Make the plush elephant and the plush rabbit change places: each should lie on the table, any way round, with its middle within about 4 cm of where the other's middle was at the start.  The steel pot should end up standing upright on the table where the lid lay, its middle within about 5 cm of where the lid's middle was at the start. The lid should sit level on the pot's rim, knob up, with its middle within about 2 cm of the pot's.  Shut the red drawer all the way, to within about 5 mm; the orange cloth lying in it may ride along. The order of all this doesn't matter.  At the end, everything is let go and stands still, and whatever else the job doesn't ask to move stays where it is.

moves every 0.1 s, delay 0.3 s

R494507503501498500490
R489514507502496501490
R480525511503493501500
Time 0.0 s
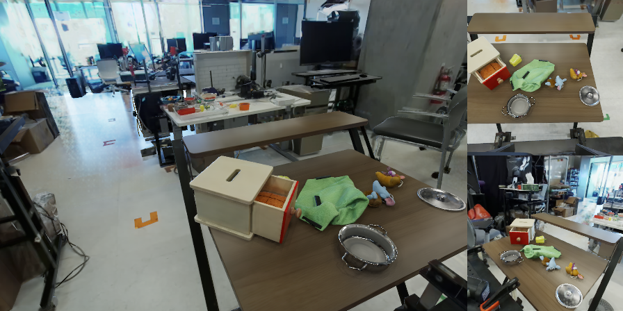C526 R599507308475568569594500534074

R474538513502490501500
R474539511501490500500
R472541514502489501500
R470541516503488501500
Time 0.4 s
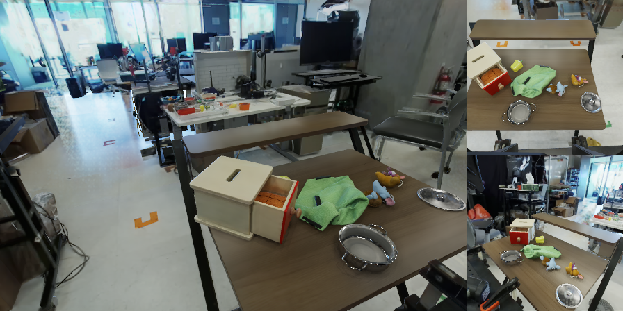C526 R597508310472564572593500536065

R468544517504487502500
R474537513502489501500
R474537513503489501500
R472536514504489502500
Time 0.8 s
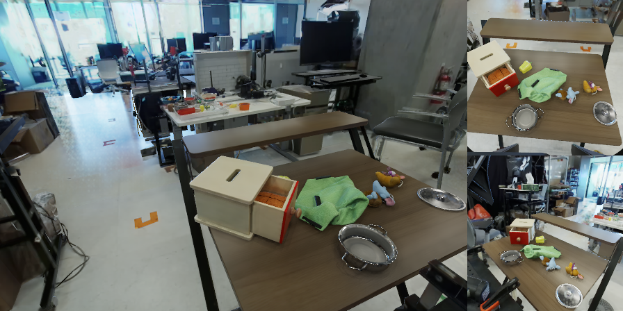C526 R589518314465561571590500544064

R468543515504487502500
R474540509502489501500
R475539509502489501500
R473537510503488502500
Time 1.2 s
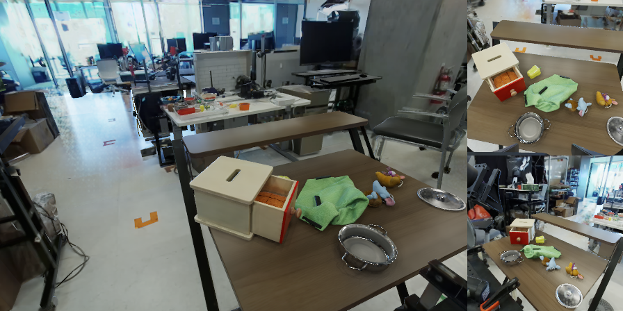C526 R582526320457557570585500552064

R469542512504487502500
R475540506502489501500
R475541504501489501500
R474539506503488502500
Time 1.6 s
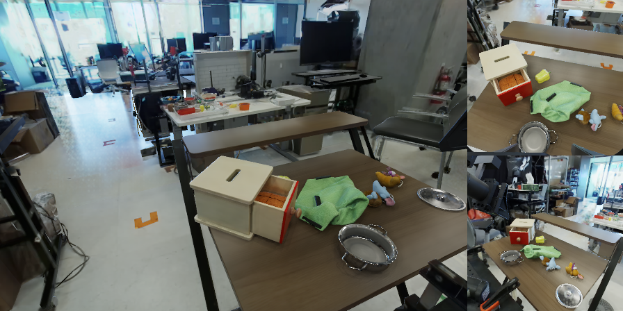C526 R576533324451553569581500558064

R470543509503487503500
R476538504502489502500
R474536505502489502500
R471531509504488503500
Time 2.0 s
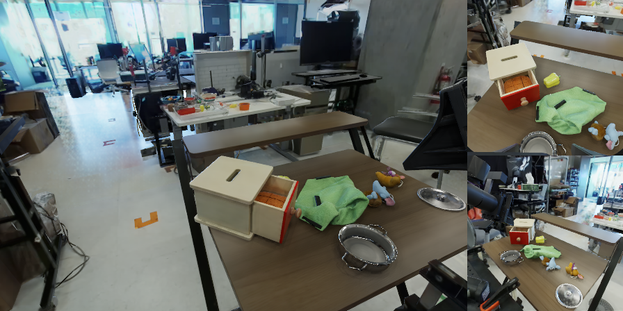C526 R568544329442549565575501566064

R467536512505487504500
R473530508504489503500
R473529508504488503500
R471527510505488504500
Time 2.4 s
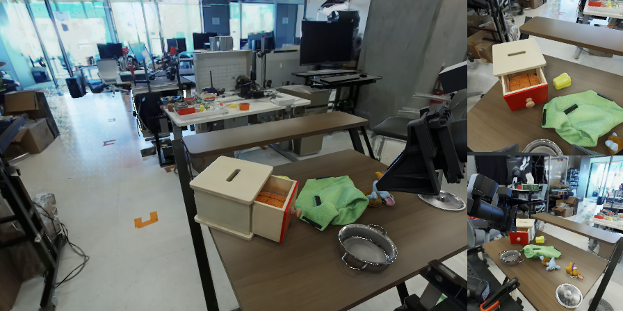C526 R561555332435547560569502573064

R467532514506487505500
R474531506503489503500
R477531502502489502500
R478527501502490502500
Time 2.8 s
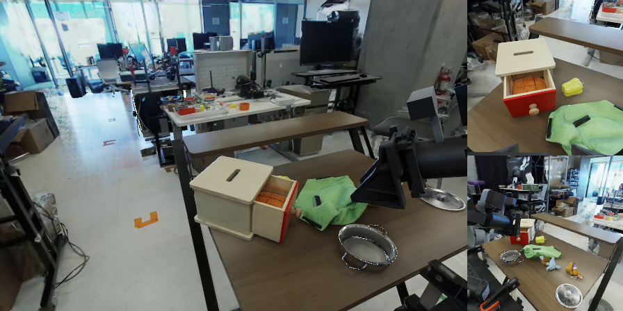C526 R553563337428542556562501578064

R478525504503490503500
R481527500501491502500
R485527497500492501500
R488525495499493500500
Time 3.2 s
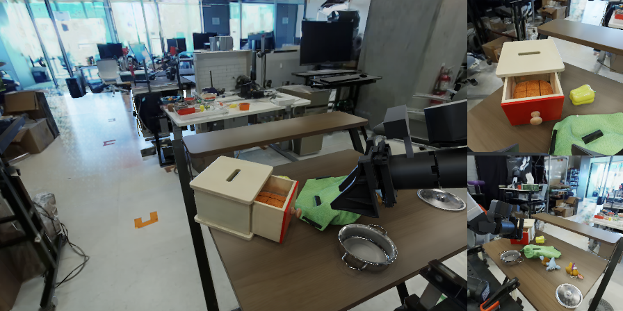C526 R547569341423537551556501583064

R489523495499494500500
R490522494499494500500
R491523494499495499500
R491525493499495499500
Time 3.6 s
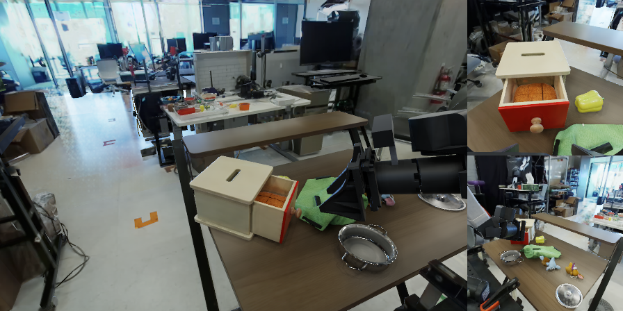C526 R543573343419534548551501586064

R491526493499495499500
R493524492498495499500
R495522491498496498500
R497519491498497498500
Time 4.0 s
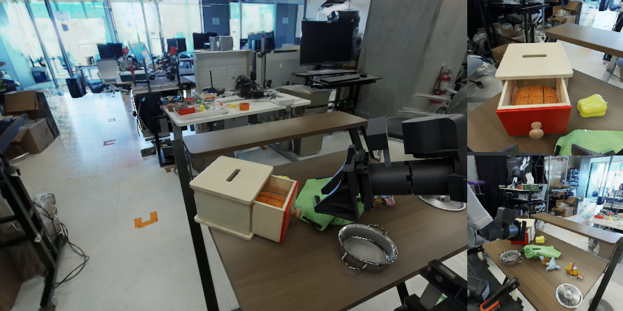C526 R541574344417532546549501587064

R498518491498497498500
R498518491498497498500
R498518491498497498500
R498517492498498498500
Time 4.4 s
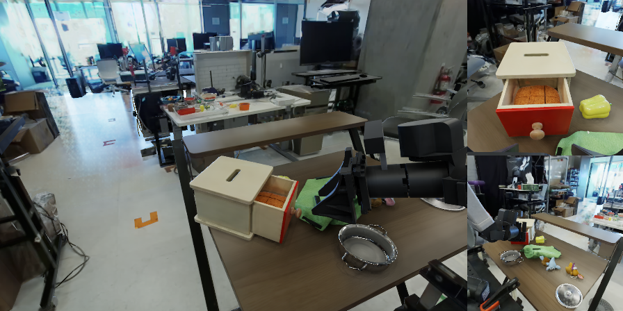C526 R540575344417532545548501588064

R498513493
R499506497
hold
R501499501
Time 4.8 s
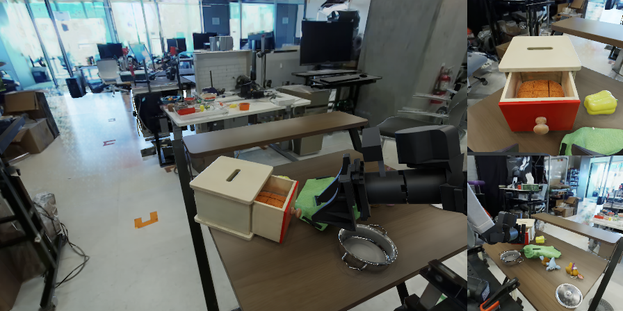C526 R540579342416534543546501589064

R501499501
R501499501
R501499501
R501499501
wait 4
R494504504
R487509507
R475511512
R467514512
R462512512497500499500
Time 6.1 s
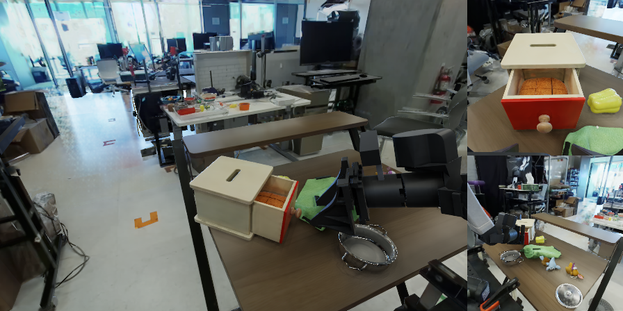C526 R539580343416533543545501589064

R465511511495501498500
R479513507493503497500
R485514505492503496500
R487517504491504495500
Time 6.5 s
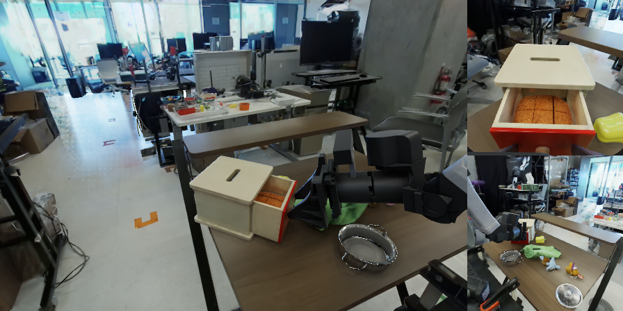C526 R527580348413528541542497591064

R487518505491504495500
R489518502492503496500
R492519499492503496500
R494519499492503496500
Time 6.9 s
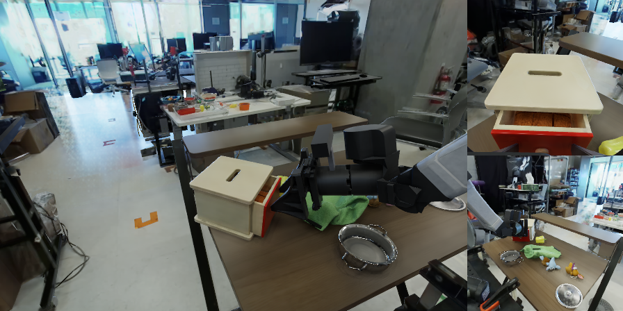C526 R520578352413528541542497591064

R494518499492503496500
R494518499492503496500
R496518497493503496500
R496518497493503496500
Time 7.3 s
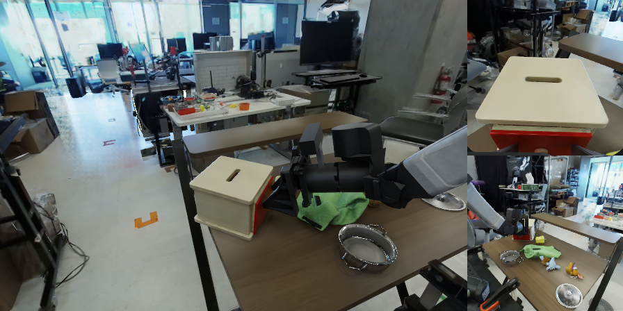C526 R516578354413528541542497591064

R496517497493503496500
R496517497493503496500
R498517496493503496500
R499517495493503496500
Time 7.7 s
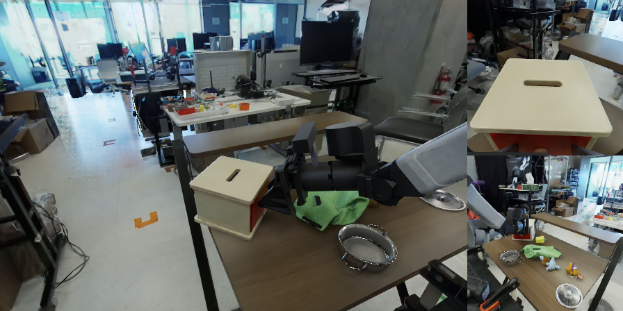C526 R514578355414528542543497590064

R500518495493503496500
R500517495493503497500
R500517495494502497500
R500517494494502497500
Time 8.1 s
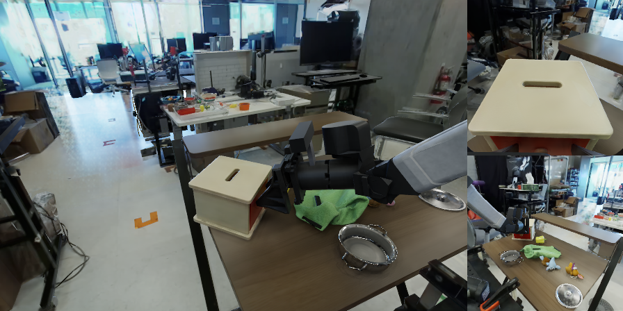C526 R513578356414529541543498590064

R501516495495502497500
R501512495495502497500
R502506498497501498500
R502500502
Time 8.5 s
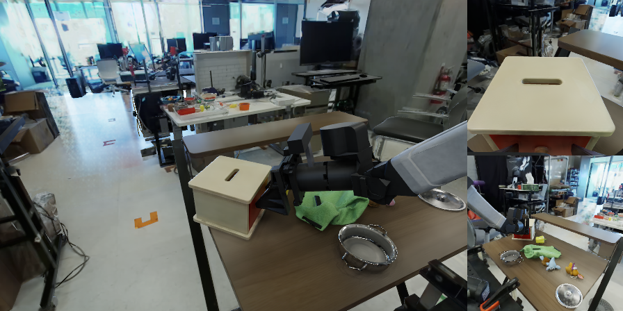C526 R513580355415531542544499590064

R502496504
R501495504
R502496503
R501497502
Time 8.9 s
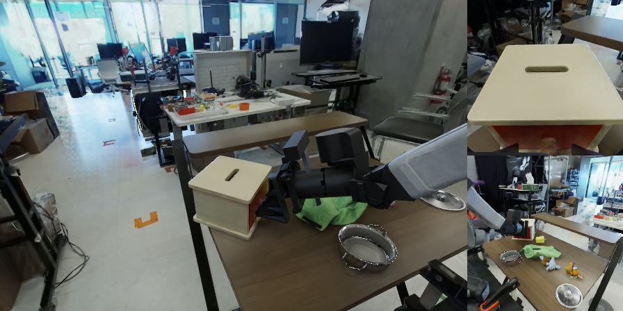C526 R513584353416535541544502590064

R501498502
R500498501
R500497500
R499497500
R499497500
R503490498
R507482496
R514469493
R520451492
R531430499504505502500
R524432507506504503500
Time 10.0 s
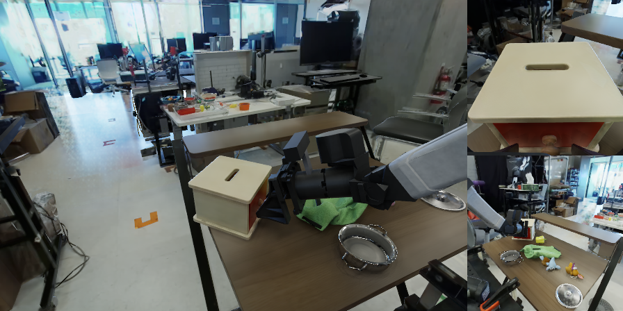C526 R514585352416537540544503590064

R532433509505507502500
R538452511503511500500
R548471506499516496500
R544481508498516496500
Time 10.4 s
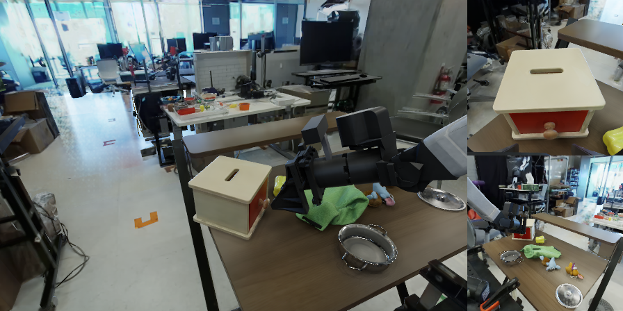C526 R521575349418539541546504589064

R545488512497519495510
R547492514496521495510
R540492511497518496506
R543492512496519496500
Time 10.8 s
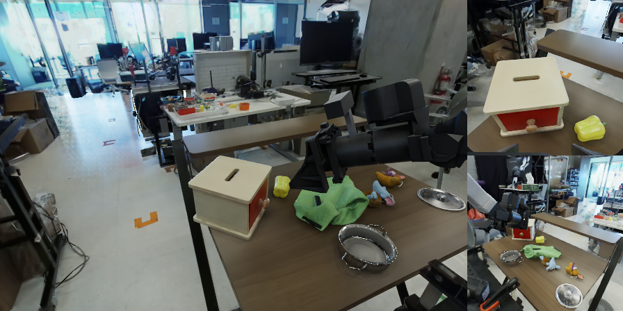C526 R532565352424539552557501582066

R546492513496521496500
R539490510497517497500
R543490511496519497500
R546491512496521497500
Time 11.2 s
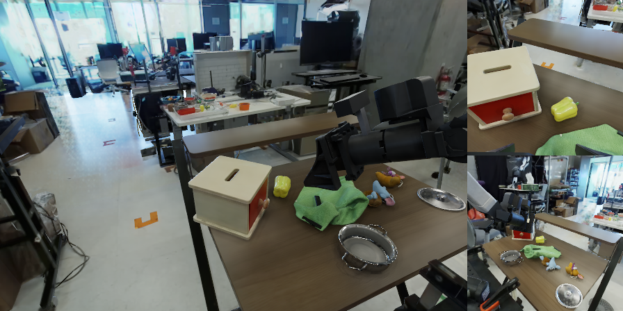C526 R543567356436545562570501571074

R539491509496518497500
R543492510496519497500
R546493510495521497500
R538491508496517498500
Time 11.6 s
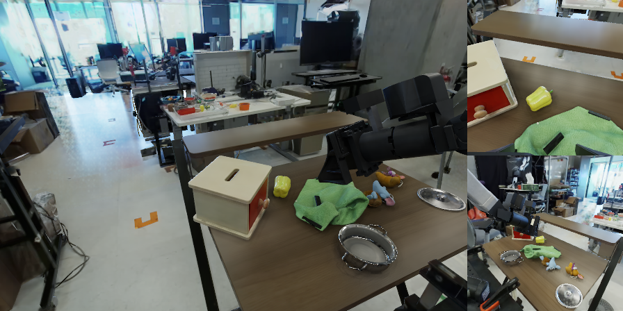C526 R553568360449550570581501558074

R542489511496519498500
R544487513496521498500
R536484513497518499500
R539483516498519499500
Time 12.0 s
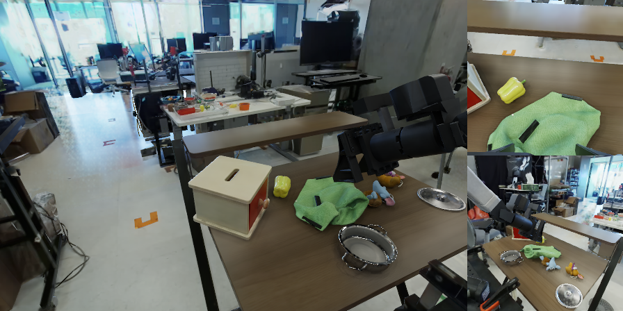C526 R564571363464556574590500544074

R542485517497521499500
R535488512497517500500
R540492512496519500500
R544500511494521499500
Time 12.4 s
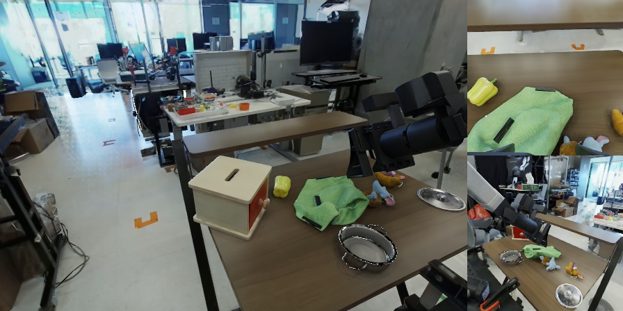C526 R575571366478560577596499528074

R536501508494517499500
R539506508493518499500
R539513504491518499500
R537519502490517499500
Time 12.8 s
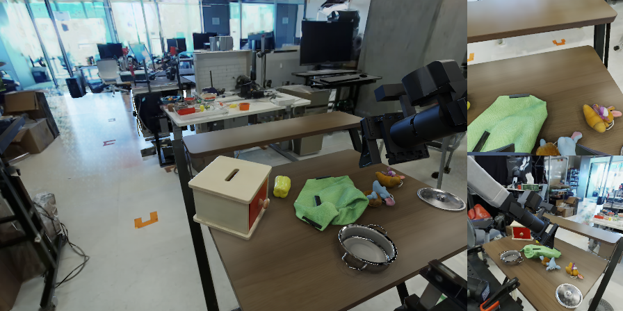C526 R585568371491562578599500511074

R536519500491516499500
R531516498492514499500
R526513498493512499500
R521510499494510499500
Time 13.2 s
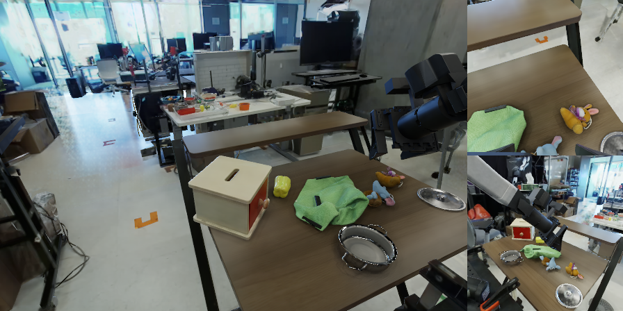C526 R594567376503565576600501496074

R518509499495508500500
R517509498495508500500
R517510498495507499500
R518511499496507499500
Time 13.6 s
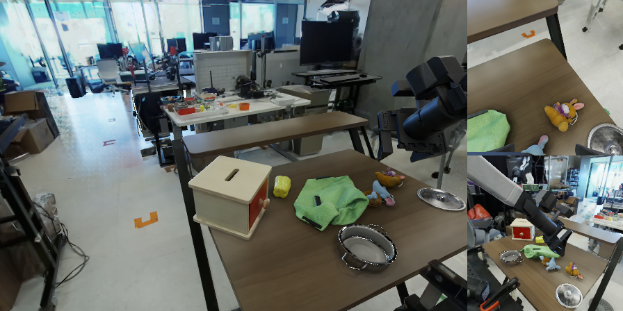C526 R600569377510568573599500486074

R517511499496507499500
R515510498496506499500
R512508498497505499500
R510507497497503500500
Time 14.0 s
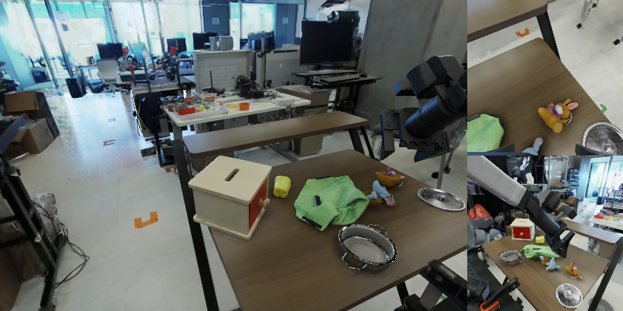C526 R602569377514569571598500481074

R508506497498503500500
R508506497498502500500
R507506498
R507506498
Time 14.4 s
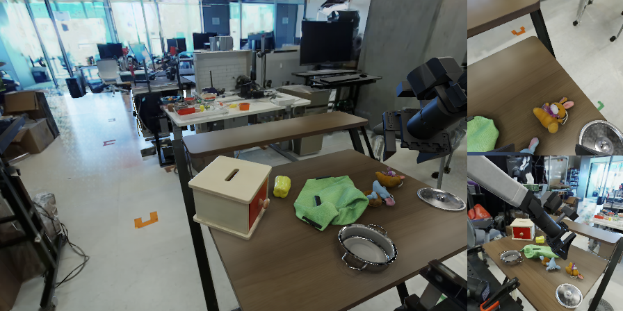C526 R604570377516570569598499478074

R505505498
R502504498
R499502499
hold
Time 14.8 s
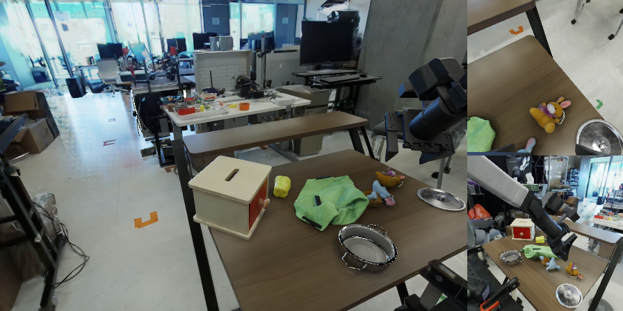C526 R606571377517571568597499477074

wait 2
R500504505
R501508511
R504516521
R507520527
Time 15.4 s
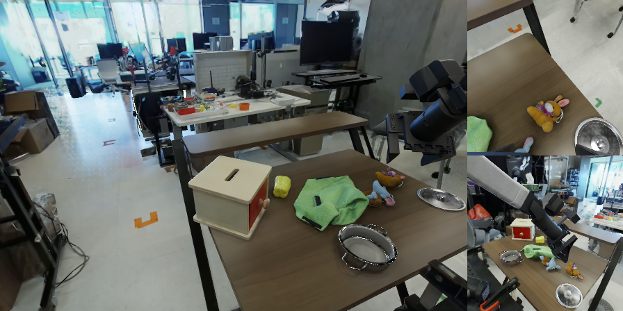C526 R606572377517572568597499476074

R510525527
R510526521
R508524514
R503515508498498499500
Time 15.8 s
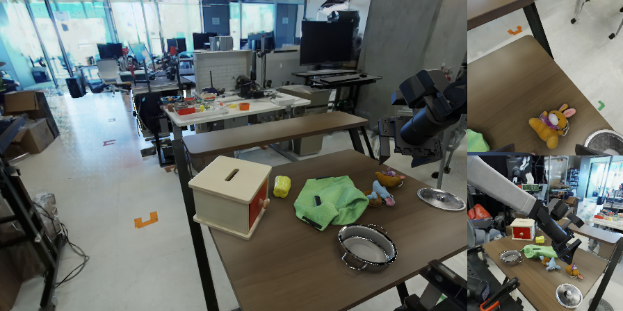C526 R606576383517571568597500476074

R500511505499497499500
R499508505500497499500
R499508505500497500500
R500509505500497500500
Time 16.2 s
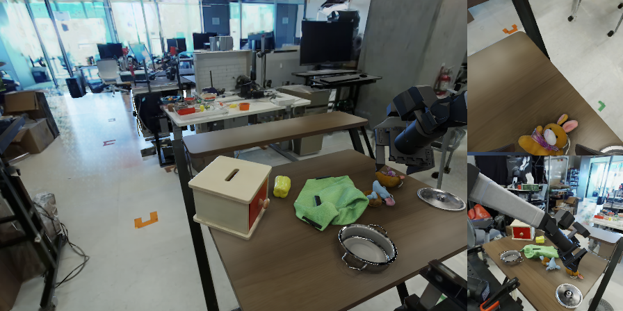C526 R609586389519571567596499473074

R500508504500497500500
R500507503500497500500
R500506504500497500500
R500505504501497500500
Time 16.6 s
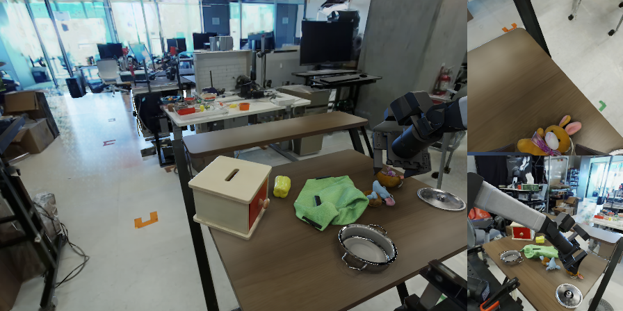C526 R609589390519572567596499473074

R500505504501497500500
R500502504501497500500
R500501504501497500500
R500500505501497500500
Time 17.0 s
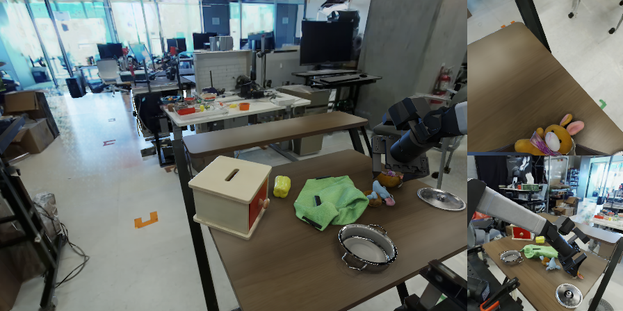C526 R609592389520572567596499473074

R500497505502497500500
R500496505502497500500
R500496505502497500500
R500496505502497500500
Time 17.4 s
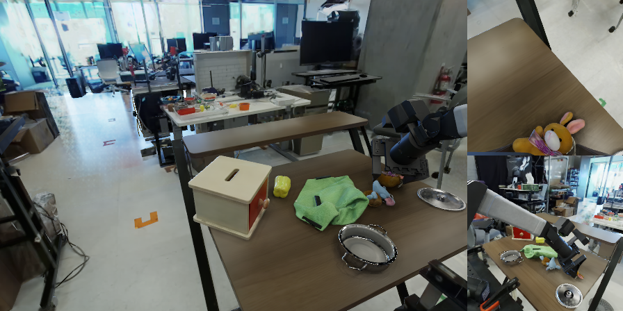C526 R609593389520573566596498473074

R499496505502497501500
R498496504502498501500
R497496504
R497497502
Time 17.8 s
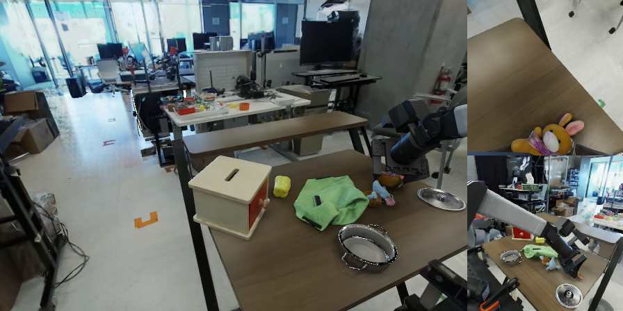C526 R610593389519572566597497475074

R498498501
R499498501
hold
hold
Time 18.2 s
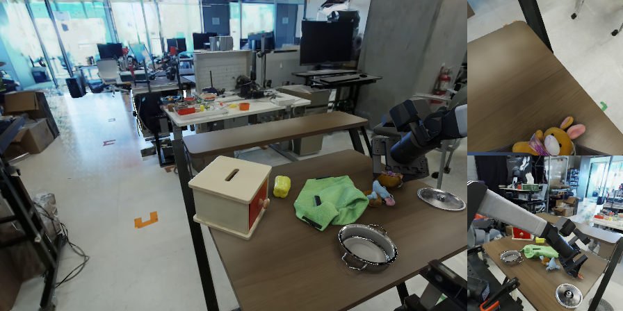C526 R610593390518572567597499476074

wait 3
R499499499500500500494
R499499499500500500494
R499499499500500500488
R499499499500500500488
R500499499500500500488
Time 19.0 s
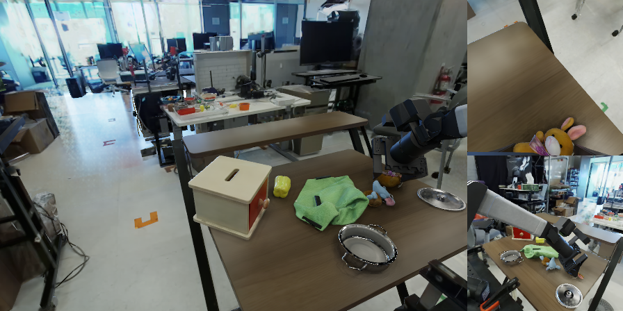C526 R610593391518572568597499476070

R500499499500500500488
R499498500500500500494
R499497500500500500488
R499496501500500500494
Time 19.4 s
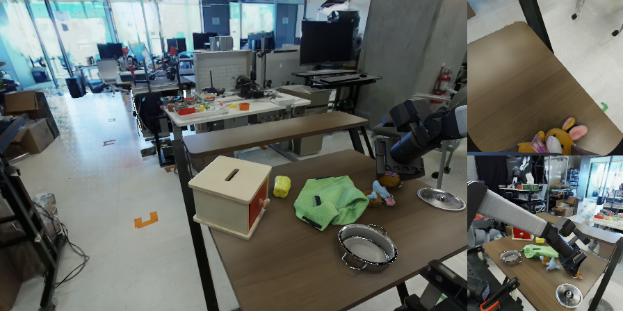C526 R610593390518572568597499476055

R500497501500500500494
R500489501500500500494
R500482501500500500504
R499470498500498500500
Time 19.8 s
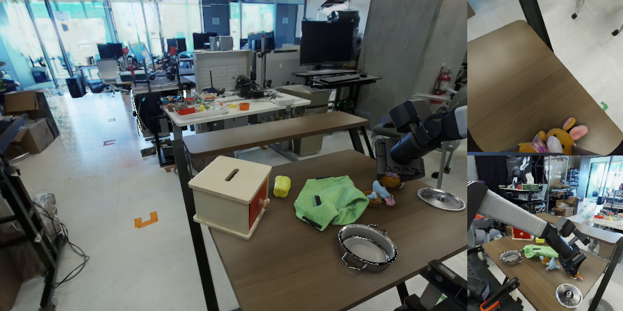C526 R610594390518572567597499476054

R499458496500496500500
R499456493500494500500
R499459494501492500500
R500474496501494500500
R501488498501496500500
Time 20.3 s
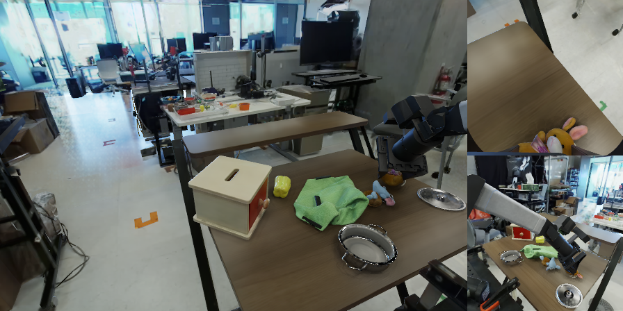C526 R609589389517572567597498478054

R502496501
R502497501
R502493503
R502493504
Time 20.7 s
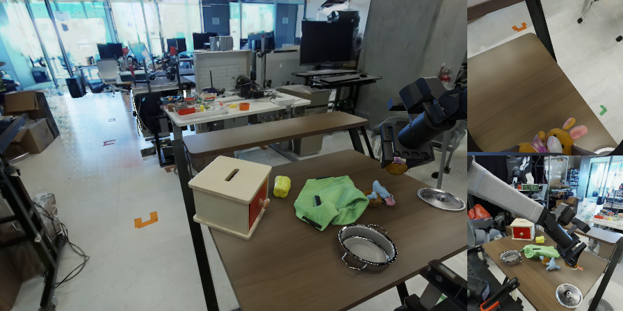C526 R609582387513572568598499483054

R503493504
R503492504
R503493503
R501493503
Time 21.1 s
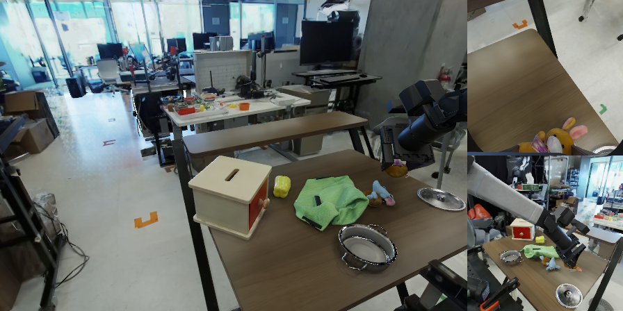C526 R608583387512573568599498484054

R500495502
R499498501
hold
hold
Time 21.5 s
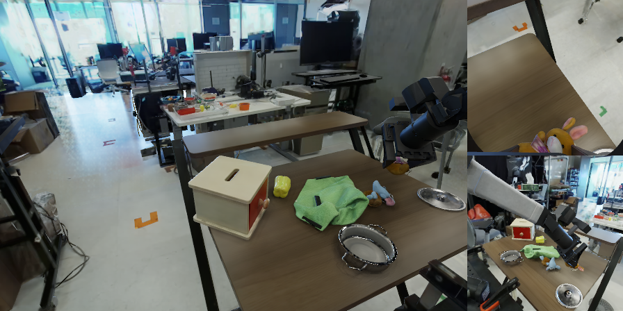C526 R610581388512572569599499483054

R498497496499496500500
R498494492500493500500
R498492485500488500500
R499491481500484500500
R500493480501479500500
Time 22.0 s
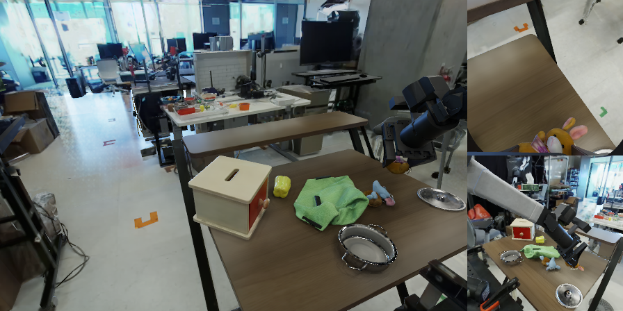C526 R609581388512572569599499484054

R499496478502475501500
R498501476502473501500
R496505475503471501500
R494507475503470501500
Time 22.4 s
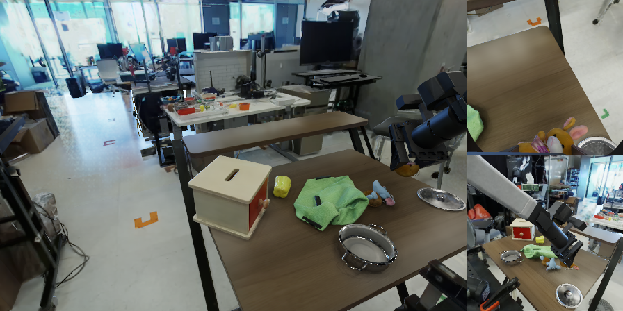C526 R609578380503573568600499497054

R493507474503470501500
R493507474503470501500
R493507474503470500500
R494510473503470500500
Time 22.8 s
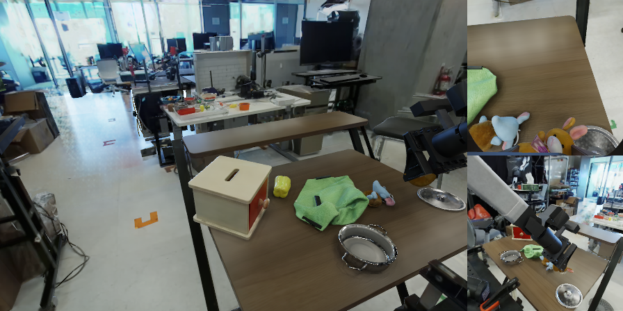C526 R610580369482574565597501526054

R494513474502472500500
R495512480502479501500
R495515485501483501500
R496516488501486501500
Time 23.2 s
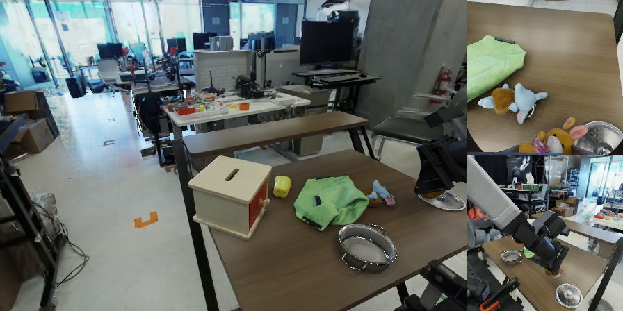C526 R610581362466573560587501549054

R497517489501489500500
R498521487499491500500
R499521488498494500500
R500522490497496500500
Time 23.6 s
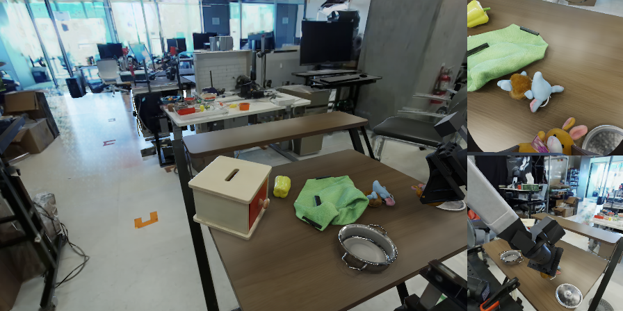C526 R609583357454571553576500565054

R501524491497497500500
R501528490496498500500
R501531488495498500500
R501534487494499500500
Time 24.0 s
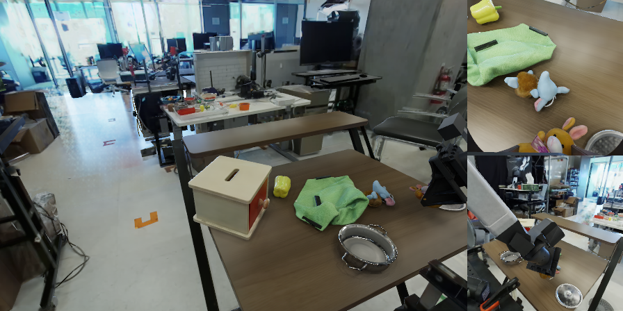C526 R608584356450569552572499570054

R501535486493499500500
R501535485493500500500
R501534485493500500500
R502532485493500500500
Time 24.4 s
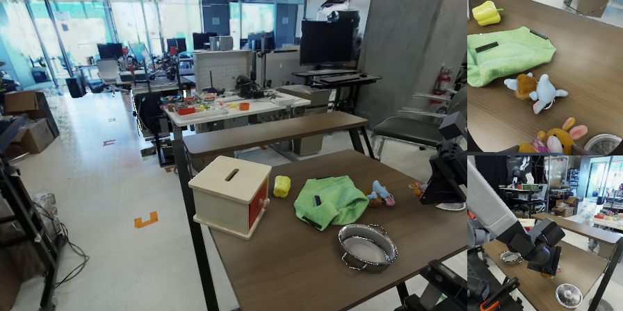C526 R608583357449568553570497571054

R502532486493500500500
R501532486493500500500
R501529486493500500500
R501520489494500500500
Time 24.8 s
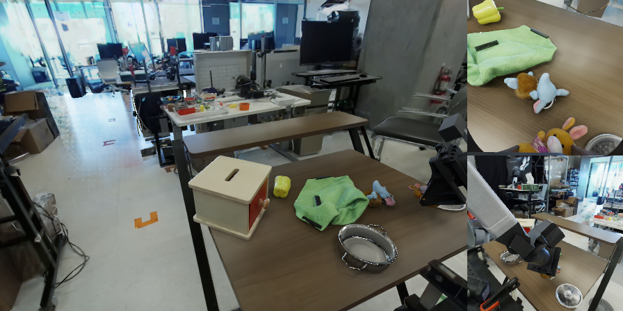C526 R608584357449568553570497571054

R500508495
hold
R500498501
R500498501
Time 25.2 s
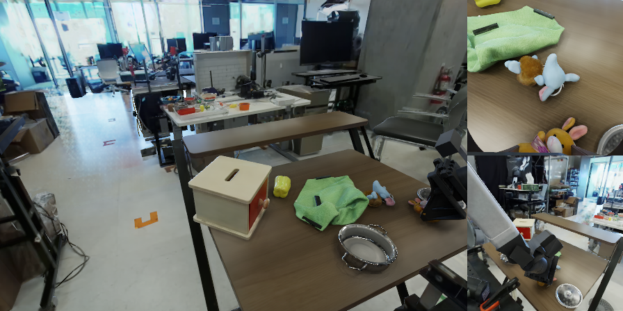C526 R608592353449571549570501571054

R500498501
R500498501
R500498501
R500498501
R500498502
R500497502
R500498502
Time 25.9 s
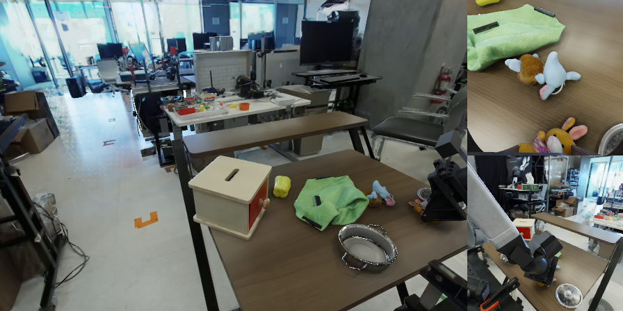C526 R608593353449572548570502571054

hold
hold
R500499501501500500520
R500499501501500500520
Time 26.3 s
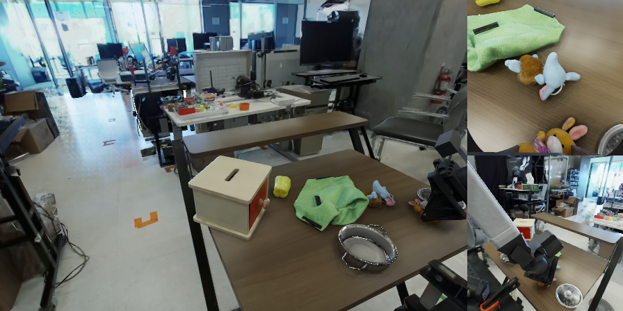C526 R608592353449572548570502571054

R500499501501500500514
hold
hold
hold
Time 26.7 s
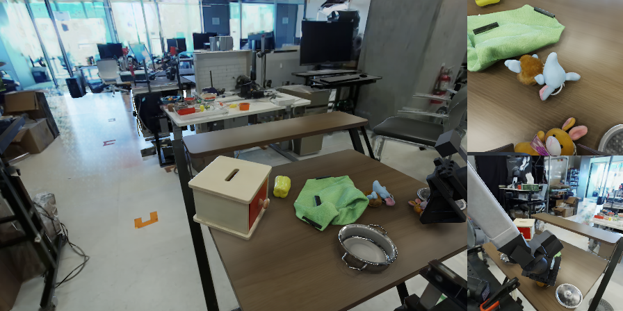C526 R608592353449572548570502571075

hold
R500490501
R500482500
R500466501
R500451501
R496446505503495502500
R493449509505491504500
R488463512505486506500
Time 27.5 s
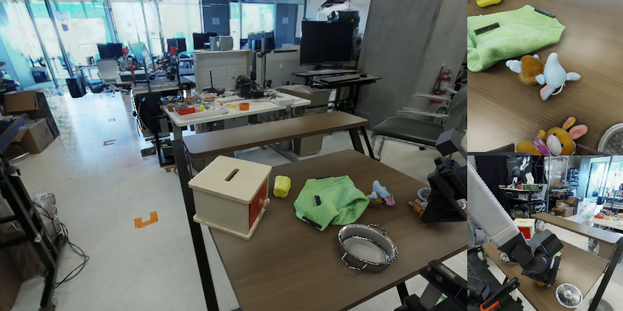C526 R608590353449572547570502571074

R486475510505482507500
R482484509504479509500
R480494508503477510500
R480507503500477510500
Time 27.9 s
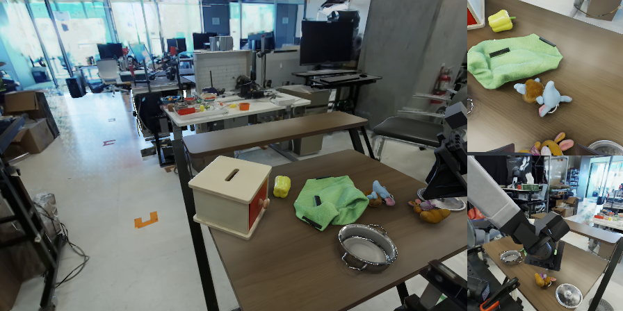C526 R607577358443567548564500577074

R482514496497479509500
R484514492496482508500
R487510492496485507500
R488508493497487507500
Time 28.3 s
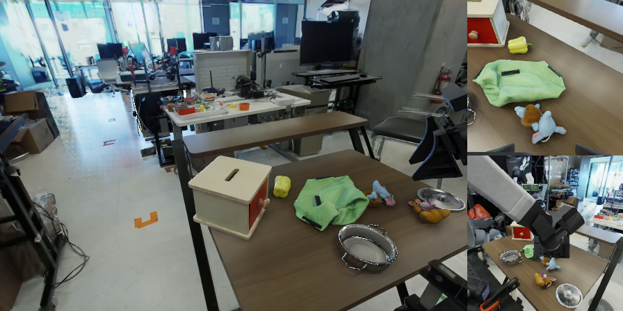C526 R602570365428557540547496588074

R490507495497488506500
R492509494496490505500
R492510493496491505500
R492510492495491505500
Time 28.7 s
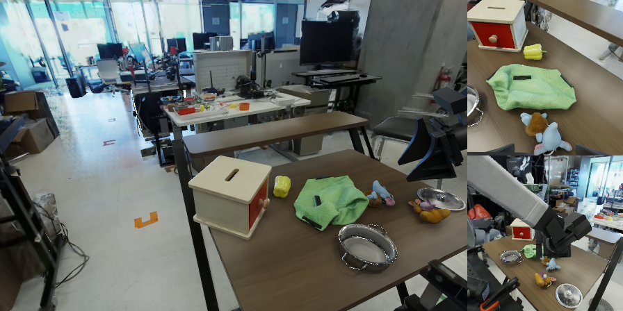C526 R598571367419551530533498594074

R494510492495494504500
R496510491495496502500
R498510489494498501500
R499510491495499501500
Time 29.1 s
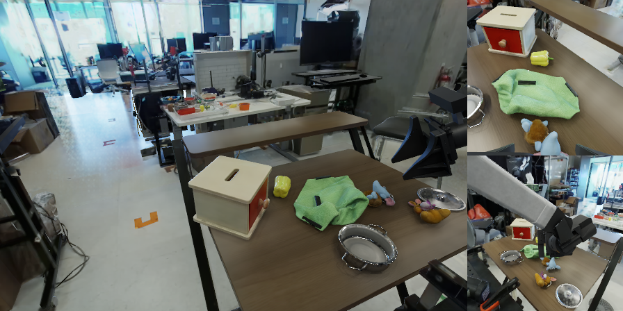C526 R596571368415547523525497597074

R499509493496499501500
R499509494496500500500
R500509495496500500500
R500507497
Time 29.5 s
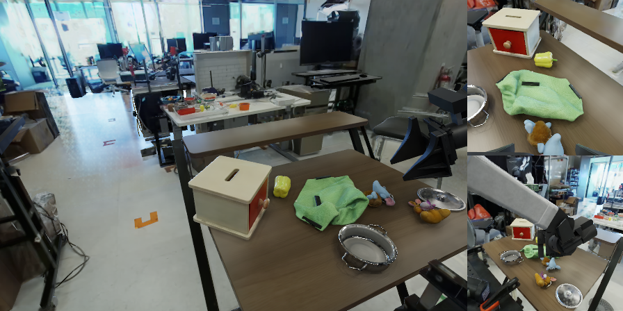C526 R596571367414546520522499597074

R500504498
hold
R500497501
R500497502
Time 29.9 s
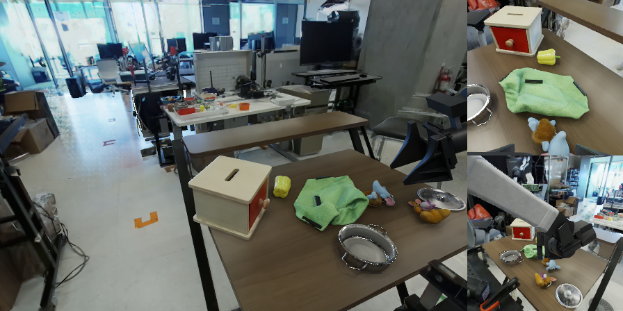C526 R595574366413547518522503597074

R500498502
R500498502
R500498501
R500498501
R500498501
R500498501
hold
R494501503
R487503504
R476508507
R467512511
R460521512
R461527511
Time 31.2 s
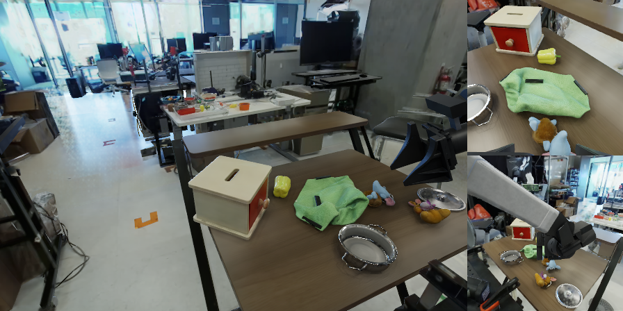C526 R595574366413546519523504597074

R470529509
R484522509
R491519509502502498500
R493516510503502498500
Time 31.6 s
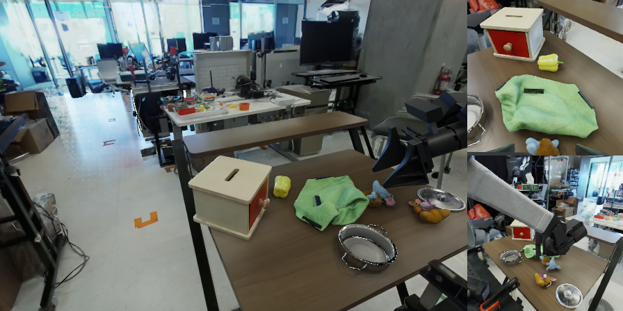C526 R585578367413546517521504598074

R493517510503502499500
R493519507
R493518505
R493517503
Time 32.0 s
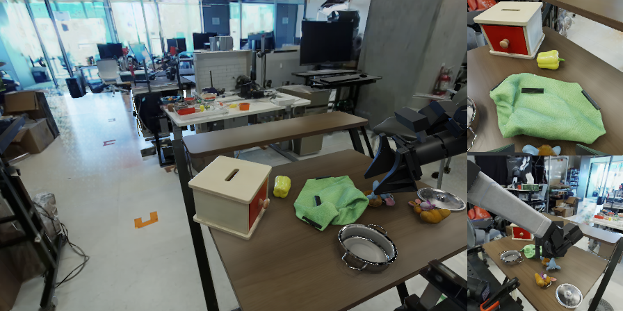C526 R582582369413546517522504598074

R493515504
R493515504
R493515504
R493514503
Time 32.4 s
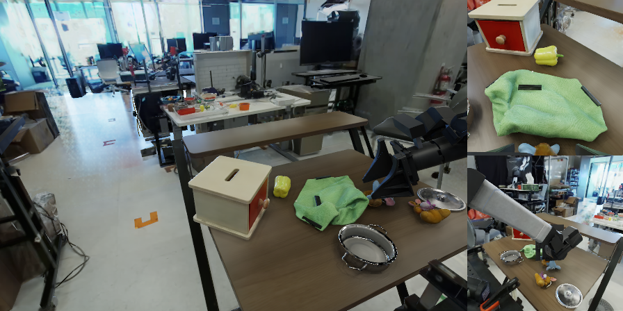C526 R582585369413545518522504597074

R493511502
R493509502
R493508503
R493508502
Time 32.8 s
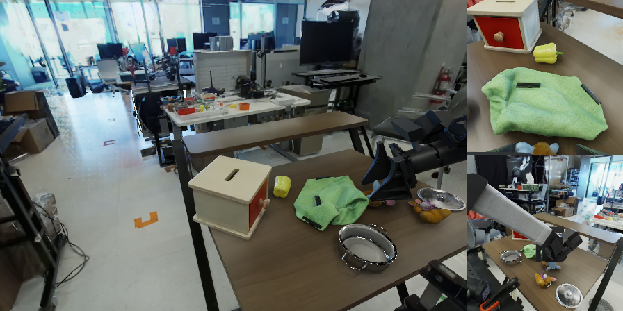C526 R582587369413545518523504597074

R493508502
R493507501
R496506500
R499503501
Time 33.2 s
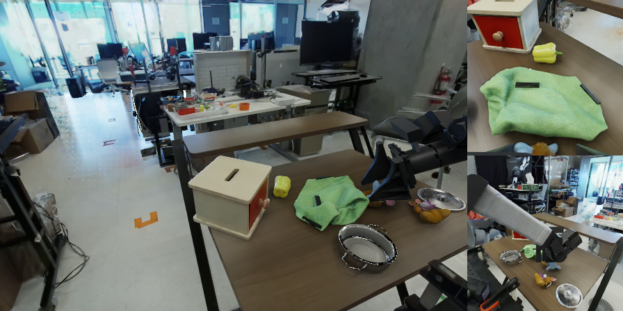C526 R582588370413546519523503597074

R502501501
R502500501
R502500500
R502500500
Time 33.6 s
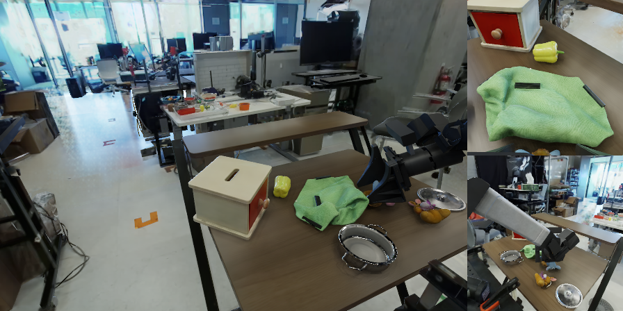C526 R580590370413546519523502597074

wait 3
R501500499500500500494
R500500499500500500494
R500500499500500500488
R500500499500500500488
R500500499500500500488
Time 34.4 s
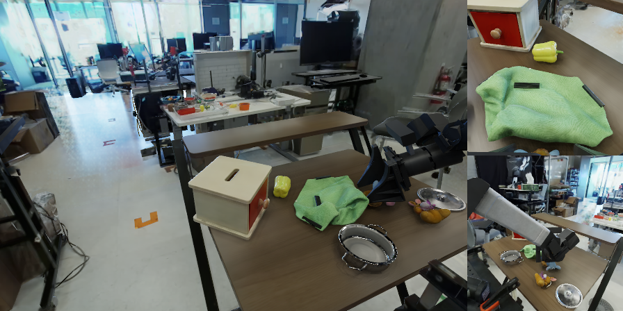C526 R580590370413546519523502597068

R500500499499500500488
R500500499499500500488
R500500499499500500488
R500500499499500500488
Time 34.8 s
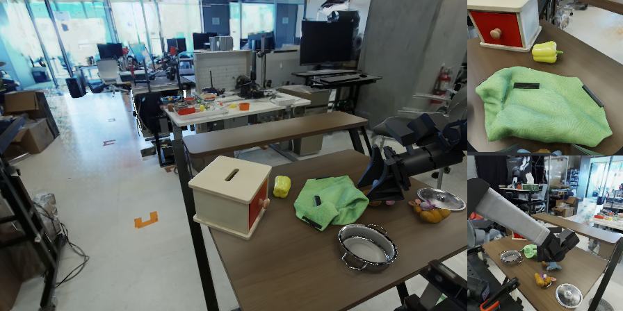C526 R580590370413546519523502597059

R500500499499500500494
R500500499499500500494
R501494499499500500494
R501487500499501500504
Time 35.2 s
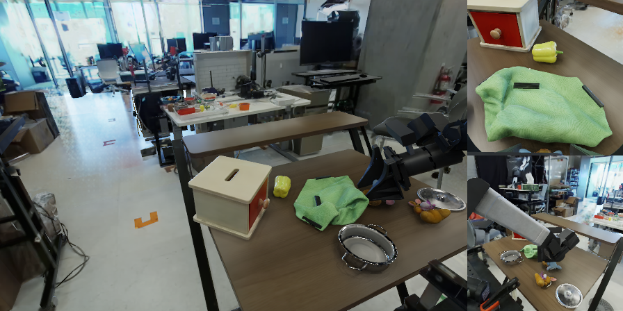C526 R580590370413546519523502597056

R504478503499504500500
R506469506500507500500
R508467509501508499500
R509463515503509499500
R508465518505507500500
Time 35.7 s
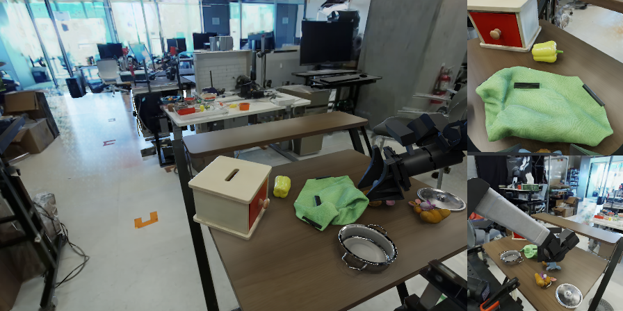C526 R580590369414547519524504597057

R506467516506505500500
R506470514507503500500
R505471513507502500500
R505471513507502500500
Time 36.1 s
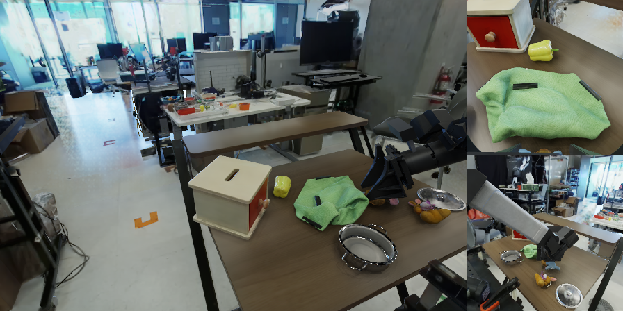C526 R581588369416549522530508595057

R505470513507502501500
R504472512507501501500
R503478510505501501500
R501489505
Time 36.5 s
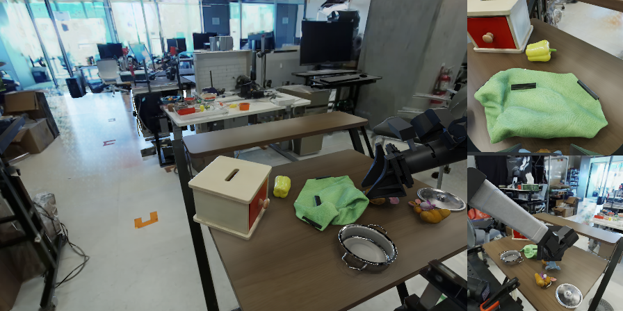C526 R581588369416549523531508595057

hold
R498506497
R498507497
R499506497
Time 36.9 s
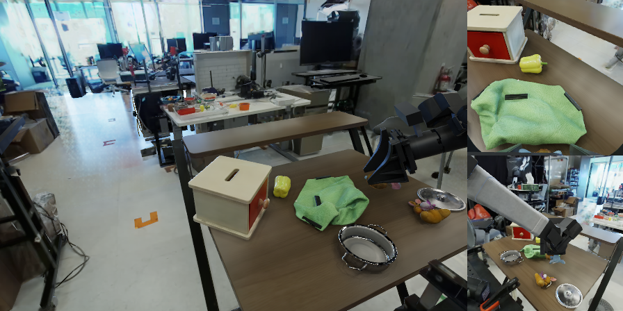C526 R582579374416546528532501595057

R499506497
R498506497
R499506497
R499506497
R499506497
R499506497
R501504500499502500500
R504502503499505500500
R509500509499510500500
R514499515500514499500
R521498522501519499500
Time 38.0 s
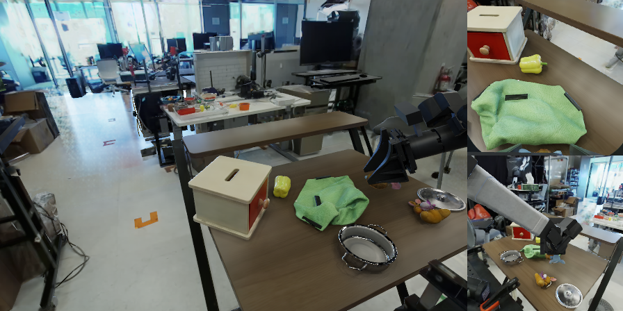C526 R582579374416546528533502594057

R526495528503523499500
R530492533505527499500
R532490536506528499500
R532486538506529499500
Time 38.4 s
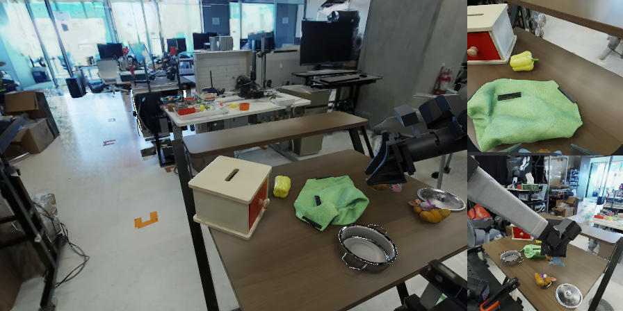C526 R584582375420548535543507590057

R531482540507528499500
R532486538507529499500
R532490537506529499500
R532495535506528499500
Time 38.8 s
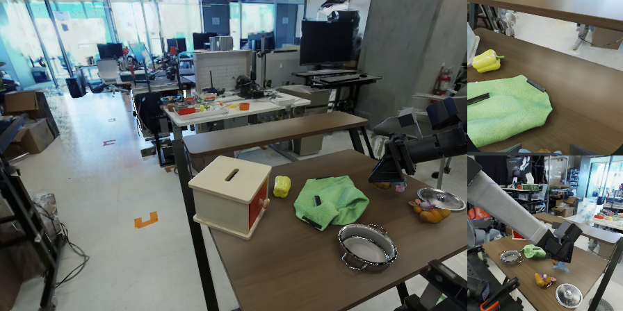C526 R591584382432551553564506577057

R531500532505526499500
R525503526505520499500
R522509520504517500500
R519512515503514500500
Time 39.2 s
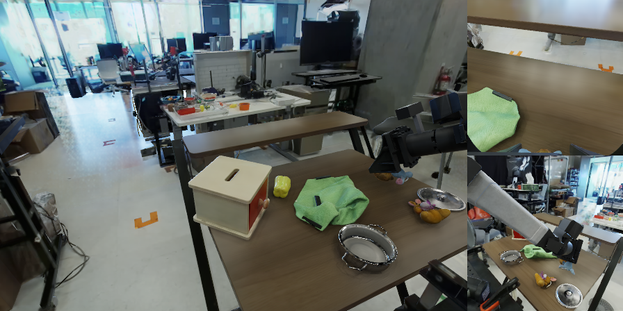C526 R598582391447550569581504559057

R517512514503512500500
R515509513503510499500
R513506512504507499500
R511505511505506499500
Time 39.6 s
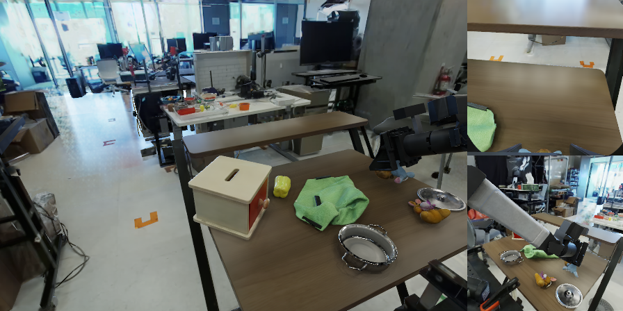C526 R602585395458550576588503547057

R510506510504505500500
R509508509504505500500
R508507507504504500500
R508504506504503500500
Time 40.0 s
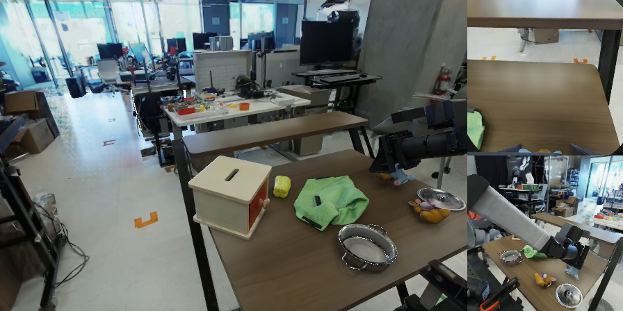C526 R604587397462550578591502542057

R508501506504503499500
R507500506504503499500
R507500506504503499500
R507501506504502500500
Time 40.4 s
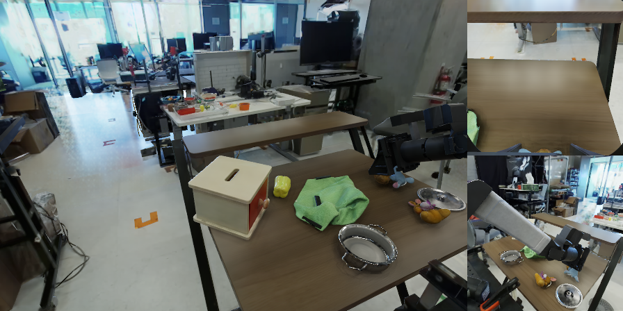C526 R604589397464550578591503541057

R506501504503502500500
R505502502
R504502501
hold
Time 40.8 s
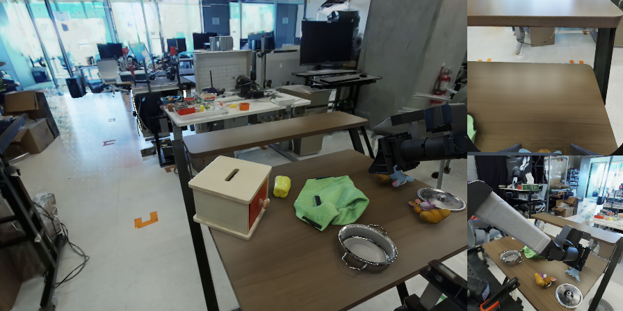C526 R605589398465548580592501540057

R500502499
R499503498
R499502498
R499502498
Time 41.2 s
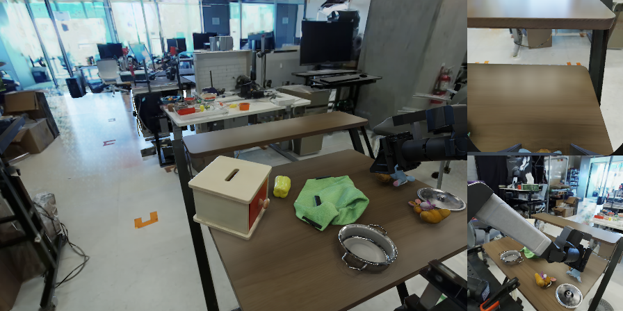C526 R606589399466547581592501538057

R499502498
R499502498
R499502498
R499502498
R499502499
R499502498499499500518
R499502499499499500518
R499502499499499500512
R499502499
R499502499
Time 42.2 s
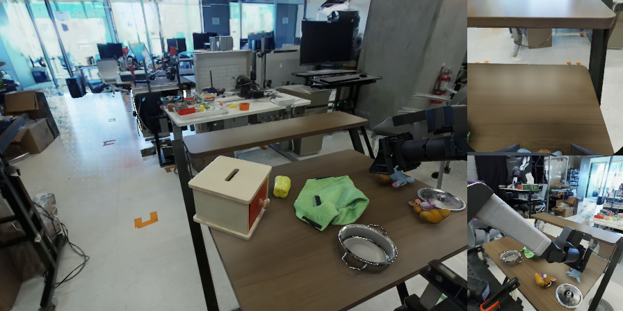C526 R606589399466547581592501538062

hold
hold
R500491499
R500481500
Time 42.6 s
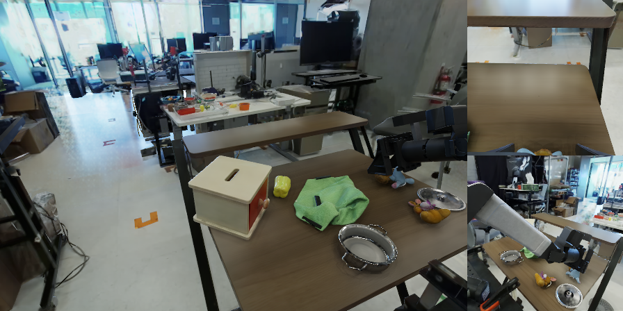C526 R606589399466547581592501538074

R500464497499501499500
R500447496
R501430485498506498500
R500429493501505499500
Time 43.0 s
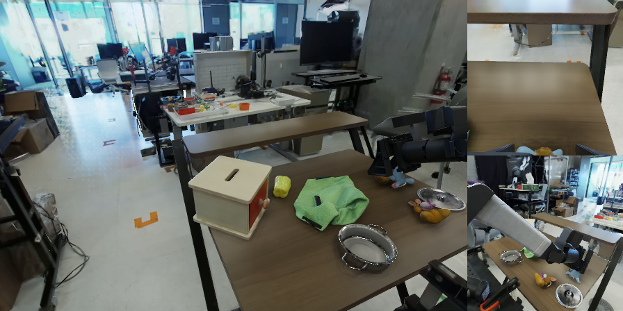C526 R606590398466549580592501538074

R500422487501509498500
R501436480499512498500
R500454461493516497500
R496466462493515497500
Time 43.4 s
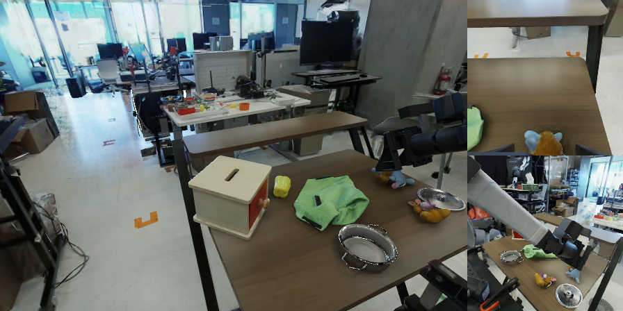C526 R608581393469554579594502535074

R496474460492516497500
R498476459492517498500
R501476462493516498500
R503473461493517499500
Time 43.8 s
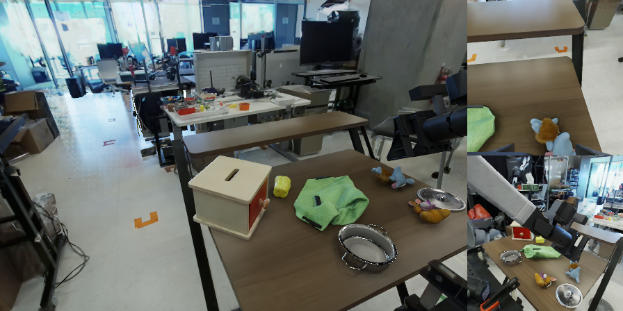C526 R609572385479559578597501525074

R502472460494518499500
R501473462494516499500
R500475460493517500500
R500477459493517500500
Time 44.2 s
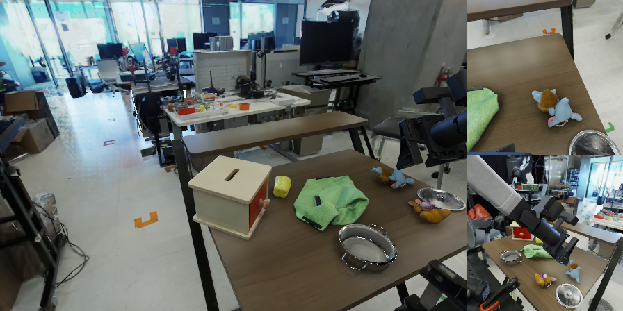C526 R609572371493569572600500509074

R501480459493516500500
R501483462494515500500
R500485468496513500500
R500486471497511501500
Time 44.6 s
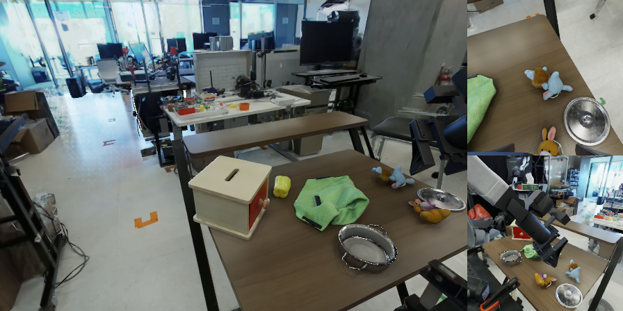C526 R609570360504575566600500494074

R500486476498509501500
R499483483500507501500
R498483489501505500500
R496484491502504500500
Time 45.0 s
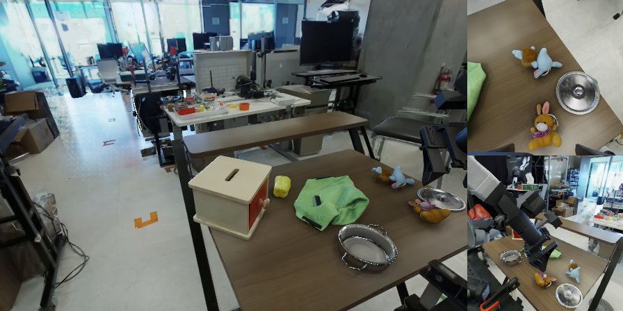C526 R610571350512580559598499482074

R496486492502503500500
R496488491502503500500
R497488492502502500500
R497487494503502500500
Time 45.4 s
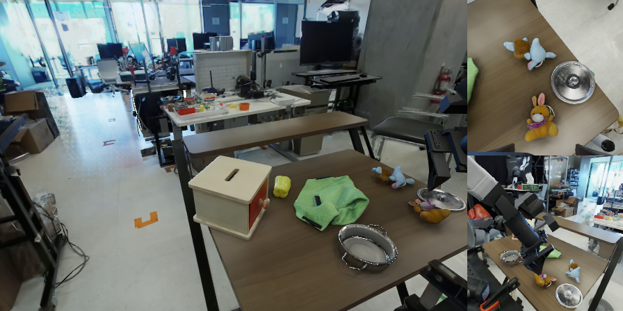C526 R611573347514582556597498478074

R496485496503501500500
R495483499504501500500
R495481500504501500500
R495481500504501500500
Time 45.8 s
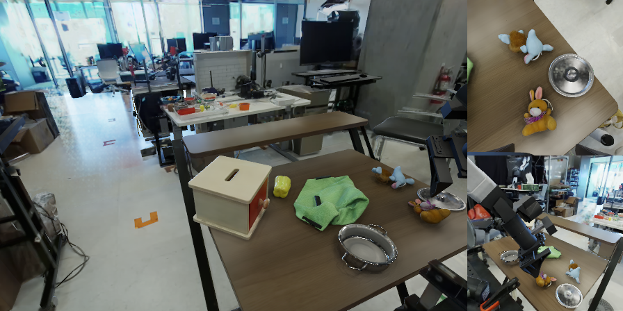C526 R611575344515583554597498476074

R495481500504500500500
R495482500504500500500
R496483500504500500500
R498487501503500500500
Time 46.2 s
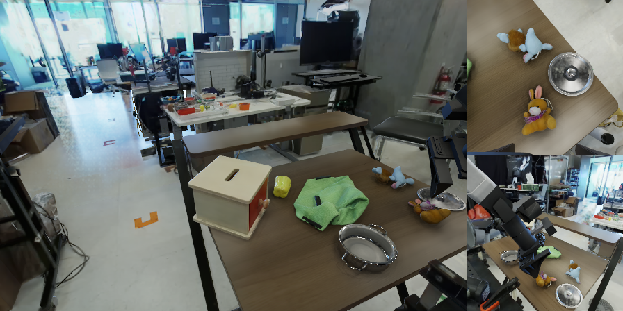C526 R611575344516583554597498475074

R501494500
hold
R501504498
R501503499
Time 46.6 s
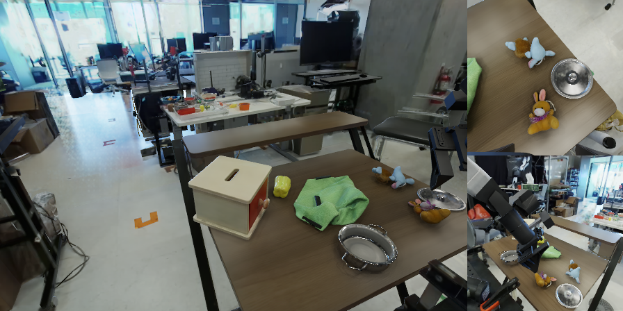C526 R610570345515581557597499475074

hold
hold
hold
hold
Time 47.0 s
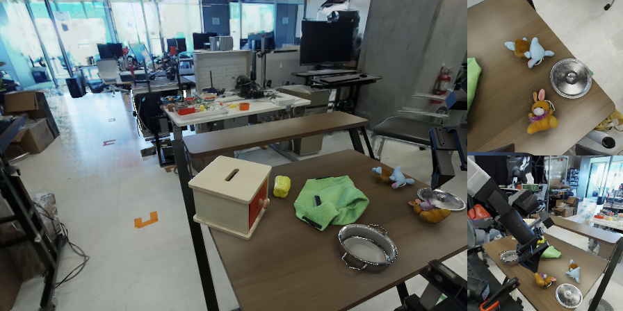C526 R610570344516581557597499475074

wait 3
R501506506502501499500
R502511511504501499500
R503520520508502498500
R504531527511502497500
R504541525510502497500
R504541521508502497500
R503534519508501497500
R501519518508500498500
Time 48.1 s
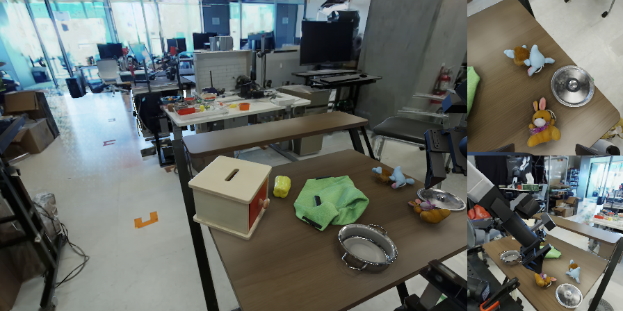C526 R610574349518577561596499473074

R501515516507500499500
R501515512506499499500
R501519509504499499500
R501521505
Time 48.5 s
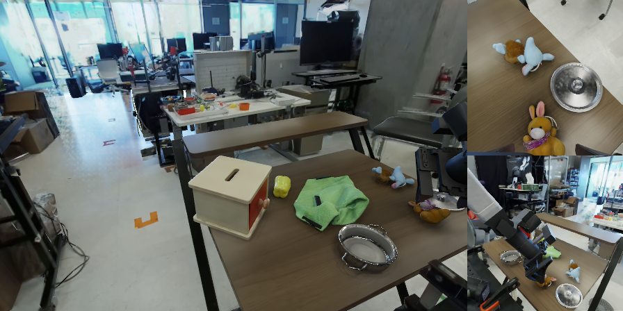C526 R611584352520574564596499471074

R502519503
R502517503
R501516503
R501518503
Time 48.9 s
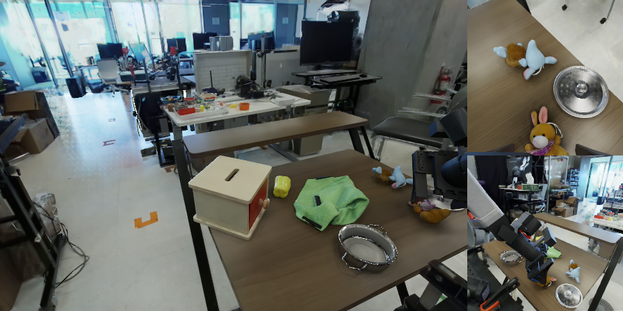C526 R611587353520572566596500471074

R501519502
R502516502
R502512502
R501508503
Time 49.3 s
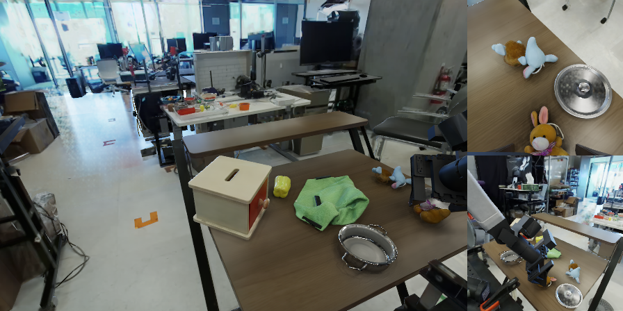C526 R611589354520572566596500471074

R501508503
R501508502
R502508502
R501508501
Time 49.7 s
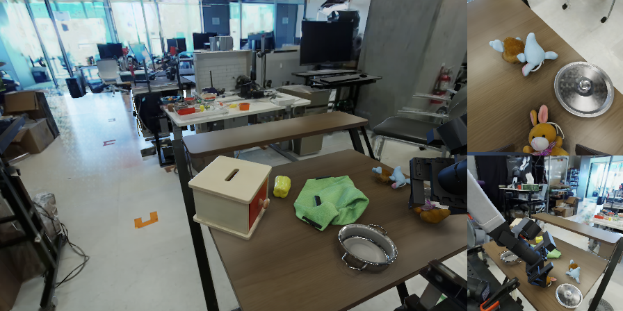C526 R611590354520572566596500471074

R501506501
R500503501
hold
R500498502
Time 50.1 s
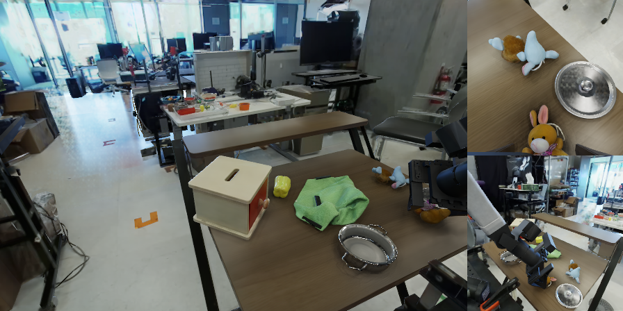C526 R611592354520572567596499472074

R500498501
hold
hold
R500499501500500500494
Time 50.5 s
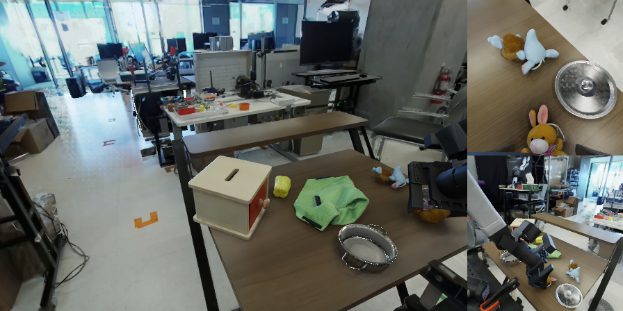C526 R611593354520571567596499473074

R500499501500500500494
R500499501500500500488
R499499501500500500488
R499499501500500500488
R500499501500500500488
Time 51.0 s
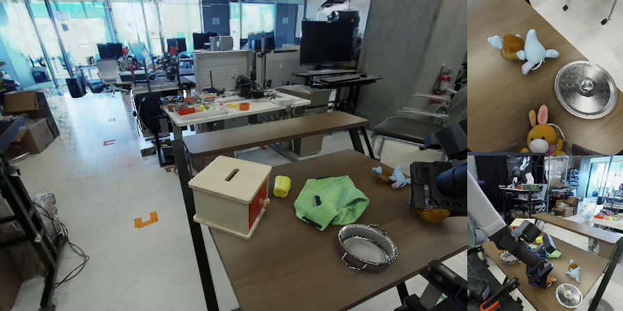C526 R611593354520571567596499473064

R500499501500501500494
R500499501500500500488
R500499501500500500488
R500499501500500500494
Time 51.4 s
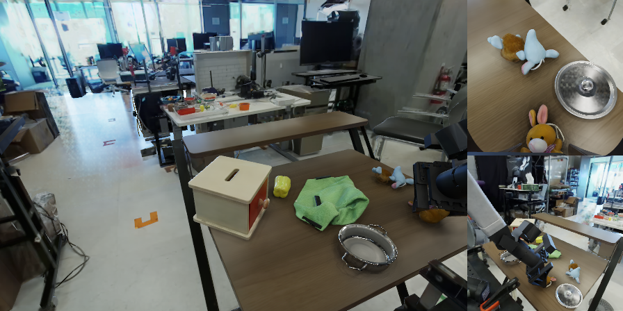C526 R611593354520571567596499473054

R499499501500500500488
R499499501500500500494
R500500500500500500494
R500495502500500500494
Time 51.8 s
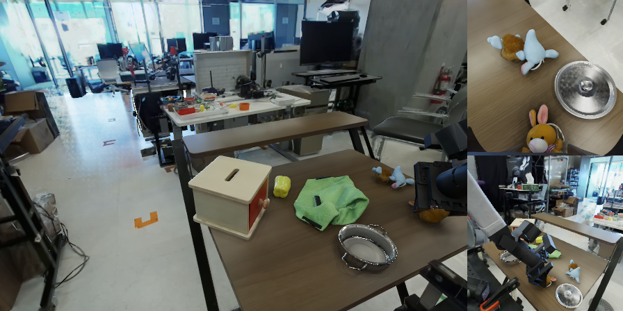C526 R611593354520571567596499472051

R499490504500500500504
R497483509
R495476512499499500500
R493475512499498500500
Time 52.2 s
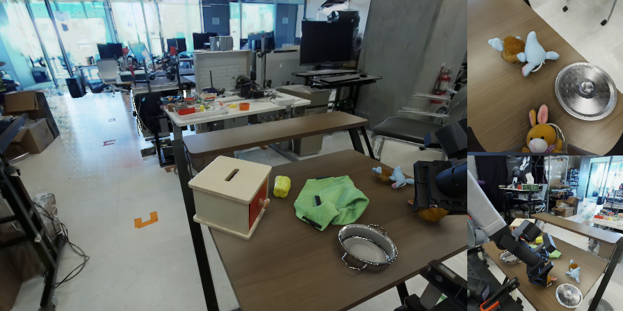C526 R611592355520571567596499472051

R493477510
R495483503
R496488499
R497490497
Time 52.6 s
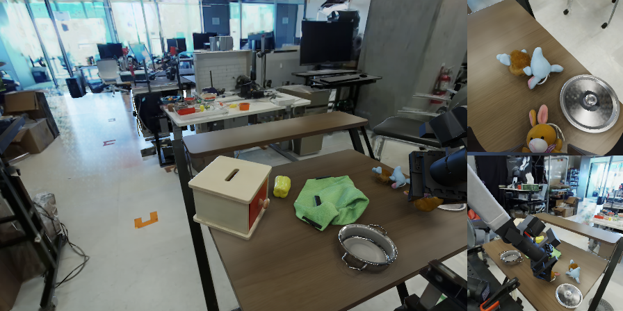C526 R610588359520571568596499472051

R496490498
R496489499
R496488500
R495488501
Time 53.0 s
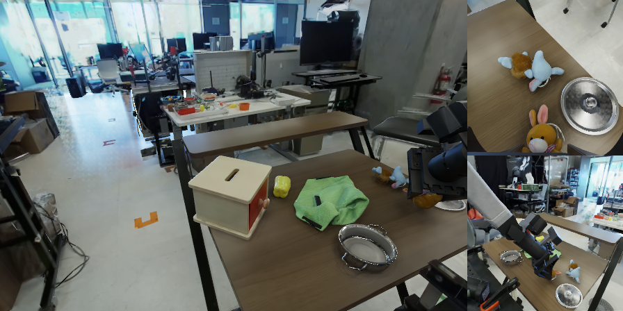C526 R610587360520572567596498472051

R495487502502498501500
R495489503502498501500
R497493502
hold
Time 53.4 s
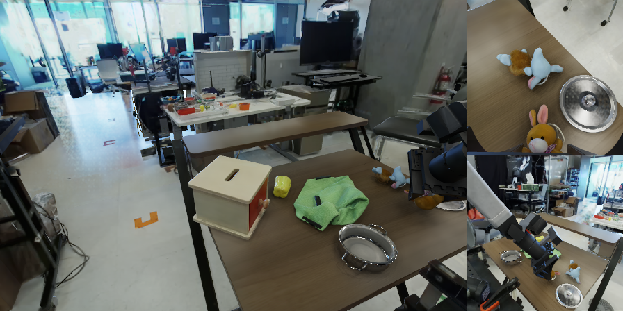C526 R610586359520572566596497473051

R499504498
R499505498
R499504498
R500504498
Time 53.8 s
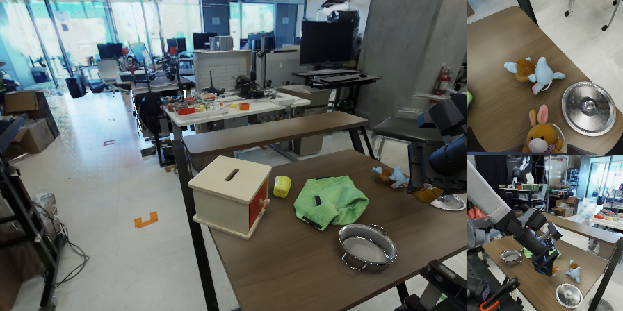C526 R609583360520571568596498474051

R500504498
R501504498
R501504498
R501504498
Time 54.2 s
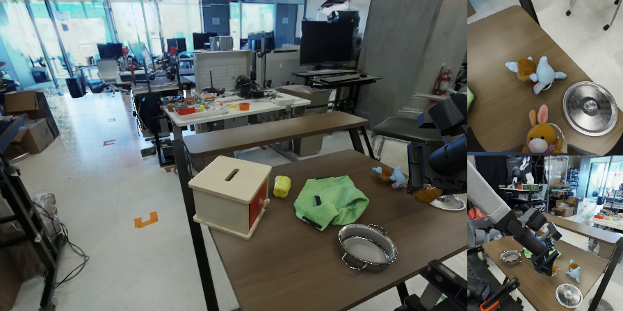C526 R609583360519571568597499474051

R501503498
R494500504500498500500
R488495509500495500500
R475498516500490500500
R465500521500487500500
R465506520500487500500
R472521510497489499500
R483532501494492498500
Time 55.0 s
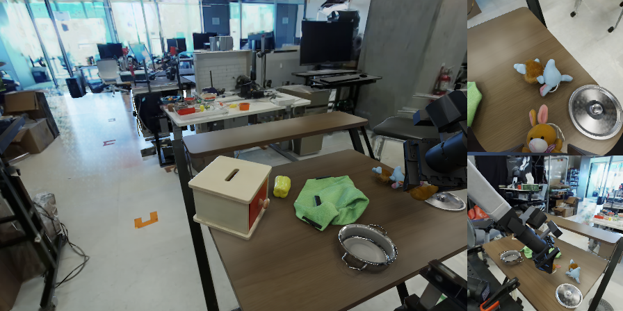C526 R605581363515570570598500479051

R489534500494494498500
R491529501495495498500
R491521502497496498500
R492517503498497499500
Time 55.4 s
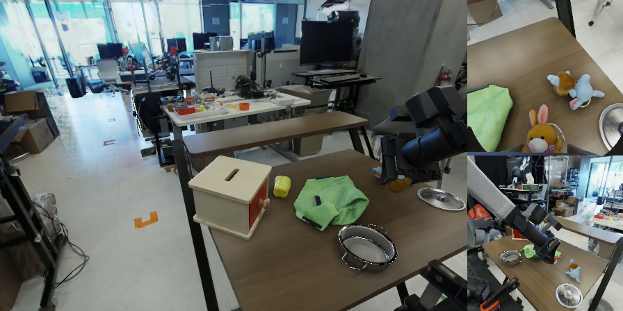C526 R596582368506569572600501490051

R494518502498497499500
R496520502
R497522502
R497521503
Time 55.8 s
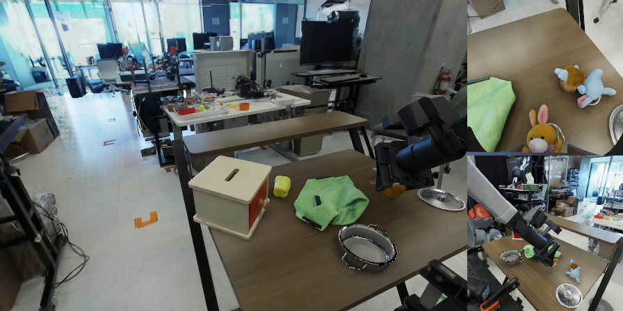C526 R594586368505570571600500494051

R497516504
R496511505
R496508506
R496508506
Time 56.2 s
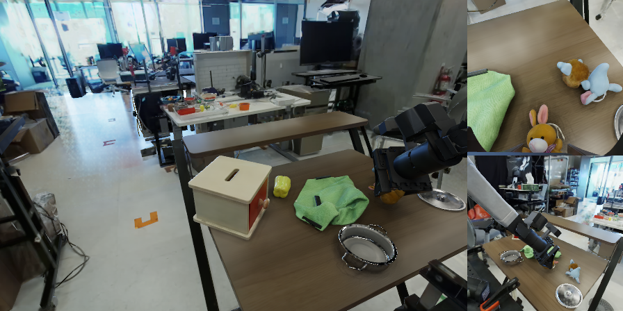C526 R594589367504572569600499495051

R496508505
R497508505
R497508504
R498505503
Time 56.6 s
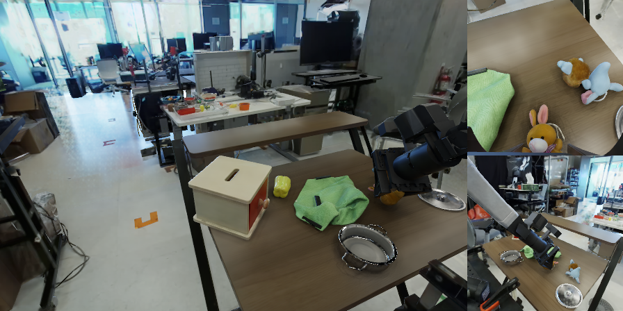C526 R594590367504572569600499495051

R499502502
R499498503
R499497503
R500498502
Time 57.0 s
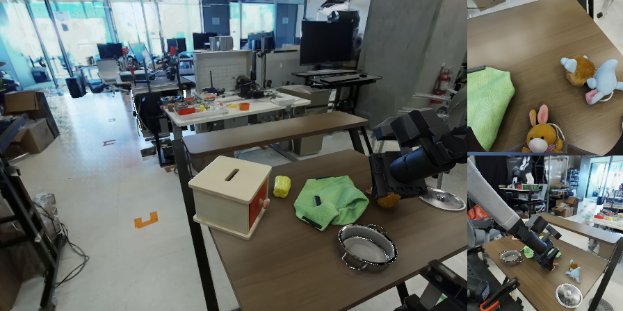C526 R593592368504572569600498495051

hold
hold
hold
R501500499500500500524
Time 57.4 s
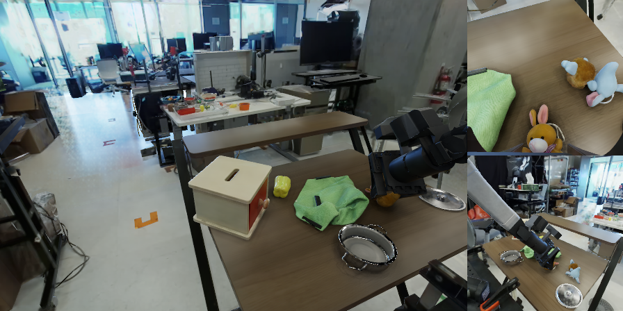C526 R593592368504572570600499495051

R500500499500500500524
R501500499500500500516
hold
hold
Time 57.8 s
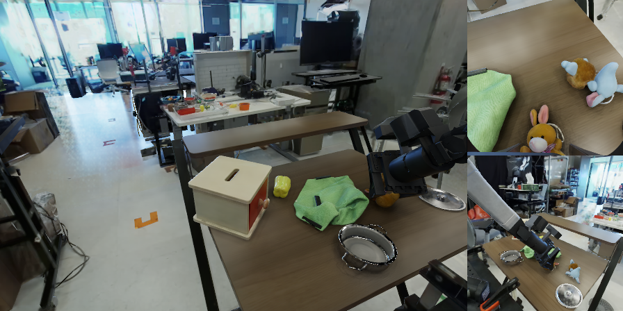C526 R593592369504571570600499496067

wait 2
R501492499
R501483498
R501466498
R501450498
R509433498498500500500
R516422500
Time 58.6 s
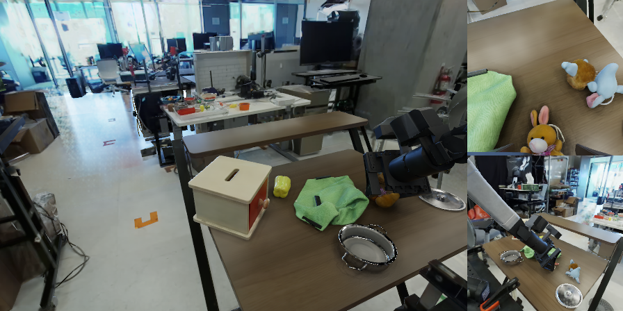C526 R593592369504571570600499496074

R529433499496500501500
R540450497493500500500
R546468495492501500500
R550484490489501499494
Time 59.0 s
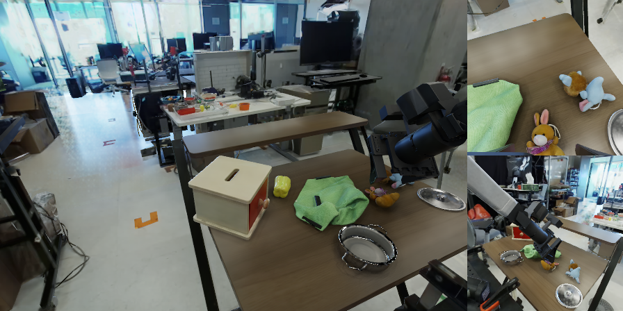C526 R593578369502572570600499497074

R548490488489500499494
R546489490490498500488
R533486494494498500488
R534489495494499501488
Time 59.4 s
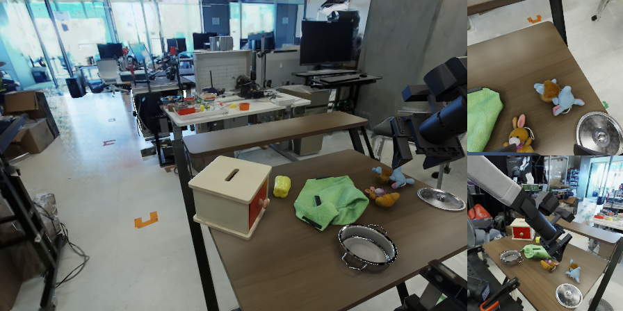C526 R606571369504575565600499495068

R536494495493499501488
R539498495492498501488
R535500496494499500496
R530513492493500500500
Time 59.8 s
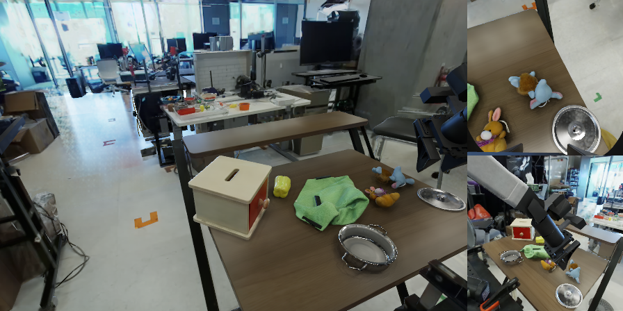C526 R617572368503580560600499496047

R521524488491499500500
R516529488491499500507
R513527489491499500500
R515520491493500500500
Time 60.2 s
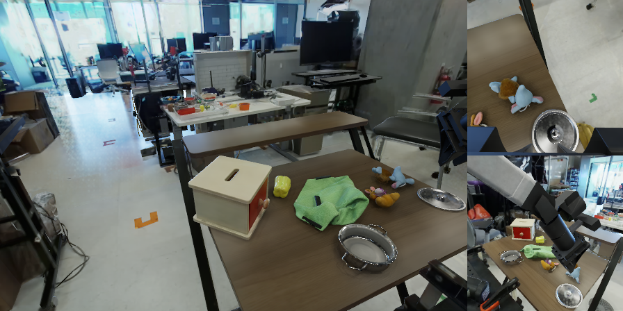C526 R627569370503580560600499496030

R515514494495501500500
R513511495496501500500
R510511496497501501500
R508513497497501501500
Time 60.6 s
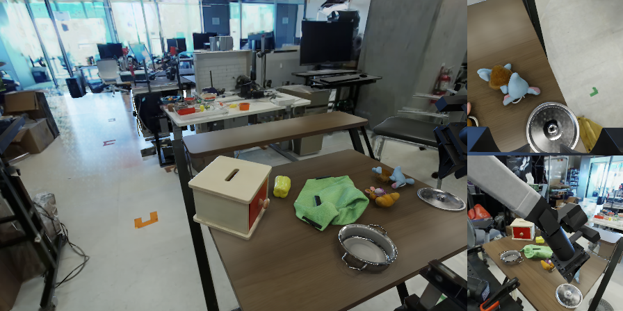C526 R629578367502583555600499499036

R508513497
R509513498
R510509499
R510506500
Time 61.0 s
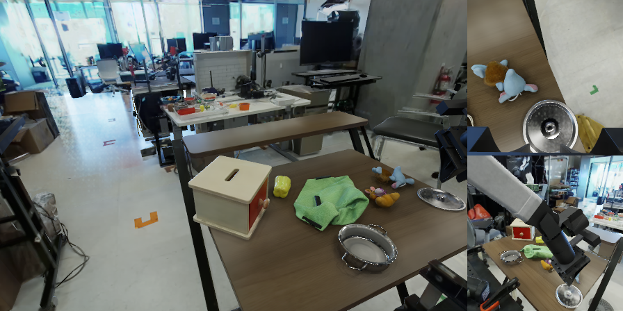C526 R630579367501584554600499499036

R509504501
R509504500
R508504500
R508504500
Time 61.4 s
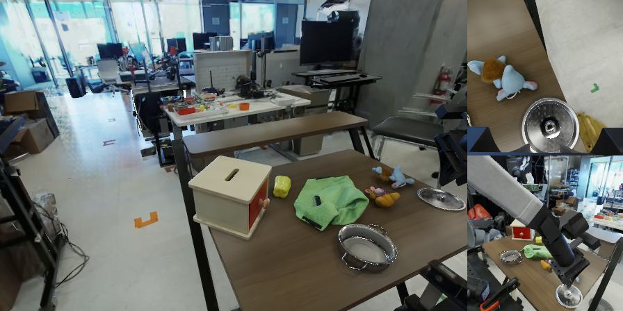C526 R630582366501585553600500499036

R505502501
R502500501
R499498502
R498497502
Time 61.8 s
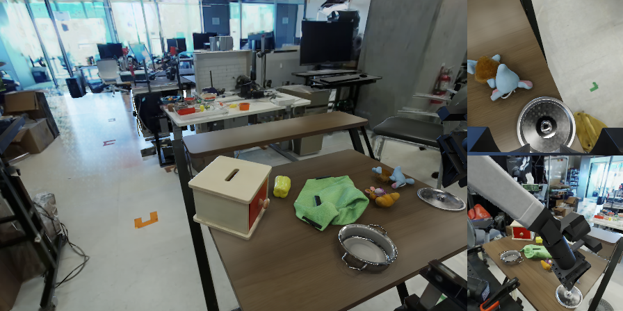C526 R632583366501585552600500498036

R499497502
R498497502
R498498501
hold
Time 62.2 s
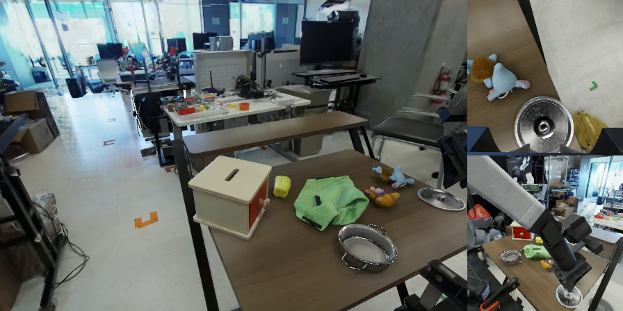C526 R632583366502585552600500497036

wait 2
R499502507499500500500
R499506515497500500500
R499506512497500500500
R499515499494500500500
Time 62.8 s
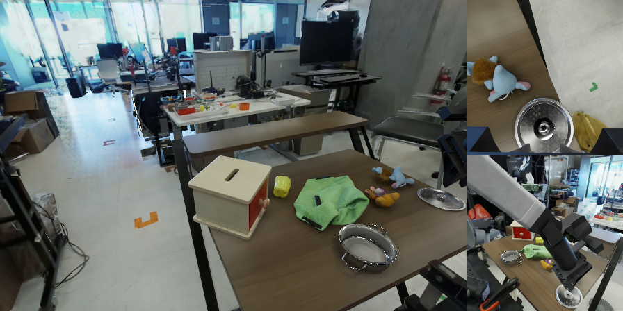C526 R632583367502585553600500497036

R499524485491500500500
R500528484491500500500
R500524485492500500500
R500519486493500500500
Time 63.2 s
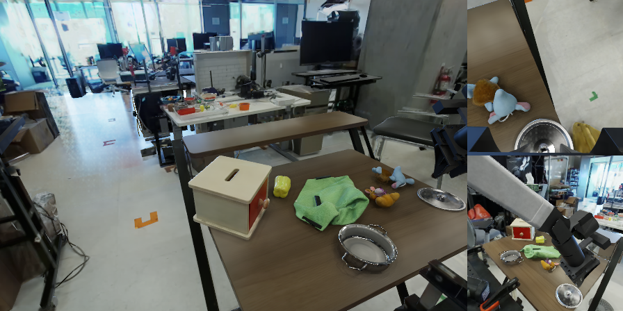C526 R633582374502582557600500497036

R499515488494500500500
R500515488495500500500
R500516488495500500500
R500517488495500500500
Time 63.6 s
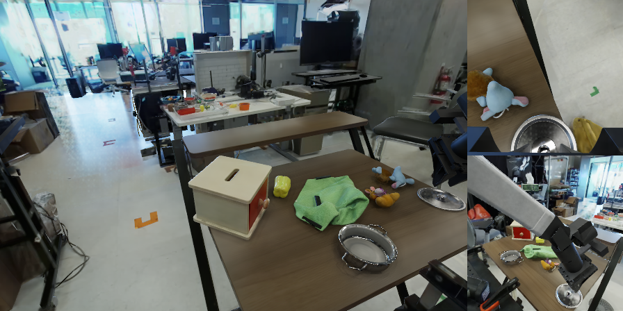C526 R633587373502584554600500497036

R499519487495500500500
R499518487496500500500
R499516488496500500500
R500514489496500500500
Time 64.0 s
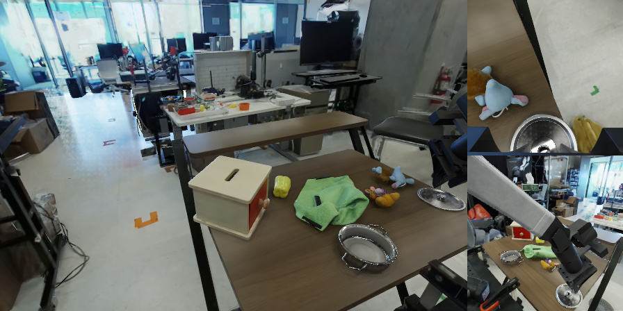C526 R633588373502585553600500497036

R500513490496500500500
R500513490496500500500
R499513490496500500500
R500512490497500500500
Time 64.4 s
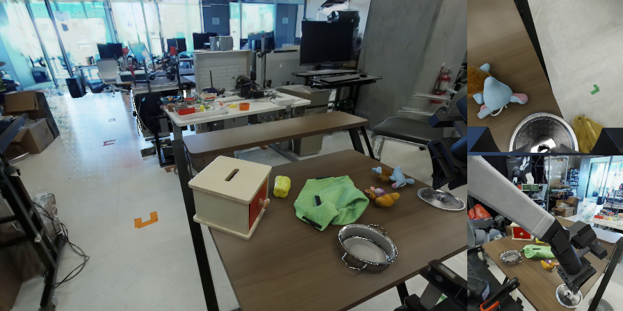C526 R632589372502585553600500497036

R500509491
R500505495
R500500500
R500497503
R501497503
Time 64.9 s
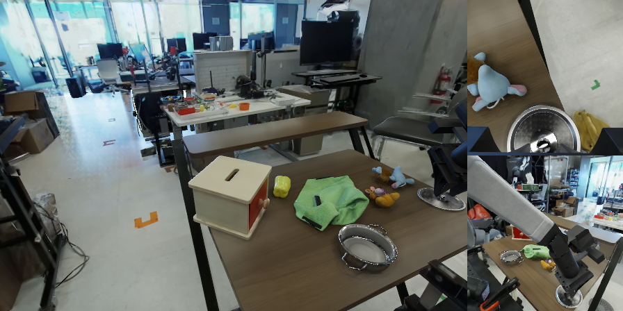C526 R632592369501587550600500497036

R500497502
R500497502
R500498502
R500498501
R500498501
R500498501
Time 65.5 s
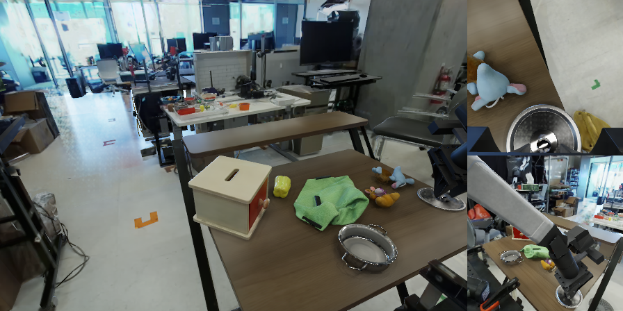C526 R632592369501587550600500497036

hold
R500498500500500500473
R500498500500500500473
R500498500500500500485
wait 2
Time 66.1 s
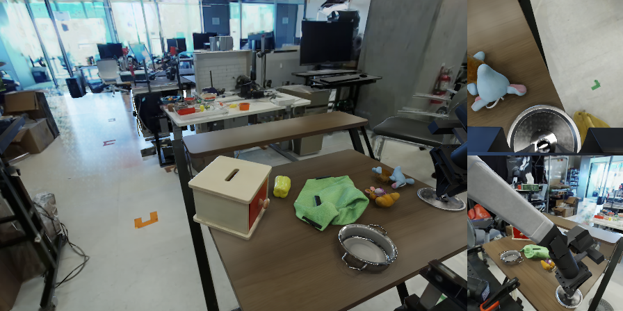C526 R632592369501587550600500497025

hold
R500492500500500500486
R500486499
R496476497
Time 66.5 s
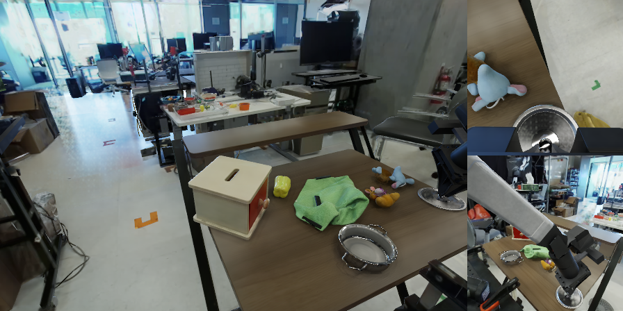C526 R632592369501587550600500498014

R493467494
R490463491
R486460491
R487466496
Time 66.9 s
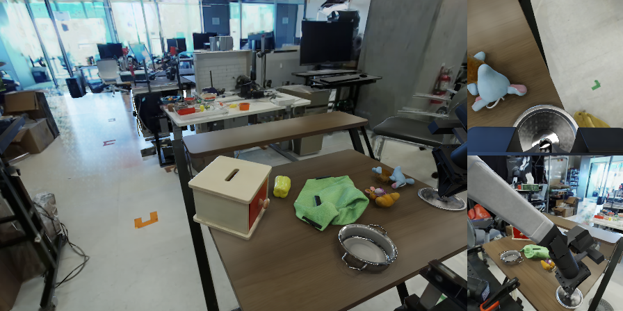C526 R632592369501587550600500498014

R490475498
R494482498
R497486497
R498486497
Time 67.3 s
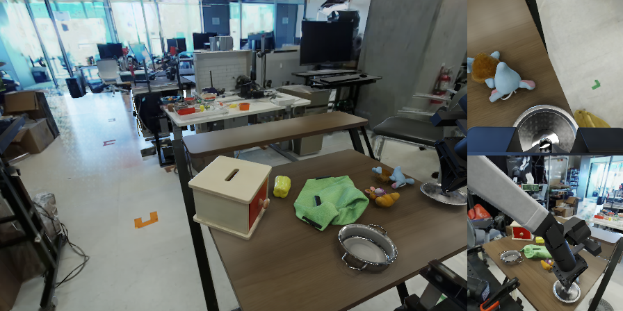C526 R630586367500587550600500499014

R498486497
R498486498
R498487500
R499491502
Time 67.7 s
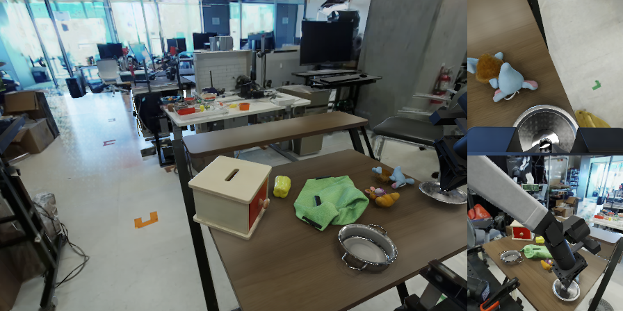C526 R629585367500587550600500499014

R500497501
R501502499
R502504499
R501503499
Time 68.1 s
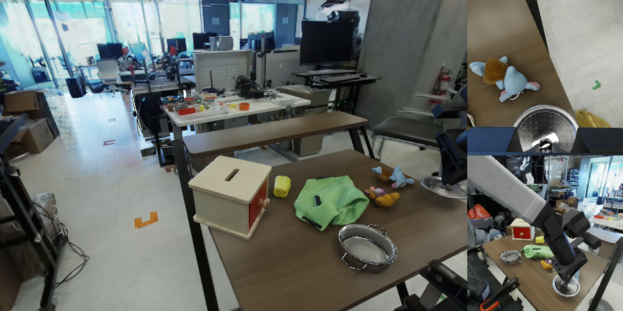C526 R628581367500586551600501498014

R501503499
R501503499
R500503499
R500503499
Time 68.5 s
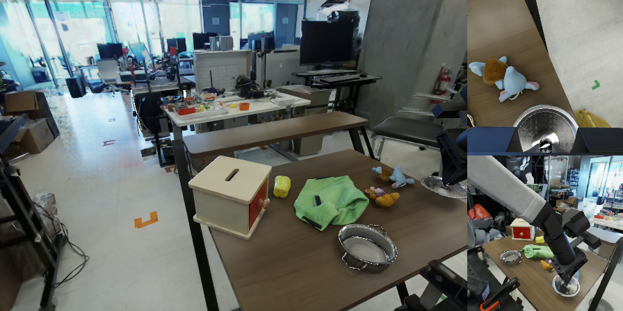C526 R629581366501586550600500498014

R500503500
R500503500
R494499495499499500490
R488496490500498500490
R477494481500497500490
R468488479502497500490
R472481492506497500490
R471480499509498501490
R472482500510499501490
R470486493509499501490
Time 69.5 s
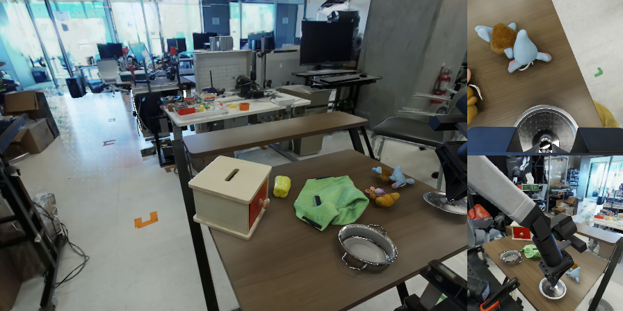C526 R622585355500591542600499501014

R469496491508499501490
R470501495508499501490
R476504499508500501500
R485501505508501501500
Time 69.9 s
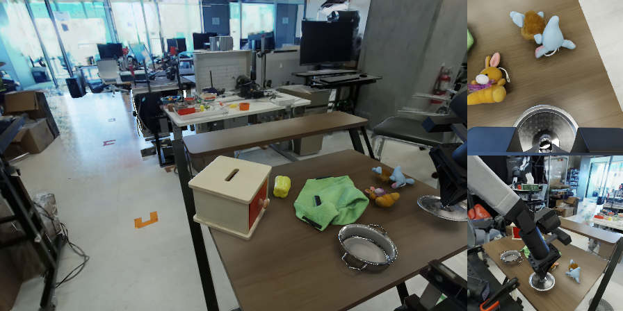C526 R613583348499590544600499505007

R491501509508501501500
R500500500500500500500
R500500500
hold
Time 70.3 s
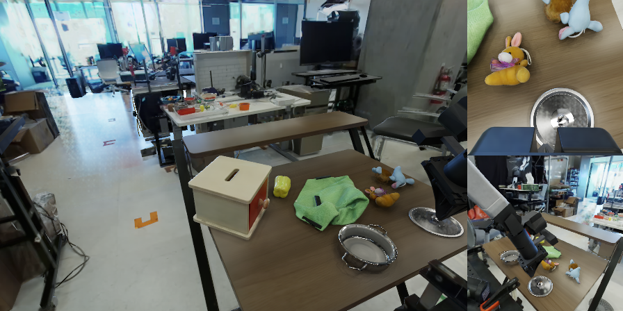C526 R606587342498590544600498507000

hold
hold
R500491500
R500483501
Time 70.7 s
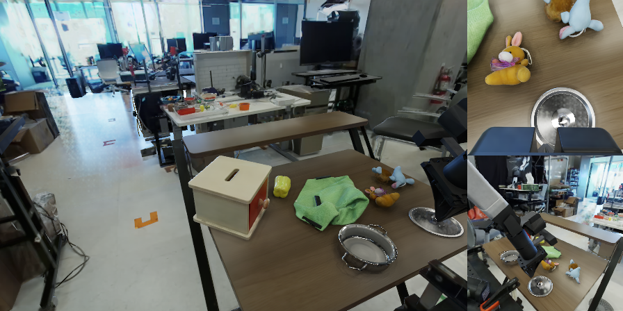C526 R606587342499590544600498507000

R501472503501499500500
R503462508504499501500
R507469514507497502500
R511482517508496502500
R512495514507495502500
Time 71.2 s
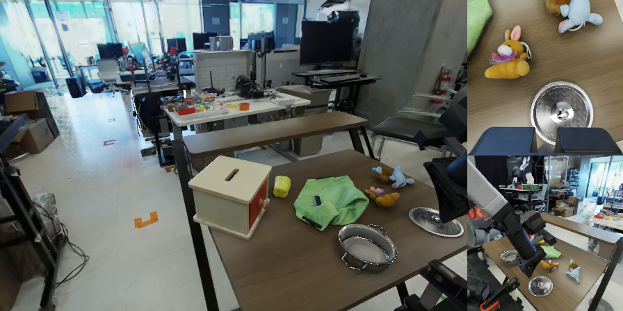C526 R607585340499591542600498507000

R512502512506496502500
R509504511506496502537
R505504512506495503537
R504504513507495503530
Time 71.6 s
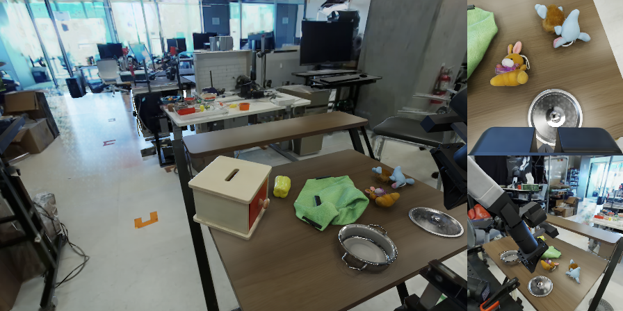C526 R609580343499589546600497508000

R505506513506495503508
R507508512506496503500
R505508511505496503500
R504508509504496502500
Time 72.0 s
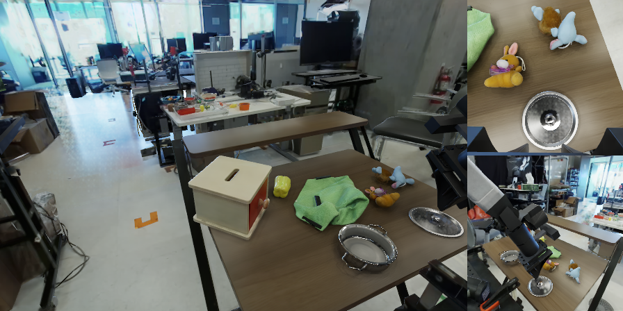C526 R611581344497588548599497510038

R502508507503497502500
R501509505502497502500
R501509504502497502500
R501509503501497502500
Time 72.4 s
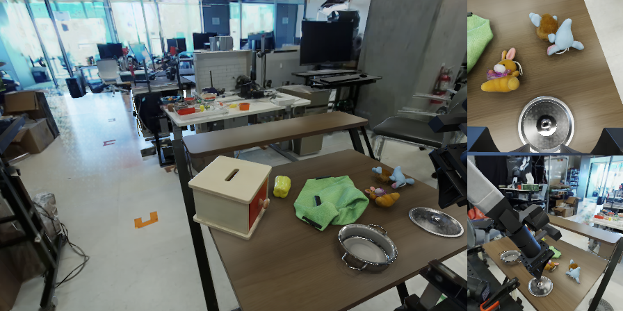C526 R612581345496586551599498511037

R502509502
R501509501
R500507499
R499504499
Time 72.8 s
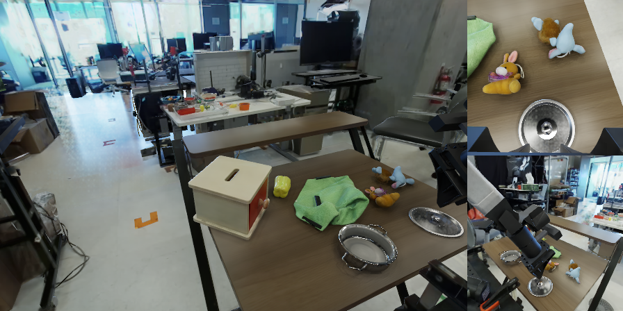C526 R612581347494585553599499513037

hold
hold
hold
R500503507499501500500
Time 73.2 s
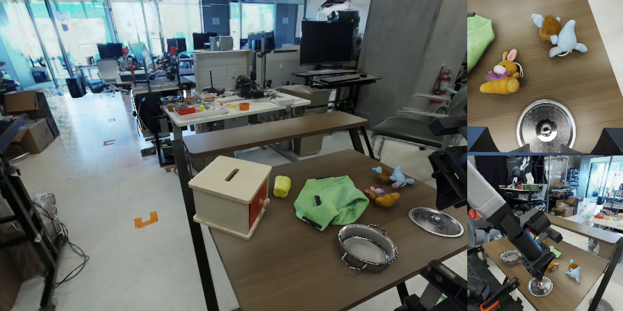C526 R612583347493585552599500514037

R499507514497501499500
R499505514
R500504510
R501504502
R501508501
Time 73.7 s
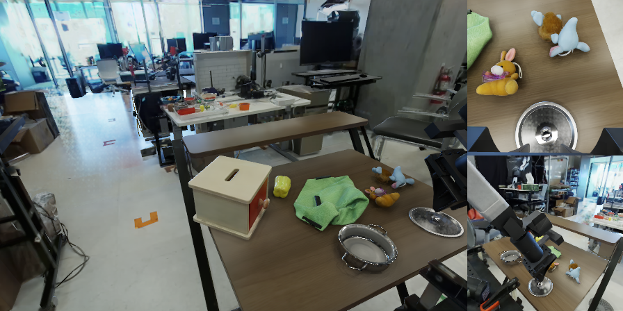C526 R612586349493585551599500514037

R501507501
R501504503
R501501505
R501501505
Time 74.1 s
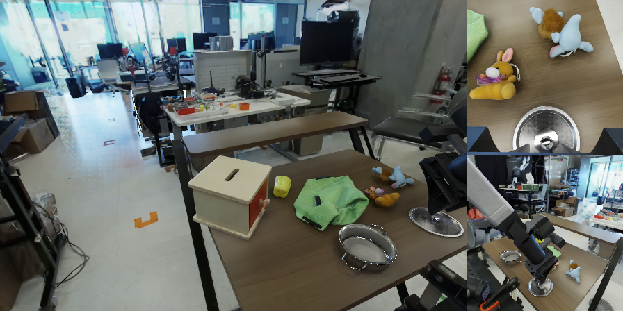C526 R612589349493586550599500514037

R501501505
R501503503
R501504502
R501504501
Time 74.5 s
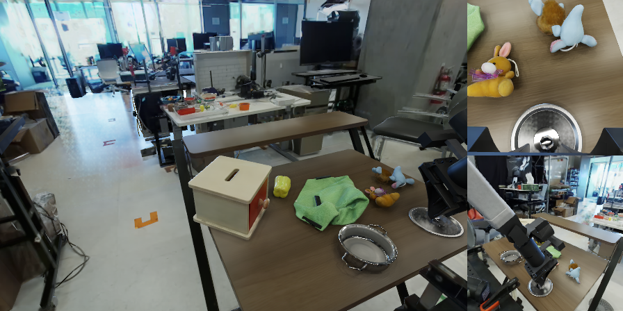C526 R612591349493587549599500514037

R502503500
R502502499
hold
hold
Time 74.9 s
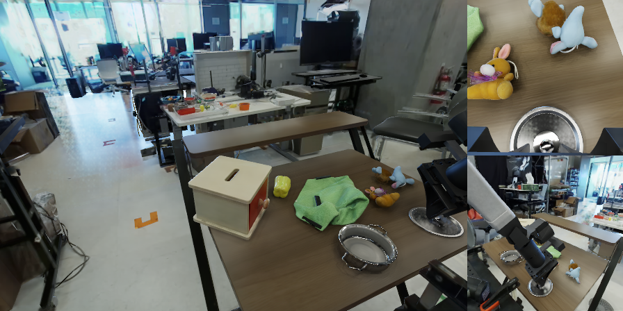C526 R612592349493586550599500514037

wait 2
R501501500499501500473
R501500500499501500473
R500500500499501500486
R501500498499501500506
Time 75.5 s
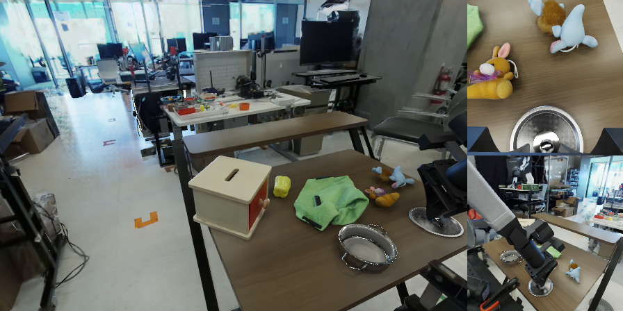C526 R612592349493586550599500514031

R501500498
R501499498
R501499498
R501491498499501500490
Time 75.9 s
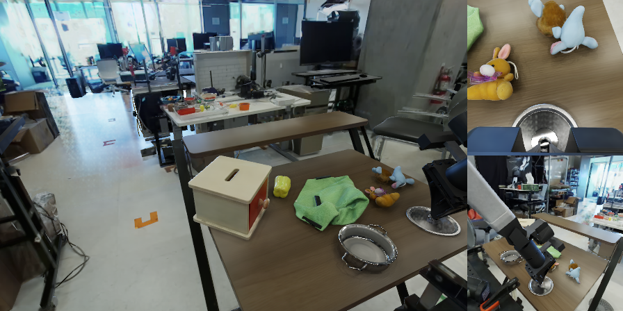C526 R612592350493586551599500514011

R501482498499501500490
R500475497
R498467496499500500500
R498466499
R498467502
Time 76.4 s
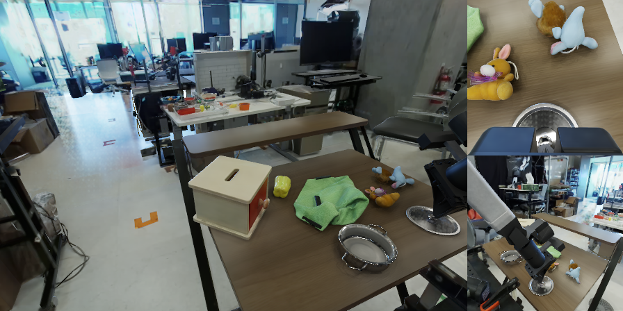C526 R612592350493586551599500514000

R498472503
R498477502
R498479501
R498479502
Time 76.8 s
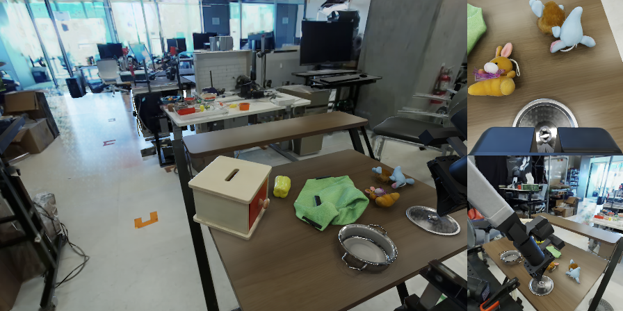C526 R612589348493587549599500514000

R498480503
R498485504
R498493502
hold
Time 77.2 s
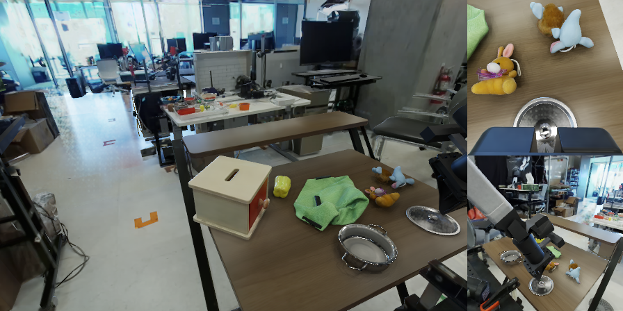C526 R612586348493587549599500514000

R499502500
hold
R500501502
R500501502
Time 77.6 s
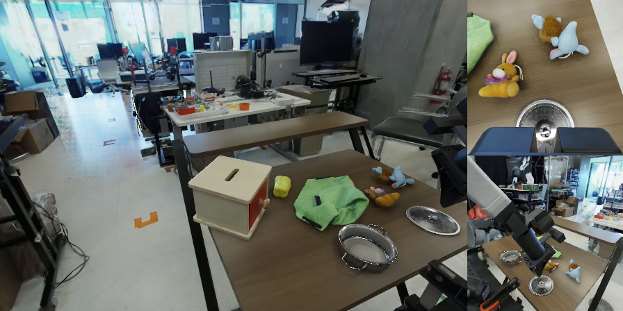C526 R612583348493586550599500514000

R500501502
R499501502
R499501502
R500501502
R500501502
R500502501
R500502501
R500502500
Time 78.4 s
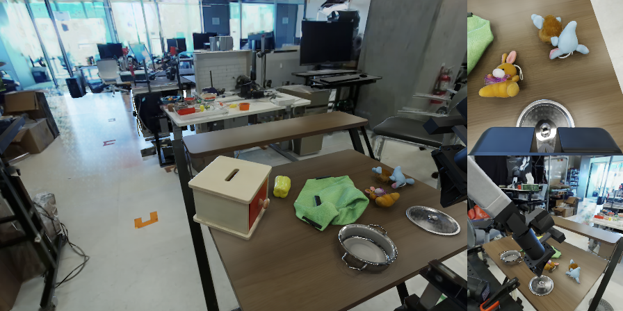C526 R612583348493586550599500514000

R500502500
R502502498501500500537
R503501495502500500537
R504501492503501500530
R503501491502500500508
R502497494
R501491501504500500500
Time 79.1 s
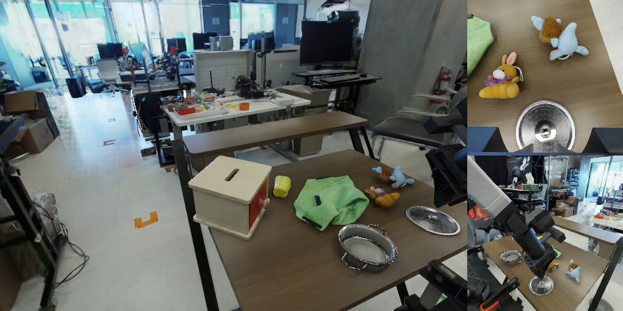C526 R612583348493586550599500514034

R501490503505500500500
R501490503504500500500
R501490501504500500500
R501491501503500500500
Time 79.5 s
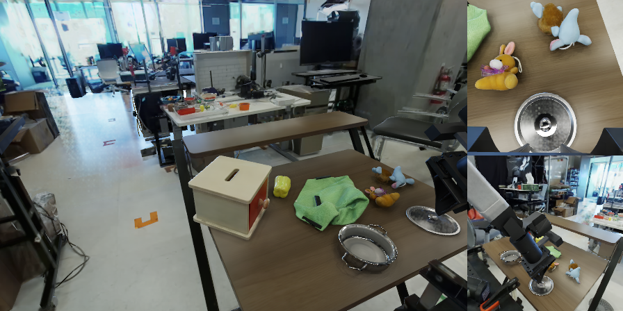C526 R612586346493587549599500514038

R501493502
R501497502
hold
R502502498
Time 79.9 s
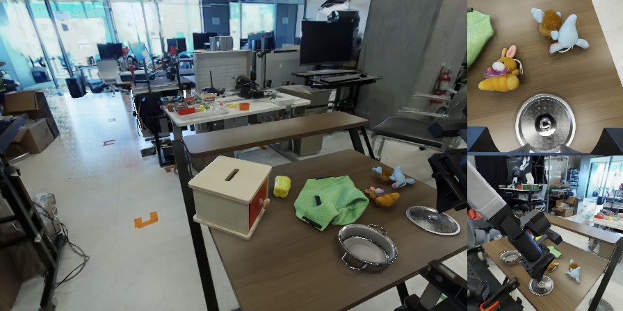C526 R612584346493586551599500514037

R502502498
R502501498
R501501499
hold
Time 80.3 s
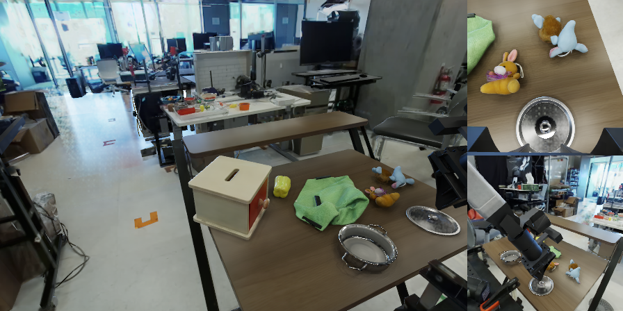C526 R612583347493585552599500514037

R500502508
R499504516497500500500
R499504516
R499514513496500499500
R501529498493500499500
R502540491490500499500
R502536490490500499500
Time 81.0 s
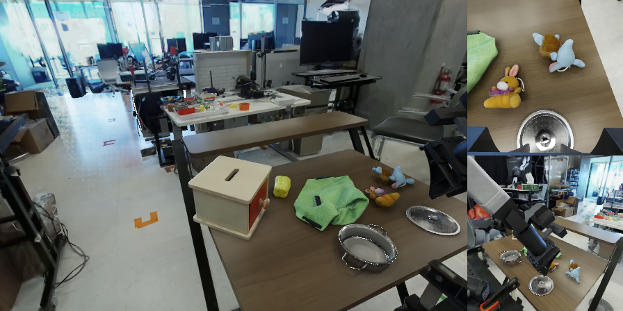C526 R611579353492582556599500514037

R501529493493500499500
R501522495495500499500
R501522496496500499500
R501523495496500499500
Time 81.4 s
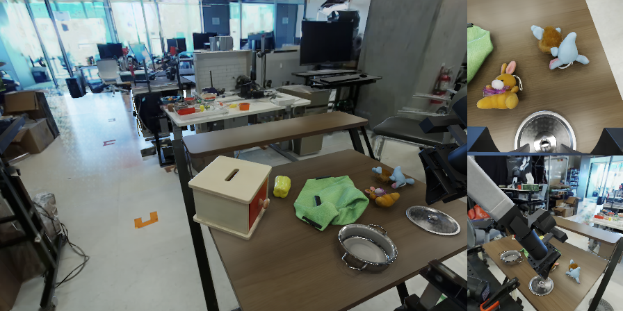C526 R611584352492584553599500514037

R501526495496500499500
R501528494496500499500
R501527494496500500500
R501525493496500500500
R501523493496500499500
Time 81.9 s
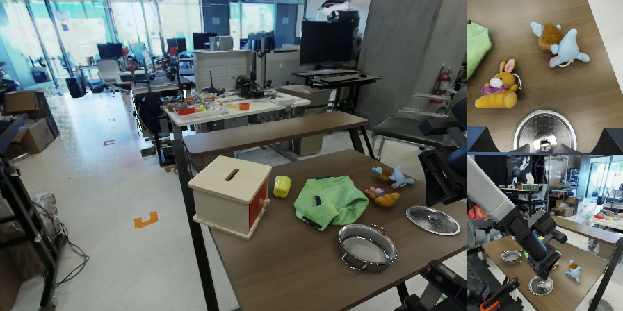C526 R612585352493585553599500514037

R501523493495500499500
R501523492495500499500
R501523492495500499500
R501519493496500500500
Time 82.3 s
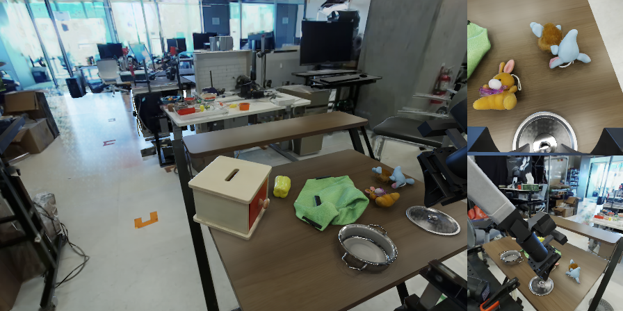C526 R612586353493584553599500514037

R501511496
hold
R500498502
R500498502
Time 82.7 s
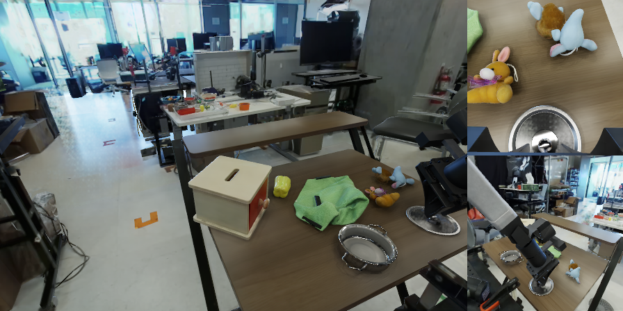C526 R612592350493587550599500514037

R500498502
R500498501
R500498501
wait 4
R499499500500500500473
R499499500500500500473
R499499500500500500486
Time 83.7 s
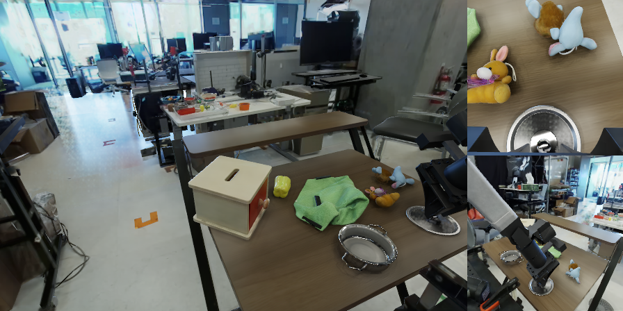C526 R612592350493586550599500513037

R499500499499500500507
R499500498
R499500498
hold
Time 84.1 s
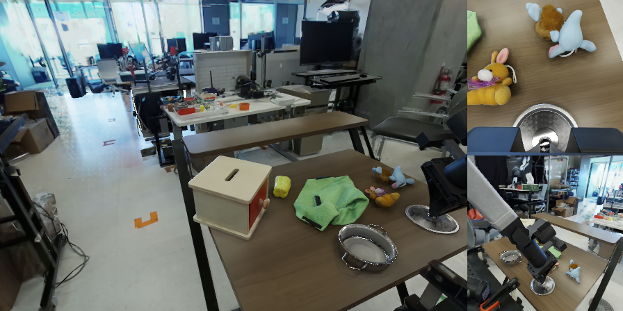C526 R612592351493586551599500514011

R499492498499500500490
R498483498499500500490
R497475498
R495466499500499500500
R495465503
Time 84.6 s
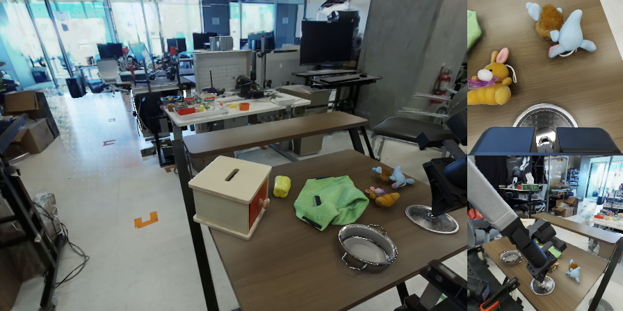C526 R612592351493586550599500514000

R495469506503499500500
R496476507503499500500
R497482505
R497483505
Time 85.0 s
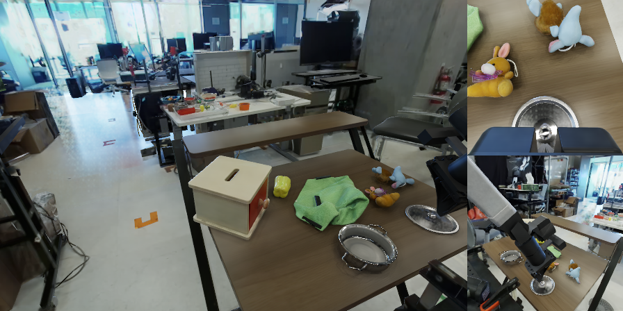C526 R612588349494588548599500514000

R497482506
R497483507503500500500
R497485507503500501500
R497491505
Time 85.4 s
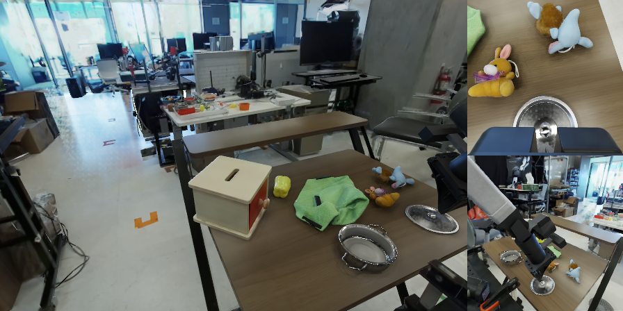C526 R612588348494588547599500514000

R498498500
R499504497
R499505496
R499505497
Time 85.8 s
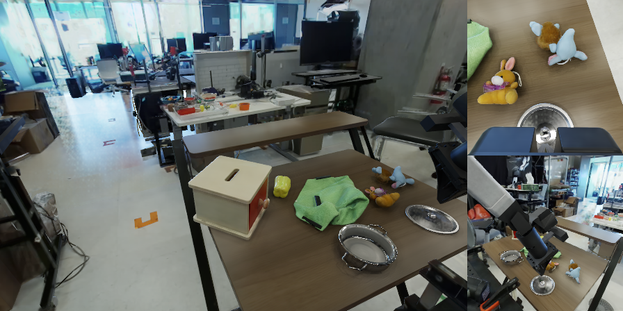C526 R612582351493586550599500514000

R499505497
R499504497
R499504497
R499504497
R499504497
R500504498
R502497494500500500537
R504491491502501500537
R504494491502501500530
R503494497504501500508
R502495506506501501500
R502497507506501501500
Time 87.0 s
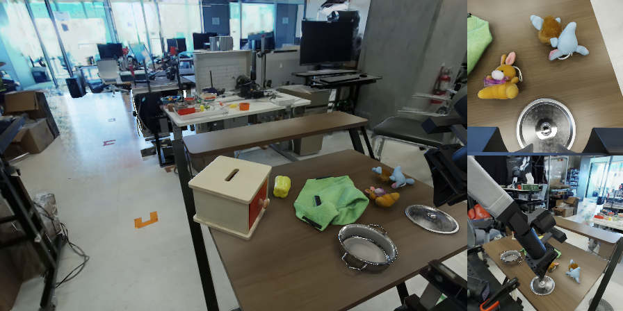C526 R612583348493587548599500514034

R502495508507501501500
R502493510507501501500
R502492510506501501500
R502491511506501501500
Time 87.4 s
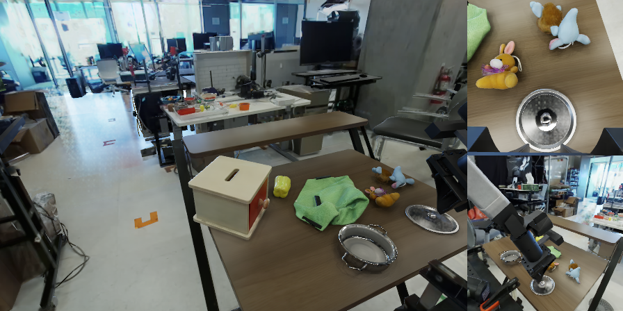C526 R613584345493588547599500514038

R502491511506501501500
R502491511506501501500
R502491510506501500500
R501493507504500500500
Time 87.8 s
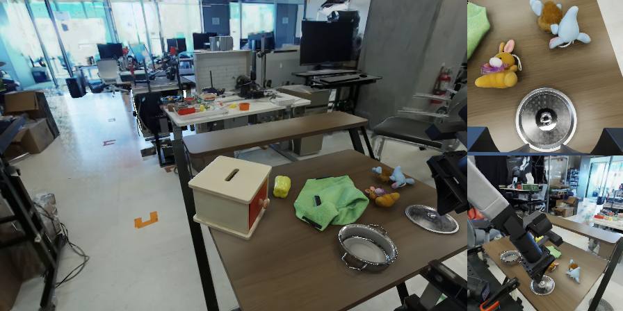C526 R613585345493588547599500514037

R501495504
R501498502
hold
hold
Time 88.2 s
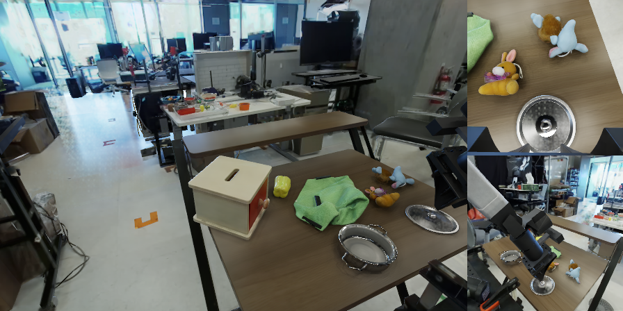C526 R612583348493585552599500514037

R501501498
R501501499
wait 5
R500503507498500500500
R499506515497500500500
R499506515
R500518509496500499500
R502533494492501499500
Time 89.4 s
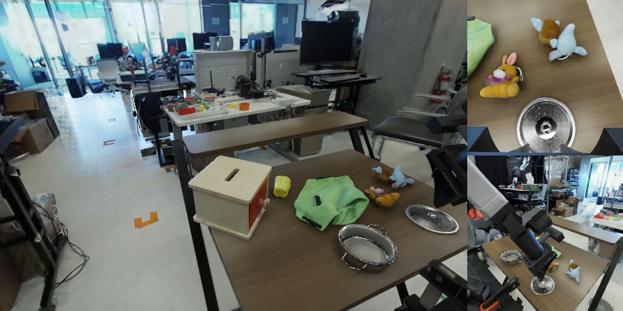C526 R612582348493585552599500514037

R502541489490500499500
R502536489491500499500
R502528492494500499500
R502523495496501500500
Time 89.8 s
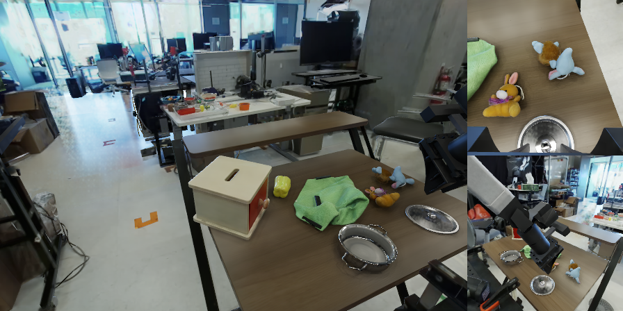C526 R611580355492583555599500514037

R502524495496500500500
R502525494496500500500
R502527494496501500500
R502528494497501499500
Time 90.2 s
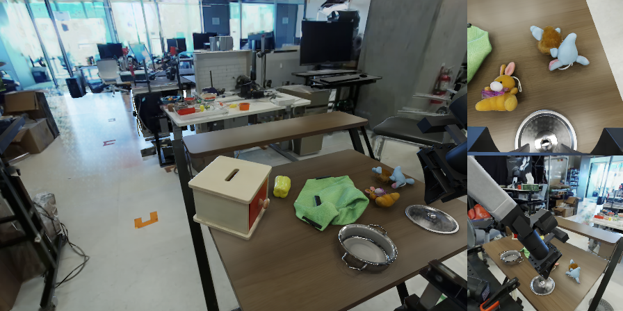C526 R612584353493585552599500514037

R502527494497501500500
R502525494497500500500
R502524493497500500500
R502524493496500500500
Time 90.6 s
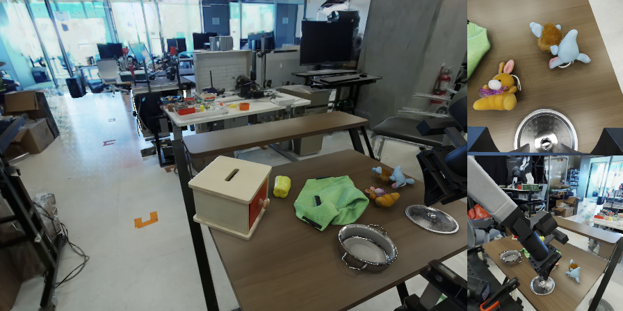C526 R612585353493585552599500514037

R502524492496501499500
R502524492496501499500
R502521492496500500500
R502513495
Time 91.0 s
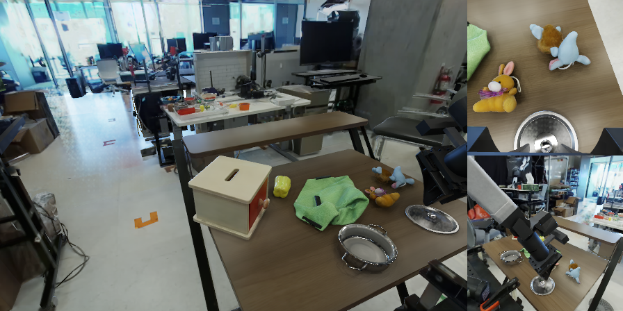C526 R611586354493585553599500514037

R501503499
R501498503
R501497503
R501498502
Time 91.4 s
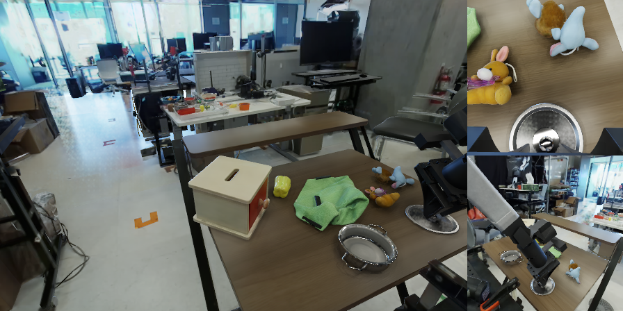C526 R612592351493587549599500514037

R501498501
R501498501
hold
R500498501
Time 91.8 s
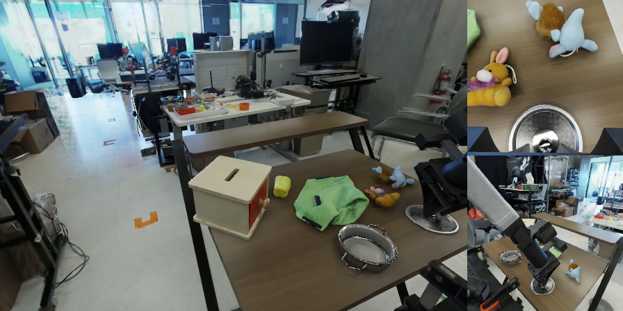C526 R612592351493587549599500514037

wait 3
R500498501
hold
hold
R500498501500500500473
R500498501500500500473
R500498501500500500486
R500500500500500499506
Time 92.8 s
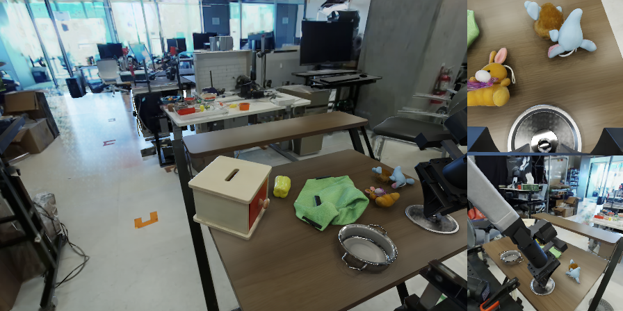C526 R612592351493587549599500513031

hold
hold
hold
hold
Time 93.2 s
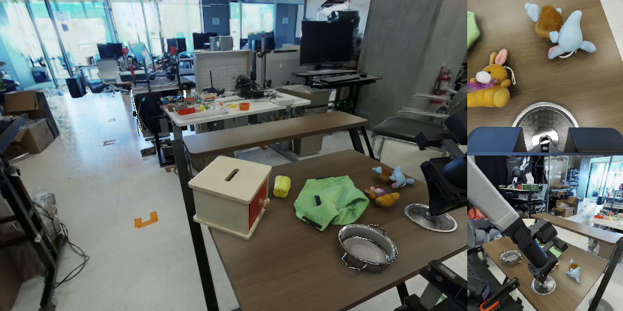C526 R612592352493587550599500513009

hold
R499491499500500500492
R498482499500500500492
R497474498
R495466498
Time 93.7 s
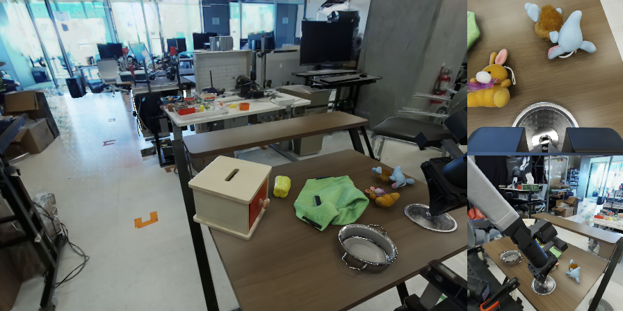C526 R612592352493587550599500513004

R495466501
R497472503
R498481502
R498487501
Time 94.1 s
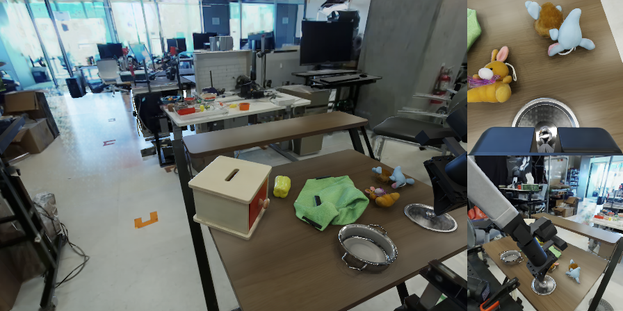C526 R612589350493587548599500513000

R498487501
R498487502
R498487503
R498488505
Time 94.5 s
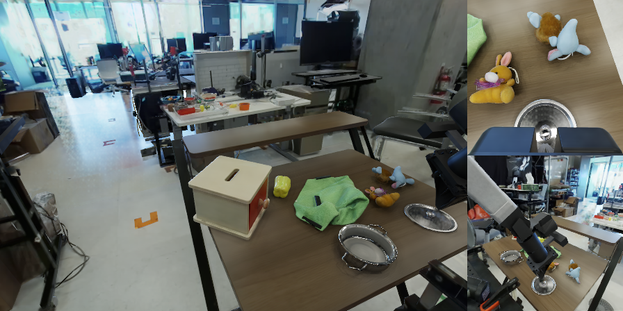C526 R612586350493587549599500513000

R498491505
R498496502
R499501499
R499503497
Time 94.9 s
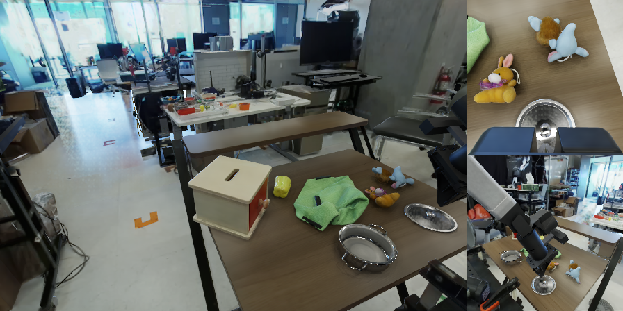C526 R612583351493587549599500513000

R500503497
R500503498
R501503498
R501503498
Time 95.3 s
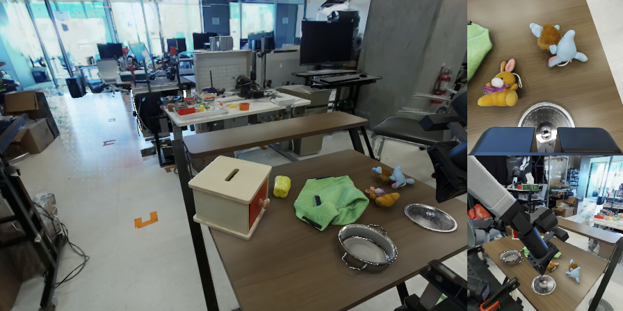C526 R612582352493586550599500513000

R501503498
R500503498
R500503498
R499495497499499500538
R498488496499500500538
R490480490500502500531
R482472487502505500509
R472475480503508500500
R467485474502510501500
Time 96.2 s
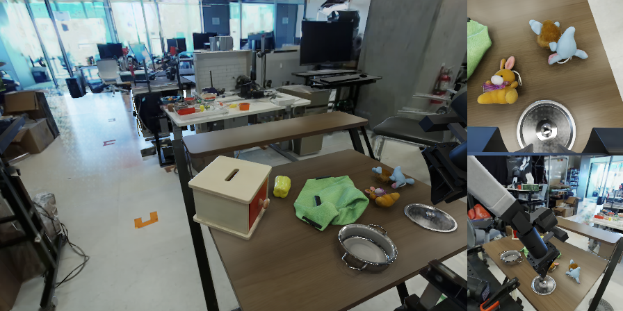C526 R612582351494587549599500513035

R472496474501511500500
R474502474501513500500
R475500476503515500500
R474496478504515501500
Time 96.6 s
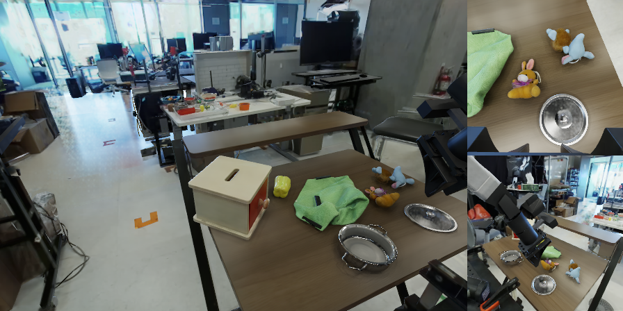C526 R602574345496585552600499508038

R471492480506515501500
R470491481507515501500
R472493480506515501500
R473495478505516500500
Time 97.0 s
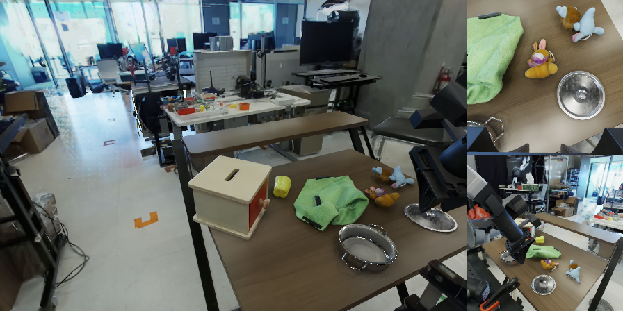C526 R592575335503586551600498498038

R475497476503516500500
R479498476502515499500
R489498484502512500500
R493499489502511500500
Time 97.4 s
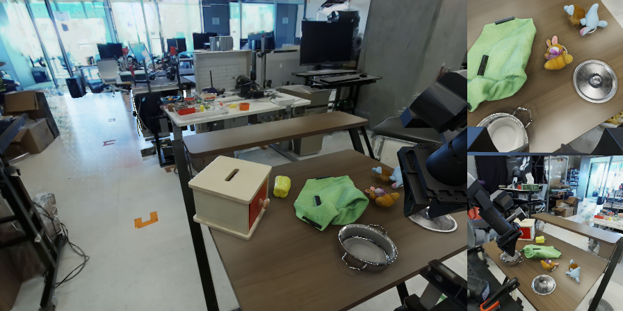C526 R580572329509583556599499487038

R494501493502510500500
R492502493502509500500
R489503493502506500500
R490504496501505500500
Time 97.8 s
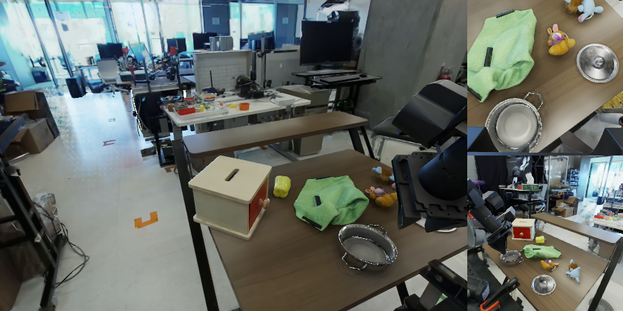C526 R574572322515582556597498477038

R494507499501504500500
R498510502500503499500
R499514501
R498517500
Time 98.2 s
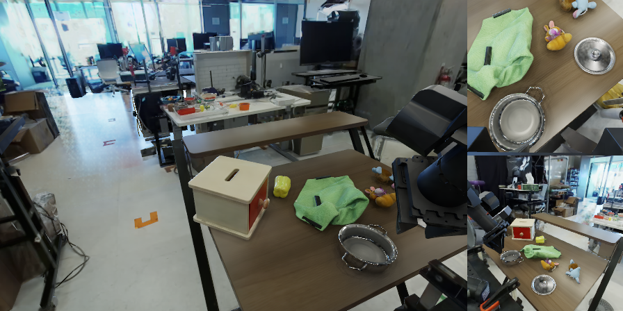C526 R572572319517581556596499472038

R498520499499501499500
R498519500
R498516501
R498515502
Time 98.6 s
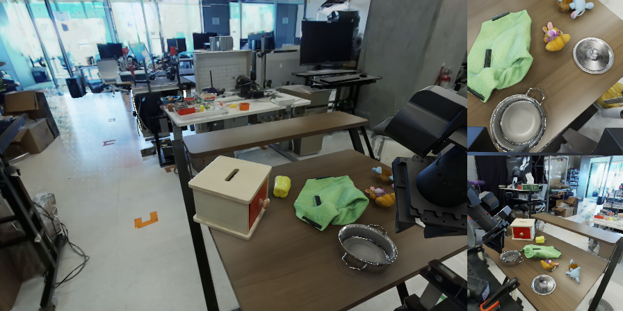C526 R571572319519580557595499470038

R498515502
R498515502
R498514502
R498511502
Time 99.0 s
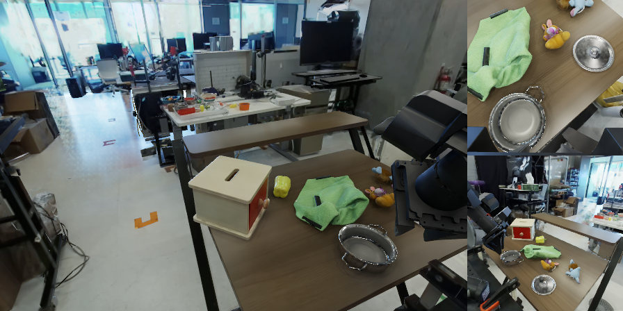C526 R571573319519580556595499470038

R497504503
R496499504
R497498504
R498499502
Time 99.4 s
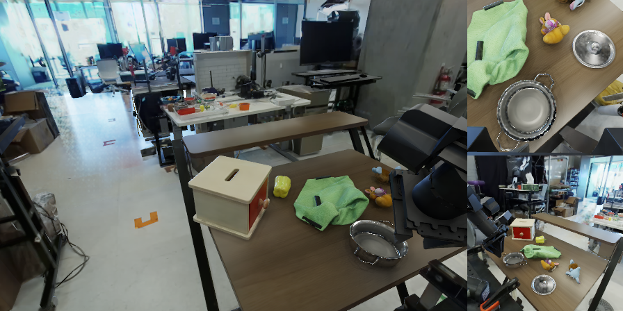C526 R572577318521581555595496470038

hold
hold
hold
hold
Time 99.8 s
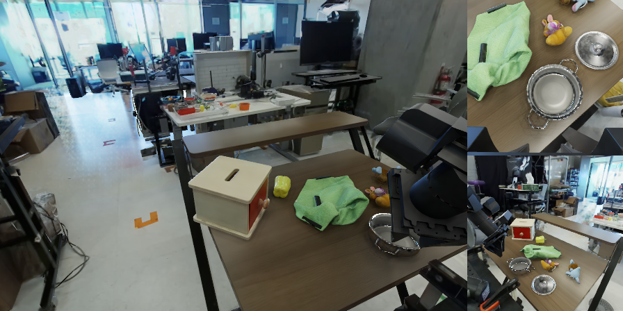C526 R571577319520580556595498470038

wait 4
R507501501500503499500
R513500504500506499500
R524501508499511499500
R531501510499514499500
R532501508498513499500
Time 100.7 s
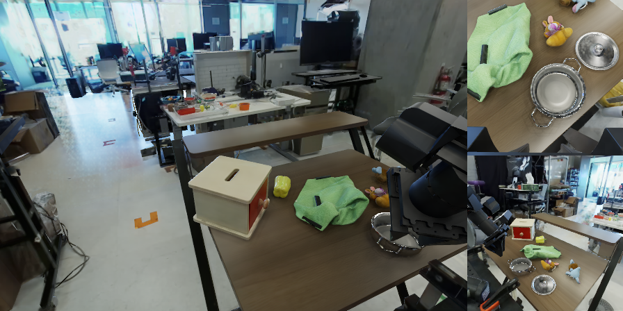C526 R571577319519580556595499469038

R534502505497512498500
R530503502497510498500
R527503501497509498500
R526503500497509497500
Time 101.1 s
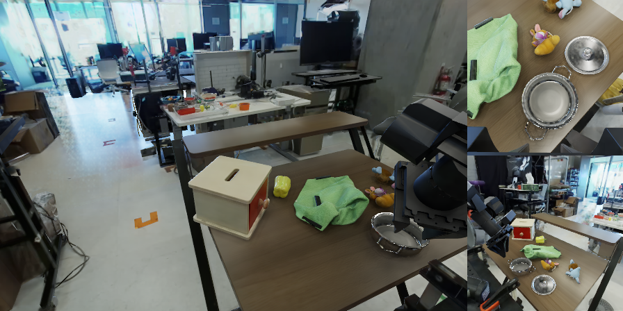C526 R575576323524579556591501459038

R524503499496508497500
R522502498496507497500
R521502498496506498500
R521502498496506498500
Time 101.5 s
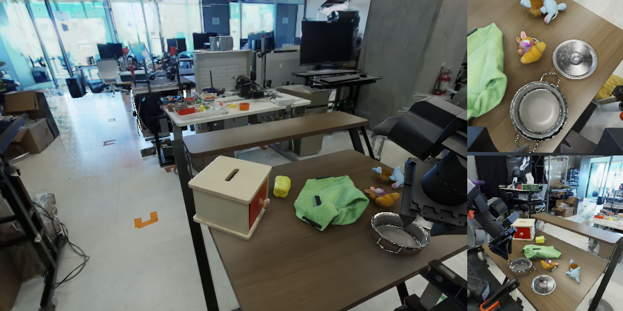C526 R580576325527579554588502453038

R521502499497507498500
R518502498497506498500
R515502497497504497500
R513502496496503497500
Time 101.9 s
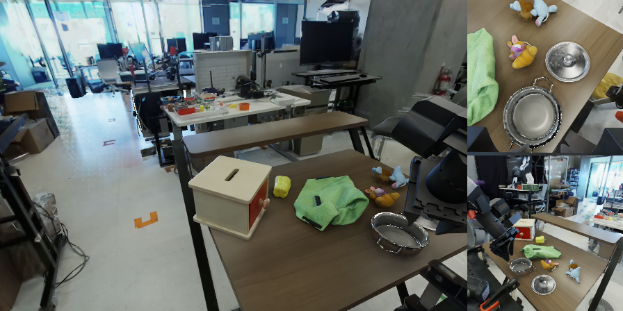C526 R583577326530580552586501448038

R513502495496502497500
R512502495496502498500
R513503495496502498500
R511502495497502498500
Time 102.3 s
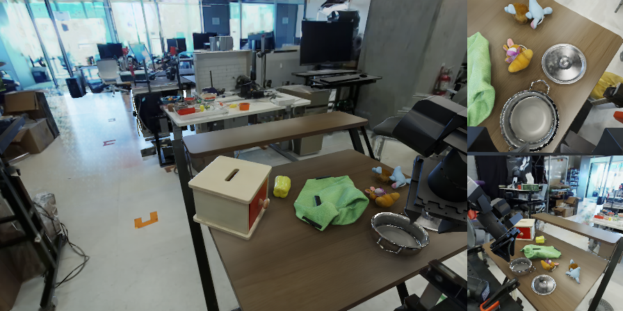C526 R584576327532579552584501446038

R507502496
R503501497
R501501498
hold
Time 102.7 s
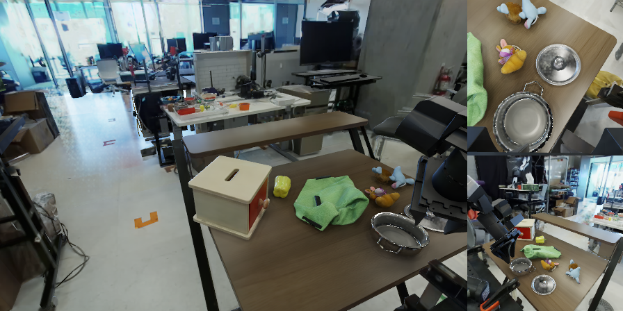C526 R587577326534580549583499445038

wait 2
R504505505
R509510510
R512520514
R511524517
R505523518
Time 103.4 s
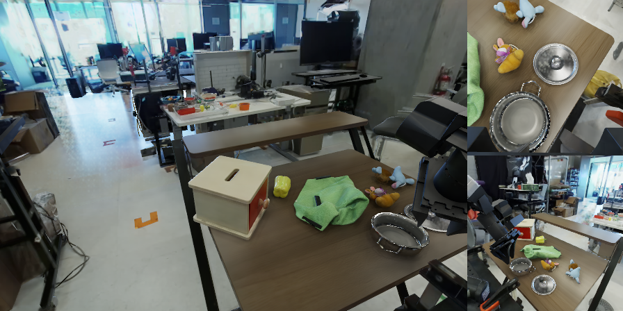C526 R588577326535580548583498444038

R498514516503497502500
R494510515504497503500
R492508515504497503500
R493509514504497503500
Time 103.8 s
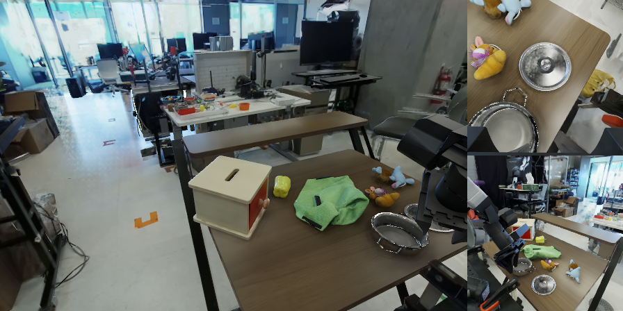C526 R594585328538581545581494442038

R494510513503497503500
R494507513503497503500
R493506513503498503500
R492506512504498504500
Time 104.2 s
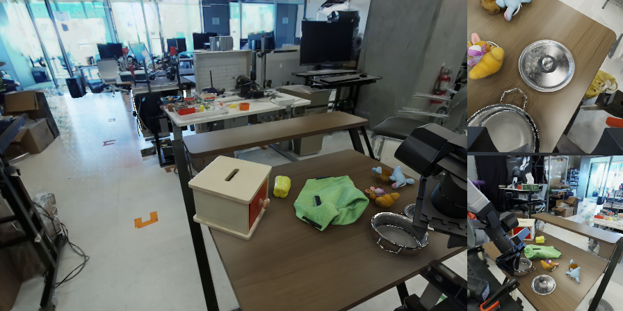C526 R594588329538581545581494442038

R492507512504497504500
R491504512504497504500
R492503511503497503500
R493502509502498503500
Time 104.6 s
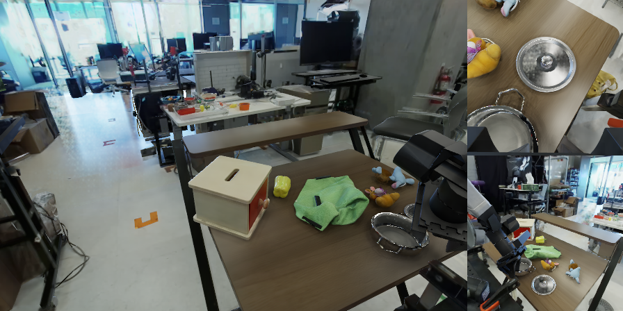C526 R594591329538581545581494442038

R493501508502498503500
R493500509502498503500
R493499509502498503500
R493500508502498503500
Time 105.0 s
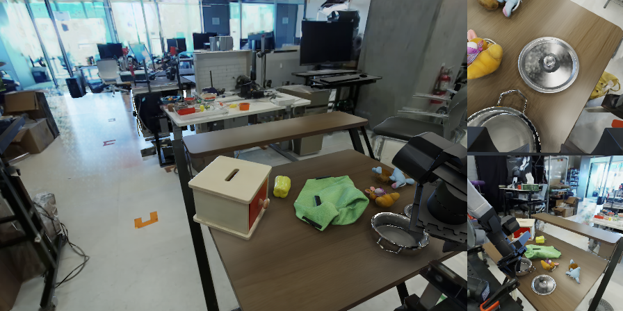C526 R594592330538580546581495442038

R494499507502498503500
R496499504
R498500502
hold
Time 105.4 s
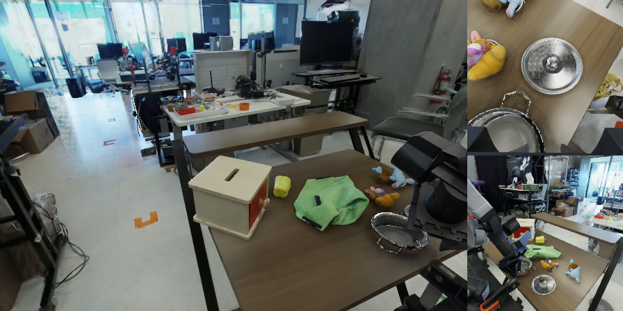C526 R593592331537580547582496443038

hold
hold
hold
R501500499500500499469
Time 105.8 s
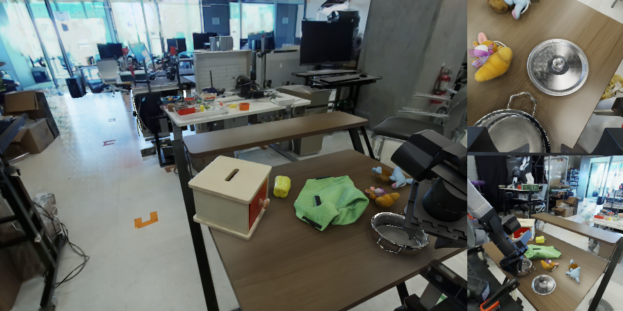C526 R592592332534580549583499444038

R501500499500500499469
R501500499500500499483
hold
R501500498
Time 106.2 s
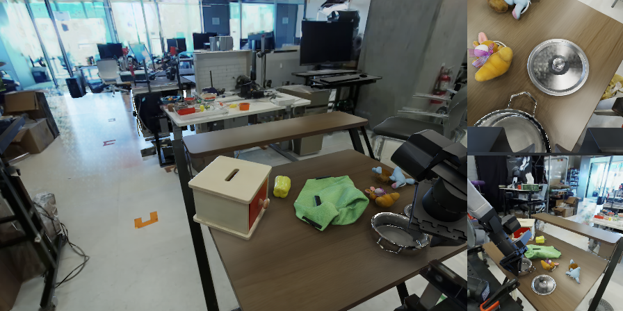C526 R592592332534580549583499444015

R501500498
R501491498499500499493
R501483498499500499493
R502469499499500499494
R503454500
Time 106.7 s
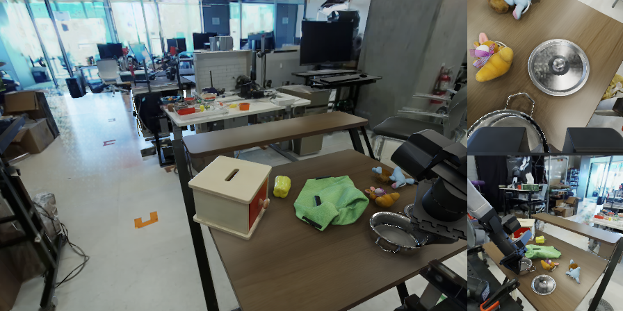C526 R592592332534580549583499444007

R505448503500498500494
R505446509502497501494
R504457511503498502494
R501469508502498502494
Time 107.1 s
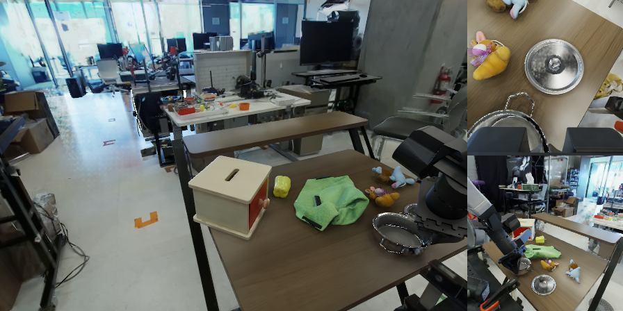C526 R593589330535581547583496444007

R498479504
R497482502
R496481503
R496481504
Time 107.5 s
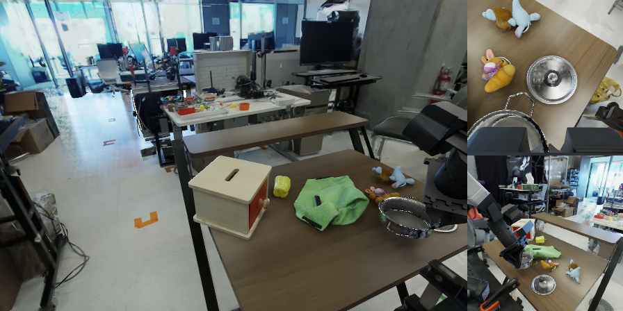C526 R595581333535580548584496446007

R496481505503500502494
R496485506503500502494
R497491504
hold
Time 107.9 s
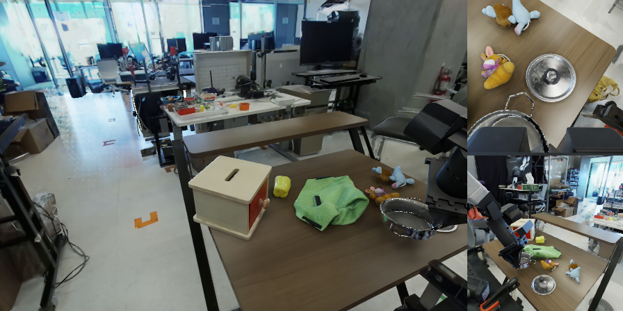C526 R595580332534581547584496447007

R501503498
R501503498
R501503498
R501503498
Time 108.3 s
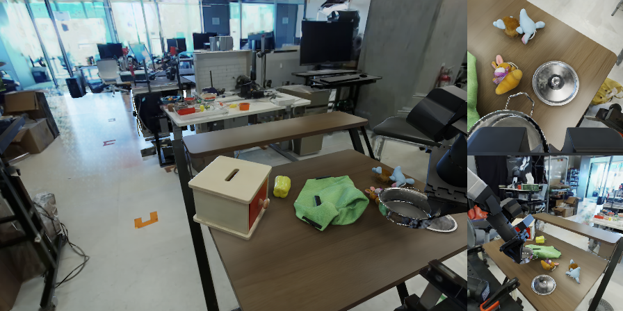C526 R594576334533580550584499447007

R501503498
R501503498
R501503498
R501503498
R501503498
R506496502499498499494
R510490507499496499494
R521485516500491500494
R529481524501486500494
R523480525502487500494
R522483530504484501494
R519488533504481501494
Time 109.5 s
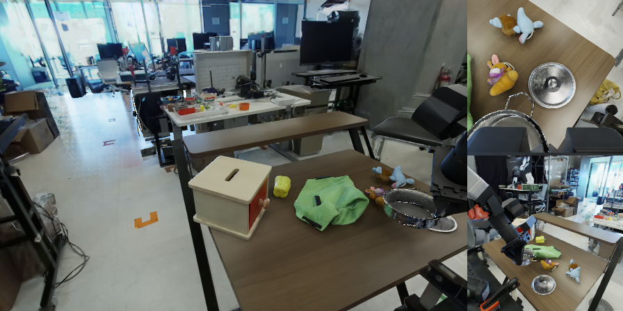C526 R598576335532582548586496450007

R520490537505479502494
R525489542506478502494
R527489546506478502494
R524491546506477501494
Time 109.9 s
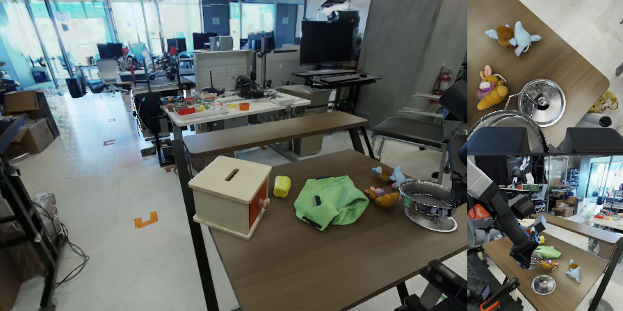C526 R608573340525583549592495461006

R523497545505476501494
R523505539503476500494
R524511535501476500494
R526511533500476500494
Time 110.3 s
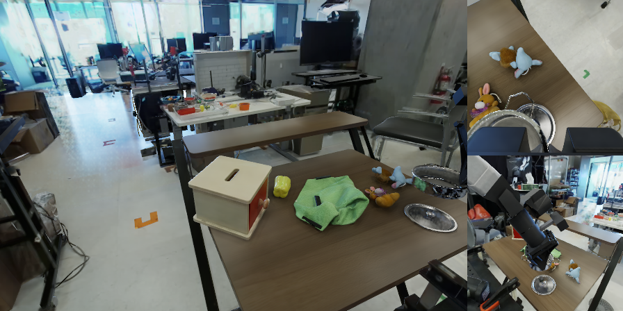C526 R619568351515582555597499476006

R527510533500476500494
R526509530499477500494
R525518525498477500494
R524528521496478500494
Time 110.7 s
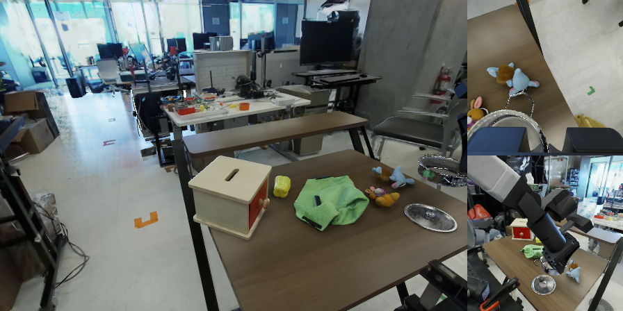C526 R629568362503580559600500495006

R518534514495480500494
R512545506494484500494
R505548500494487500494
R501547500495489501494
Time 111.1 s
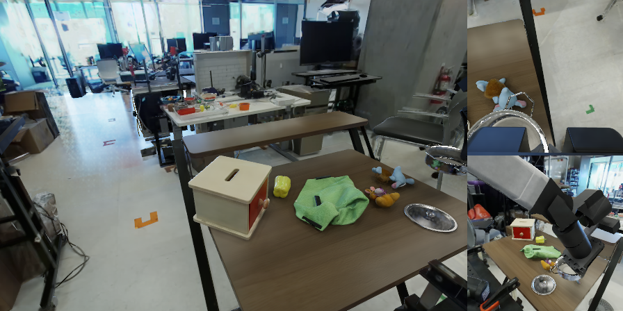C526 R640568374493578562599499513006

R499538501496492501494
R500531501498495501494
R501526501499497500494
R501525502
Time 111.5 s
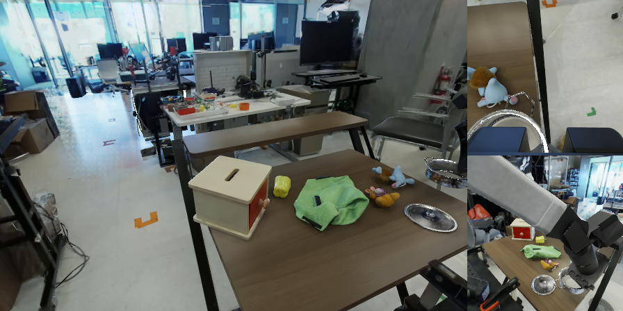C526 R643579375486581558597500524006

R501526503
R501527503
R501525504
R501523506
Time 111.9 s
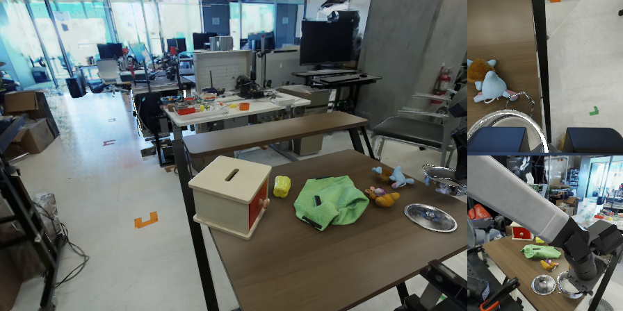C526 R642583374484582555597501526006

R502522506
R501523506
R501521505
R501518504
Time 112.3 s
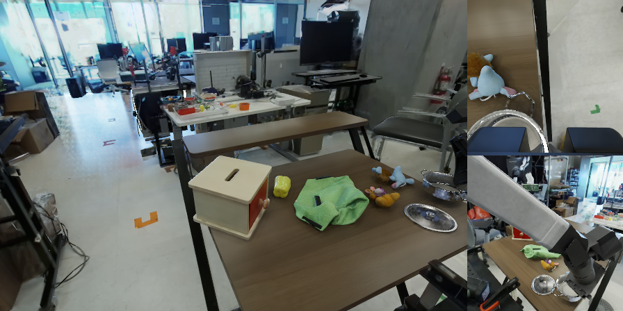C526 R642586374484582555596501526006

R501515505
R501514505
R501514505
R501514504
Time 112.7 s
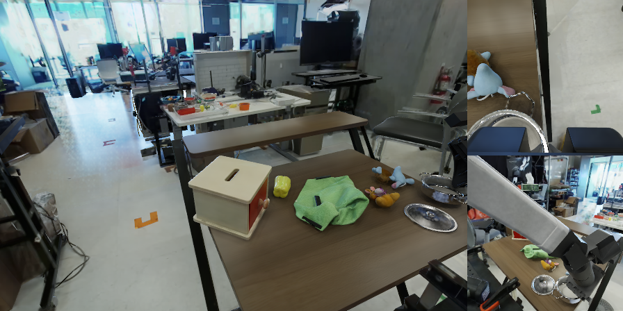C526 R642588374484582554596501526006

R501513503
R501507503
R501501503
R501499503
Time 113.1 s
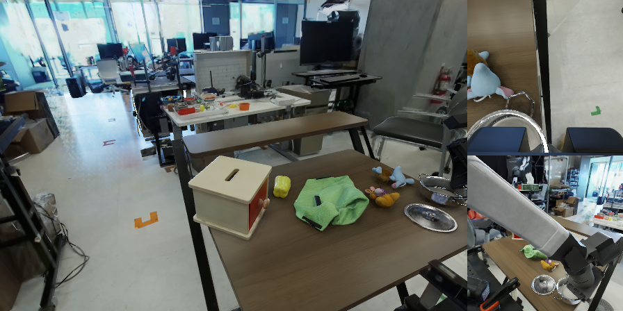C526 R642591374484582555596501527006

hold
hold
hold
hold
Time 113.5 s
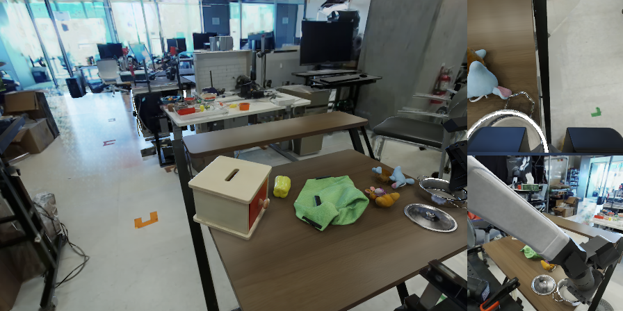C526 R643592375484581556596501527006

R500500500500500500528
R500500500500500500528
R500500500500500500524
hold
R500502498
R500501498
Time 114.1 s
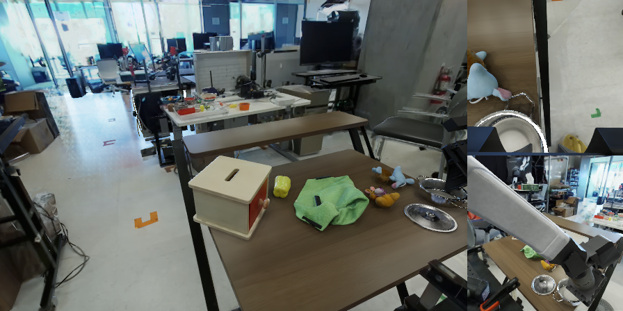C526 R643592376484581556596500527033

R500501498
R500501498
R500493498
R500484498
R500468498
R500452497
R495436495
R491420494501501500500
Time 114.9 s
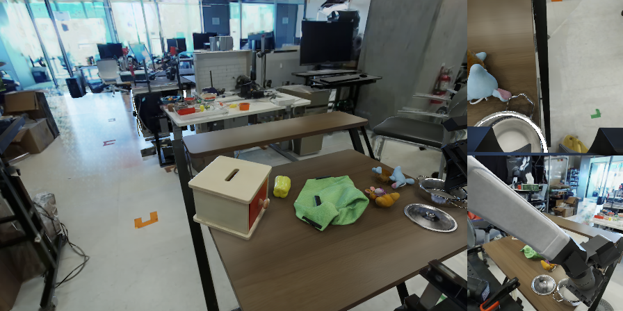C526 R643592376484581557596500527034

R492428497503502499500
R482442489501503499500
R473462476498505500500
R471482471494504500500
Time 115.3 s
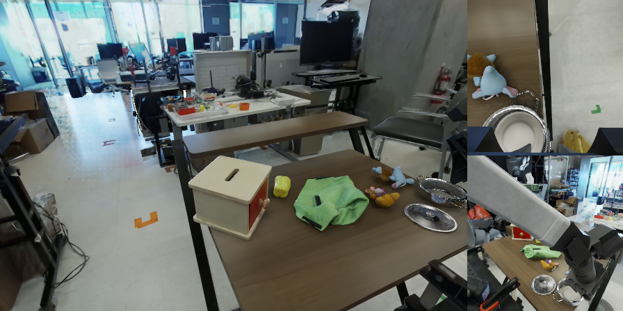C526 R642582374483582555596501527034

R465494469494505500500
R464496472497506499500
R465495470498508498500
R465491476501508497500
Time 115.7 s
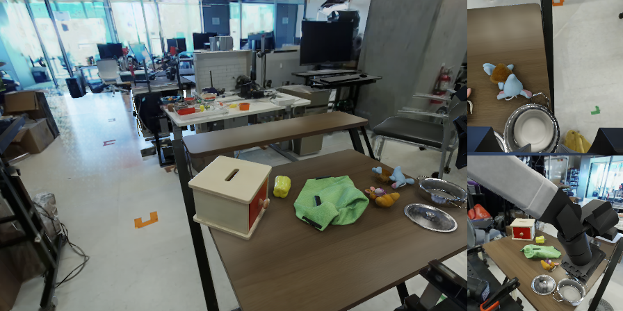C526 R637573370483582555596502526034

R465488483504509497500
R468487486506509497500
R478485493506508498500
R483487495506508498500
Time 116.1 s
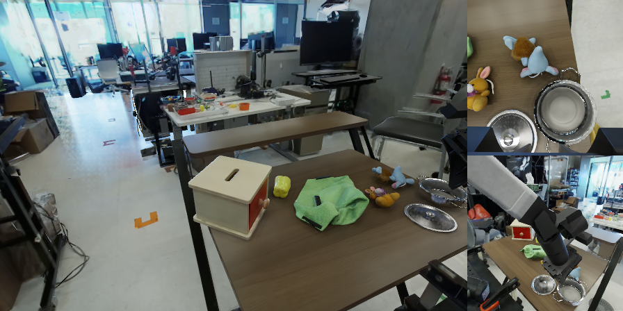C526 R626579358485587548597504523034

R487489497506507498500
R487490494505507498500
R485490494505505499500
R485488496505505499500
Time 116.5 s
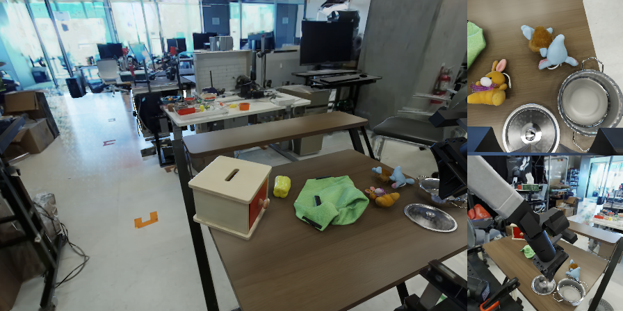C526 R618581354488587548598503520034

R489487499505504499500
R493486501505504499500
R494488502505504499500
R494491500504504498500
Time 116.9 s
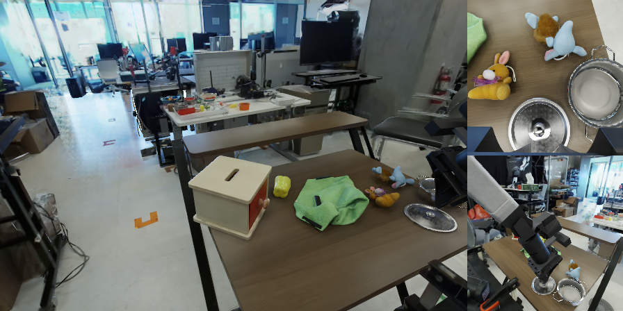C526 R615585351490587548598502517034

R493493497504503498500
R493494497503503498500
R494494496502502499500
R496491498502502499500
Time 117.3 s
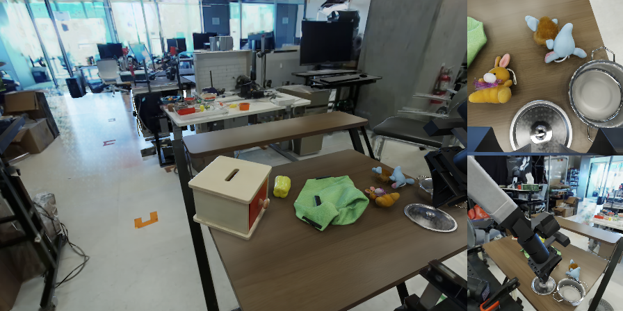C526 R614585351491586550599502515034

R497491498502502499500
R497492498502502499500
R497491497502502499500
R497491498
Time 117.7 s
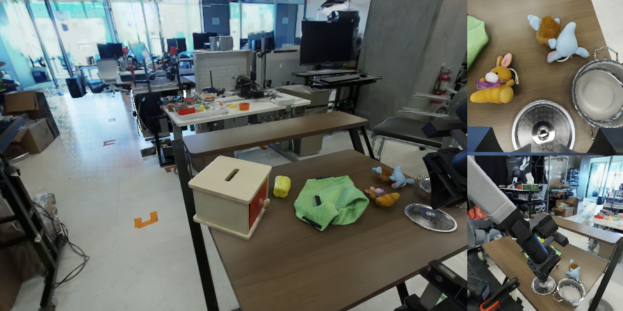C526 R613586351491586550599501515034

R497490500
R498488504503501499500
R500491504
R501497501
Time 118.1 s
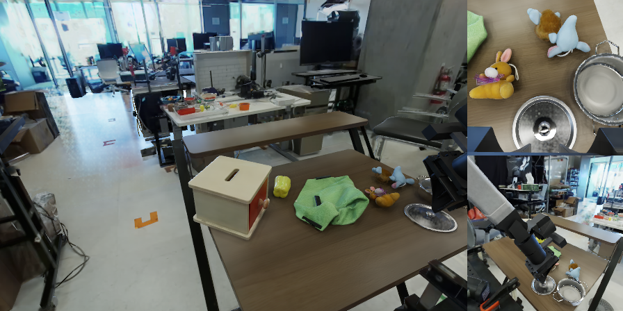C526 R613586349492586550599501514034

R501502499
R501504497
R500504498
R500504498
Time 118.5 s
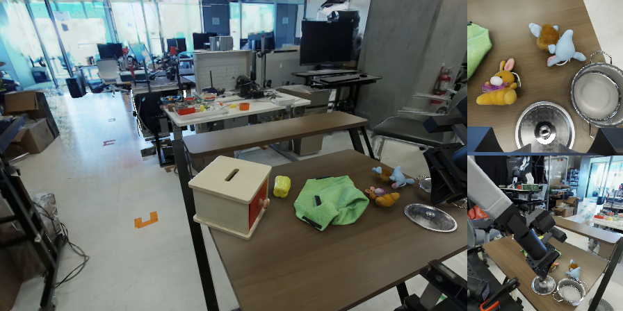C526 R612583351493585553599500513034

R500503498
R500504498
R500503498
R500503498
R500503498
R499506505498500500500
R498509512496500500500
R498509512496500500500
R499516507496500500500
R500522496494500500500
R501527493493500500500
R500525495494500500500
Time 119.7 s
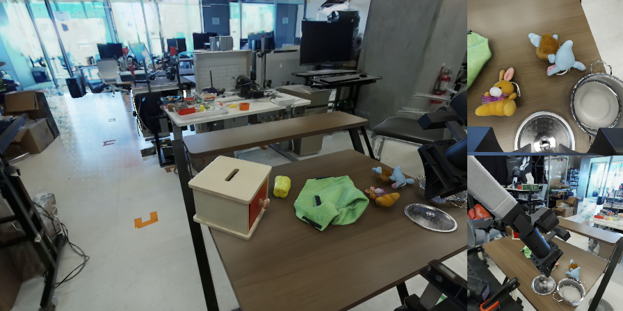C526 R612582355493584554599500513034

R500519497496500500500
R500515499
R500514500
R500515499
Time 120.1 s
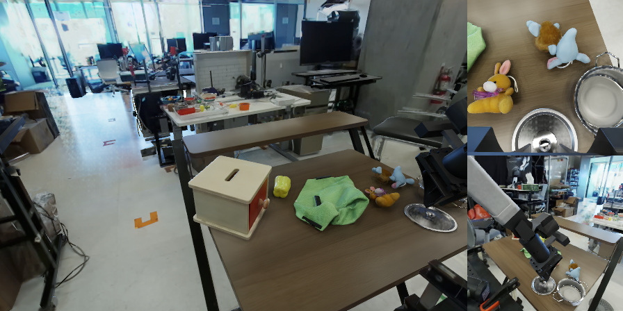C526 R612587354494586551599500513034

R500517499
R500518499
R500517499
R500515498
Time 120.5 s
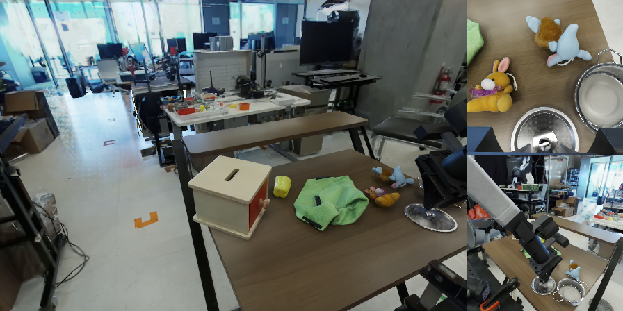C526 R612588353494586550599500513034

R500514498
R500514498
R500514497
R500514497
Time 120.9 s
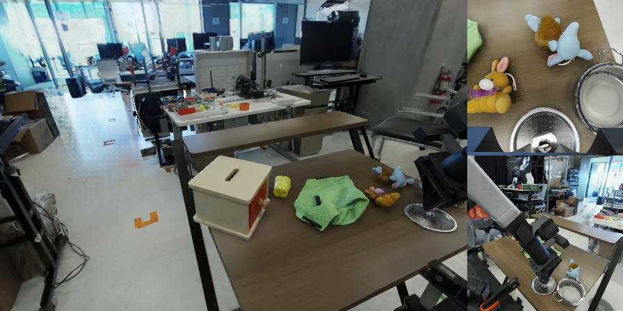C526 R612589354494586551599500513034

R500512497
R500508498
R500502500
R499498502
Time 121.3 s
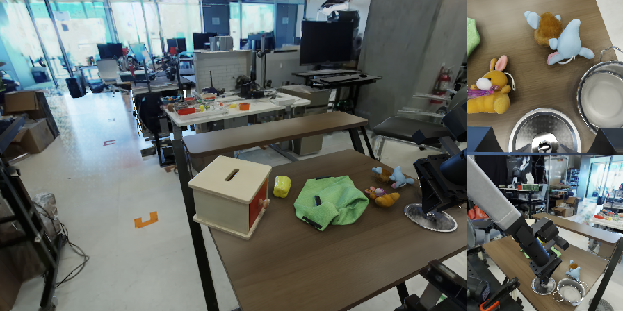C526 R612592353494586550599500513034

R499498502
R499498501
R499498501
hold
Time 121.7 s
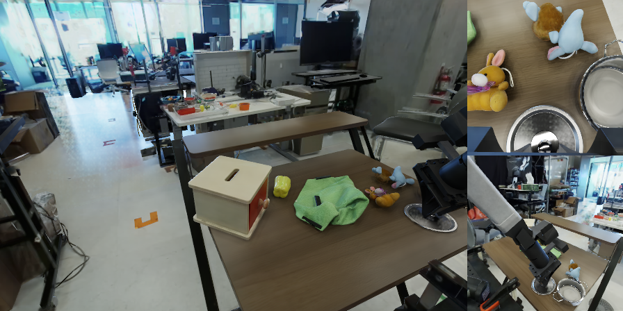C526 R612593353494587549599500513034

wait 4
R500499501500500500476
R500499501500500500476
R500499501500500500489
hold
R500499500500500500495
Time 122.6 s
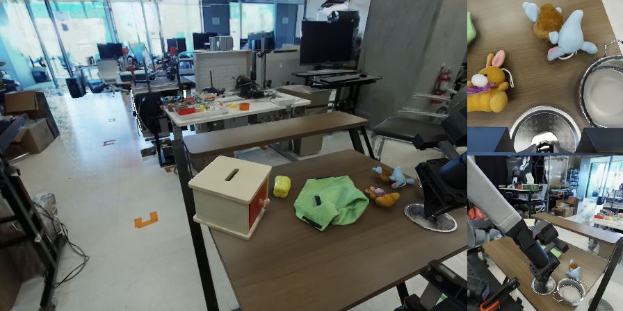C526 R612593353494587549599500513018

R500499501500500500495
R499491500500500500485
R499484499
R498470498
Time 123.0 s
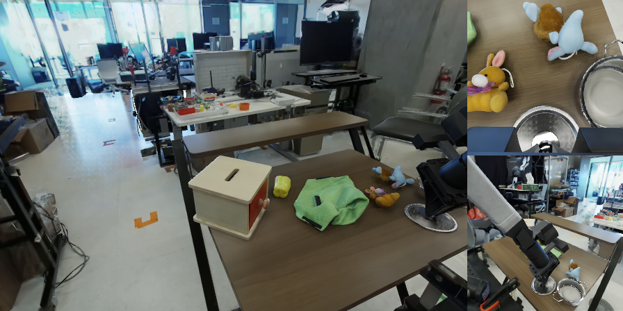C526 R612593353494587549599500513015

R496456497
R500445500
R503438506
R515448514
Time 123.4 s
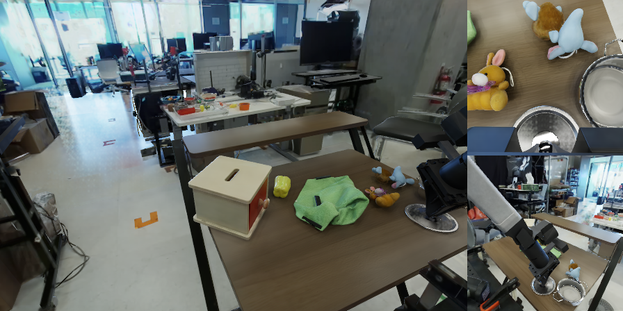C526 R612592352494587548599500513015

R525460518
R524473512
R529484508
R526491505
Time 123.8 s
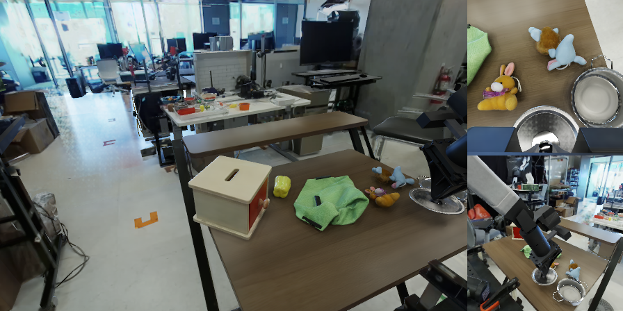C526 R612580354493587550599500513015

R521494505498497499490
R519497506498497499490
R516503502497497499490
R514507499496498499490
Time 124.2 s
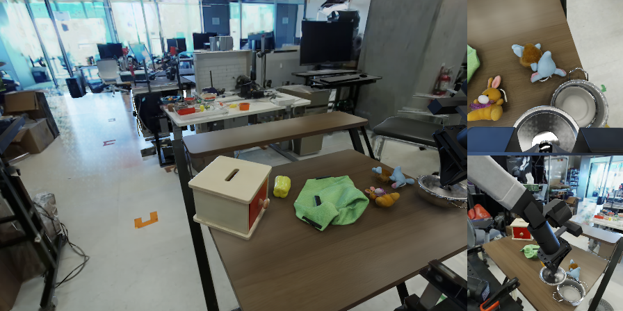C526 R619575359494586551599500511015

R513508497496498500490
R513507499496498500490
R514504501497498500490
R515503502498498499490
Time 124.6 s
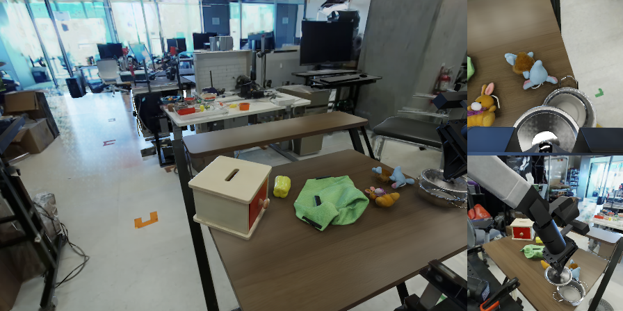C526 R623574362494585552599500511015

R512503500498498499490
R509504498497498499490
R507504497497498499490
R506504497497498499490
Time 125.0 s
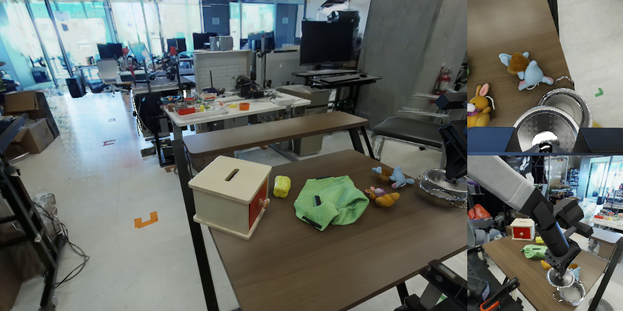C526 R625574363494585552599500511015

R506504497497498499490
R506504497497498500490
R506503497
R505502497
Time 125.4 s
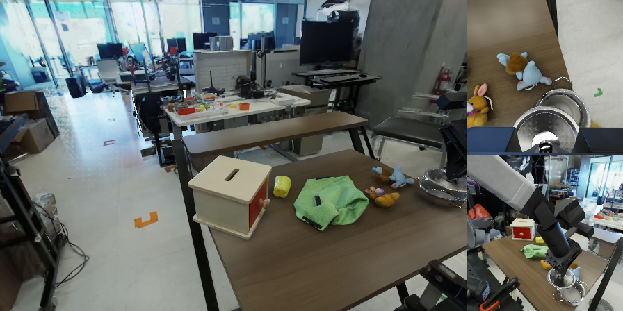C526 R626574363494585552599500512015

R502501498
hold
R498500501
R498499501
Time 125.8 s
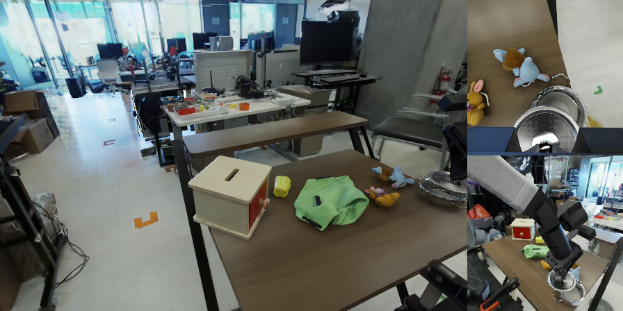C526 R628575362493587549599500513015

R498500501
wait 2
R502500508
R506500516
R510503525
R514505524
R515506515
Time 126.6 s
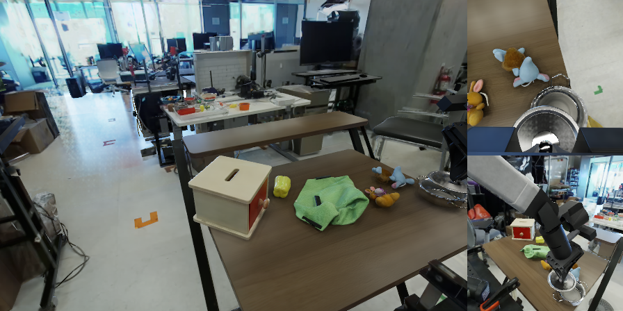C526 R628575364493587549599500513015

R513512503497501499490
R508517496497501499490
R504519495
R504516496
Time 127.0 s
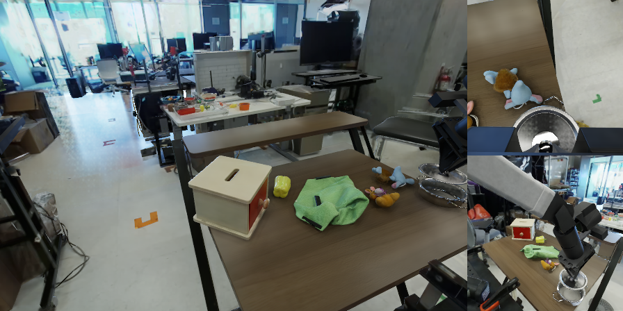C526 R630576373493585552599500514015

R504514497
R504512498
R504513498
R504514498
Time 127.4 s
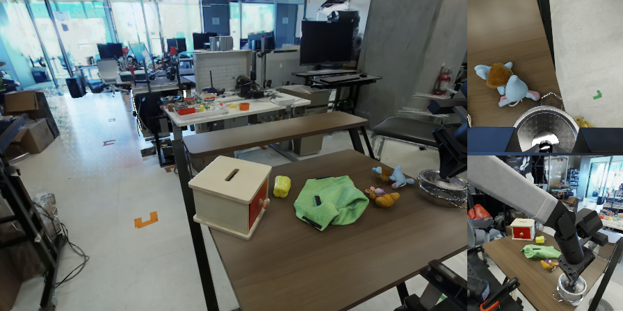C526 R631580372493587550599500513015

R504516497
R504517497
R504514498
R504512499
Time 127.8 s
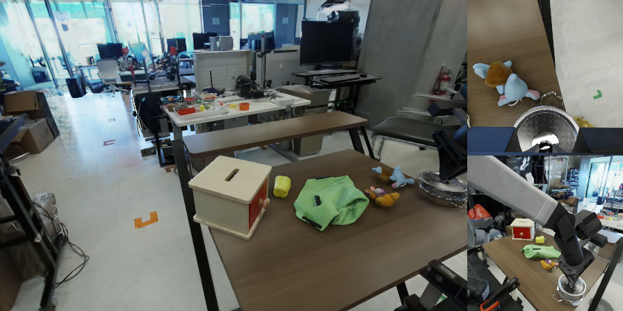C526 R631581372493587549599500513015

R504509500
R504507500
R504507500
R504508499
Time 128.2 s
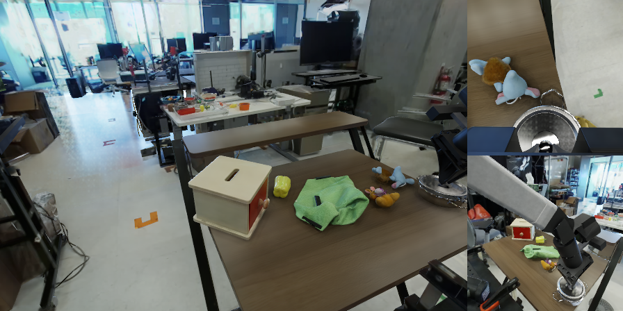C526 R631583371493587549599500513015

R504506499
R504504500
R503501501
R503499502
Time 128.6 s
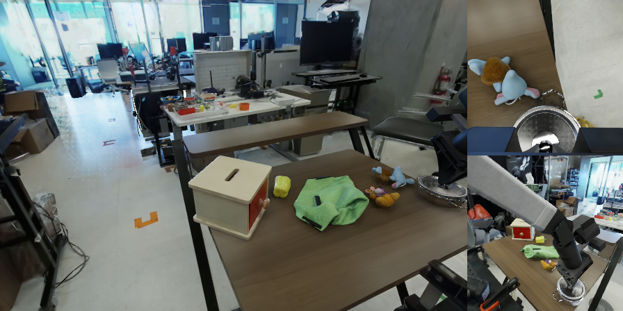C526 R631585371493587549599500514015

hold
hold
hold
hold
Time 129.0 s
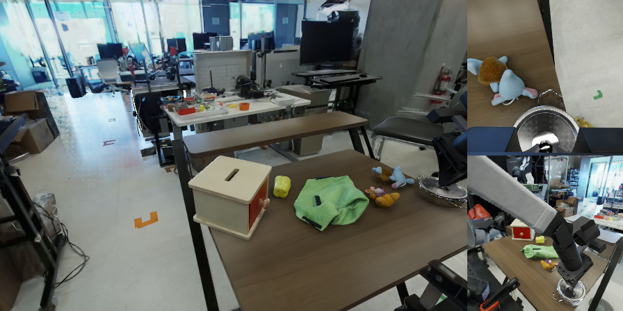C526 R632585371493586550599500513015

R499500499499500500520
R499500499499500500520
R499500499499500500519
hold
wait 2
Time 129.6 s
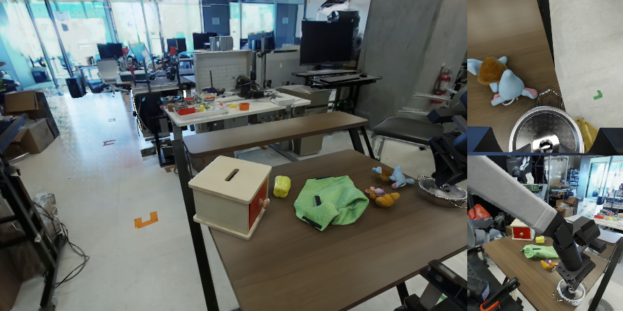C526 R632585371493586550599500513035

R500491497
R500482494
R501465489499500500510
R501448485500500500510
R496428477504500501516
R491412474510500501508
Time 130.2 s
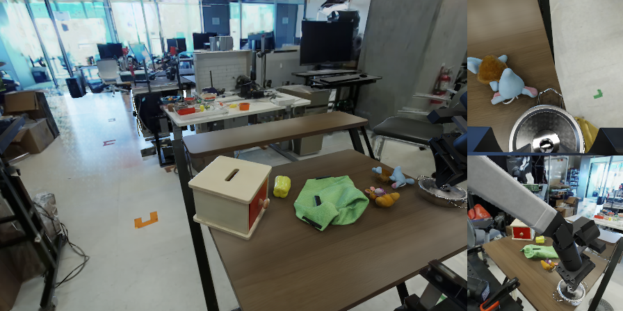C526 R632586370493587549599500513036

R492426483510500501516
R487435487513500501508
R482447484514500502506
R480458475511500502508
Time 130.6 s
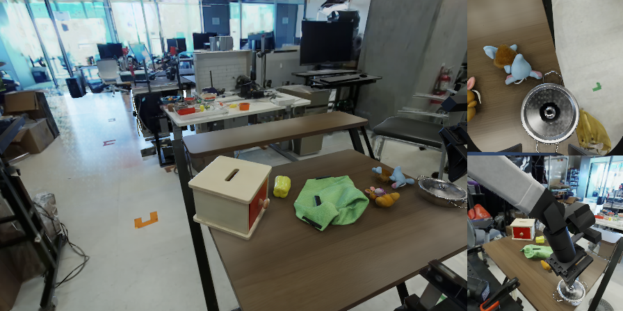C526 R631572361493588548599501513057

R478456483513500502509
R482459501514500502506
R488465509513501502500
R493473510510502502500
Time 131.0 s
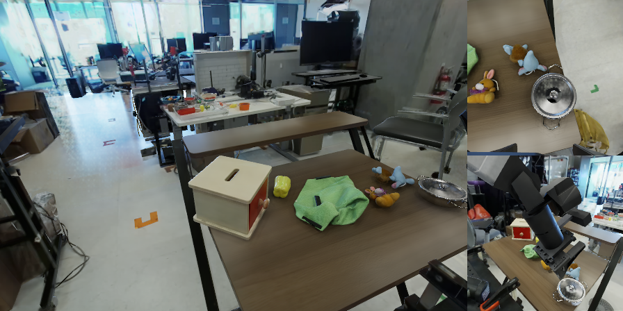C526 R630563353493585552599500513068

R494478506508502501500
R494480504507502501500
R495480504506501501500
R495480504506501501500
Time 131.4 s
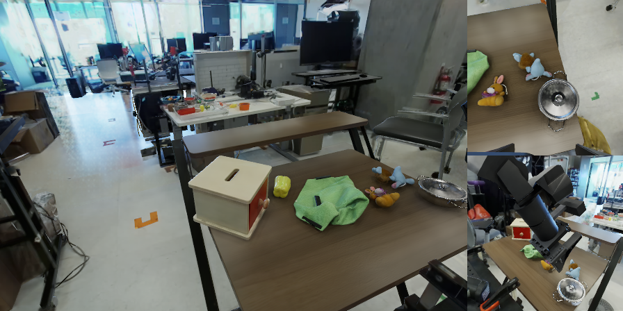C526 R627558353492582557599500514074

R497484505505501500500
R498491503
hold
R501505497
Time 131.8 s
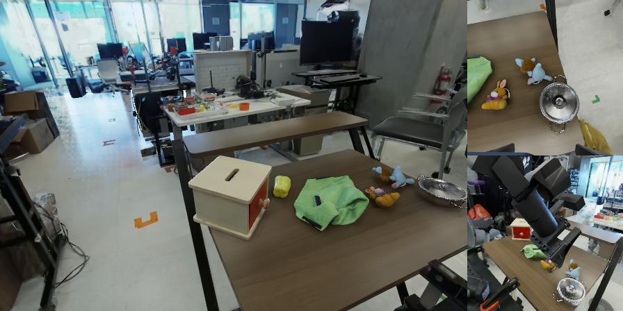C526 R626554354491579561599501513074

R501506497
R501505498
R501504498
R500504498
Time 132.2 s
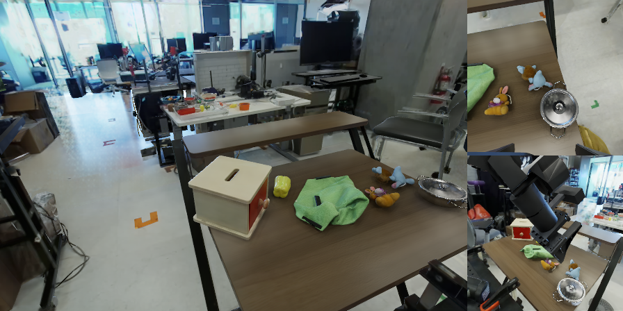C526 R625551355492577563599500513074

R501504498
R500504499
R500504499
R500504498
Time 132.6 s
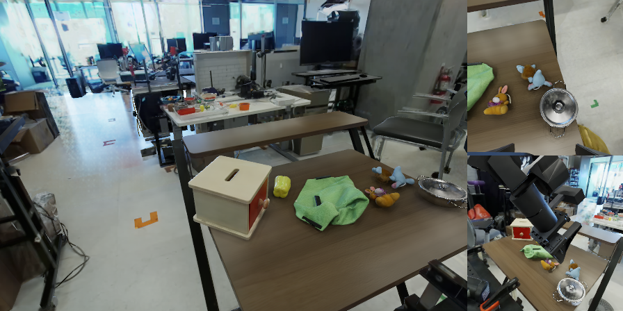C526 R625552354492577563599500512074

R500503499
R500503499
R500503499
R500503499
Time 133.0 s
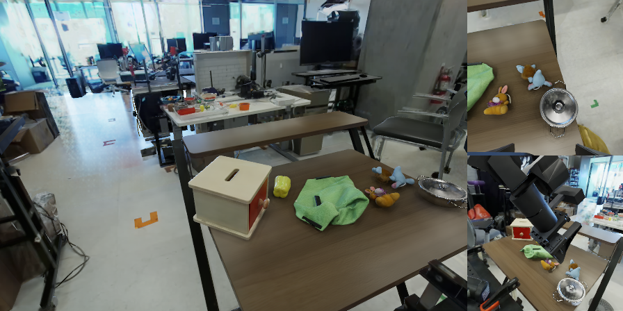C526 R625552354492577563599500512074

R500503499
R500503499
R500503499
R500503499
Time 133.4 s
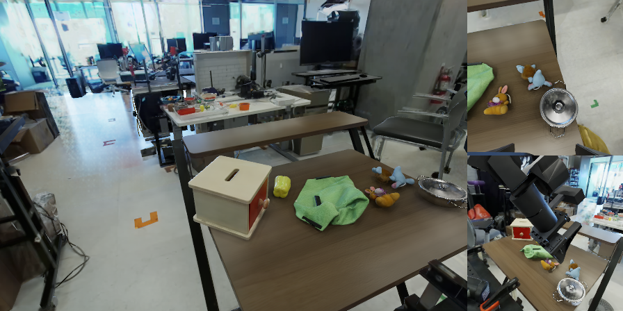C526 R625552354492577563599500512074

R500503499
R500503499
done
